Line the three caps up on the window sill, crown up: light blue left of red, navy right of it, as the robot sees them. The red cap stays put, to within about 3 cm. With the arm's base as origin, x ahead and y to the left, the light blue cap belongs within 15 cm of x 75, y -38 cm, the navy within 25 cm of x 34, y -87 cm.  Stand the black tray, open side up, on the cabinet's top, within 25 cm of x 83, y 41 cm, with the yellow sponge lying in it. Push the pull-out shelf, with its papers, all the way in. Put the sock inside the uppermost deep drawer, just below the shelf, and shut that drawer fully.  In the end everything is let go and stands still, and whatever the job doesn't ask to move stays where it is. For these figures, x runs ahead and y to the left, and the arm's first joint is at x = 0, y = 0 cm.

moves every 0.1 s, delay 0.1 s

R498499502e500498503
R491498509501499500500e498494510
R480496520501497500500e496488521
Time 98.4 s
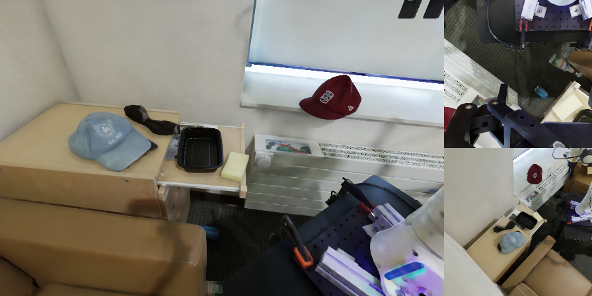C539 R585510357506599486414498450085e617445253

R465493534502495501500e492481536
R448492547503493501500e486474551
R430493557503491501500e477470565
R413497563503490501500e466469576
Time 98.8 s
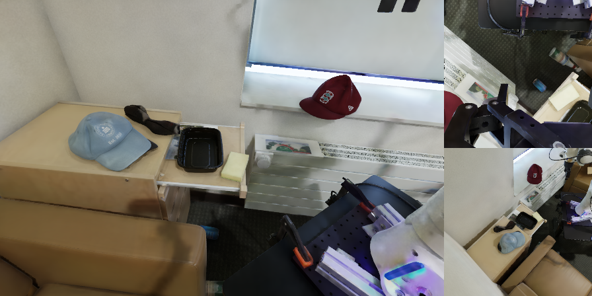C539 R577508365505599490417499444085e615441261

R397503565503489501500e455471584
R381510564503489501500e443477589
R411509546502493500500e453485567
R401516542502492501500e444492565
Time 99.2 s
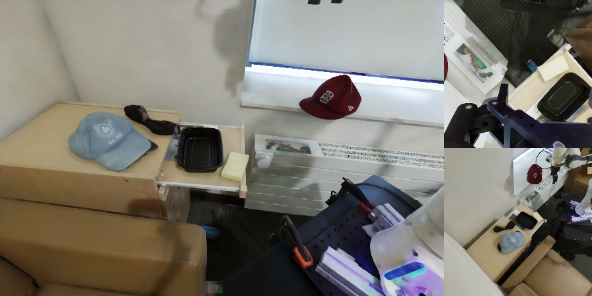C539 R548509382505600495425500434085e606434281

R386522537503490502500e436500564
R362531531504488504500e424508566
R393526521502491502500e439509550
R386536513502491503500e432517548
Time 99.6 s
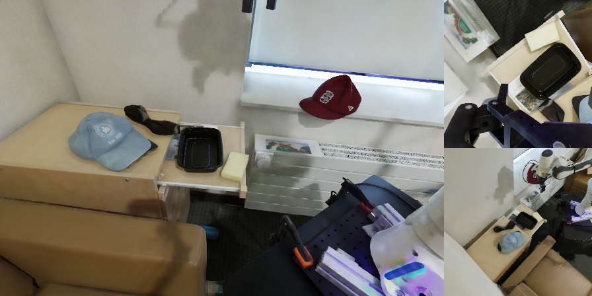C539 R515517391503600500434502425085e589433298

R378544505502490504500e427525543
R363553493502488505500e418533538
R397541492502492503500e436528526
R398547485502492503500e434534521
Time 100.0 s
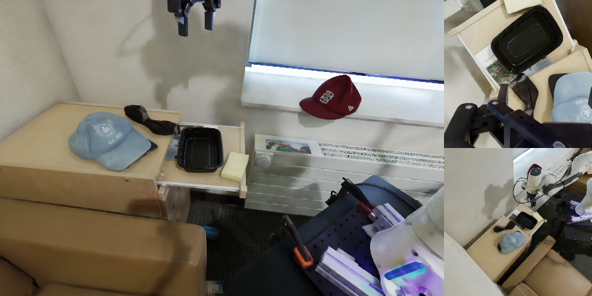C539 R480531389500600502444501417085e570439310

R401550480502492505500e436538515
R398553472502491506500e436542510
R403556465501491505500e438545505
R416552465501493504500e445543502
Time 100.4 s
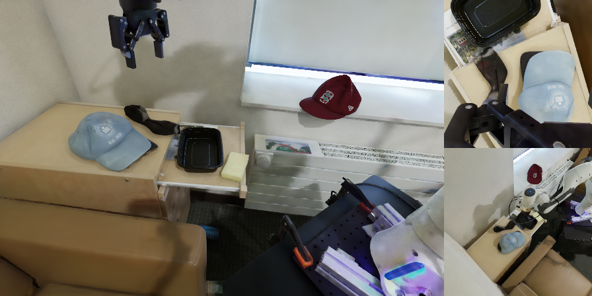C539 R451547380496600503454501411085e551449314

R435541472501495504500e457537500
R456525485501498503500e472526500
R474510496e485515501
R486499503
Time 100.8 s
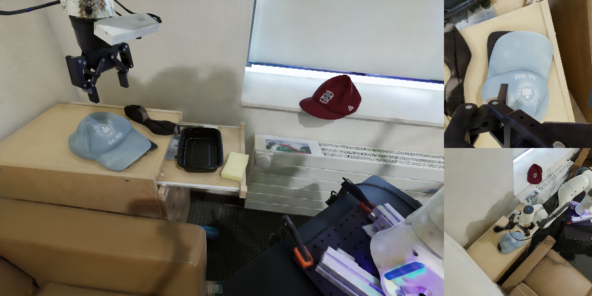C539 R433561369494600503460501408085e539459314

R492494505
R496494504
R497495503
R498497501
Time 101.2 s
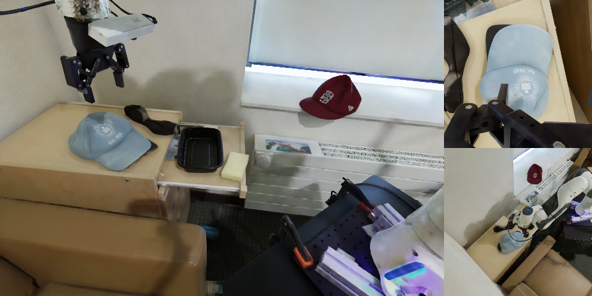C539 R431561370493600504460501408085e537460314

hold
hold
hold
hold
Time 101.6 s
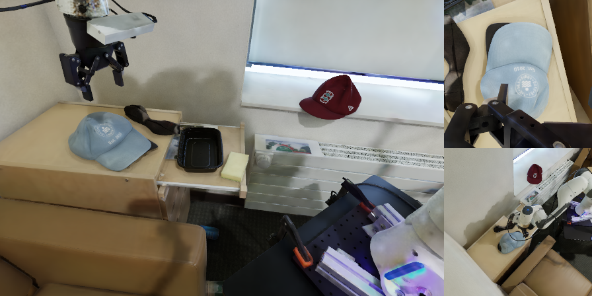C539 R430560371492600504459500409085e537460314

R493506503501499502474
R484512507501499504474
R469522513503499508477
R458530518504499511487
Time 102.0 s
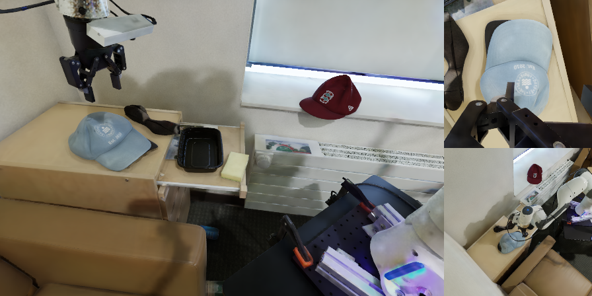C539 R428561371490599504459500409067e536462315

R450536521505498512500
R446538522506498513500
R451538519505497512500
R457537516504497510500
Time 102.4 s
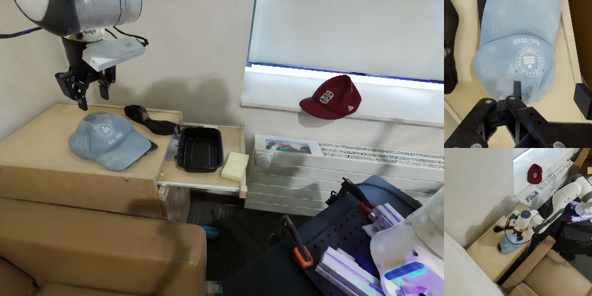C539 R416571377479597510458500409059e530471317

R469536511503497507500
R478535507502497504500
R486529504501497503500
R490523502500497502500
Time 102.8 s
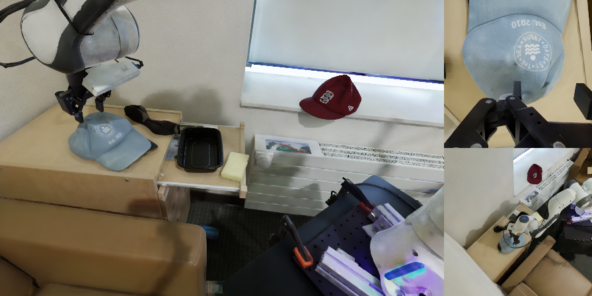C539 R409583380474596513458501409059e525481320

R492517501500497502500
R493513500500497502500
R494512500500497502500
R495512499500497502500
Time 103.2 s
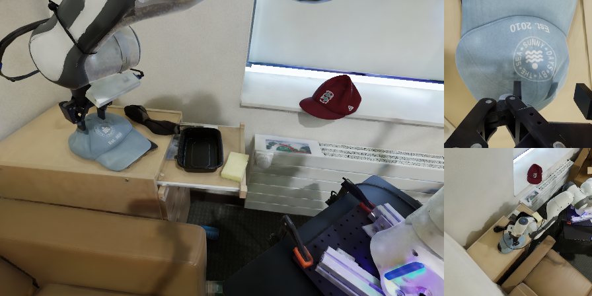C539 R408589381473596513458500409059e524486321

R495508499500497502500
R495505499500497501500
R495501499500496501500
R496499499500496501500
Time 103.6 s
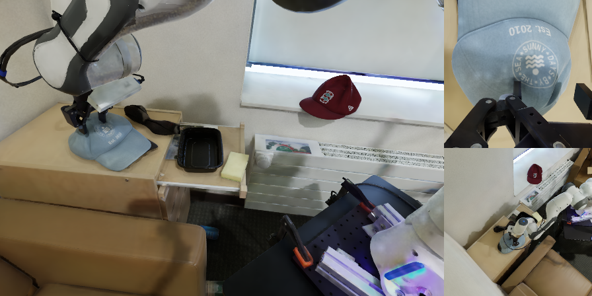C539 R407592381473595513457500410059e523488321

R497499498500497501460
R497500498500497501460
R498500498500497501460
R498500499500498501460
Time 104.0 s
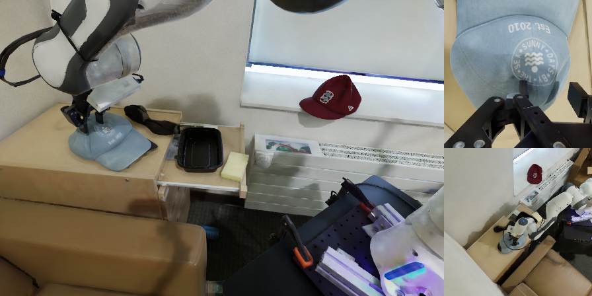C539 R407592381472595512459500409042e523488321

R499500500500499501463
R500501500500500500472
R500501500500500500478
R500501500501500500480
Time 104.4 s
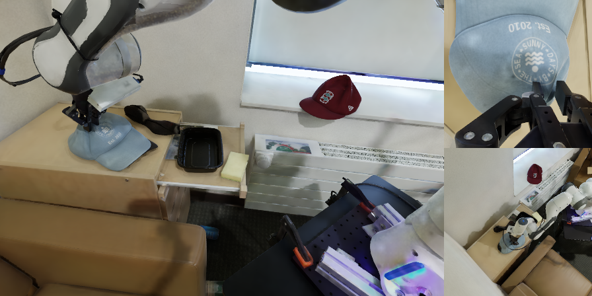C539 R407592381472595512460499408019e523488322

R500501500501500500481
R500501500500500500482
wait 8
R501488499
R502476499
R503453499
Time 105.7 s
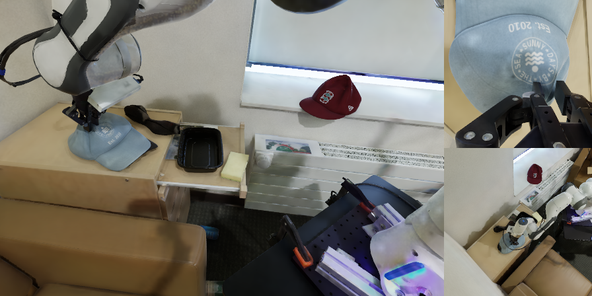C539 R406591381471595512460499408018e524488322

R506432499
R518415499
R530407499499502497490
R560425502499510496490
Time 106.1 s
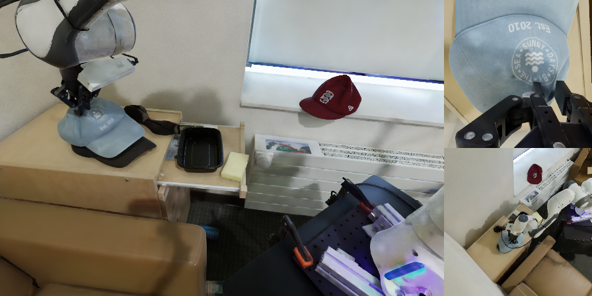C539 R404575382469594513460499408018e526481321

R585447504499517496490
R605472504498523496490
R614486503499526497490
R616491500499526498490
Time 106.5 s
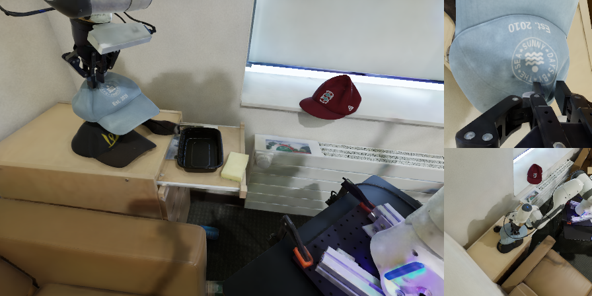C539 R421560387472595516448499415018e536464317

R616491498500526498490
R614489497500526499490
R612487496500526500490
R610487498499526500490
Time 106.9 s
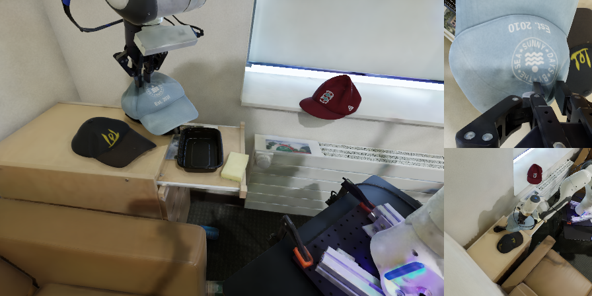C539 R450559391479595523428501430018e549450312

R607487500499526501490
R604488505499526502490
R600489508499526502490
R597490512499523503490
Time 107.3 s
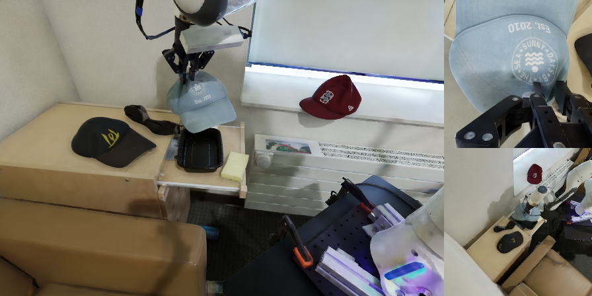C539 R480558397487595528413502451018e564441308

R593491515499520504490
R590491521499518505490
R589492525500518505490
R586493529500517505490
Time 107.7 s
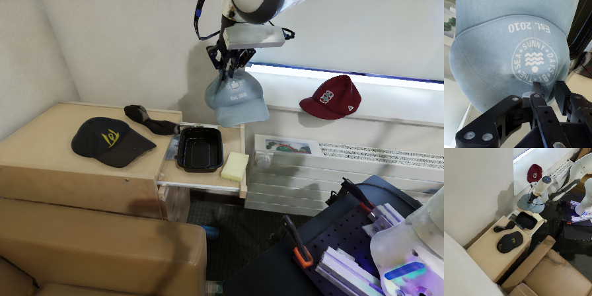C539 R508557405491595529405500469018e577436308

R583494532500517505490
R580494535500516505490
R578495538500515505490
R574496542499515505490
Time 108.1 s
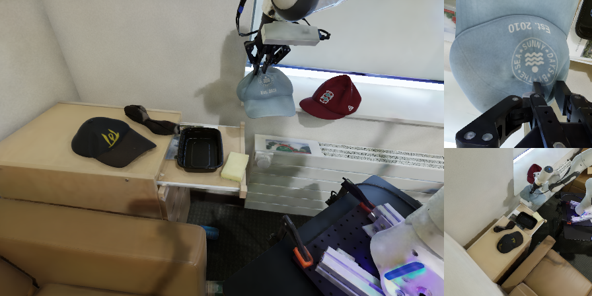C539 R534556417493595531401497487018e584435309

R571498547499515505490
R558502557500513504490
R546505566501511502490
R529510573501507501490
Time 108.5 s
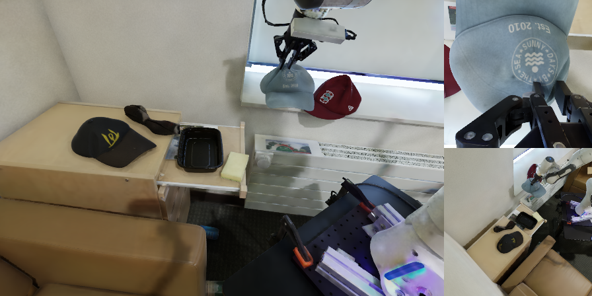C539 R555555431491595531400490501018e584437313

R516514577500504500490
R503518578
R495519579498500501490
R491518580
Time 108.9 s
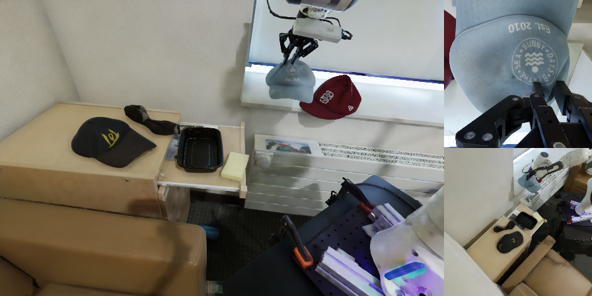C539 R562558451491594533401489506018e573444326

R489517581498500503490
R490515580498500503490
R489514578499500503490
R490515569499499503490
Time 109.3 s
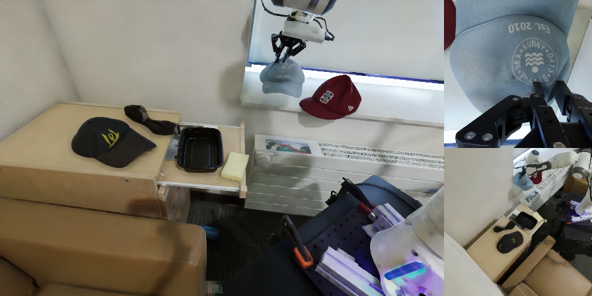C539 R560564472490594533401487507018e567457342

R490516560499499503490
R490521545
R490524534
R491523522
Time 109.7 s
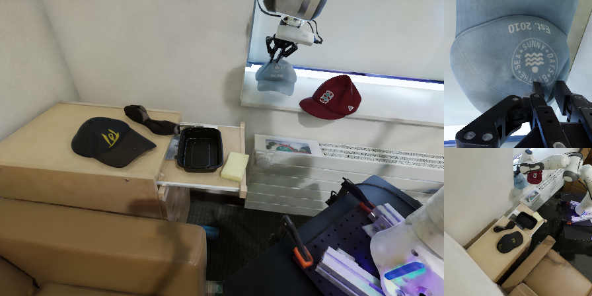C539 R558570488488594533401485506018e567471354

R492521515
R493515510
R495510507
R497507505
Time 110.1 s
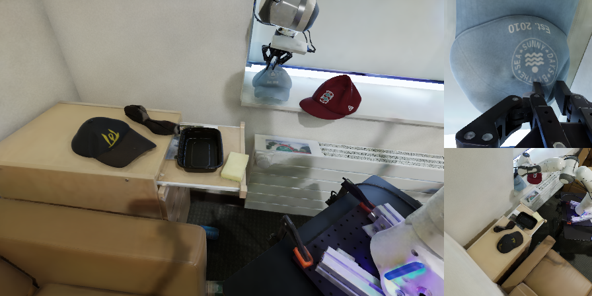C539 R556579492488594532401486505018e566479359

R498506505
R498503504
R499502503
R499502502500501501520
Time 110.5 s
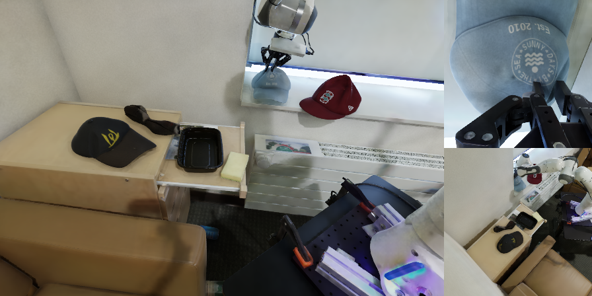C539 R556580492488594532401485505018e566481360

R499502501500501501520
R499501501500501501520
R499499502500501501512
R499497503
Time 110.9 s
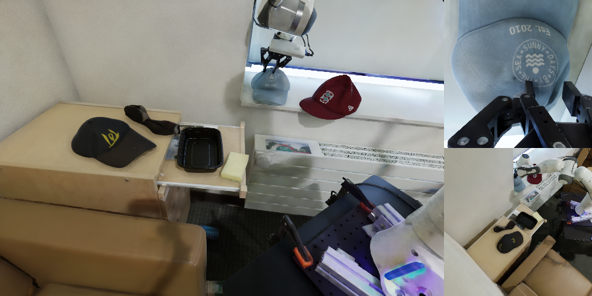C539 R556582492488594531401485505036e566482360

R499496502
R499497501
hold
hold
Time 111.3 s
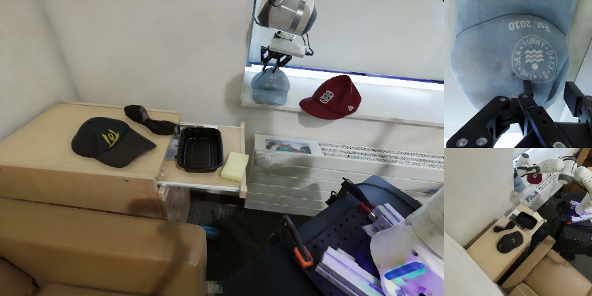C539 R556581493487594532401485505038e567482360

hold
hold
hold
hold
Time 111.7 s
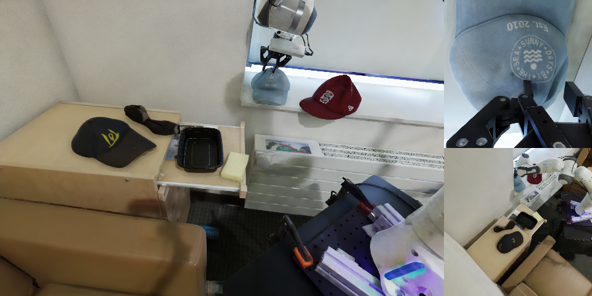C539 R556581493487594532401484506038e567481360

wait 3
R503489494
R505478489
R507468475
R510460460
R511459436
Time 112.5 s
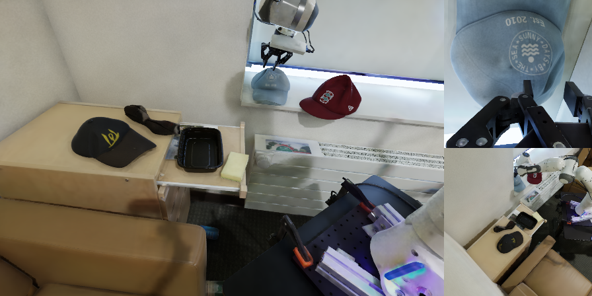C539 R556576492486593533402483507038e567478358

R511460417
R507463402499498498500
R504466393498497499500
R491471391498492498540
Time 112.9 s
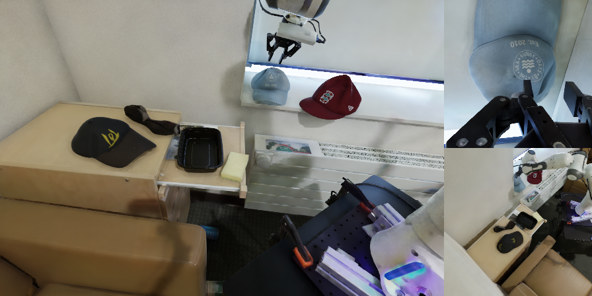C539 R557565477487593533402484508038e567461346

R480475392498488497540
R464482400498482496540
R452488408497478495535
R444493419498476494526
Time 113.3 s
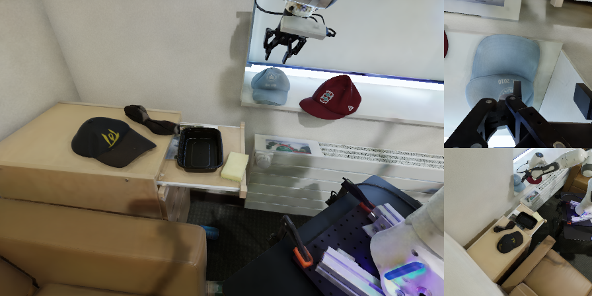C539 R548558450486595529401487495063e571445328

R441496429498476494517
R440498435498476494508
R439499439498476494500
R439500441497475494500
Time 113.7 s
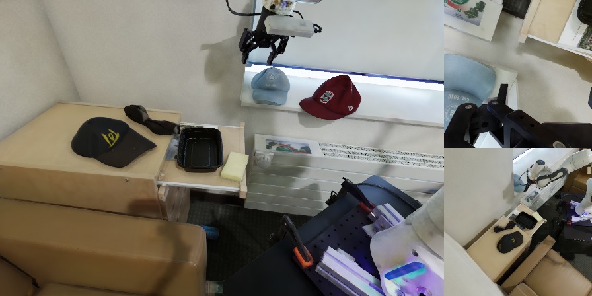C539 R527557430485596523405493470085e573440318

R438500443497475493500
R437500447497475493500
R435501452497474492500
R433501458497475493500
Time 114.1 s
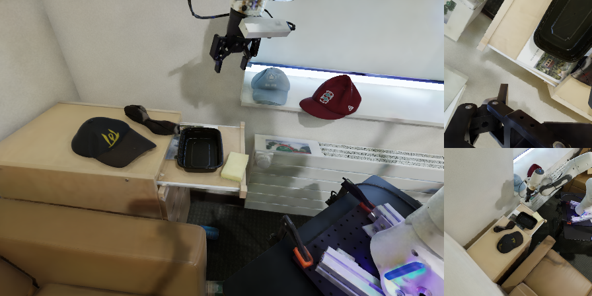C539 R505558412486598517415497447085e570440314

R431503465498476493500
R428507472499478494500
R425511476499480494500
R423514480499480494500
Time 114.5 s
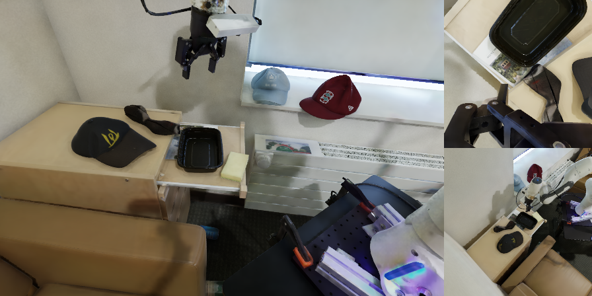C539 R482557398486598511429498429085e563442312

R420515483499481494500
R418516486499481494500
R417516488499481495500
R422516491499482495500
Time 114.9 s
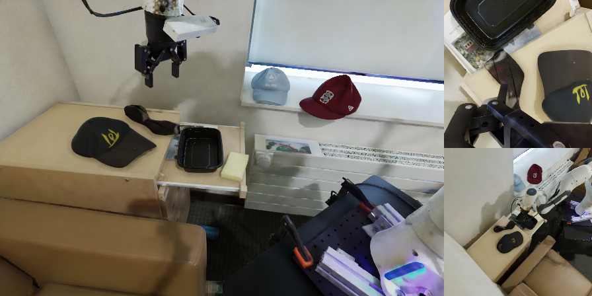C539 R458560389488599507444499417085e551449314

R428515493498484496500
R439514496499486496500
R447512498499488497500
R459510500499490497500
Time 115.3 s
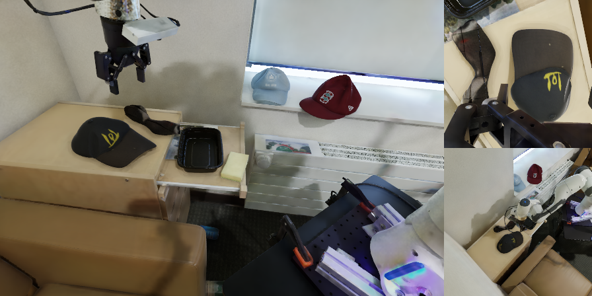C539 R437563385490599504456499410085e539461317

R469508501499492497500
R481505503500494498500
R490504504500496498500
R496503504500497498500
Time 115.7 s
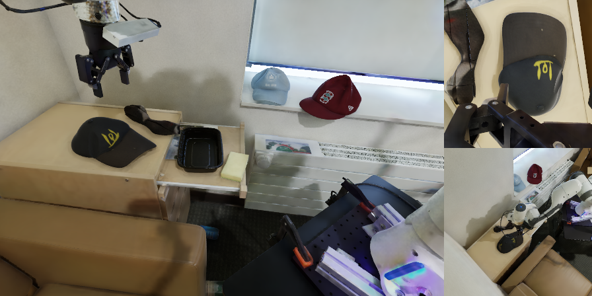C539 R428565384491599503461499408085e533468319

R499502503500497498500
R501502503500497499500
R502502502500497499500
R502502502
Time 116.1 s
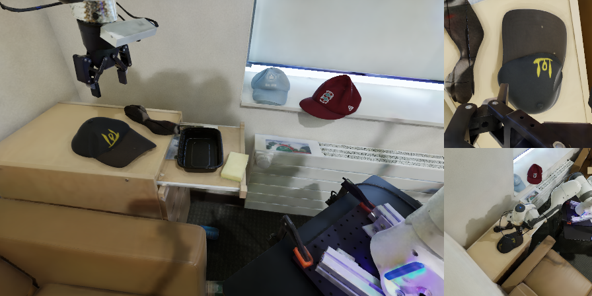C539 R427565384491600503463500407085e532470320

R502502502
R501501502
hold
hold
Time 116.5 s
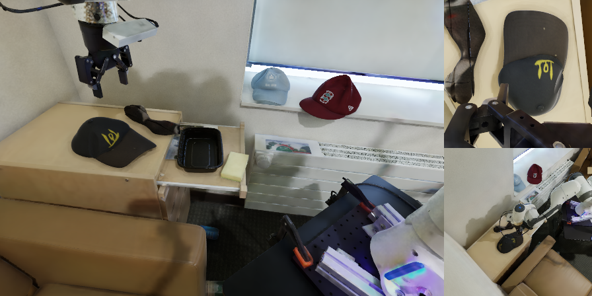C539 R428565385492600503464500407085e532470320

hold
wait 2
R491505502501500503483
R482511505502500506483
R466521511504500512485
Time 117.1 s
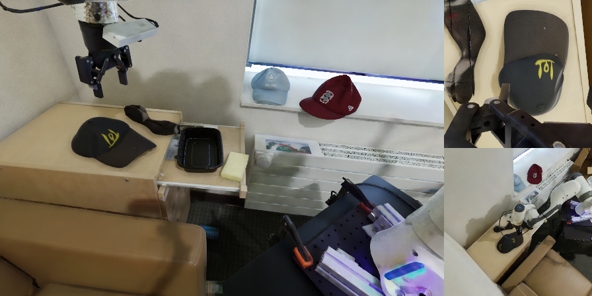C539 R427566385491600503464500407077e531471320

R453530516506500516500
R445536518507500519500
R441539520508500521500
R447538518507500520500
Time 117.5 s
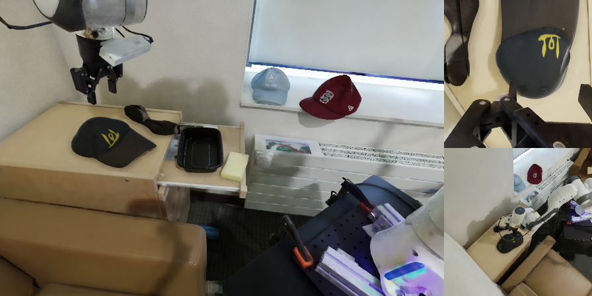C539 R416573389477597509464500407067e528478322

R454536517506500518500
R467534512504500512500
R476533509502500508500
R483527505501500506500
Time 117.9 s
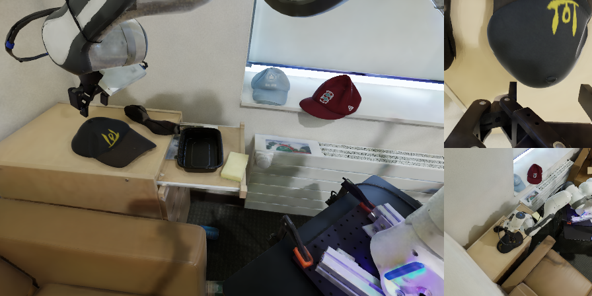C539 R405586393465593514464501407067e524490324

R487522503501500505500
R490516502501500504500
R491512502500500504500
R492510501500500504500
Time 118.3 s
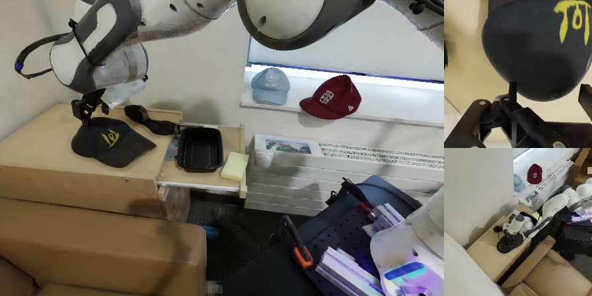C539 R403594393464592515464501407067e522497325

R493510501500500504500
R493507501500500504500
R493503501500500504500
R493500501501500504500
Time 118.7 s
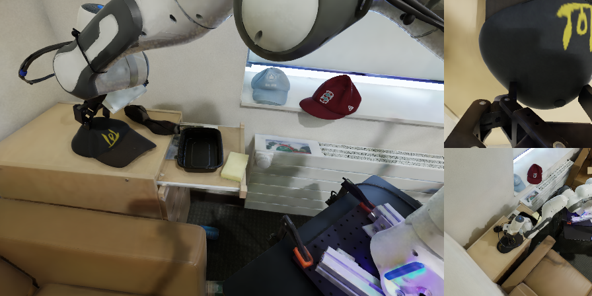C539 R403597394463592515464500407067e522499326

R494498500501500503500
R494498500500500503460
R496499499500499502460
R498500500500499502460
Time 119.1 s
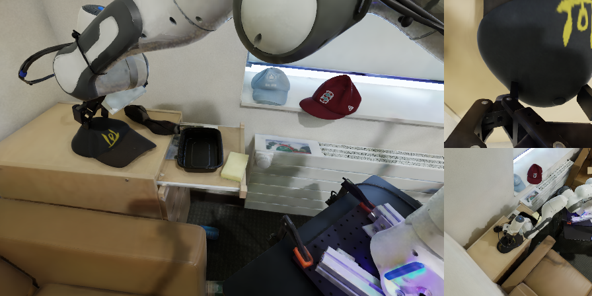C539 R402597394462591515464500407060e522500326

R499501501500500501460
R500501500500500500460
R501501499500500500464
R500500499500500500474
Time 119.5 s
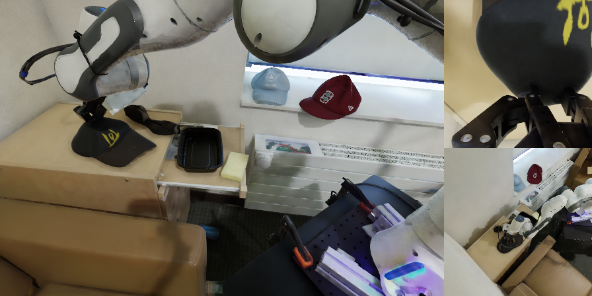C539 R401597394461591515464500407023e522501327

R500500499500500500478
R501500499500500500481
R501500499500500500482
R501500499500500500482
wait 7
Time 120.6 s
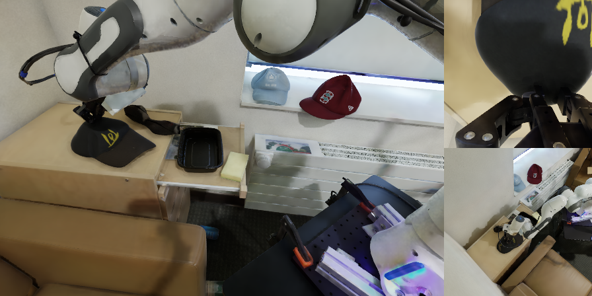C539 R401597394460590515464500407018e522500326

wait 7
R503488500
R504477500
R507455500
R509436500
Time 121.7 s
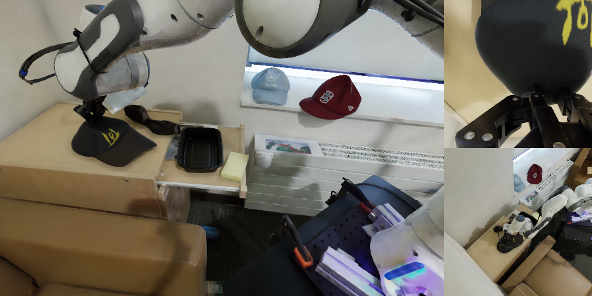C539 R402595394460590515464500407018e523497326

R525425500500502499490
R542422499499503498490
R567441499499506497490
R586461499498509497490
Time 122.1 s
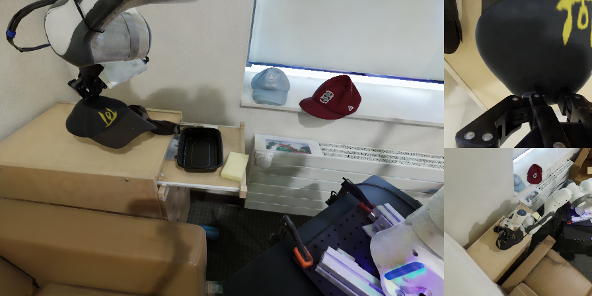C539 R406576395459589517463500407018e527482324

R598478499498510497490
R603489498499511498490
R603492498499511499490
R600489498500511500490
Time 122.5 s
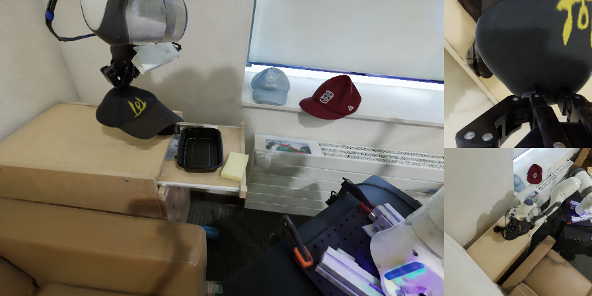C539 R432569397463591520454500411018e539462320

R596484499500511501490
R593481500500511501490
R590479502500511501490
R588479504501511502490
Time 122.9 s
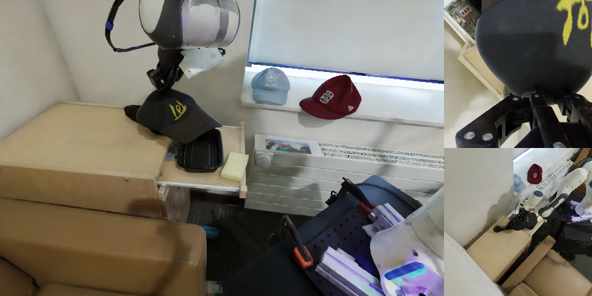C539 R462569398467591523444500417018e553449316

R586479506501511502490
R585479508501511502490
R583479510501512503490
R581478511502513503490
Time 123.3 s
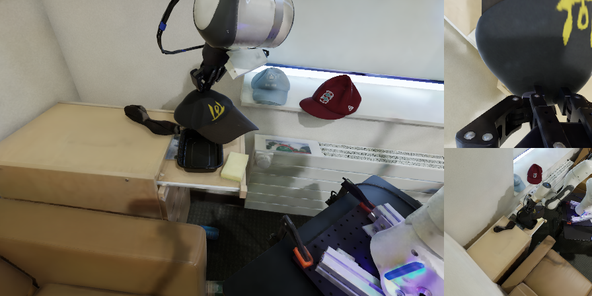C539 R491568398470592526434501425018e567440312

R580477513502514503490
R580477514502515503490
R579476516502516503490
R579476518502518503490
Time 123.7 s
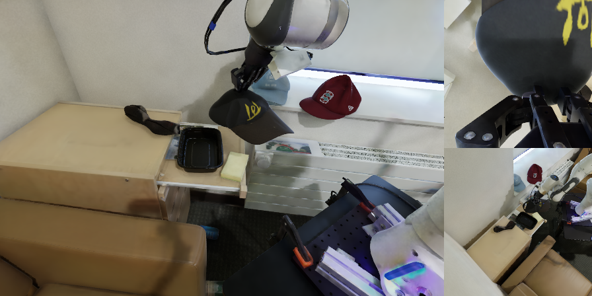C539 R518566400474592530425500434018e581435307

R579476520503518503490
R580475521503519503490
R580475523503519502490
R581475524503519502490
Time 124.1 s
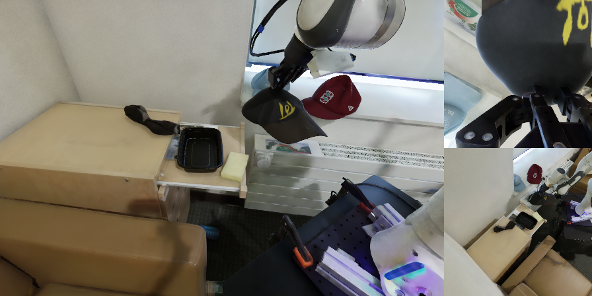C539 R545564401480592534415500448018e593433301

R583476525503519502490
R585477525503519502490
R586477526502519501490
R588477526502519501490
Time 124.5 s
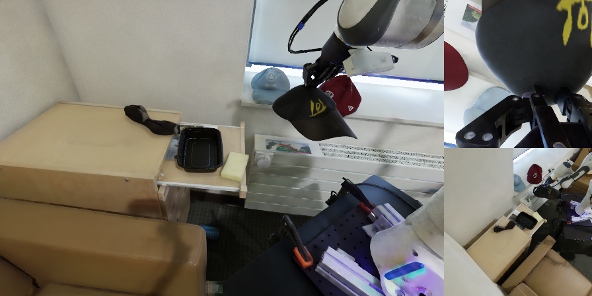C539 R571562404485591538407500464018e601433295

R590477527501518500490
R592478527501518499490
R594478528501517499490
R596477530501517498490
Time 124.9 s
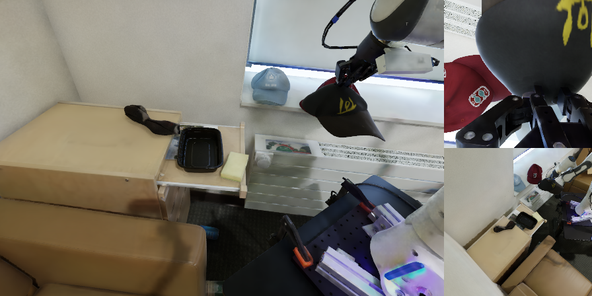C539 R596560406491591540402498482018e605433291

R598477531501517498490
R601477532501518498490
R603479534500518497490
R605481536500518497490
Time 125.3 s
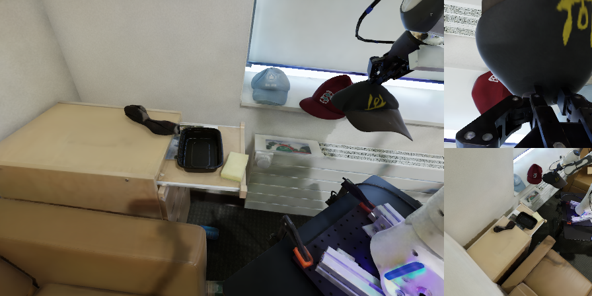C539 R621557408497590542400497499018e608434290

R604484543499519496490
R603486549499519496490
R597489560499518495490
R593491570499516494490
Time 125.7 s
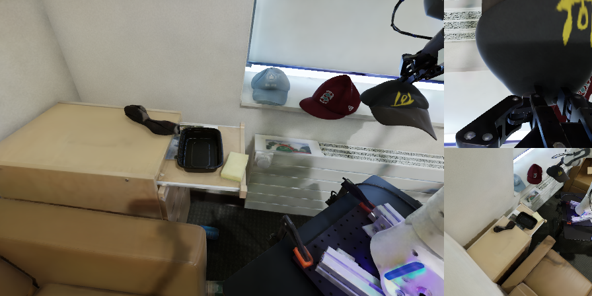C539 R647557412502590543402494518018e607434300

R586493580498512492490
R579498586497508492490
R570504592497505493490
R564509595498504494490
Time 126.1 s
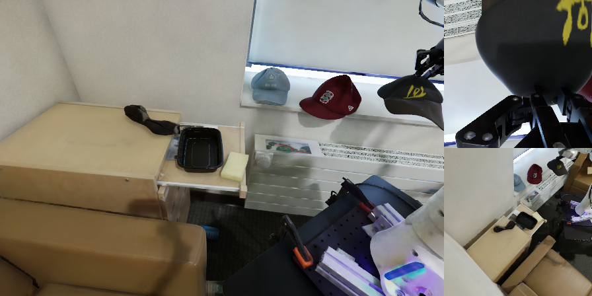C539 R669556426509591541405495532018e599440323

R556512598499503495490
R550514601499502496490
R544515604500503498490
R540515605500503498490
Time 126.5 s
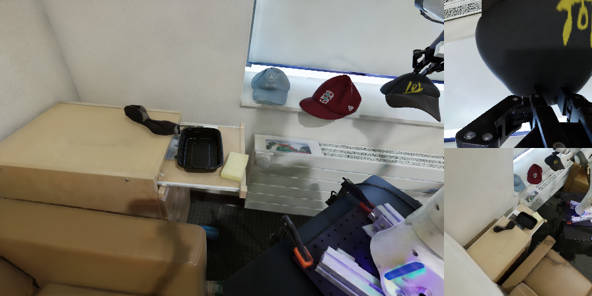C539 R684561445514591539407499536018e599454345

R537516603501503499490
R534516599501503499490
R527519589500503499490
R522521579
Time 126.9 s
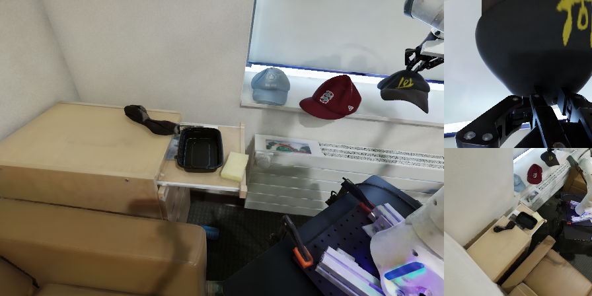C539 R695565467516591539409499541018e606473359

R513526565
R506529553
R500532542
R495533535
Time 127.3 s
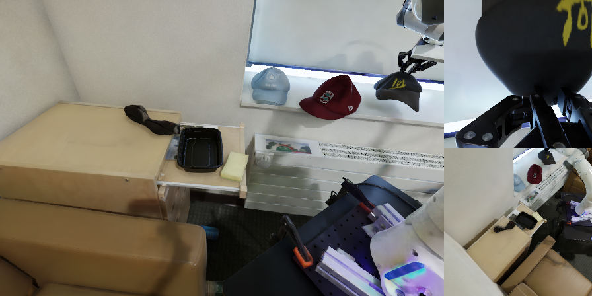C539 R701573480517591539410499543018e615490366

R492528529
R490522525
R489517522
R489513520
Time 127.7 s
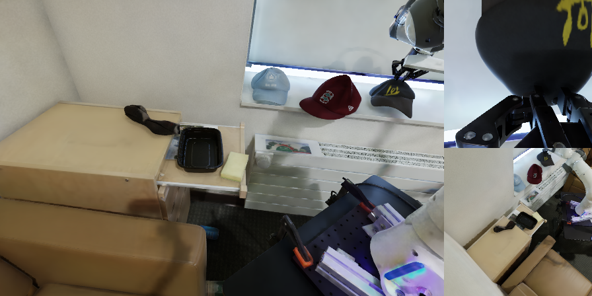C539 R703582483517591538410499543018e619499367

R489508519
R489505518
R489502517500499499524
R488501517500499499524
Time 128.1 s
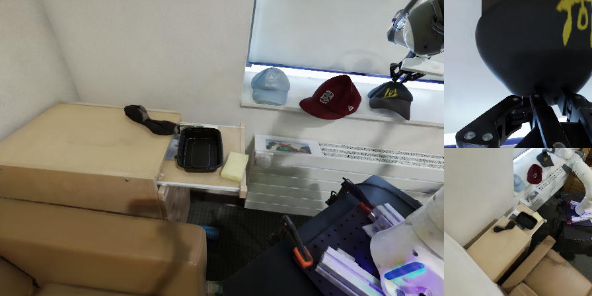C539 R703584484517591538410499543018e620502367

R488501516500499499524
R488501516500498499517
R489500516500498499507
R491496515
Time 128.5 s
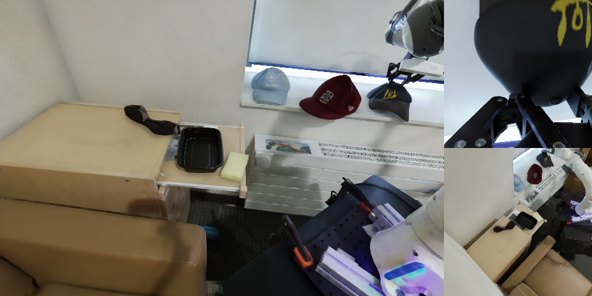C539 R702586484518591537410500543042e620503367

R492493513
R493494510
R496495506
R499495503
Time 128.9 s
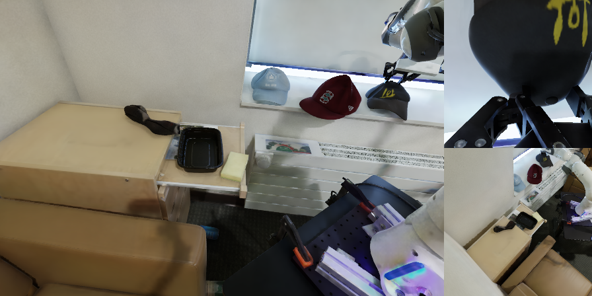C539 R700586487518591538409500542042e620506367

R500495501
R501496500
R500497499
hold
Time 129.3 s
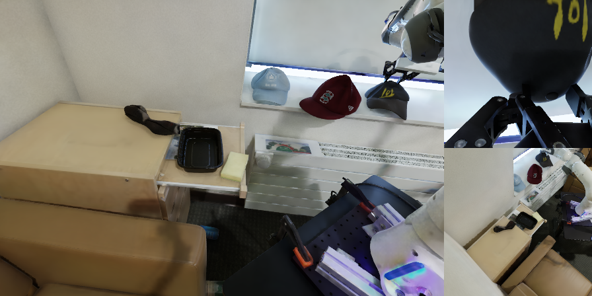C539 R700585488518591538409500542042e621506367

hold
hold
hold
hold
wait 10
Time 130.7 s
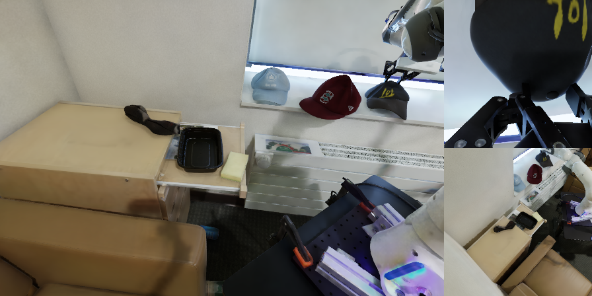C539 R700584488518591538409500542042e621506367

hold
hold
hold
hold
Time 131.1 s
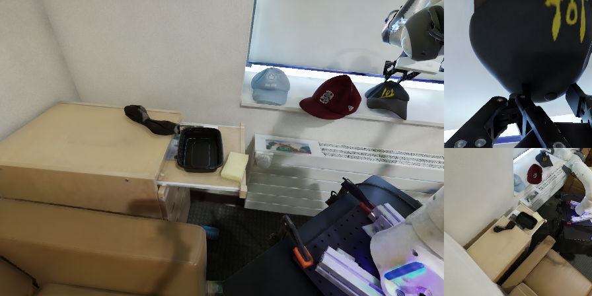C539 R700584488518591538409500542042e620505367

R499489497
R497478493
R490464484500499500540
R484454477500498500540
R466459463498495500540
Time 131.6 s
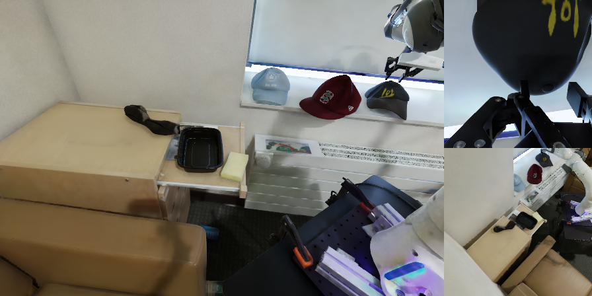C539 R698579486517591538409500542049e617499367

R451468452497492500531
R437480442496490500522
R430490432494490501513
R430499422492490501500
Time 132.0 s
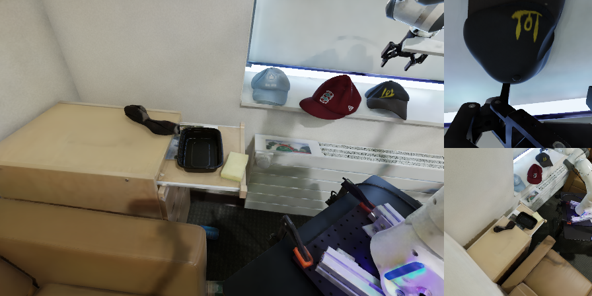C539 R684566480513591538405500533083e606479363

R434504416492490501500
R437500420494490501500
R437490430496489500500
R435483440497489500500
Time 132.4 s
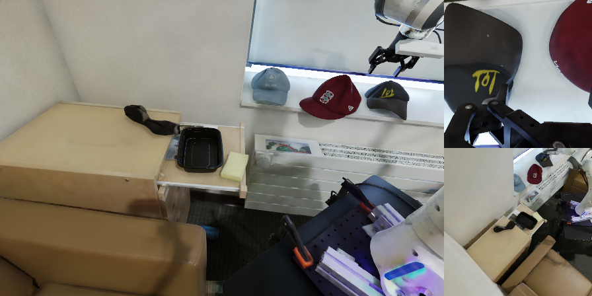C539 R660569459506595529402500521085e593460352

R435479447498489500500
R434480454499488499500
R435481460500487498500
R435483467501485496500
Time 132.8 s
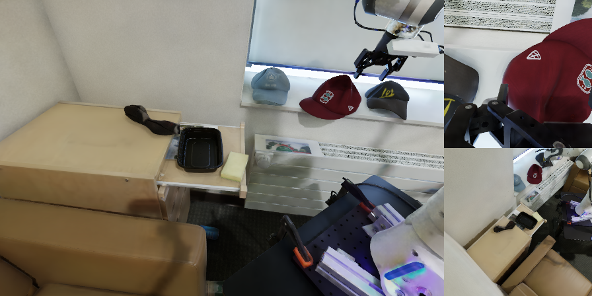C539 R635568442501598522400500505085e587447336

R435484472502483494500
R434486479503482493500
R434487485503481493500
R433488491503481494500
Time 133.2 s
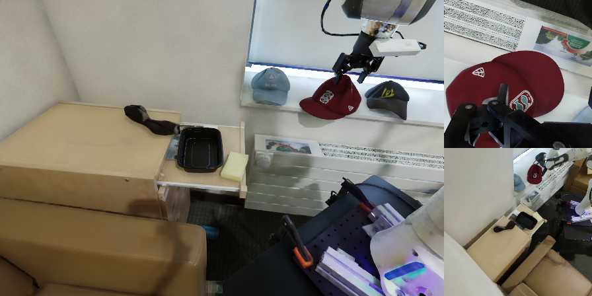C539 R609568429501599517402505480085e585440323

R434488496503482494500
R435489501504482494500
R434490504504482494500
R431491506503482494500
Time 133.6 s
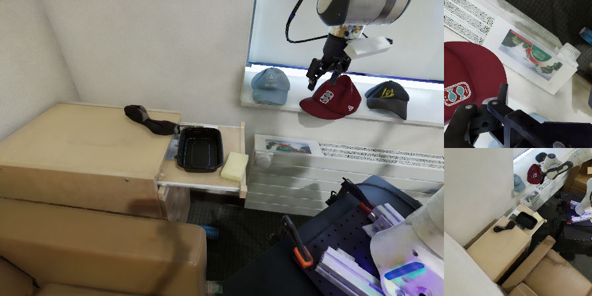C539 R583569421503599514411509455085e585437316

R430492509503482494500
R429495512502482494500
R429497515501482493500
R429500522499482493500
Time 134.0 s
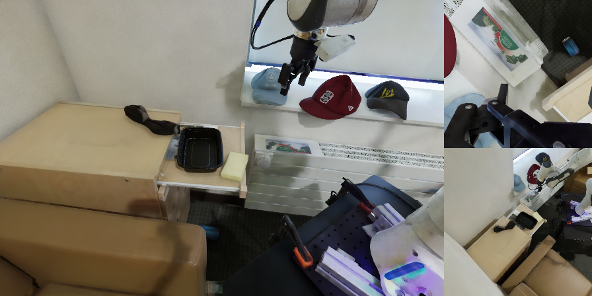C539 R557571414504599513426512434085e580437314

R428503528498480493500
R429506534495478496500
R428509537491476500500
R427513540488475503500
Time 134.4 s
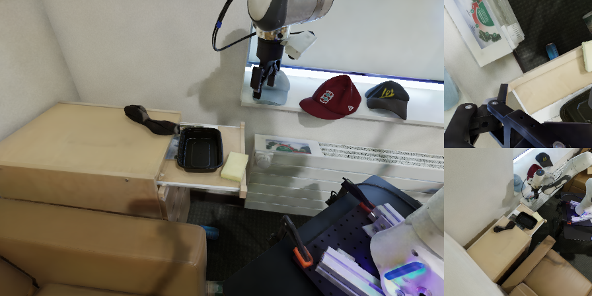C539 R534572411506600508446510416085e570441317

R427515544486475504500
R427518547486475505500
R425521548485475506500
R428523547486476506500
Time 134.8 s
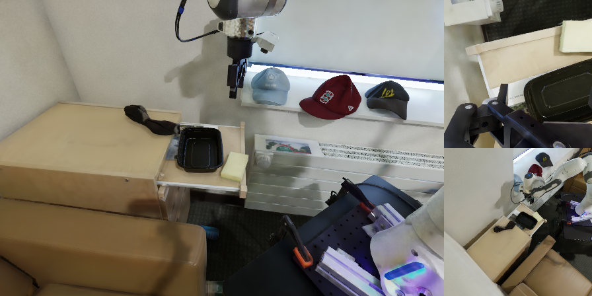C539 R512576413504600493473494404085e558450326

R431524546487478506500
R440522544489482506500
R447520542491486505500
R459517538493490505500
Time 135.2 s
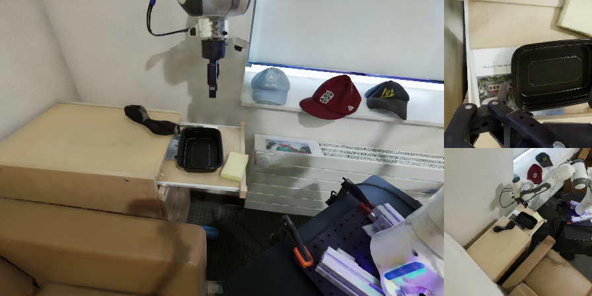C539 R494580417505598479498479402085e549465337

R467514535495493505500
R478510531497497505500
R486507528499500505500
R491505524499502504500
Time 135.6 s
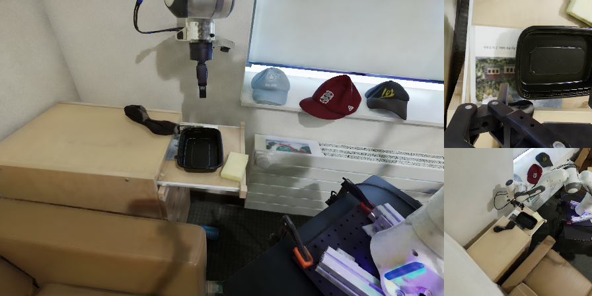C539 R486583420506596474508474404085e545476344

R494503522500503504500
R495503520500503504500
R495503519500503504500
R496503518500502504500
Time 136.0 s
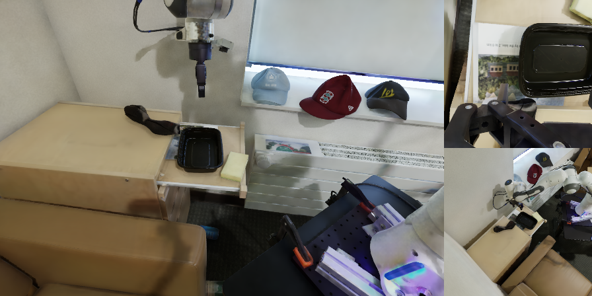C539 R486584422505596473508473404085e545479346

R495500515501501503500
R493495511
R492493505
R493493501
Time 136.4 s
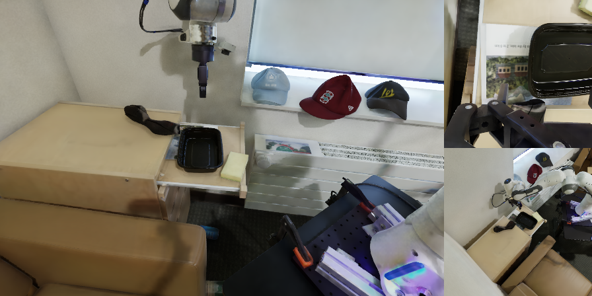C539 R486586426502596473507473404085e546483348

R497495499
R501499499
R503501498
R503501498
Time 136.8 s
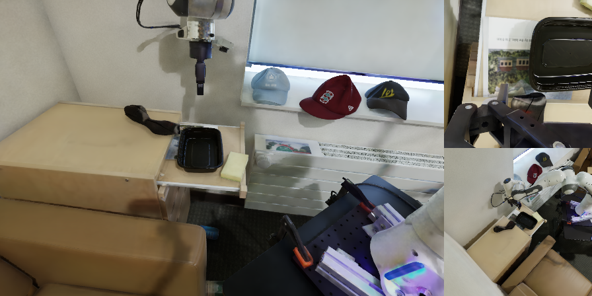C539 R484584427501596473508473404085e546483348

R503501498
R503501498
R503501498
R503500499
R502500500
R502499500
R501498500
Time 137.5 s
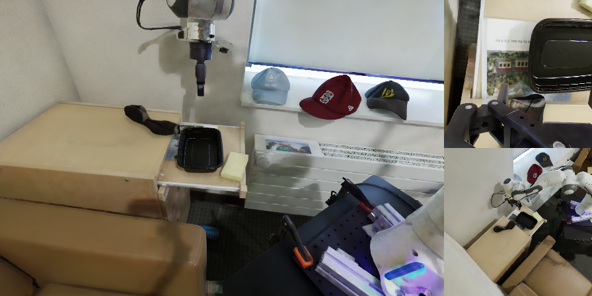C539 R484585426502596473508473404085e545483348

hold
R500498500
R500498500
R500509499500501500461
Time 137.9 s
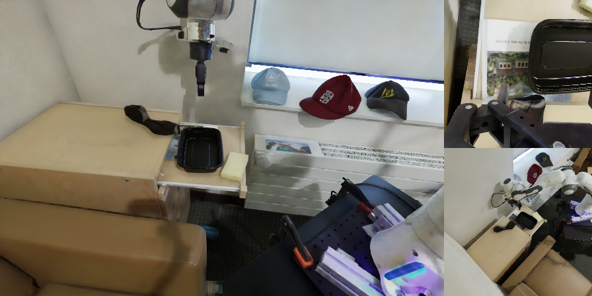C539 R484585426502596473508473404085e545483348

R501521497500502500461
R500539496501503500464
R499553495501504501474
R497559494501504501484
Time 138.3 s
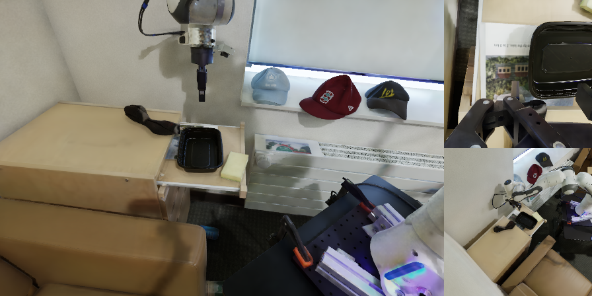C539 R486590425503596473506473404058e545483348

R495560493500503501494
R493554493500502502500
R492549494500502503500
R491539495500502503500
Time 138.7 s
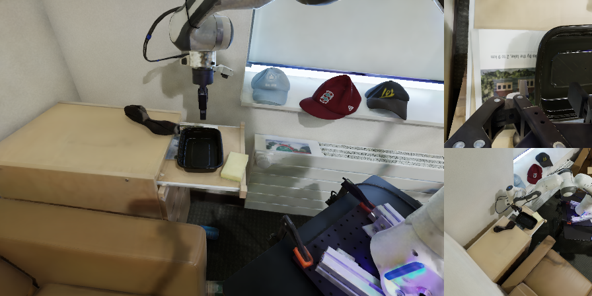C539 R487606422504596474503474404047e543488348

R492532496500501503500
R492525498
R491521499
R491519499
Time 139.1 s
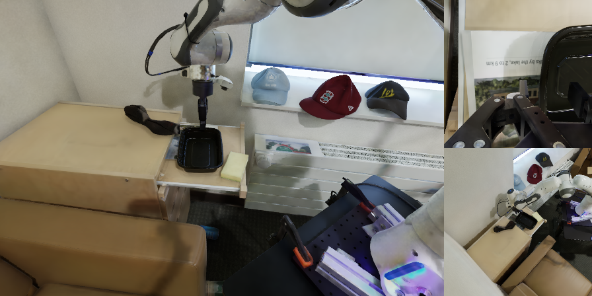C539 R487614420503596474503474404047e542492349

R492519499
R492516500
R492513500
R492509501
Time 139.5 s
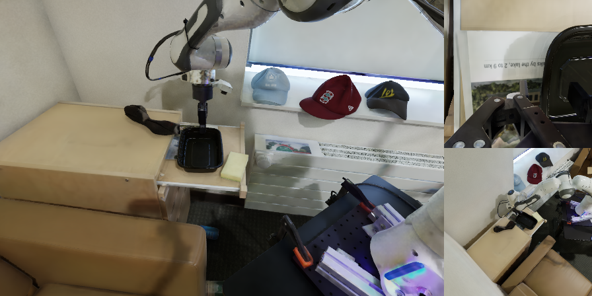C539 R487618419503596474503474404047e541493349

R492508502
R492507502500501503460
R492507502500501503460
R493506502500500502460
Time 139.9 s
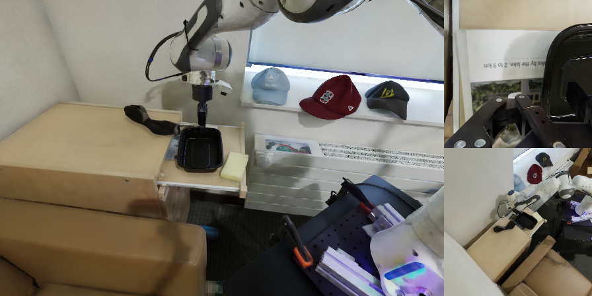C539 R486618419503597474503474404039e541493349

R495505502500500502465
R497503503500500501475
R498501503500500501485
R498500503500500501488
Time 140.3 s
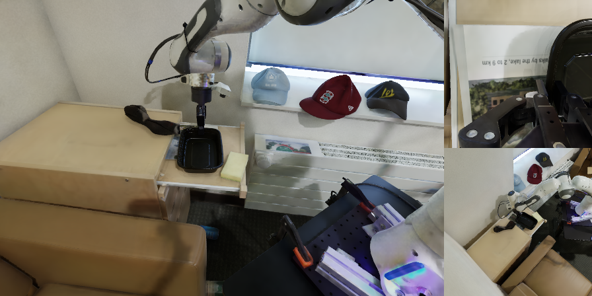C539 R485620419501597474502474403012e541494349

R499501502499500501488
R499501501499500500488
hold
hold
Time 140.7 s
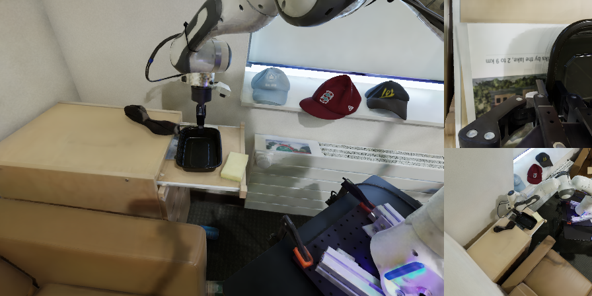C539 R485620420500597474502474403012e541495350

hold
hold
R501500498
R502500498
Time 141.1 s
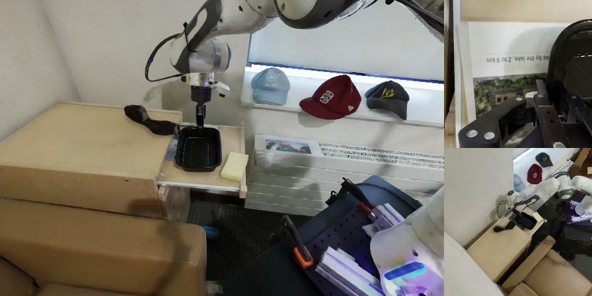C539 R484620420500597474502474404012e541495350

R502500498
R502500499
R502500499
R502500499
R502500499
R502500499
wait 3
R502489500
R503477500
R505456500
R507436500
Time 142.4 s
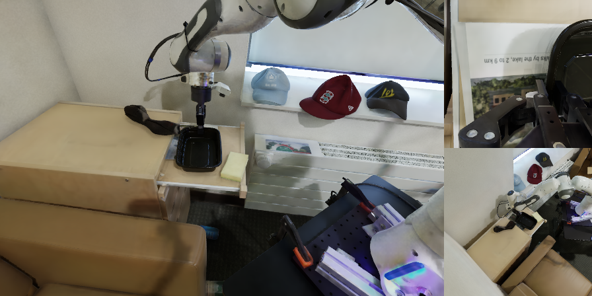C539 R485619419501596473502473404012e542494350

R503425493501504500490
R501423484501508500490
R498440476501518499490
R495459471501526498490
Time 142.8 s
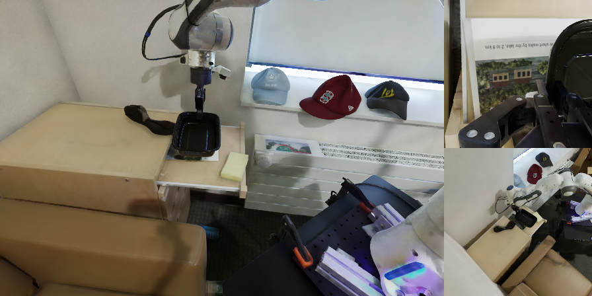C539 R483601420498596473499473404012e543485347

R492476466501532498490
R489486467502535499490
R487490468502537499490
R486489468502537499490
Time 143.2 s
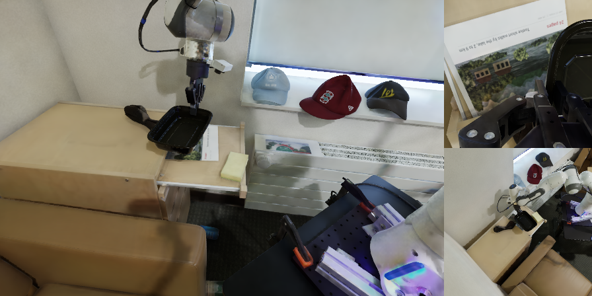C539 R479595412492596473471472409012e544475342

R486487469503537500490
R485486469503537500490
R486485469503538500490
R487485469503538500490
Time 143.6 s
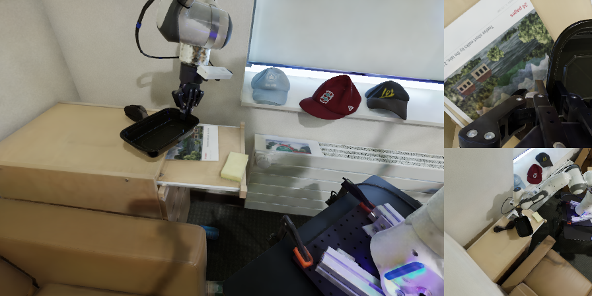C539 R472595404484596477440472425012e542470335

R487486470503538500490
R488486470503538500490
R488488472502537500490
R488489474502537500490
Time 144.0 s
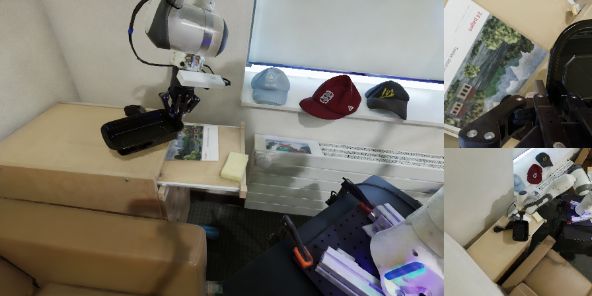C539 R465594395478596485417473451012e540465327

R482496474502536500490
R476503474502536500490
R473511476503532500490
R472518482503529500490
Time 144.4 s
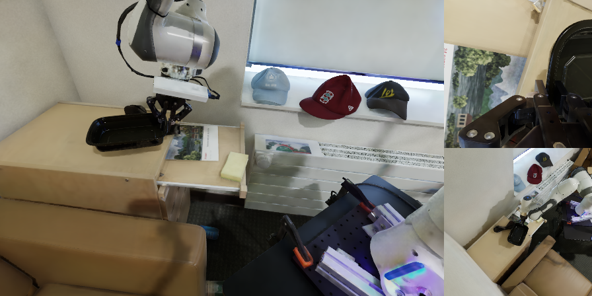C539 R458596387475597493405474482012e537464320

R477523490503522500490
R482525498503517500490
R487524506503511501490
R489523510503507501490
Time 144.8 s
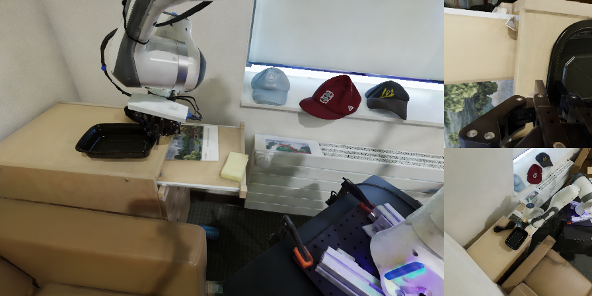C539 R452604380476597497403476501012e531469316

R491518511503505502490
R491514509503504502490
R491510507503503502490
R492508506502502502490
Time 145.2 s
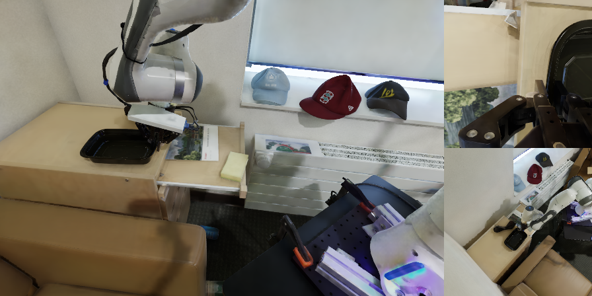C539 R451610381476597499403476504012e528474317

R494506504502502502490
R496505504502502502490
R497504503502502502526
R498503503501502501526
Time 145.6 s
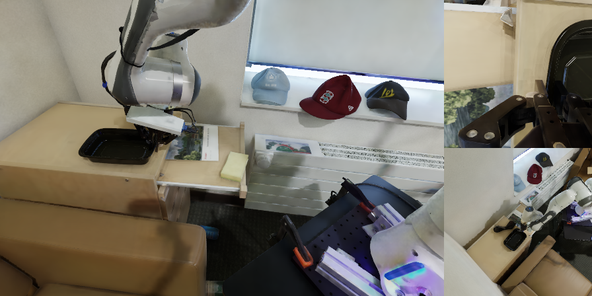C539 R449611382475597500403475504012e527475317

R499503503501502501526
R497500504501502502517
R496497504501502502508
R496496503
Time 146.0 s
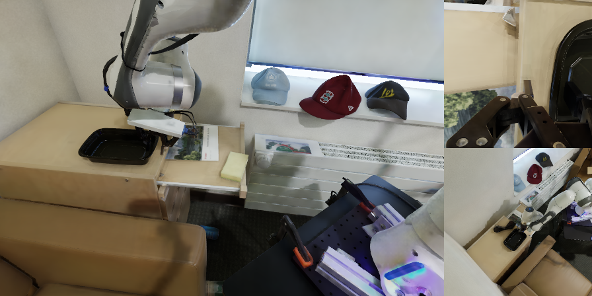C539 R450613382475597501403475505038e527476317

R497496501
R499497500
R500498499
hold
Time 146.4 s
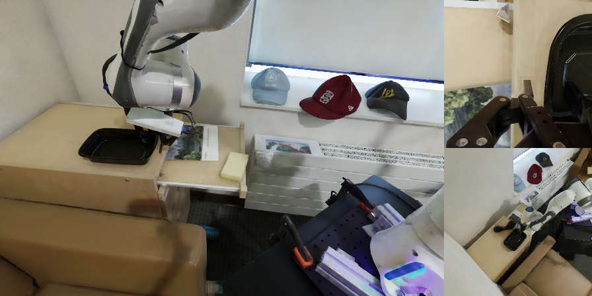C539 R449613383474597501404474506038e527476318

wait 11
R502500499
R502500499
R502500499
hold
hold
hold
hold
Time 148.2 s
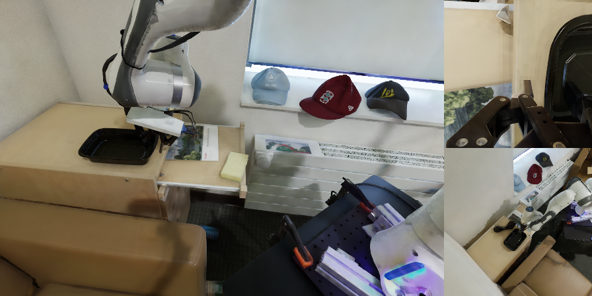C539 R449612383474597501404474506038e528476318

R503488499
R506476499
R515460499500499500540
R523448498500499499540
R546450494500499498540
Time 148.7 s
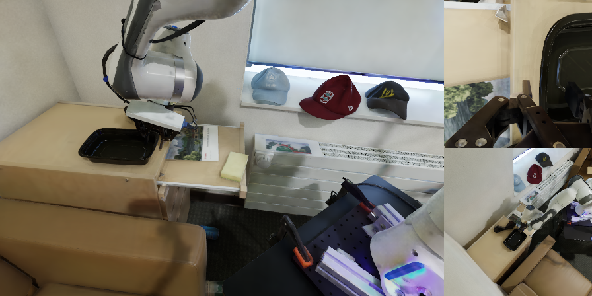C539 R450606383473596502404473507045e530471317

R566456489500498498535
R584468485499498498526
R595476485500497498517
R598485487503503493508
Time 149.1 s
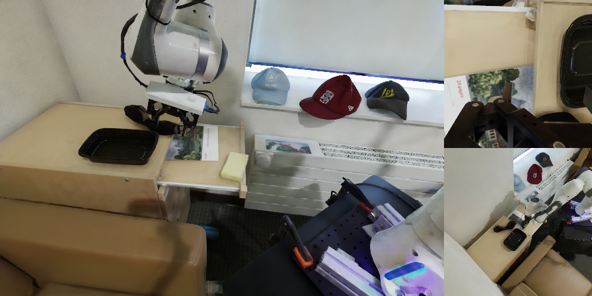C539 R467594382474597502404474507081e540458314

R598490488506509488500
R590496488508513484500
R580499487509515483500
R563501489509514485500
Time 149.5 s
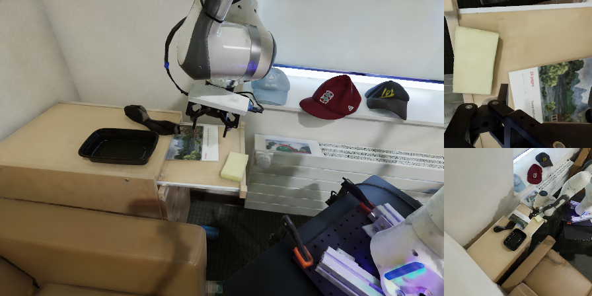C539 R497593379487599507402486516085e551448309

R552502494509512487500
R537500500508510491500
R527498505507508493500
R513496509506504496500
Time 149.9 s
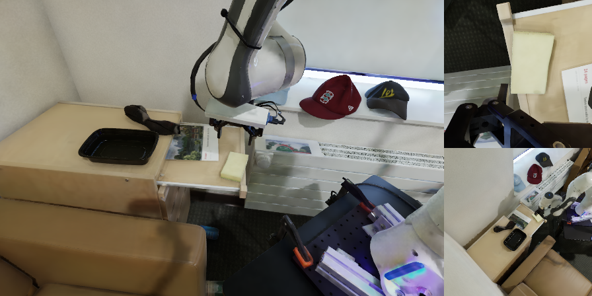C539 R514595374503599512404499528085e552445302

R503494512505502498500
R497494514505501500500
R495494515504500500500
R494494515504500500500
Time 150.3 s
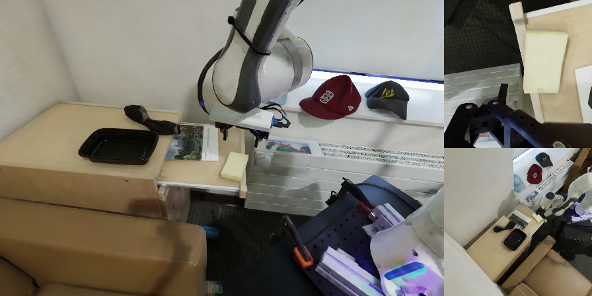C539 R518595373506599513405501531085e552445300

R494494514504499500500
R494494513504499500500
R494496509
R496498506
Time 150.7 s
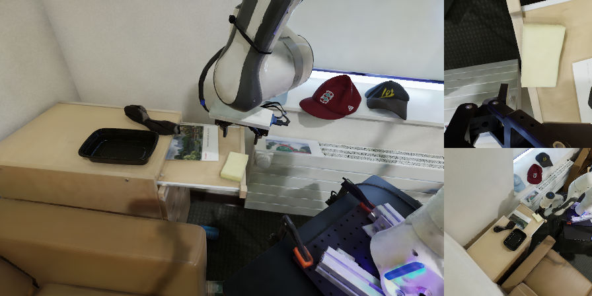C539 R517594376505599516405500530085e552445300

R498500504
R500502503
R501502502
R501502501
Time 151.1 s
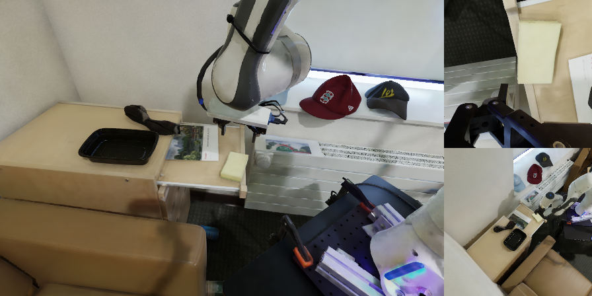C539 R516593377505598517405500530085e552445299

hold
hold
hold
hold
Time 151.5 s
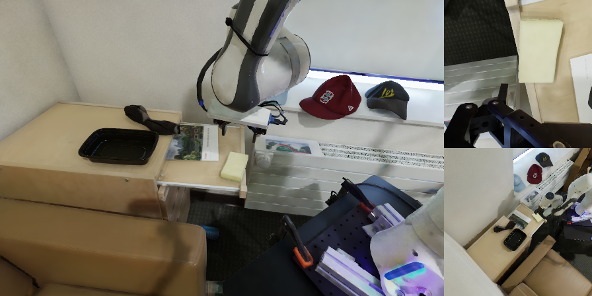C539 R517594377506598517405500530085e551446299

R499512498
R499524497
R501541497
R503552499
R504556504
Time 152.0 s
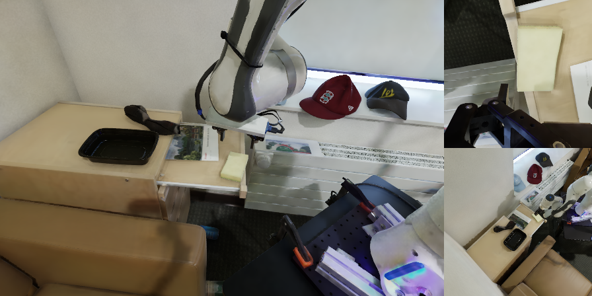C539 R516600375505598517405499531085e547448302

R504555508
R503547509
R501539509
R500529508
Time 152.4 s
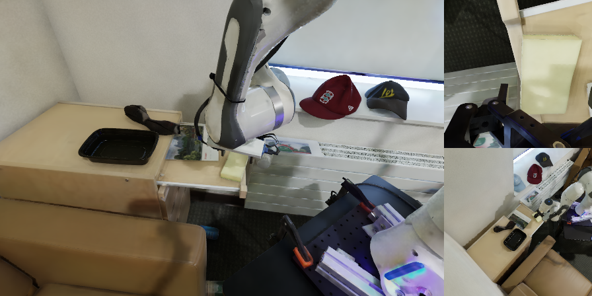C539 R518615376506598518405500531085e539457310

R499522506
R498517505
R499516504
R499511503
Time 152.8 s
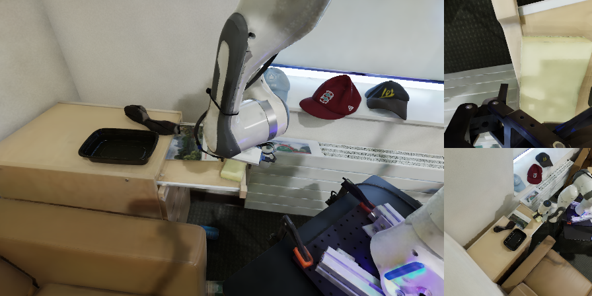C539 R518622378506598518405501531085e535463315

R500507502
R500504501
hold
R500501500499498501460
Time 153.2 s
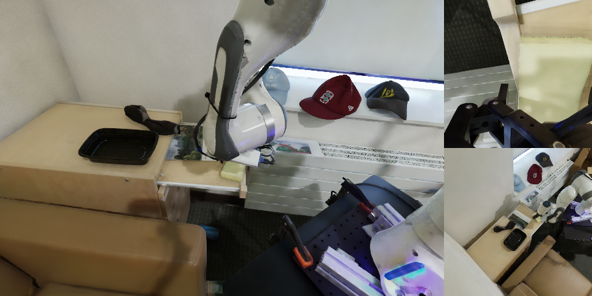C539 R517624378506598518405501531085e535465316

R501501500499498501460
R501500500499499501460
R501500500499499500460
R500499500500500500460
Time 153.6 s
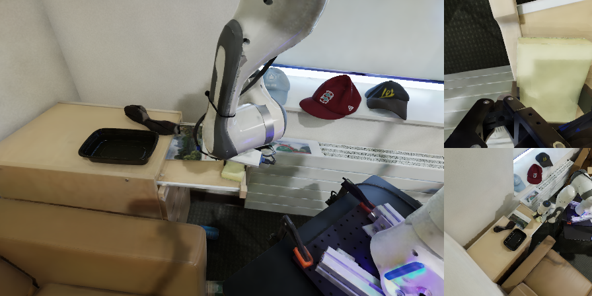C539 R517624378505598517404500529060e535465318

R500499499500500500460
R500499498500500500460
R500499498500500500460
hold
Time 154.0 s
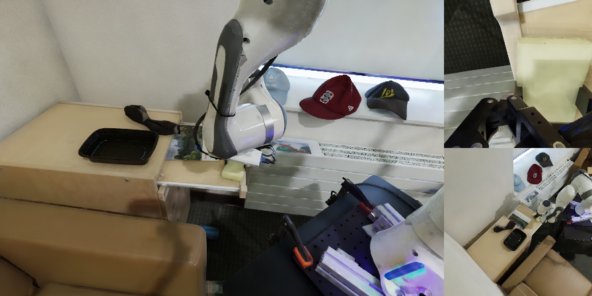C539 R517624379505598517404500529057e535465318

hold
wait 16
R499488501
R498477501
R496456500
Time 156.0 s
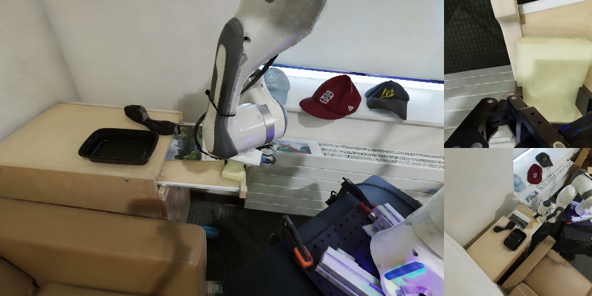C539 R517623379505598518404500529057e536463316

R494441497
R483432494497498500490
R473430492496495500490
R465446492496485500490
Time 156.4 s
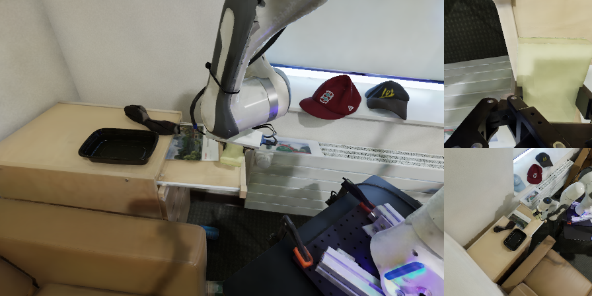C539 R514607381505598520404499527057e540455307

R462463494497476499490
R458480499498470498490
R454490506499467498490
R447496509500465498490
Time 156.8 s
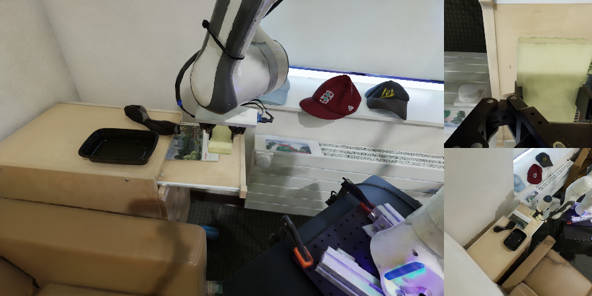C539 R502595378499598518400498505057e547448302

R443499511500464497490
R442501513500463497490
R441504515500463496490
R440506516500464496490
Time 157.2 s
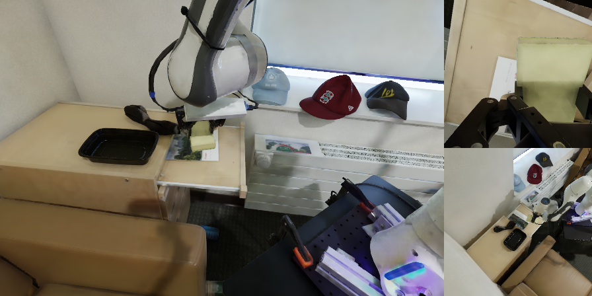C539 R485592377491598517405497469057e546450305

R440508516500464496490
R440509515500464497490
R439510515500463497490
R439510515500463497490
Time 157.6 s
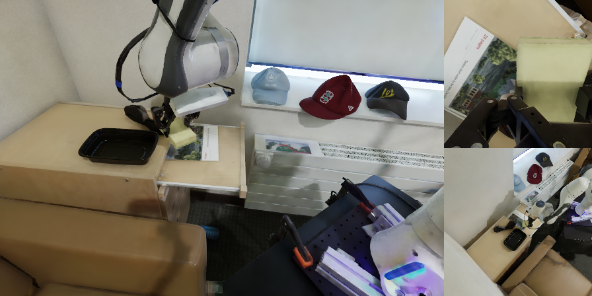C539 R468591378486598514422498437057e543454310

R439510515500463497490
R439510515500464497490
R439511515500464497490
R440513515500465497490
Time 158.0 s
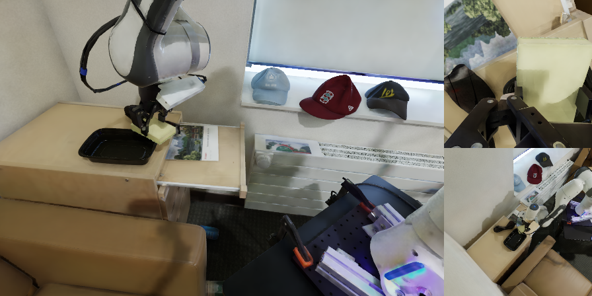C539 R450590379483598508450499413057e538460316

R442514515500465497490
R451518515500468498490
R459521515500472498490
R466529515500480498490
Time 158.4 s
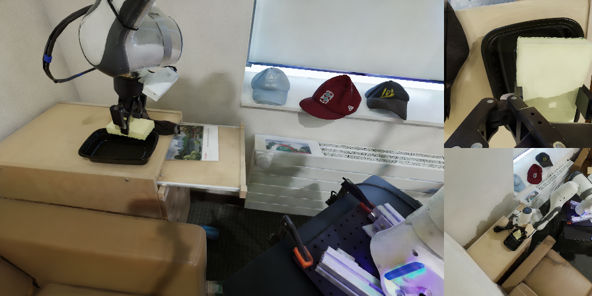C539 R435590380481598503482499402057e534469321

R470534514500487498490
R475542513500493498490
R480548511500496498490
R486549511500498498490
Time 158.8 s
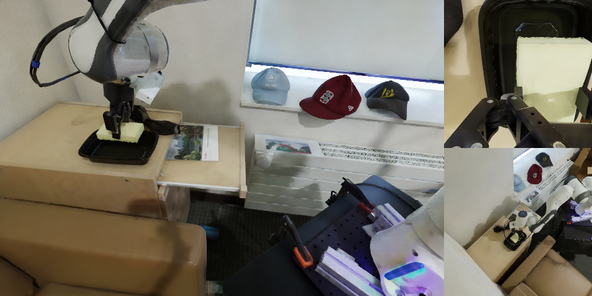C539 R427597381481598501495500400057e529479325

R489547511
R492539511
R494532511
R496526510
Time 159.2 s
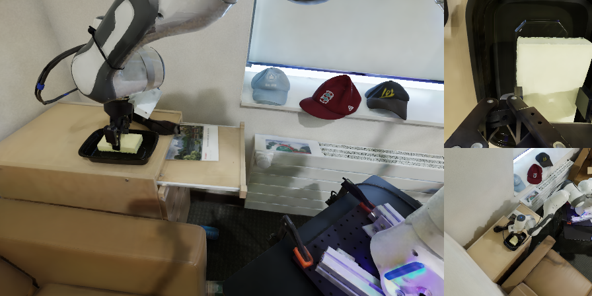C539 R424608381482598500496499400057e526488327

R497524509
R498519509
R498516509
R499513509501499499515
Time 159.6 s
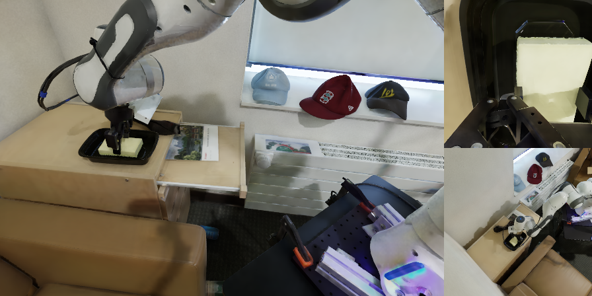C539 R424611381482598500496499400057e525491327

R499511509501499499515
R500511508501499499515
R501511508500499499510
R501511506
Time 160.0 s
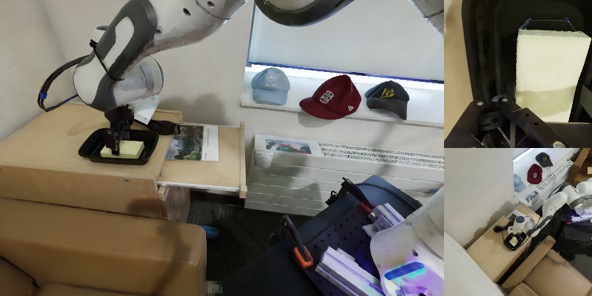C539 R423612382482598501497500400071e525493328

R501508505
R500504502
hold
R500498498
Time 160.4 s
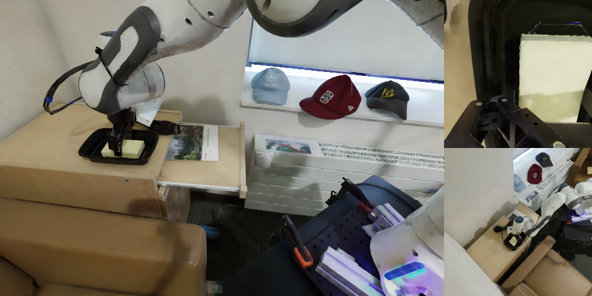C539 R423615384482598500497500400072e525496329

R500497497
R501498498
R502499499
R503499499
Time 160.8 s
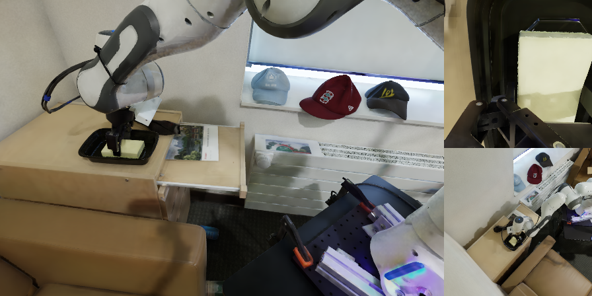C539 R423615384483598500497499400072e525496329

R502499499
R502499499
R502499499
R502499499
R502499499
R502499499
R502499499
R502499499
R502499499
R502499499
R502499500
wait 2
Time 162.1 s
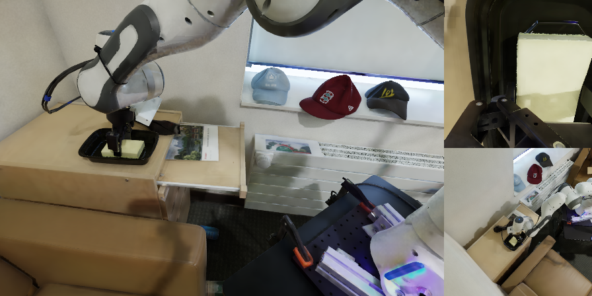C539 R423615384483599500497499400072e525496329

hold
hold
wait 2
R500489501
R501477500
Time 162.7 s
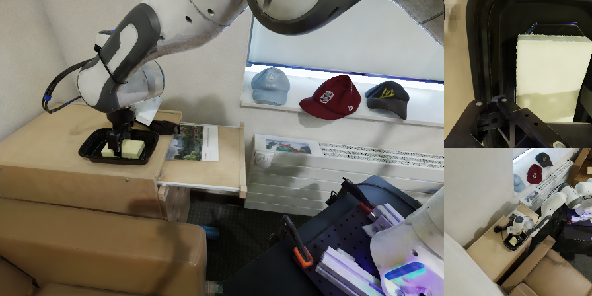C539 R424614384483599500497499400072e525495329

R505460500
R510447499
R524448499499507499513
R538453499497513499513
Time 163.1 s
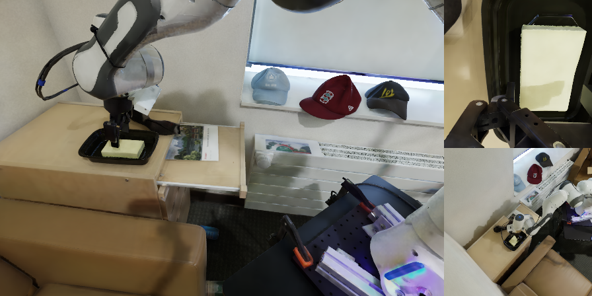C539 R424604385482598501496500400073e527488328

R557466500495521499511
R570477500494527500500
R577483502493532501500
R579484502493533502500
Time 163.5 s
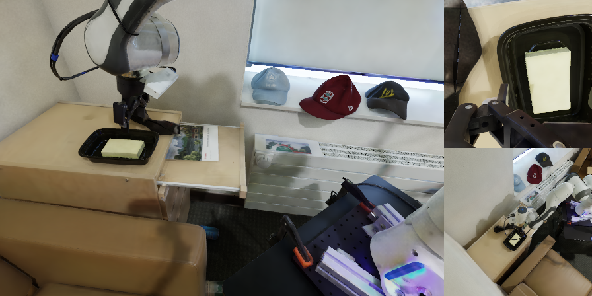C539 R438593387484599501475497403085e534473326

R579484501494534503500
R576484501494534503500
R575485500494534503500
R573487500495534503500
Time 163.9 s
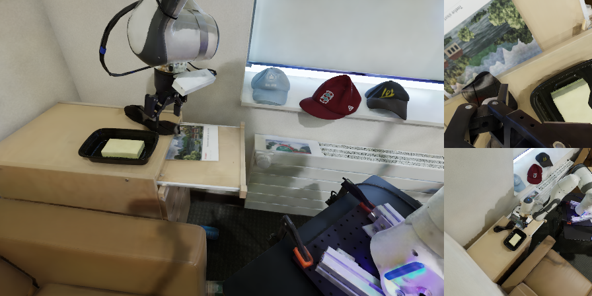C539 R463590390485599500443492418085e543459323

R568490500493531509500
R563492500492528514500
R560494502491524520500
R558495504491520524500
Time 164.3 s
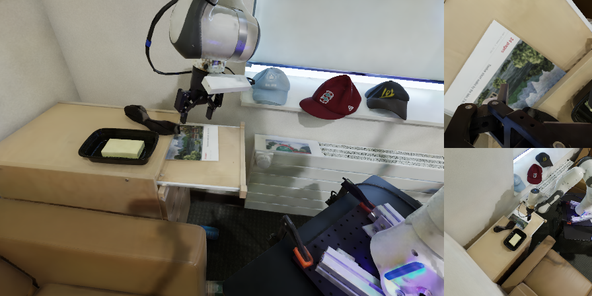C539 R485589389478598497420481443085e554450322

R556496506492518527500
R555497508493517528500
R553498509493517528500
R549499508492516528500
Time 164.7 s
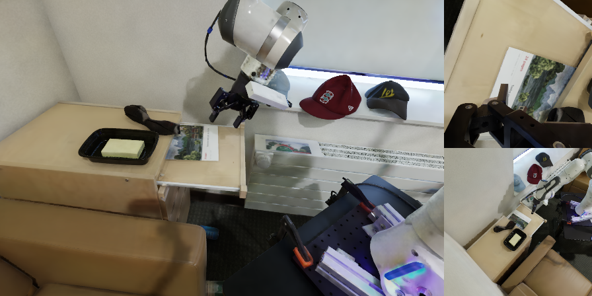C539 R506591389454588494417455467085e568446326

R546498509493517529500
R545498511493517529500
R543502513494518529500
R541507516494519529500
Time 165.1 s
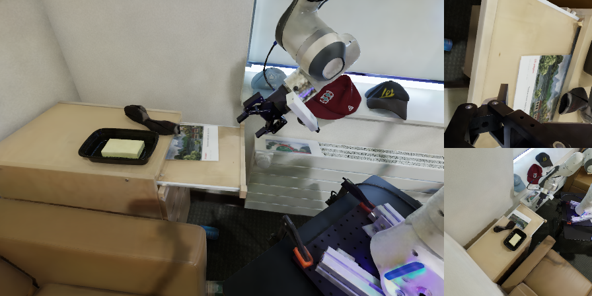C539 R524593388431572496428431489085e578446332

R530516518496514531500
R520525519499510532500
R508535521502506534500
R501543524504504535500
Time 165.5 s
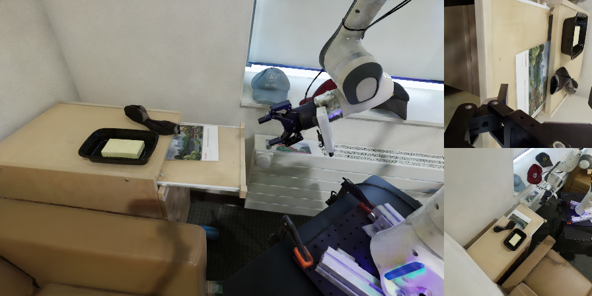C539 R535595386412548502452412504085e588452342

R495548526506503533500
R493551526506502531500
R491546524506501528500
R489538522506501525500
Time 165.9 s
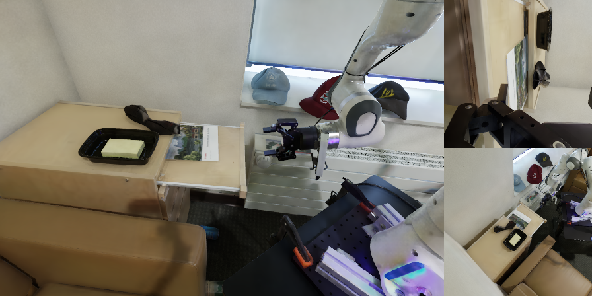C539 R535604387402519505481402506085e595473360

R486531521507501519500
R484525521507501513500
R482519520507500509500
R480514519506500506500
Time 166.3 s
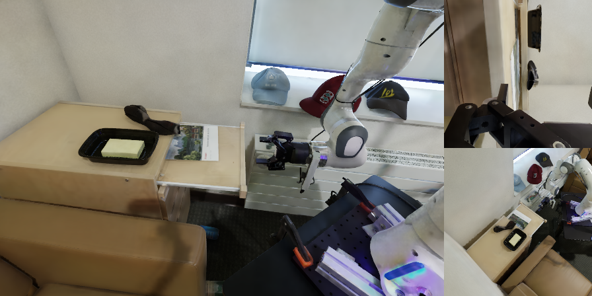C539 R532613388400503505497400505085e599491369

R486509518506501504500
R491507516505502503500
R496506515505502502500
R498506515505502502500
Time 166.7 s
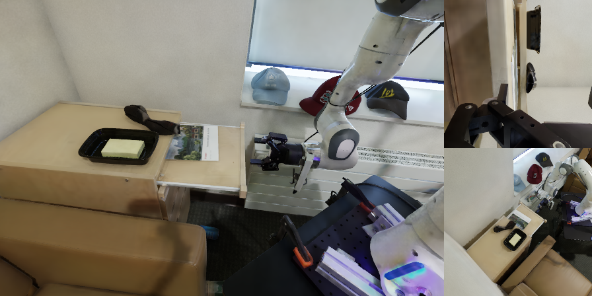C539 R528614389400500504500400504085e599495370

R498506515505502502500
R498506515505502502500
R498506513504502502500
R498504510503502502500
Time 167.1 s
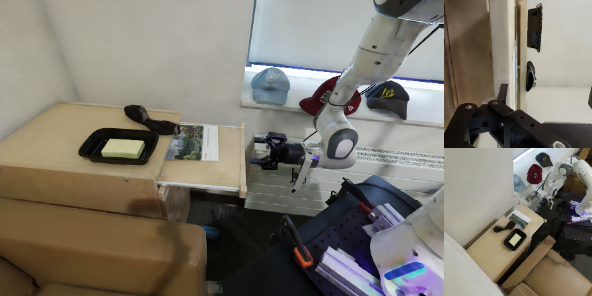C539 R528615390400500504500400502085e599496370

R499502506502502502500
R501500504
R502499502
R501498501
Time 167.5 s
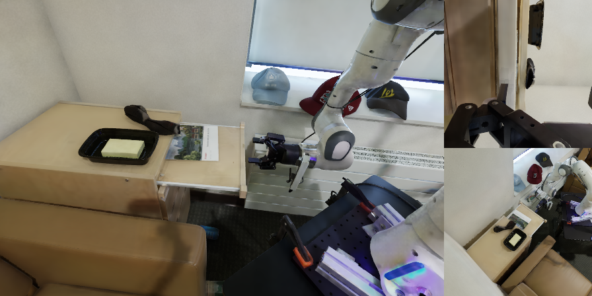C539 R527616392400498505502400500085e599499371

R500498500
R499498499
R499498499
hold
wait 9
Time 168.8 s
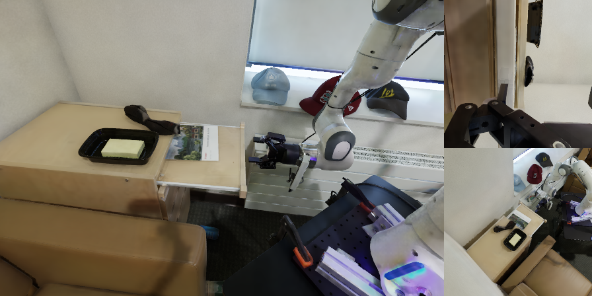C539 R528616393400497506503400499085e600499370

hold
hold
hold
hold
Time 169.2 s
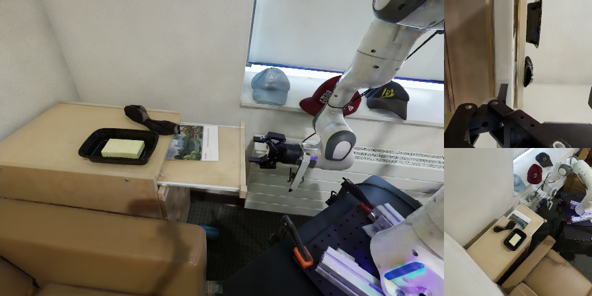C539 R528615392400497506503400500085e600498370

hold
R494502500
R488502500
R483502500
R479502500
R472502501
R467503502
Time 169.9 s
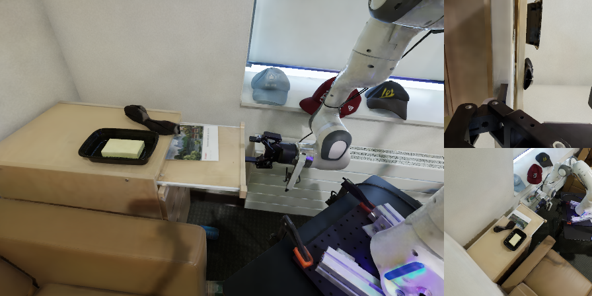C539 R524615392400497506503400500085e597498371

R453503503
R441502503
R432502504
R427502504
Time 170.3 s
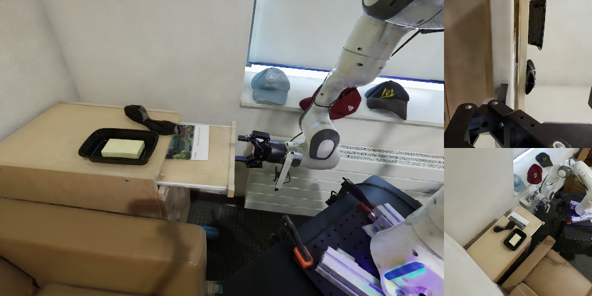C539 R513615393400498507502400500085e592498370

R426502504
R426502505
R429504506
R432505507
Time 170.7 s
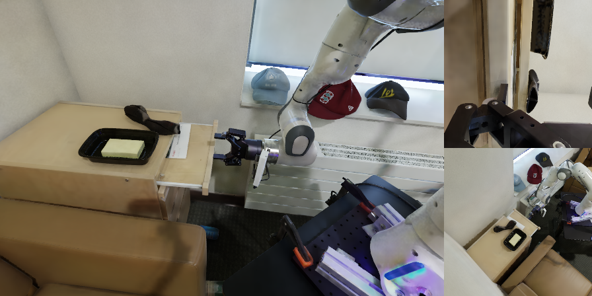C539 R492614393400500506500400499085e583498370

R441506507
R449506508
R461507508
R469507509
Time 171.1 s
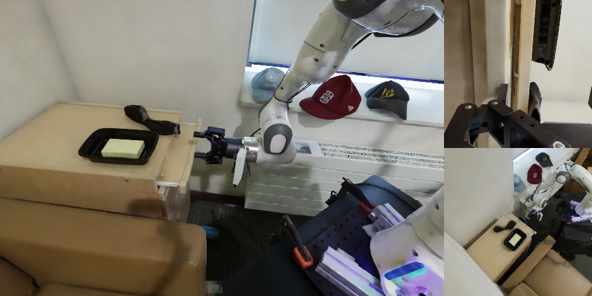C539 R476614394400500505500400498085e575501369

R475507509
R477507509
R477507509
R476507509
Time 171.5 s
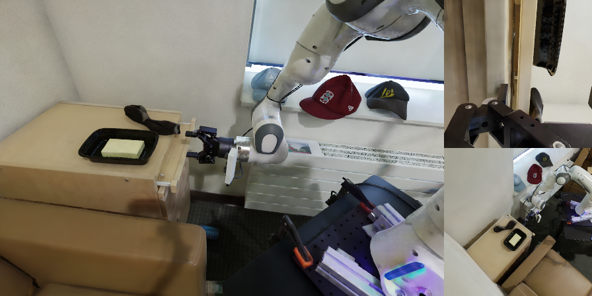C539 R470614394400499505501400498085e572502368

R476507509
R476507509
R479507509
R482507508
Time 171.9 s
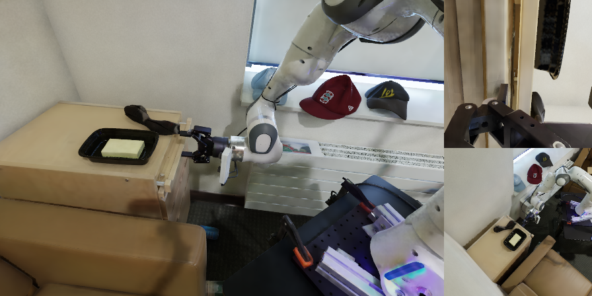C539 R466614394400499505501400498085e570503368

R484507508
R485507508
R486507508
R486507508
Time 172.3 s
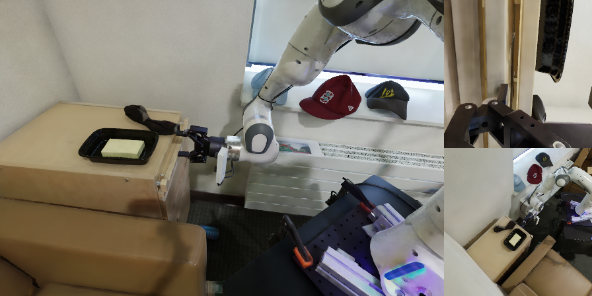C539 R463614394400499505501400498085e569504368

R487507508
R489507508
R491507508
R492507508
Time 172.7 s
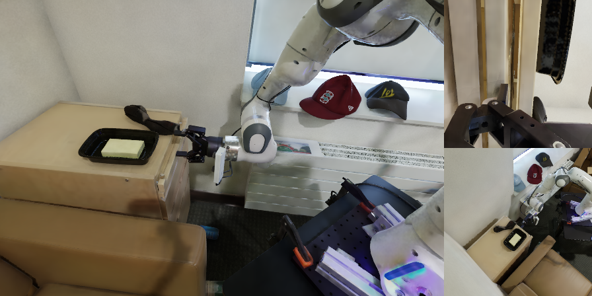C539 R461614394400499505501400498085e568505367

R493507508
R494506507
R496504506
R498502504
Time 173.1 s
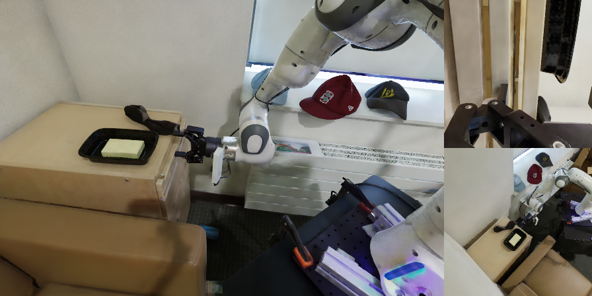C539 R460616396400499505501400500085e568507367

R499500502
R499498501
R498497501
R499497501
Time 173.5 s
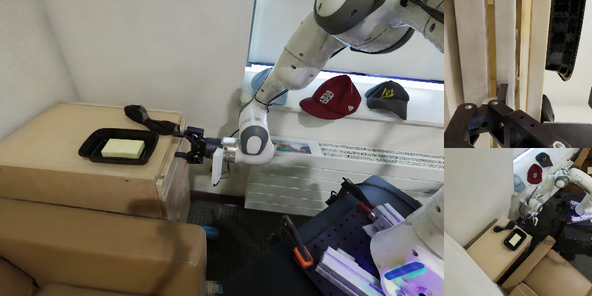C539 R460617396400499506501400500085e568508368

R504499500
R509500500
R511507500
R513514500
R513522499
R513528499
R511528499
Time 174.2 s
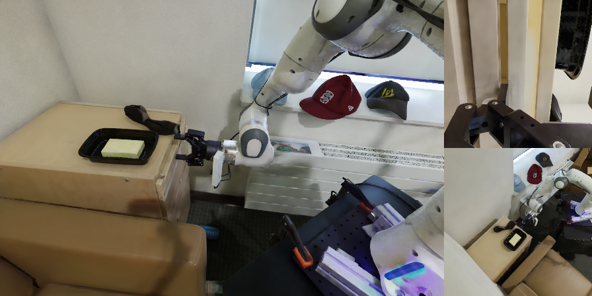C539 R461621397400499507501400501085e568512368

R509527498
R506520497
R504514496502497501500
R502507496502497501500
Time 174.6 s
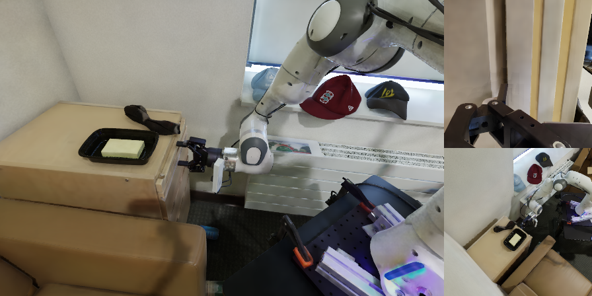C539 R462629397400499509501400502085e568519368

R501503495502497501500
R501500495502497501500
R500499495502497501500
R500498496502497501500
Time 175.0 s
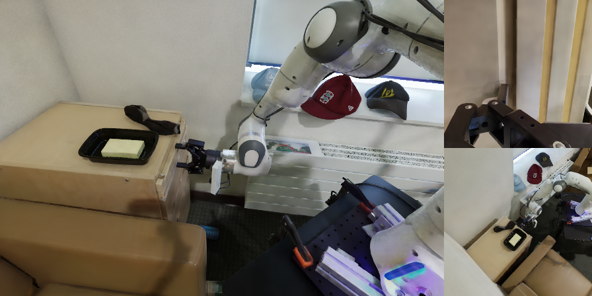C539 R460631397400499509501400501085e567521367

R500498496501497500500
R500498496
R499499496
R499499495
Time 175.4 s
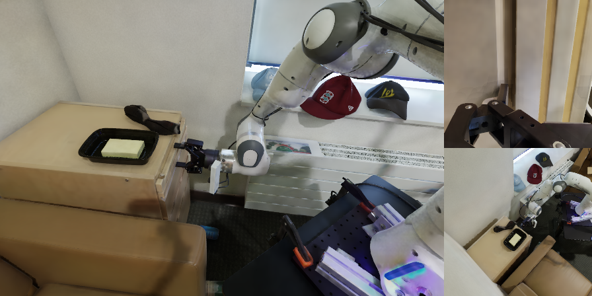C539 R459630398400498508502400501085e567522367

R498499495
R497499495e491497497
R496497495e490495497
R496495494
R496494494
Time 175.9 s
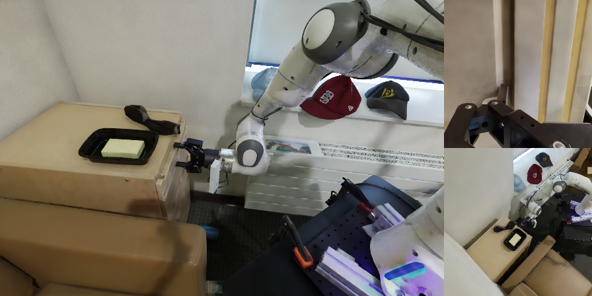C539 R458630398400498508502400501085e566522367

R499493494
R500500500500500500500
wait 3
R501489498501499500500
R502477497501498500500
R502475497
R502473496
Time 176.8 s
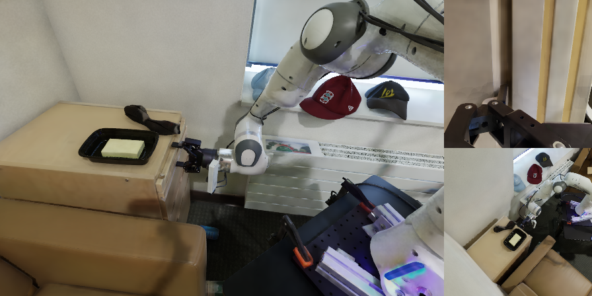C539 R457629398400498508502400501085e565521366

R503472496
R505472495
R509470495
R512469495
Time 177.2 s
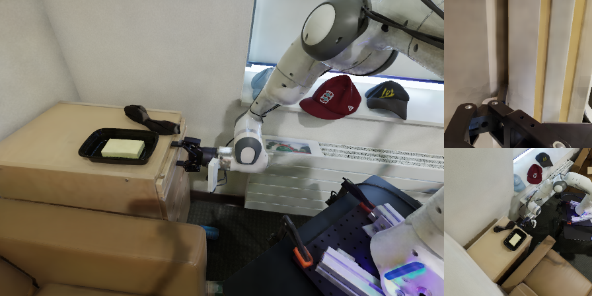C539 R457629398400500507500400501085e565520367

R519468495
R525467494
R534467494501498503500
R541466493501498503500
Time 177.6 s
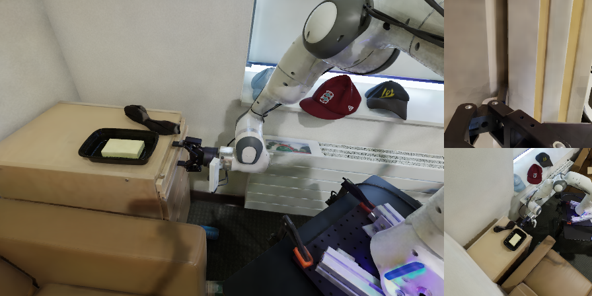C539 R459629398400501508499400502085e566519367

R549465492502498503500
R556464492503498504500
R562463491503498505500
R565462491503498505500
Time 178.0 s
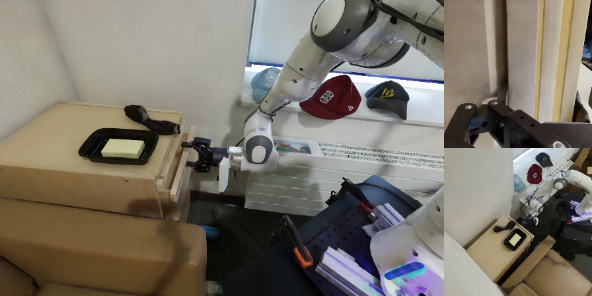C539 R468629397400503508497400502085e571515369

R553461492503498505500
R552460492503498505500
R553459492503498505500
R544458493503498505500
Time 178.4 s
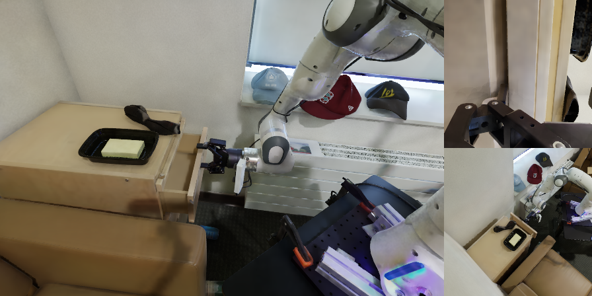C539 R481629396400503508497400503085e577512370

R548457493503498506500
R551457493503499506500
R544456493503499507500
R544456493503499507500
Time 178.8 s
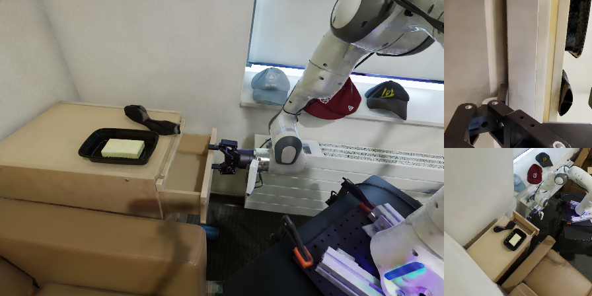C539 R492629396400504507496400503085e581510371

R542455494503499507500
R540455494503499507500
R532455494503499507500
R529454495503499507500
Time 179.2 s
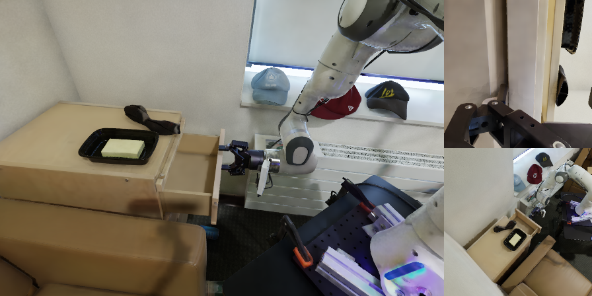C539 R501629395400505507496400503085e585509371

R527454495503499507500
R525453495503499508500
R525453495503499508500
R524453495503499508500
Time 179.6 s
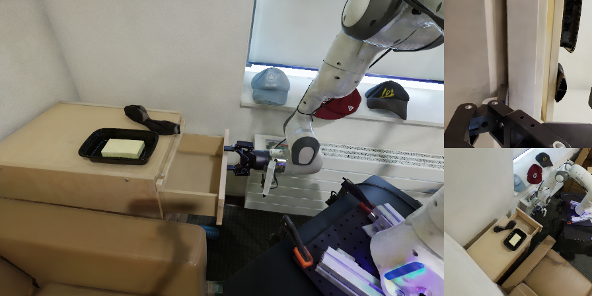C539 R505629395400505507495400503085e587508372

R521453495503499508500
R521452495503499508500
R521452495503499508500
R520452495503499508500
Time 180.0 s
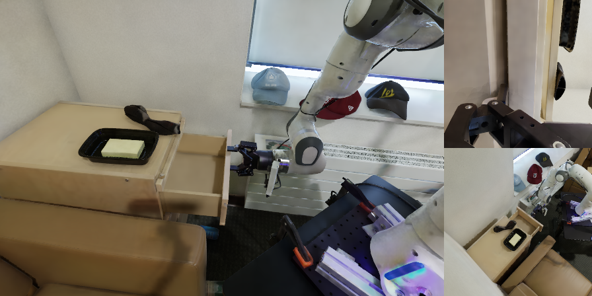C539 R508629394400505506495400503085e588508372

R518452496503500508500
R516452496503500508500
R514452496503500508500
R513452496503499508500
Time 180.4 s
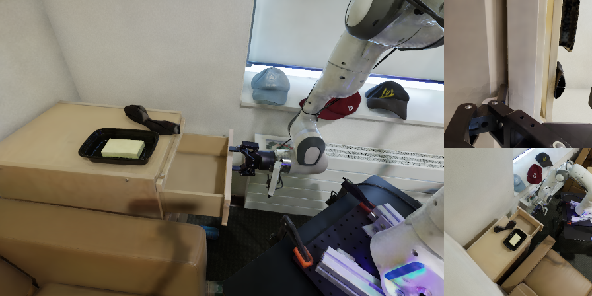C539 R509629394400506506495400503085e589507372

R500500500500500500500
R500500500
R497501500
R497502500
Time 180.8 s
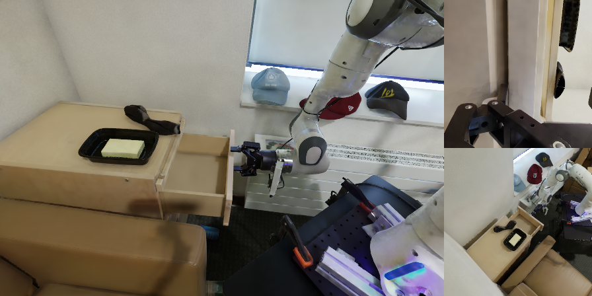C539 R510629394400506506494400502085e589507372

R496503500
R496503500
R496503500
R496503500
R496503500
R496503500
R496502500
R497503500
R497503500
R497503499
R497503499
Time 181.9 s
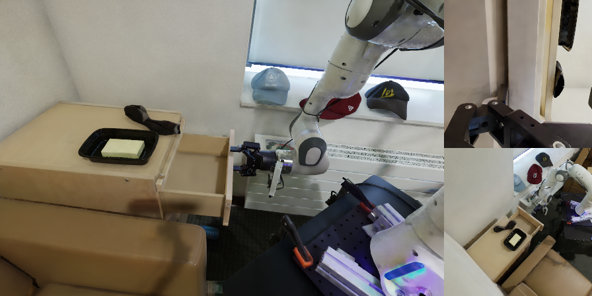C539 R510629394400505507495400502085e589508372

R498503499
R500503499
R501503499
R502503499
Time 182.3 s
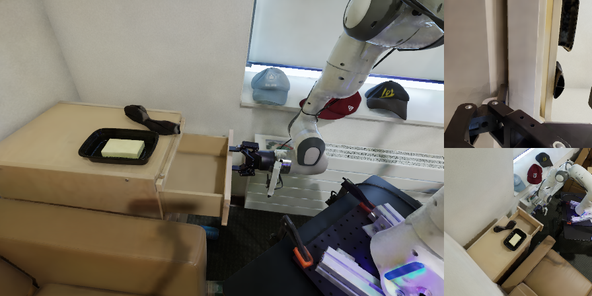C539 R509629395400505507495400502085e588508372

R502503498
R502502498
R502502498
R502502499
R502501499
R502501500
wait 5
R511501499
R522503498
R533502497
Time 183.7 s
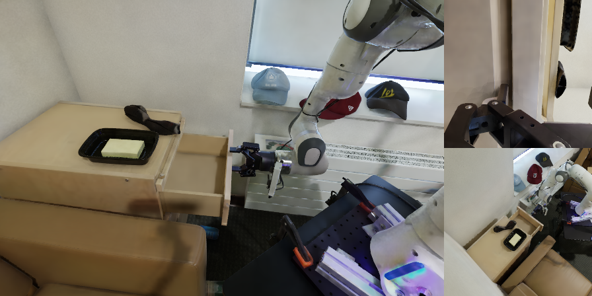C539 R511631395400506507494400503085e589508372

R539499496
R531478495500499497500
R522459495500499492500
R509432494500498485500
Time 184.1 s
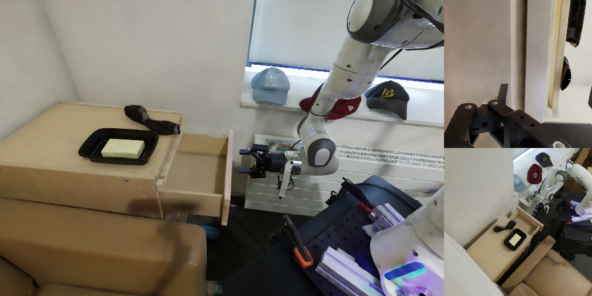C539 R520632395401510507490400503085e591505371

R501412493500497478500
R490407494504495472500
R481409493507494469500
R472422491511491469500
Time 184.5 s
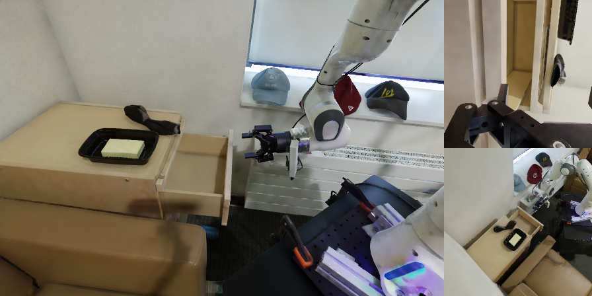C539 R521614398404528505472404500085e587481364

R467436491514490469500
R465448494516489470500
R465457497516488471500
R466462500516487471500
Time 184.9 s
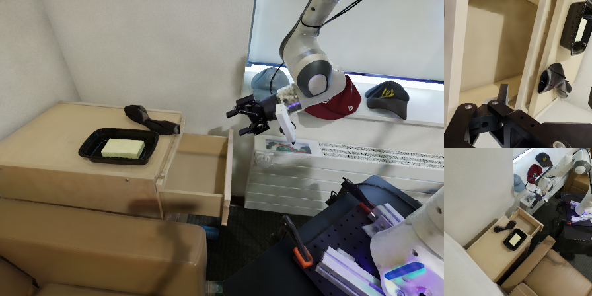C539 R509596400418557502444419483085e575455344

R467465504517486471500
R464468510517486472500
R461471514518486472500
R456476517518486473500
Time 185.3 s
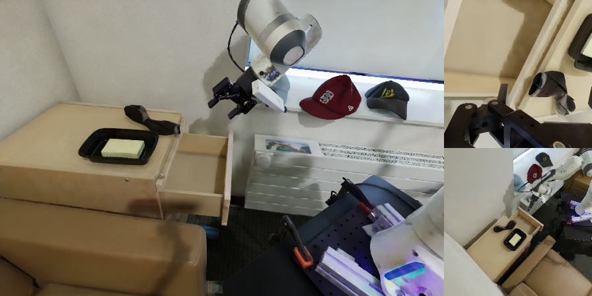C539 R498585401439579502426444462085e568448330

R452480518517485474500
R441485523515484478500
R431490530513483482500
R424501536512483484500
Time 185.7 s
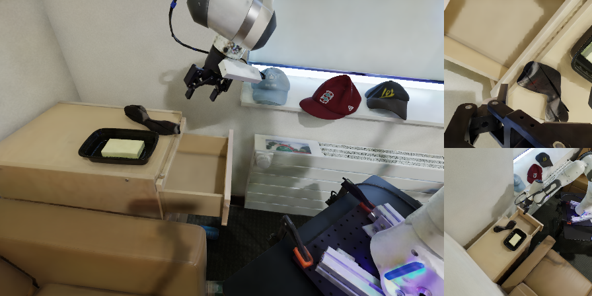C539 R481576404459591508423471443085e559449324

R421512538510482485500
R425519538508483485500
R429521538508484486500
R439520535507486488500
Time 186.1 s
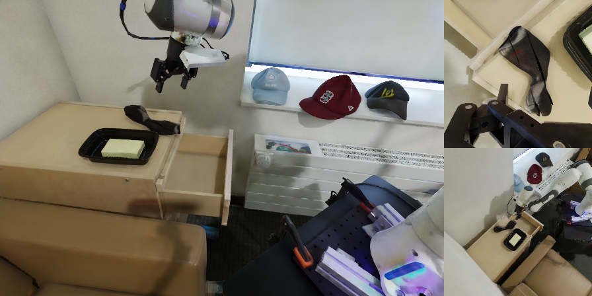C539 R458575412470594512432487428085e546459326

R447518532506488489500
R460515526505491491500
R470512522504493492500
R483510516503495494500
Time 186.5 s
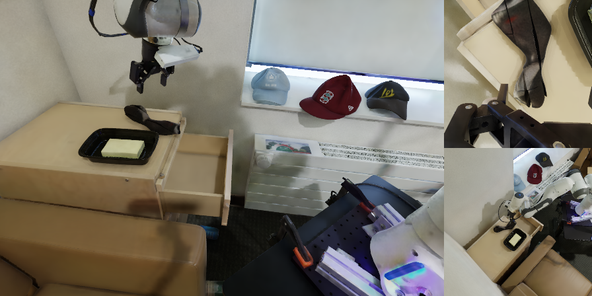C539 R442578418475596514439496421085e536472329

R493508512501497495500
R499507508501498496500
R503506506500498496500
R504505505500498496500
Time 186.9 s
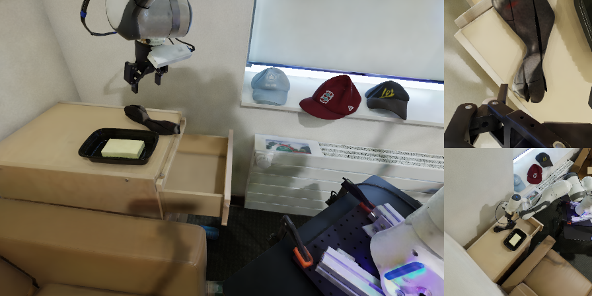C539 R438579420477596515441498419085e533478331

R505505504500498496500
R504505504500499497500
R503504502
R502503501
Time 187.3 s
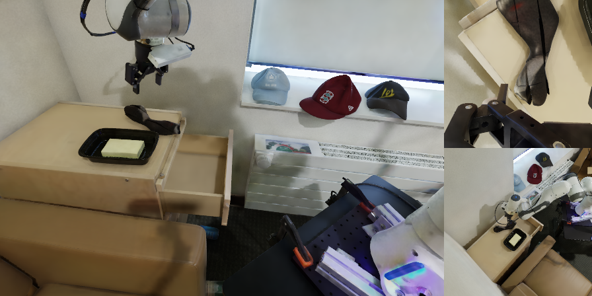C539 R439580421479597515442500419085e532479331

R501501501
hold
hold
hold
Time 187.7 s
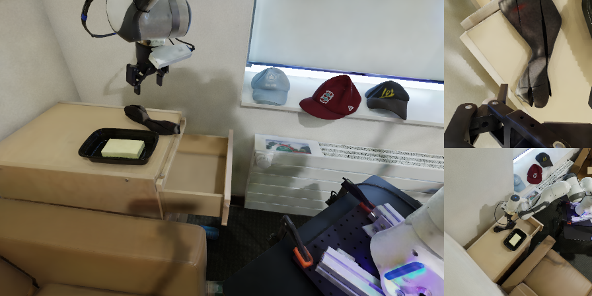C539 R439581422480597515442501419085e532480331

hold
hold
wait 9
R500510499500500500487
R498521499500500500487
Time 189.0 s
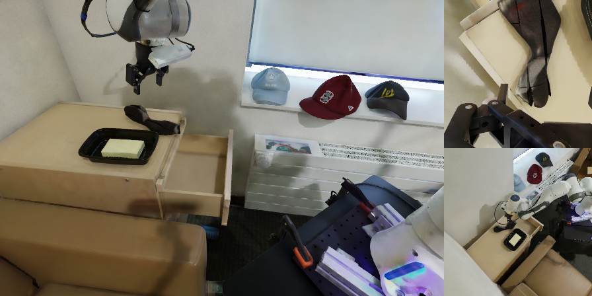C539 R439581422480597515442500419084e532481332

R497540498500501501490
R494555500
R491560503501502502500
R488558505502502503500
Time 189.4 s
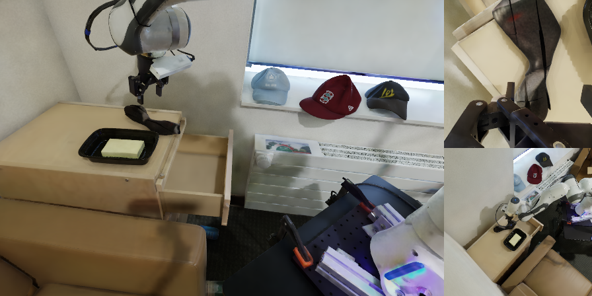C539 R440591420482597513442500419072e531485332

R485551509502502504500
R483544511502501504500
R483535512502501504500
R483528512502500504500
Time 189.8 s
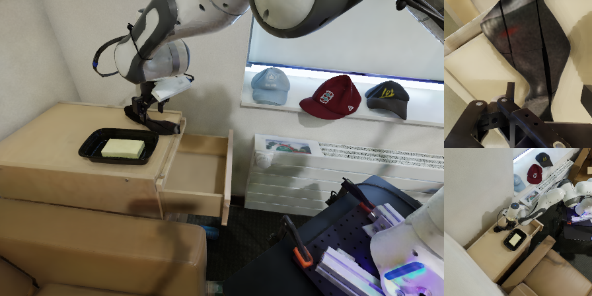C539 R439606420482598514441501419072e528495334

R484522511502500504500
R484518510502500504500
R486516508501501504500
R487515507501501504500
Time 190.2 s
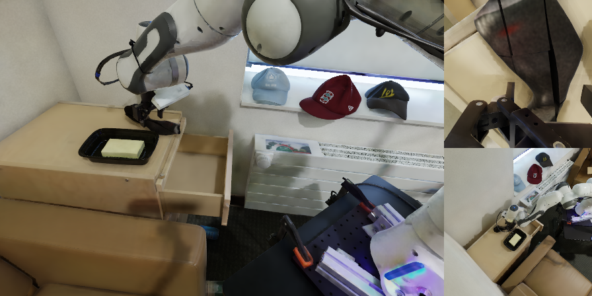C539 R437613422482597514441501419072e527503336

R489511505501500503500
R490508504
R491505503
R492503502
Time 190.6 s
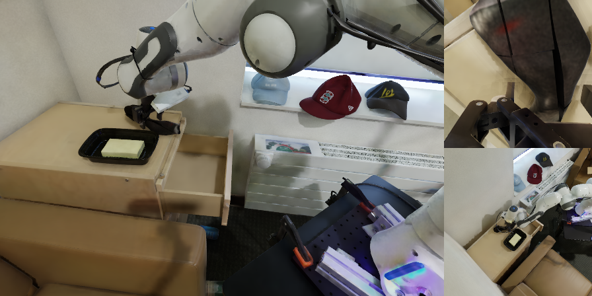C539 R436616423481597515441501419072e527507337

R493502501500500502460
R494502501500500502460
R496502501500500502460
R498502501500500501460
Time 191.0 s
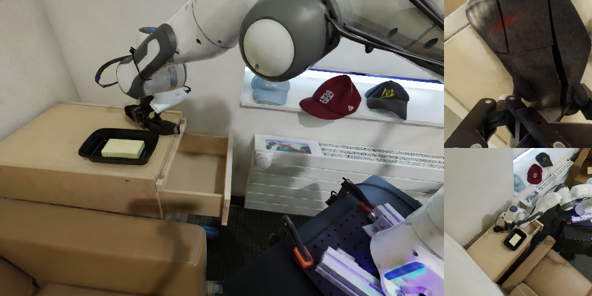C539 R435616423480597515440500420055e527508337

R499502501501499500460
R501504500501499500460
R502505499500499499460
R502504499500499499460
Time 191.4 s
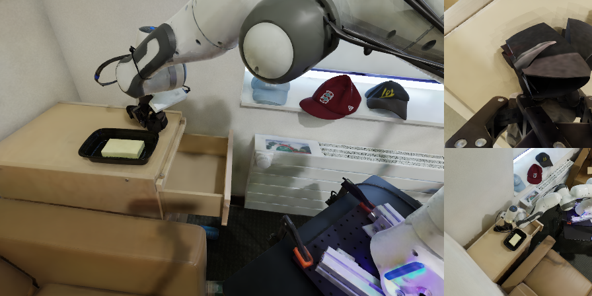C539 R434615423478596515440499420041e527509337

R502504499500499499460
R502504498
R502504498
R503504498
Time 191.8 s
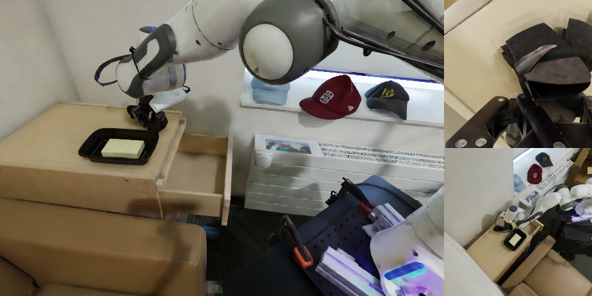C539 R434615424478596515440499420040e527509337

R503504498
R504495497
R506485497
R509469496
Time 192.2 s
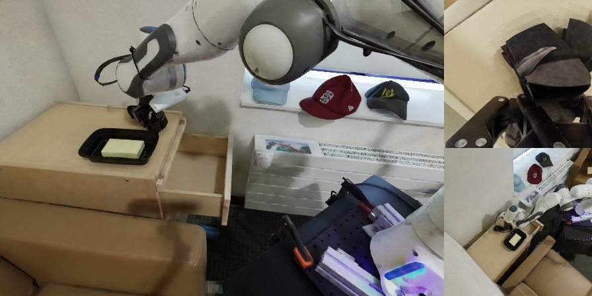C539 R434615424478596515440499420040e527509337

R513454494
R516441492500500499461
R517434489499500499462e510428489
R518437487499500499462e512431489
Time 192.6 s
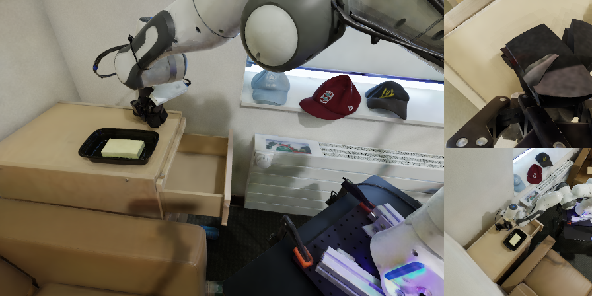C539 R434607425478596516441500419038e528503336

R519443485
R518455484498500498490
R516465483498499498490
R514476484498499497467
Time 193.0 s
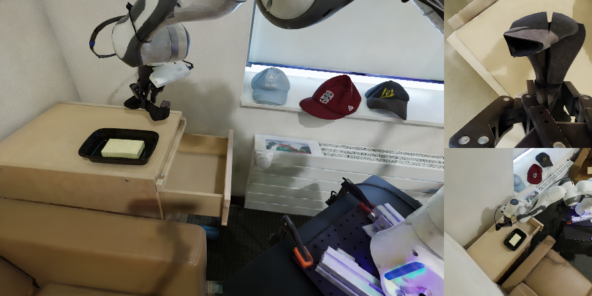C539 R437593425477596517440500420027e529491334

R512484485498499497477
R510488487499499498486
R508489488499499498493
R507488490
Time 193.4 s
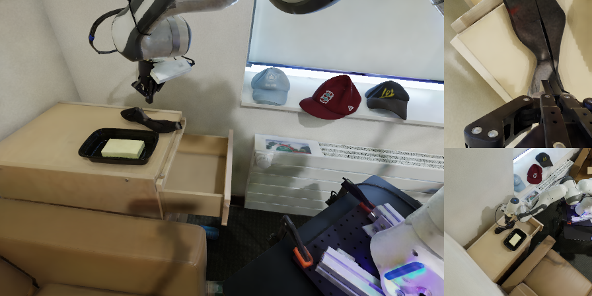C539 R438591424478596516440499420000e530487334

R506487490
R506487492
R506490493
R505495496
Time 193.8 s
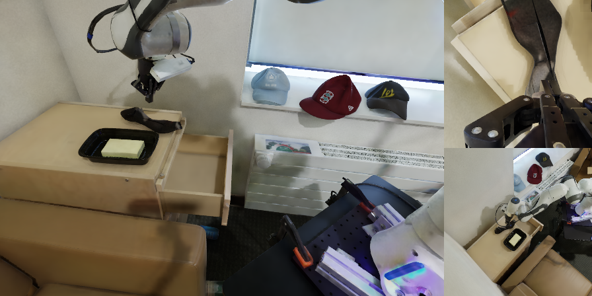C539 R439589422478596516441500419000e531485333

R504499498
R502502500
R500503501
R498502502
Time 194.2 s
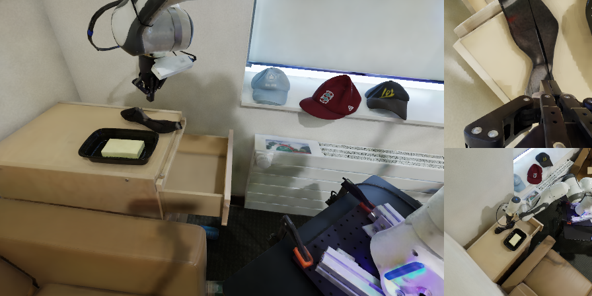C539 R440588421479597515441500419000e532482332

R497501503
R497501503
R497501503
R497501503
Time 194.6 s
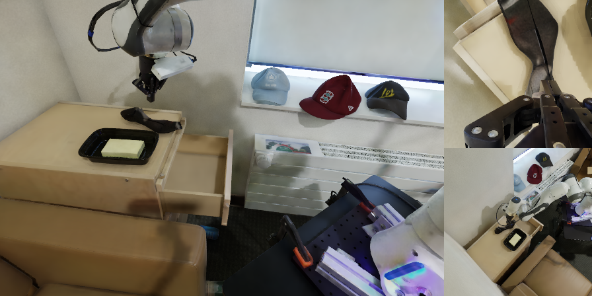C539 R440588421479597515441500420000e532482332

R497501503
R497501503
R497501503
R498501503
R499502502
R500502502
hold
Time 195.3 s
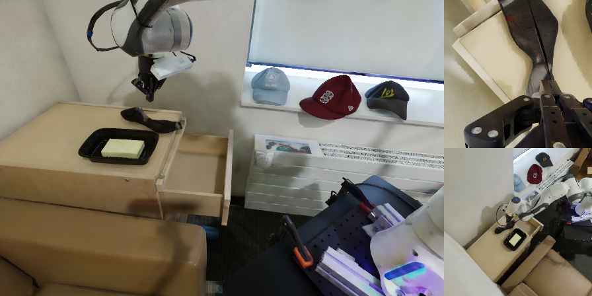C539 R440588421479597515441500419000e532483332

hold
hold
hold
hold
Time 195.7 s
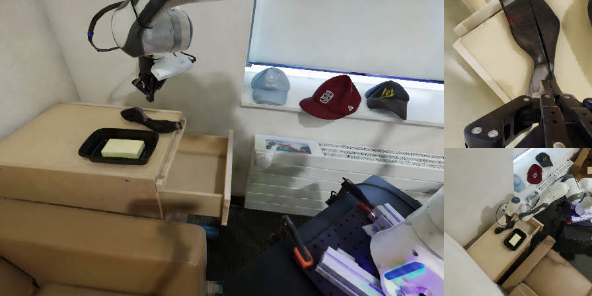C539 R440588422479597515441500420000e532483333

hold
R500500499500500500540
R500500499500500500540
R500500499500500500540
R500500499500500500540
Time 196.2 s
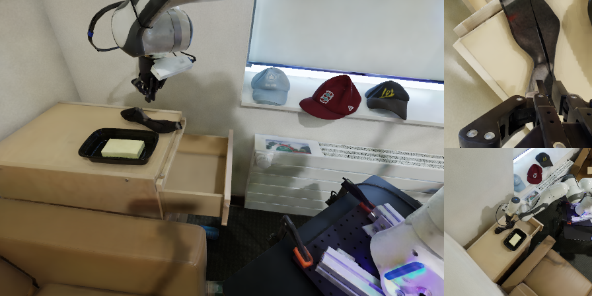C539 R440588422479597515441500420016e532483333

R500500499500500500540
R500500499500500500540
R500500499500500500538
R500500499500500500529
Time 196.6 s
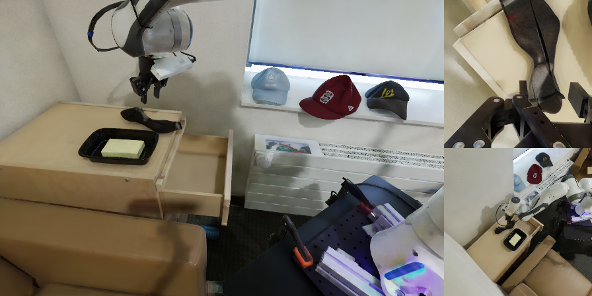C539 R440588422479597515441500420052e532483333

R500500499500500500520
R500500499500500500511
hold
hold
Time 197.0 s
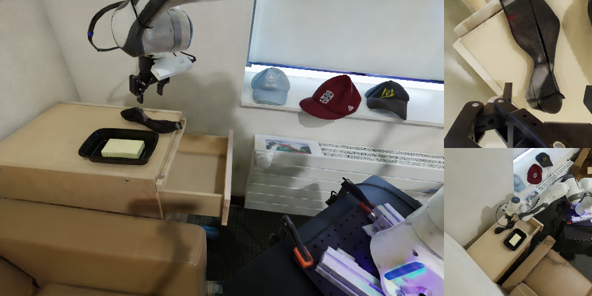C539 R440588422479597515441500420077e532483333

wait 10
R498511500501498501495
R494523499501495502495
R489538500502491504500
R485549503504488505500
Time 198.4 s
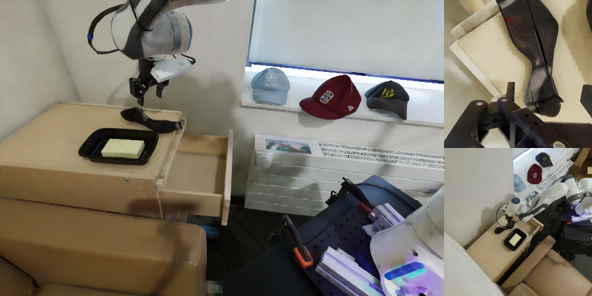C539 R439591420479597515442500419071e531485333

R484551508503490505500
R483549512503494505500
R482539515502496504500
R481531516502497504500
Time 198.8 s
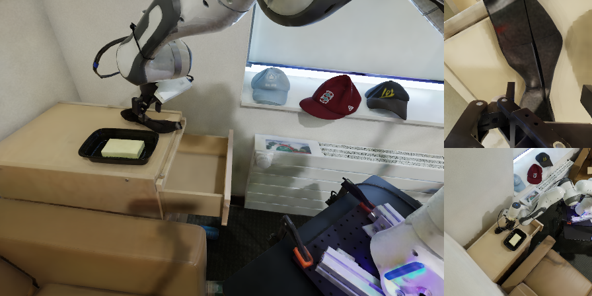C539 R437606419477596514448500415071e529493335

R482523516502498504500
R484517514501498504500
R486515513501498504500
R487514511500499504500
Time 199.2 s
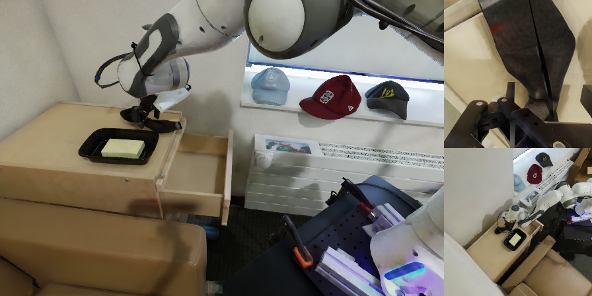C539 R435613421476596515449501414071e528502337

R490510509500499503500
R492506508500499503500
R493503506
R494501506
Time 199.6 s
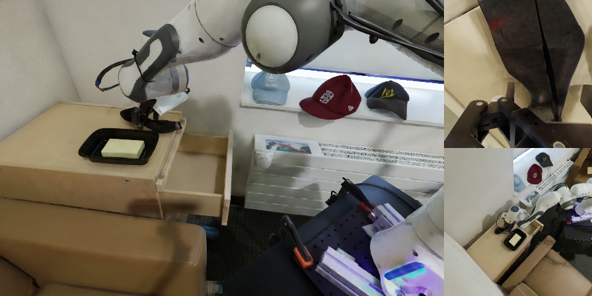C539 R433616422475596516449501414071e528507338

R495500505499499502460
R496501505499499502460
R497502504499499502460
R498502502499499501460
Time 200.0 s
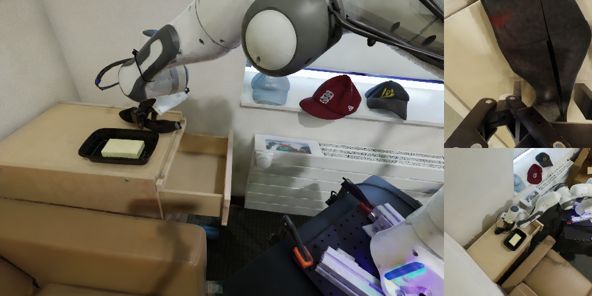C539 R432616423474595516449501414054e528508338

R498501500499499501460
R499501498500499500460
R500502497500499500466
R500502497500499500466
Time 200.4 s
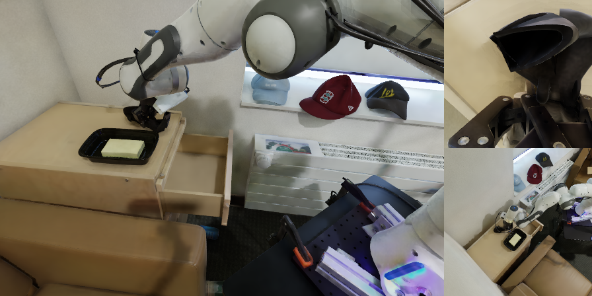C539 R432616424473595515449500414033e529509339

R500502497500500500466
R501502498
R501502498
R501501499
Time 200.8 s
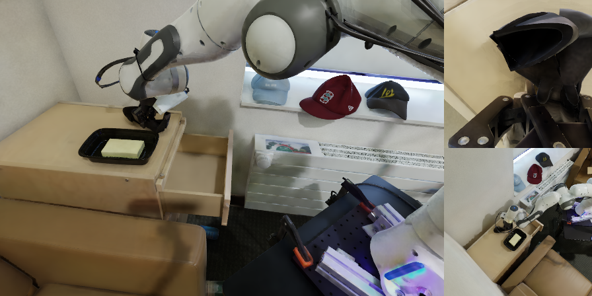C539 R432616424473595515450499413033e529509339

R501501499
R501501499
R501501499
R501501499
R501501499
R501501499
R501501499
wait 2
R503492498
R505483498
R509467496
R512451496
R515438496
R517431496
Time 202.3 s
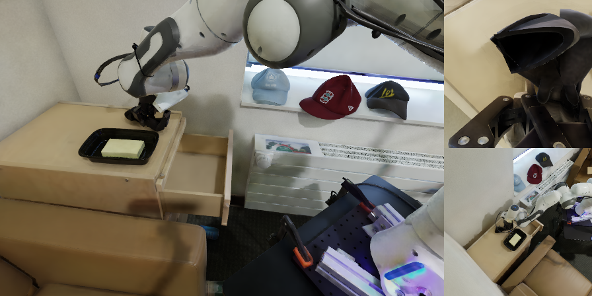C539 R432612423473595515449499414033e529504338

R519435496
R520442495
R519455495
R517464495
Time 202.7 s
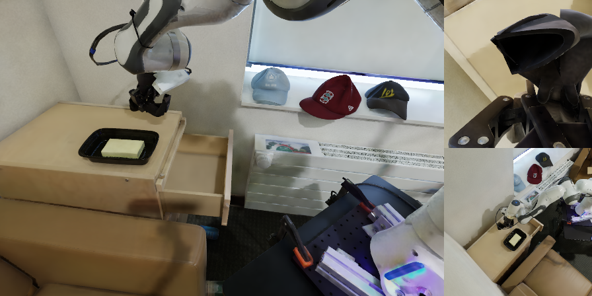C539 R434596422471594516449499414033e531490336

R514475496
R511482498
R509485500
R507486501
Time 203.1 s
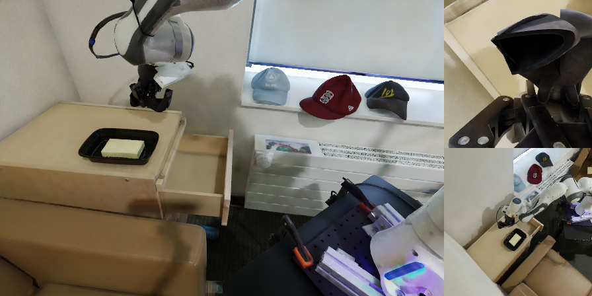C539 R436592421472595515449499414033e532485335

R506486502
R505485503
R505486502
R503490501
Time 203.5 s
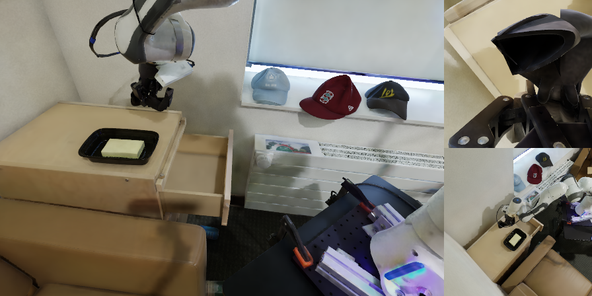C539 R437590421472595516449500414033e532483334

R502495499
hold
R500503499
R500503500
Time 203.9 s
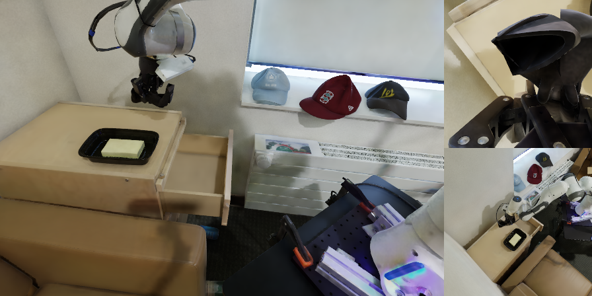C539 R438588421473595515450499414033e533481334

R499502502
R499501503
R498500503
R498500502
R498500502
R498500502
R498500502
R498500502
R498500502
R498500502
R498500502
R498501502
R498501502
R499502502
R499502501
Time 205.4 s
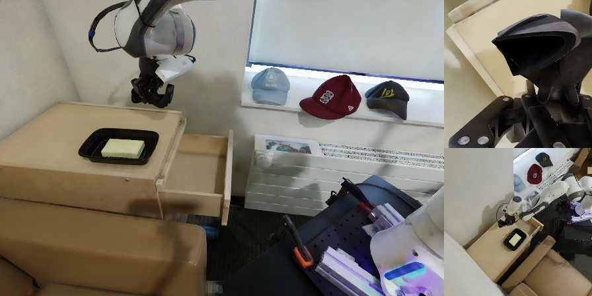C539 R438588421473595515450499414033e533481334

R499502501
R499501501
hold
hold
hold
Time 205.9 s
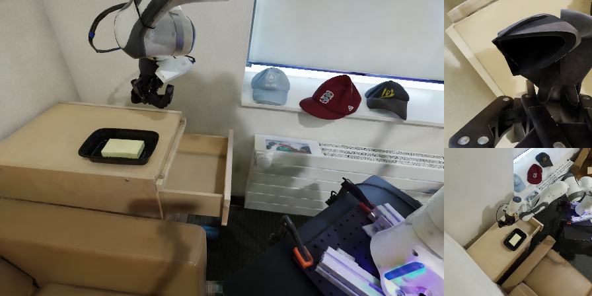C539 R438588421473595515450500414033e533482334

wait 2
R508500498499504499490
R515500495498509499490
R529501490497517498490
R542501484496523497490
R554498476494530496490
R562494470493534496490
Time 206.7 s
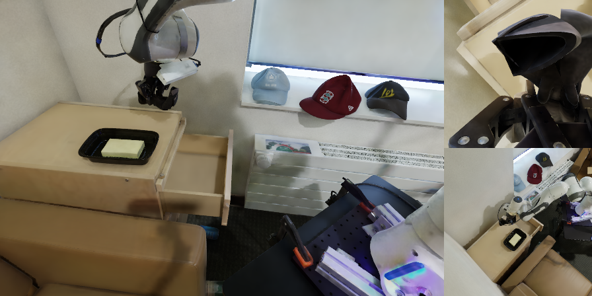C539 R444590422477596518437500422033e533480332

R567492466492536497490
R569491464492537497490
R568495464492538498490
R566499464492538498490
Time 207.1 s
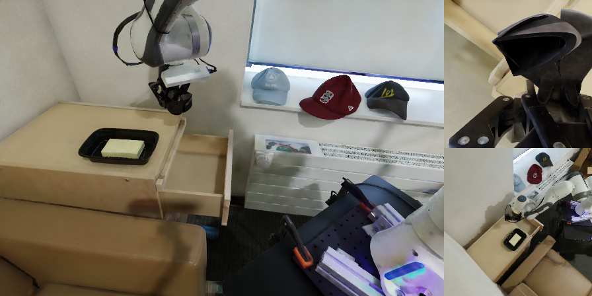C539 R460591417488597519415500448033e533472325

R561509464492537498490
R557518464492536498490
R549540466493530499490
R542559468494525500490
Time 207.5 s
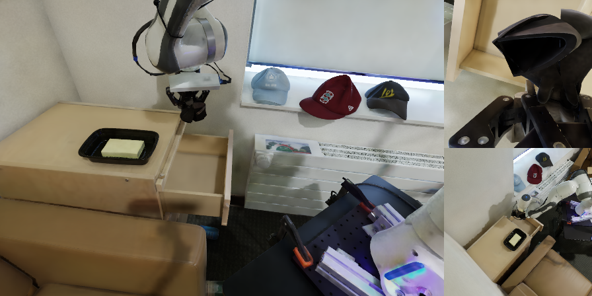C539 R476595411497599516402500480033e534468320

R532573474495520500490
R523582479496518500490
R513582486497513501490
R507578492498509501490
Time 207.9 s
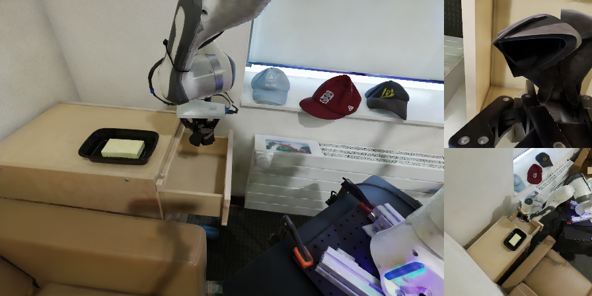C539 R486615404501599512400501499033e530474321

R501573498499506502490
R496569501499505502490
R494566502499504502490
R493564502499503502490
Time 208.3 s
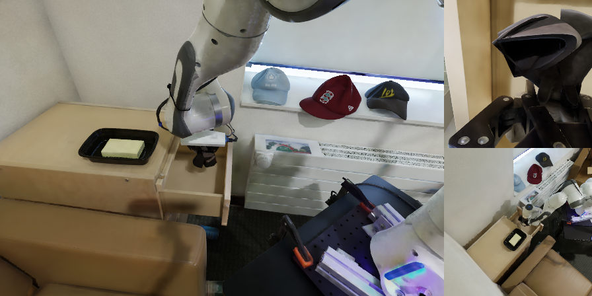C539 R489637402502599512400502503033e525489326

R493556502499503503490
R493548502499503503490
R494536502499503503490
R494527502499503503490
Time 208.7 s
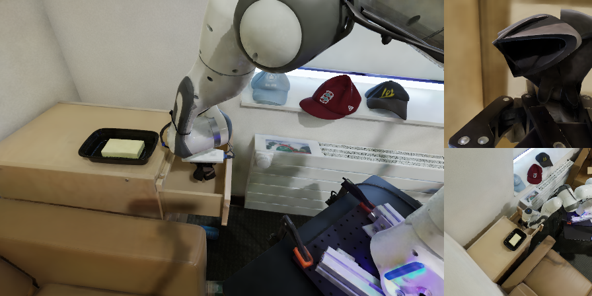C539 R489654402502599512400502503033e524502330

R494521501499503503490
R494518499498504502490
R495513498498504502490
R496508498498504502490
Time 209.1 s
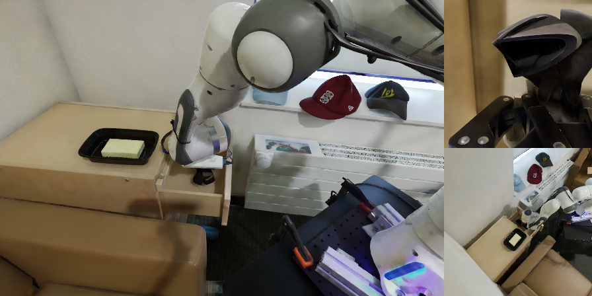C539 R488660403502599512400502503033e524509331

R497504497498503502540
R498502497498503502540
R498501496498503502540
R499501496498503502536
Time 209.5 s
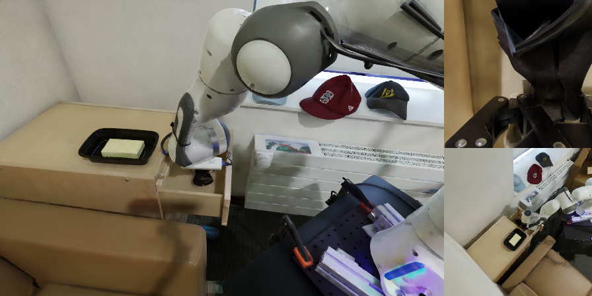C539 R488661404502599512400501503045e524510331

R499501496498503501527
R500500497498502501518
R500500498499501500509
R500499498
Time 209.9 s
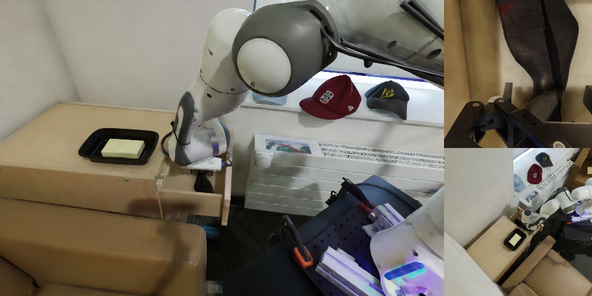C539 R487662403500599511400500505076e524510332

R500499498
R500499498
hold
hold
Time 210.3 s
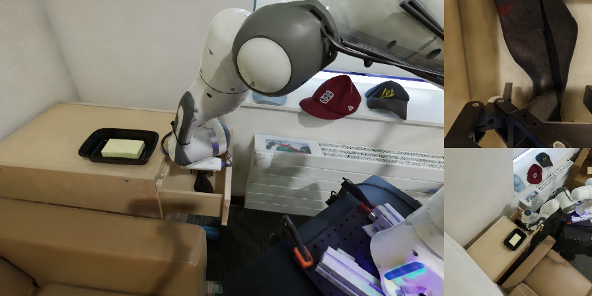C539 R487662403500599511400500506076e524510332

hold
hold
hold
hold
hold
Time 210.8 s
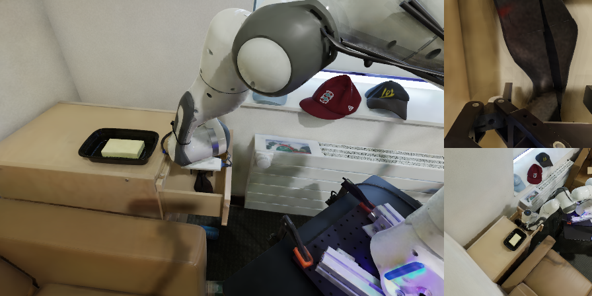C539 R487662403500599510400500506076e524510332

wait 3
R501499501
R502499501
R502499501
hold
hold
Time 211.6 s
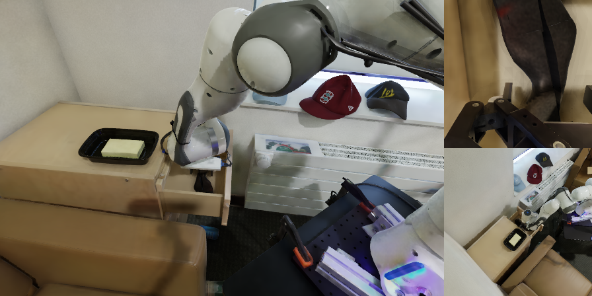C539 R487662403501599510400500506076e524510332

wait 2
R501489499
R501477499
R501457499
R502440497
R503423495
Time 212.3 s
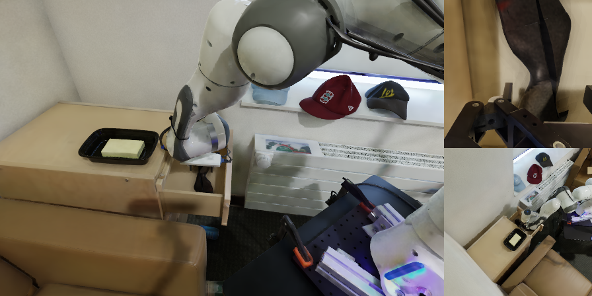C539 R486656404501599512400500505076e524505330

R505412493
R521414489496499502460
R537420486494499504460
R563446484490498508460
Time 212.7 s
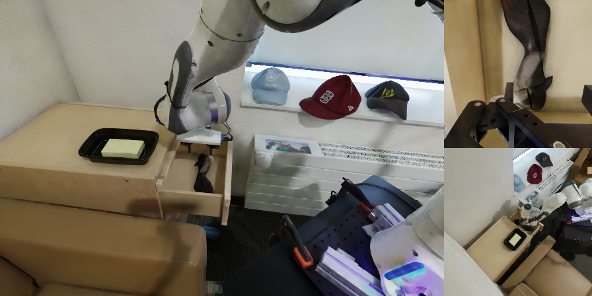C539 R487632405499599511400499507069e527487327

R581468483487497512460
R590485484486497515460
R590491488487497517460
R574509492490497519464
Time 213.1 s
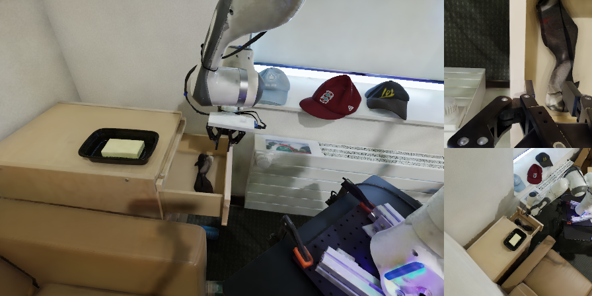C539 R510624400490599496401491509030e542470335

R557526493491497520474
R529545495493497518483
R508559498495497515493
R492562502497498512500
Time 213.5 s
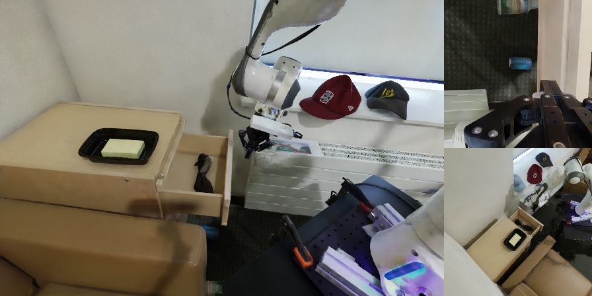C539 R530630396473595485404474510000e560469349

R482562506498498511500
R477551510499499509500
R476540514500500507500
R474527517502500505500
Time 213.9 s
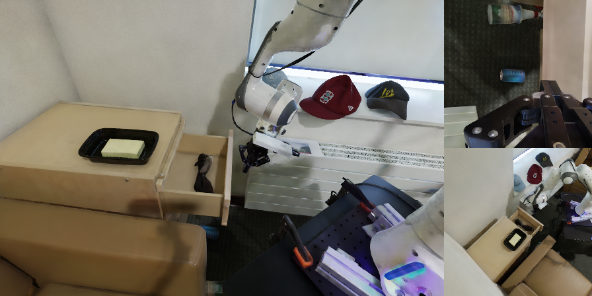C539 R528645393466592479406467510000e563481358

R472518517503501504500
R471512516503501503500
R472510515503501502500
R468510513501501504500
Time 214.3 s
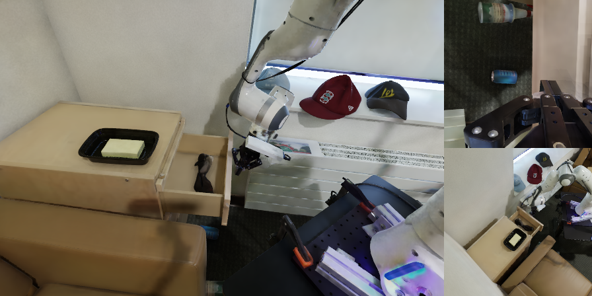C539 R521649394463591479407464509000e562487360

R462509513499502506500
R448509513497502510500
R435509514495503513500
R426509515495503515500
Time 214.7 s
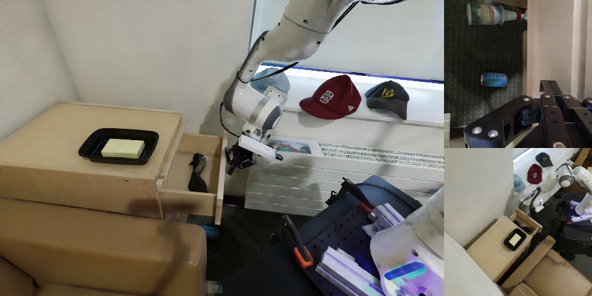C539 R513649394459588476409460509000e560489360

R421509516494503517500
R423509517494503517500
R426509518494503517500
R438509519495504514500
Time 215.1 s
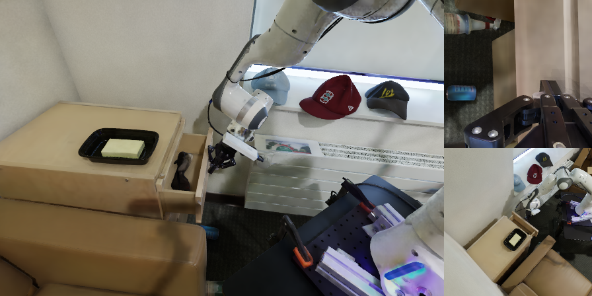C539 R493648394448579470415448512000e558497362

R447509519496504512500
R459509518498504509500
R467509517499504506500
R472508517500504504500
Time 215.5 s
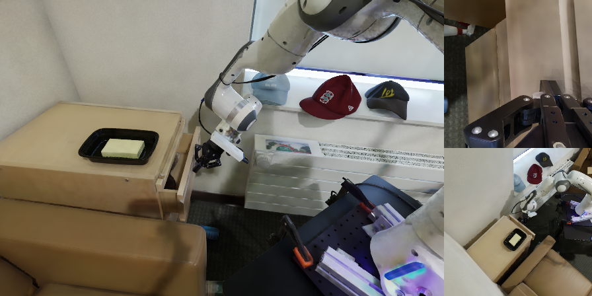C539 R479649395440572466421441515000e557505362

R473507516500504503500
R474506515501503502500
R473506515501503501500
R476506514501503501500
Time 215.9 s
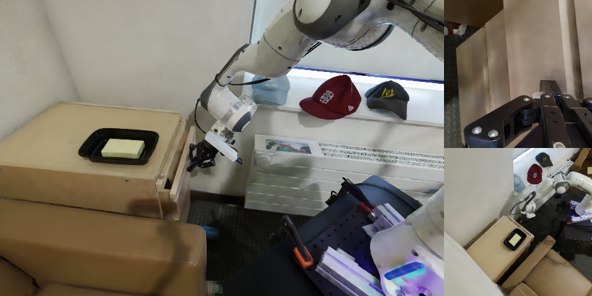C539 R474649396438571466422440516000e555508362

R478506514501503501500
R482506514
R484506514
R486506514
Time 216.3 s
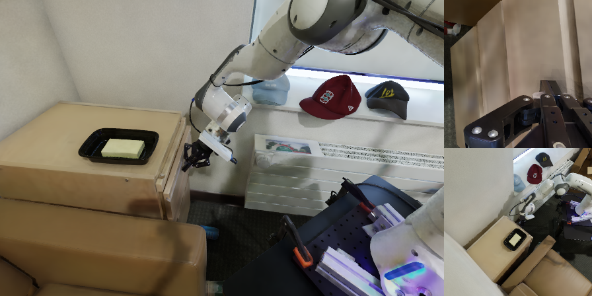C539 R469649396438571466422440517000e553510361

R486506514
R486506514
R486506513
R489506513
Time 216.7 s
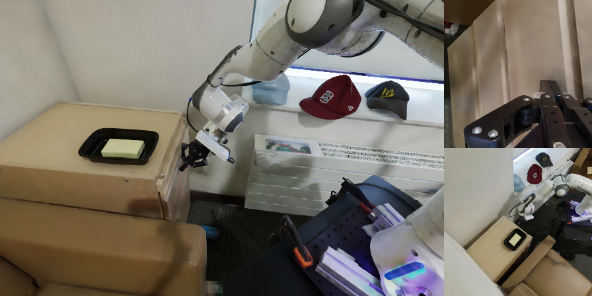C539 R467649396438571466422440517000e552511360

R491506513
R493506513
R495506513
R495506513
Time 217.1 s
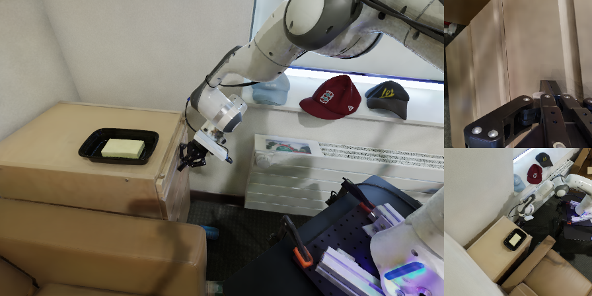C539 R465649397438571466422439517000e552512360

R495506513
R496506511
R495504509
R495502507
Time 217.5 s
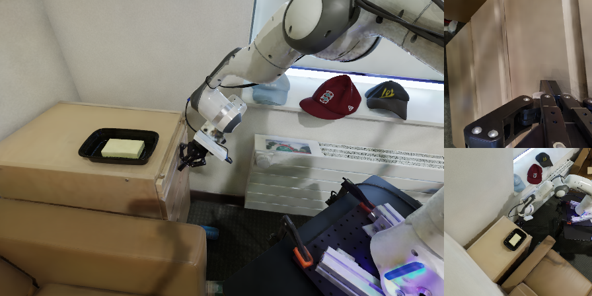C539 R465651398438571467422440517000e552513360

R500500500500500500500
R500500500
hold
hold
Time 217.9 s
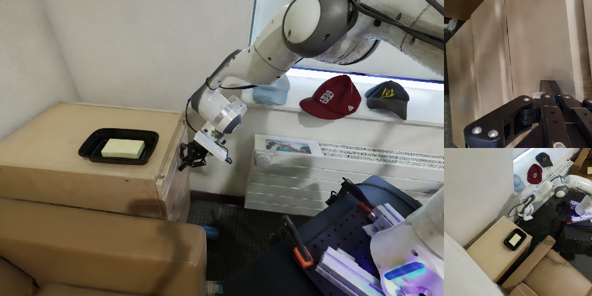C539 R465652399438571467422440517000e552514360

R510496498
R520494498
R535487497500500499540
R548481495501500498540
R557464492504499494540
R560449490506499490540
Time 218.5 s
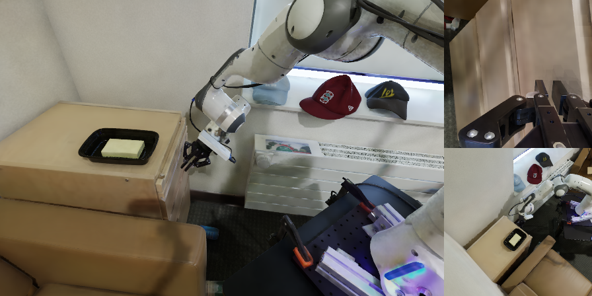C539 R470651401438571468422440518016e554511361

R559439488508499487540
R558435484509498484540
R555441481508499484540
R554449480507499484538
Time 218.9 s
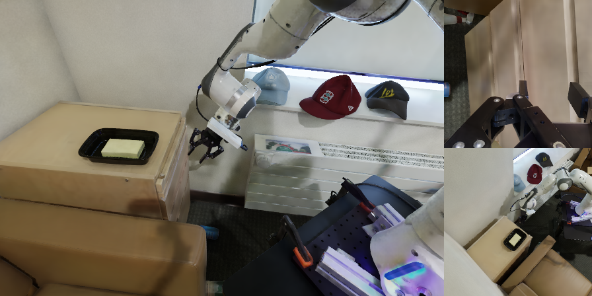C539 R480637402443578473418445514052e557494360

R548462480505499487528
R544471482504500489520
R536482485503500491511
R531490488502500493500
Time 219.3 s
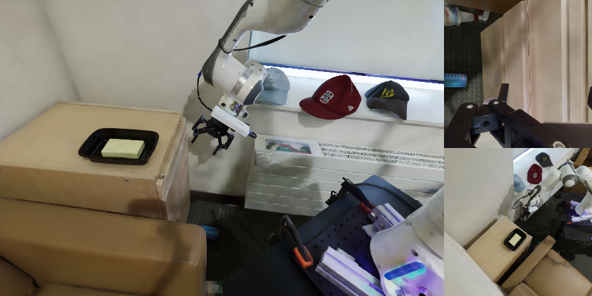C539 R487626400450584476413452512084e556480354

R526494489502500494500
R523496491502500495500
R521496492502500495500
R520495492502500496500
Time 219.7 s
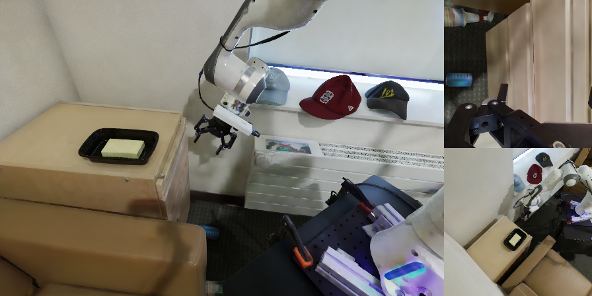C539 R490625400452585477412454512085e557477353

R517495491501500496500
R514497490
R510500491
R506503493
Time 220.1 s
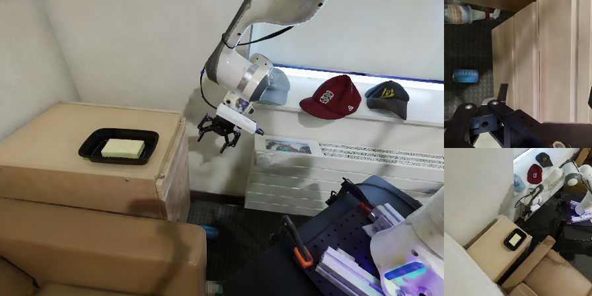C539 R493623399455587478411456511085e557474351

R502504497
R499504500
R498503502
R498502502
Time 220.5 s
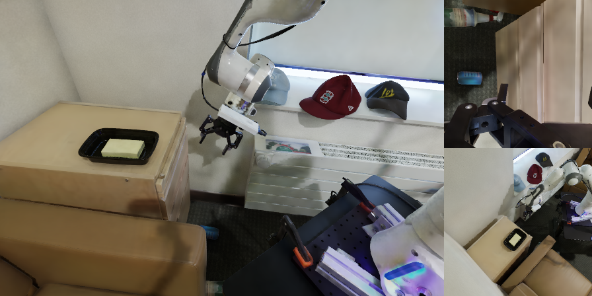C539 R495623397456587478410457511085e557473351

R497502502
R497502502
R497502502
R498502503
R498502503
R498502502
R498503502
R499502501
hold
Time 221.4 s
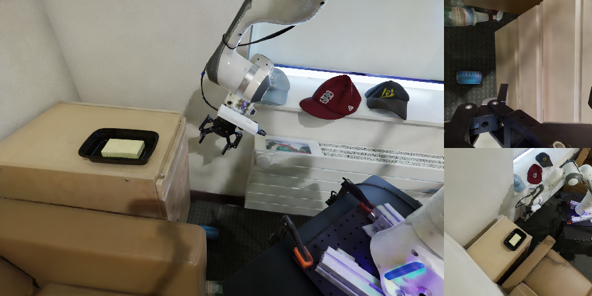C539 R494624397456587478410457511085e557474351

hold
hold
hold
hold
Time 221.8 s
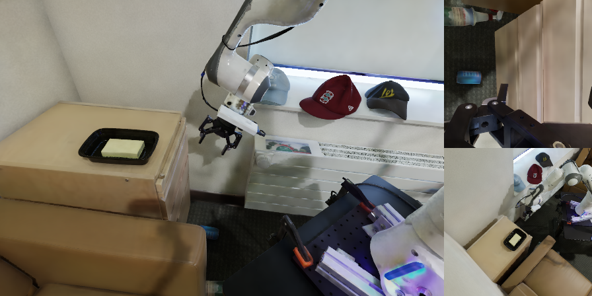C539 R494624398456587478410457511085e557474351

hold
hold
hold
hold
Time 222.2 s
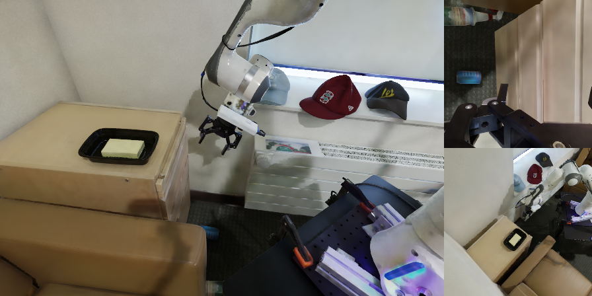C539 R494624398456587478410457511085e557474351

hold
hold
hold
hold
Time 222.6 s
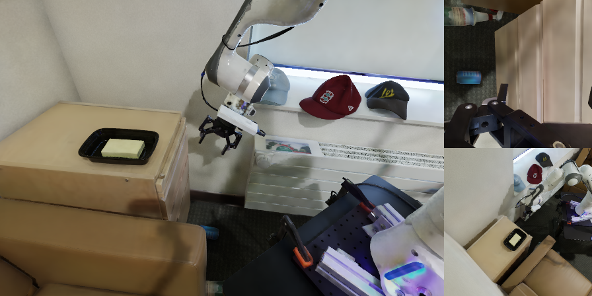C539 R494624398456587478410457511085e557474351

hold
hold
hold
hold
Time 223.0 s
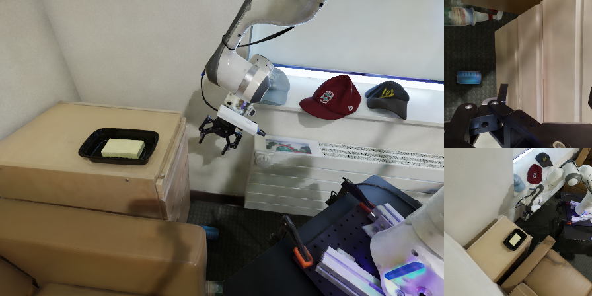C539 R494624398456587478410457511085e557474351

done
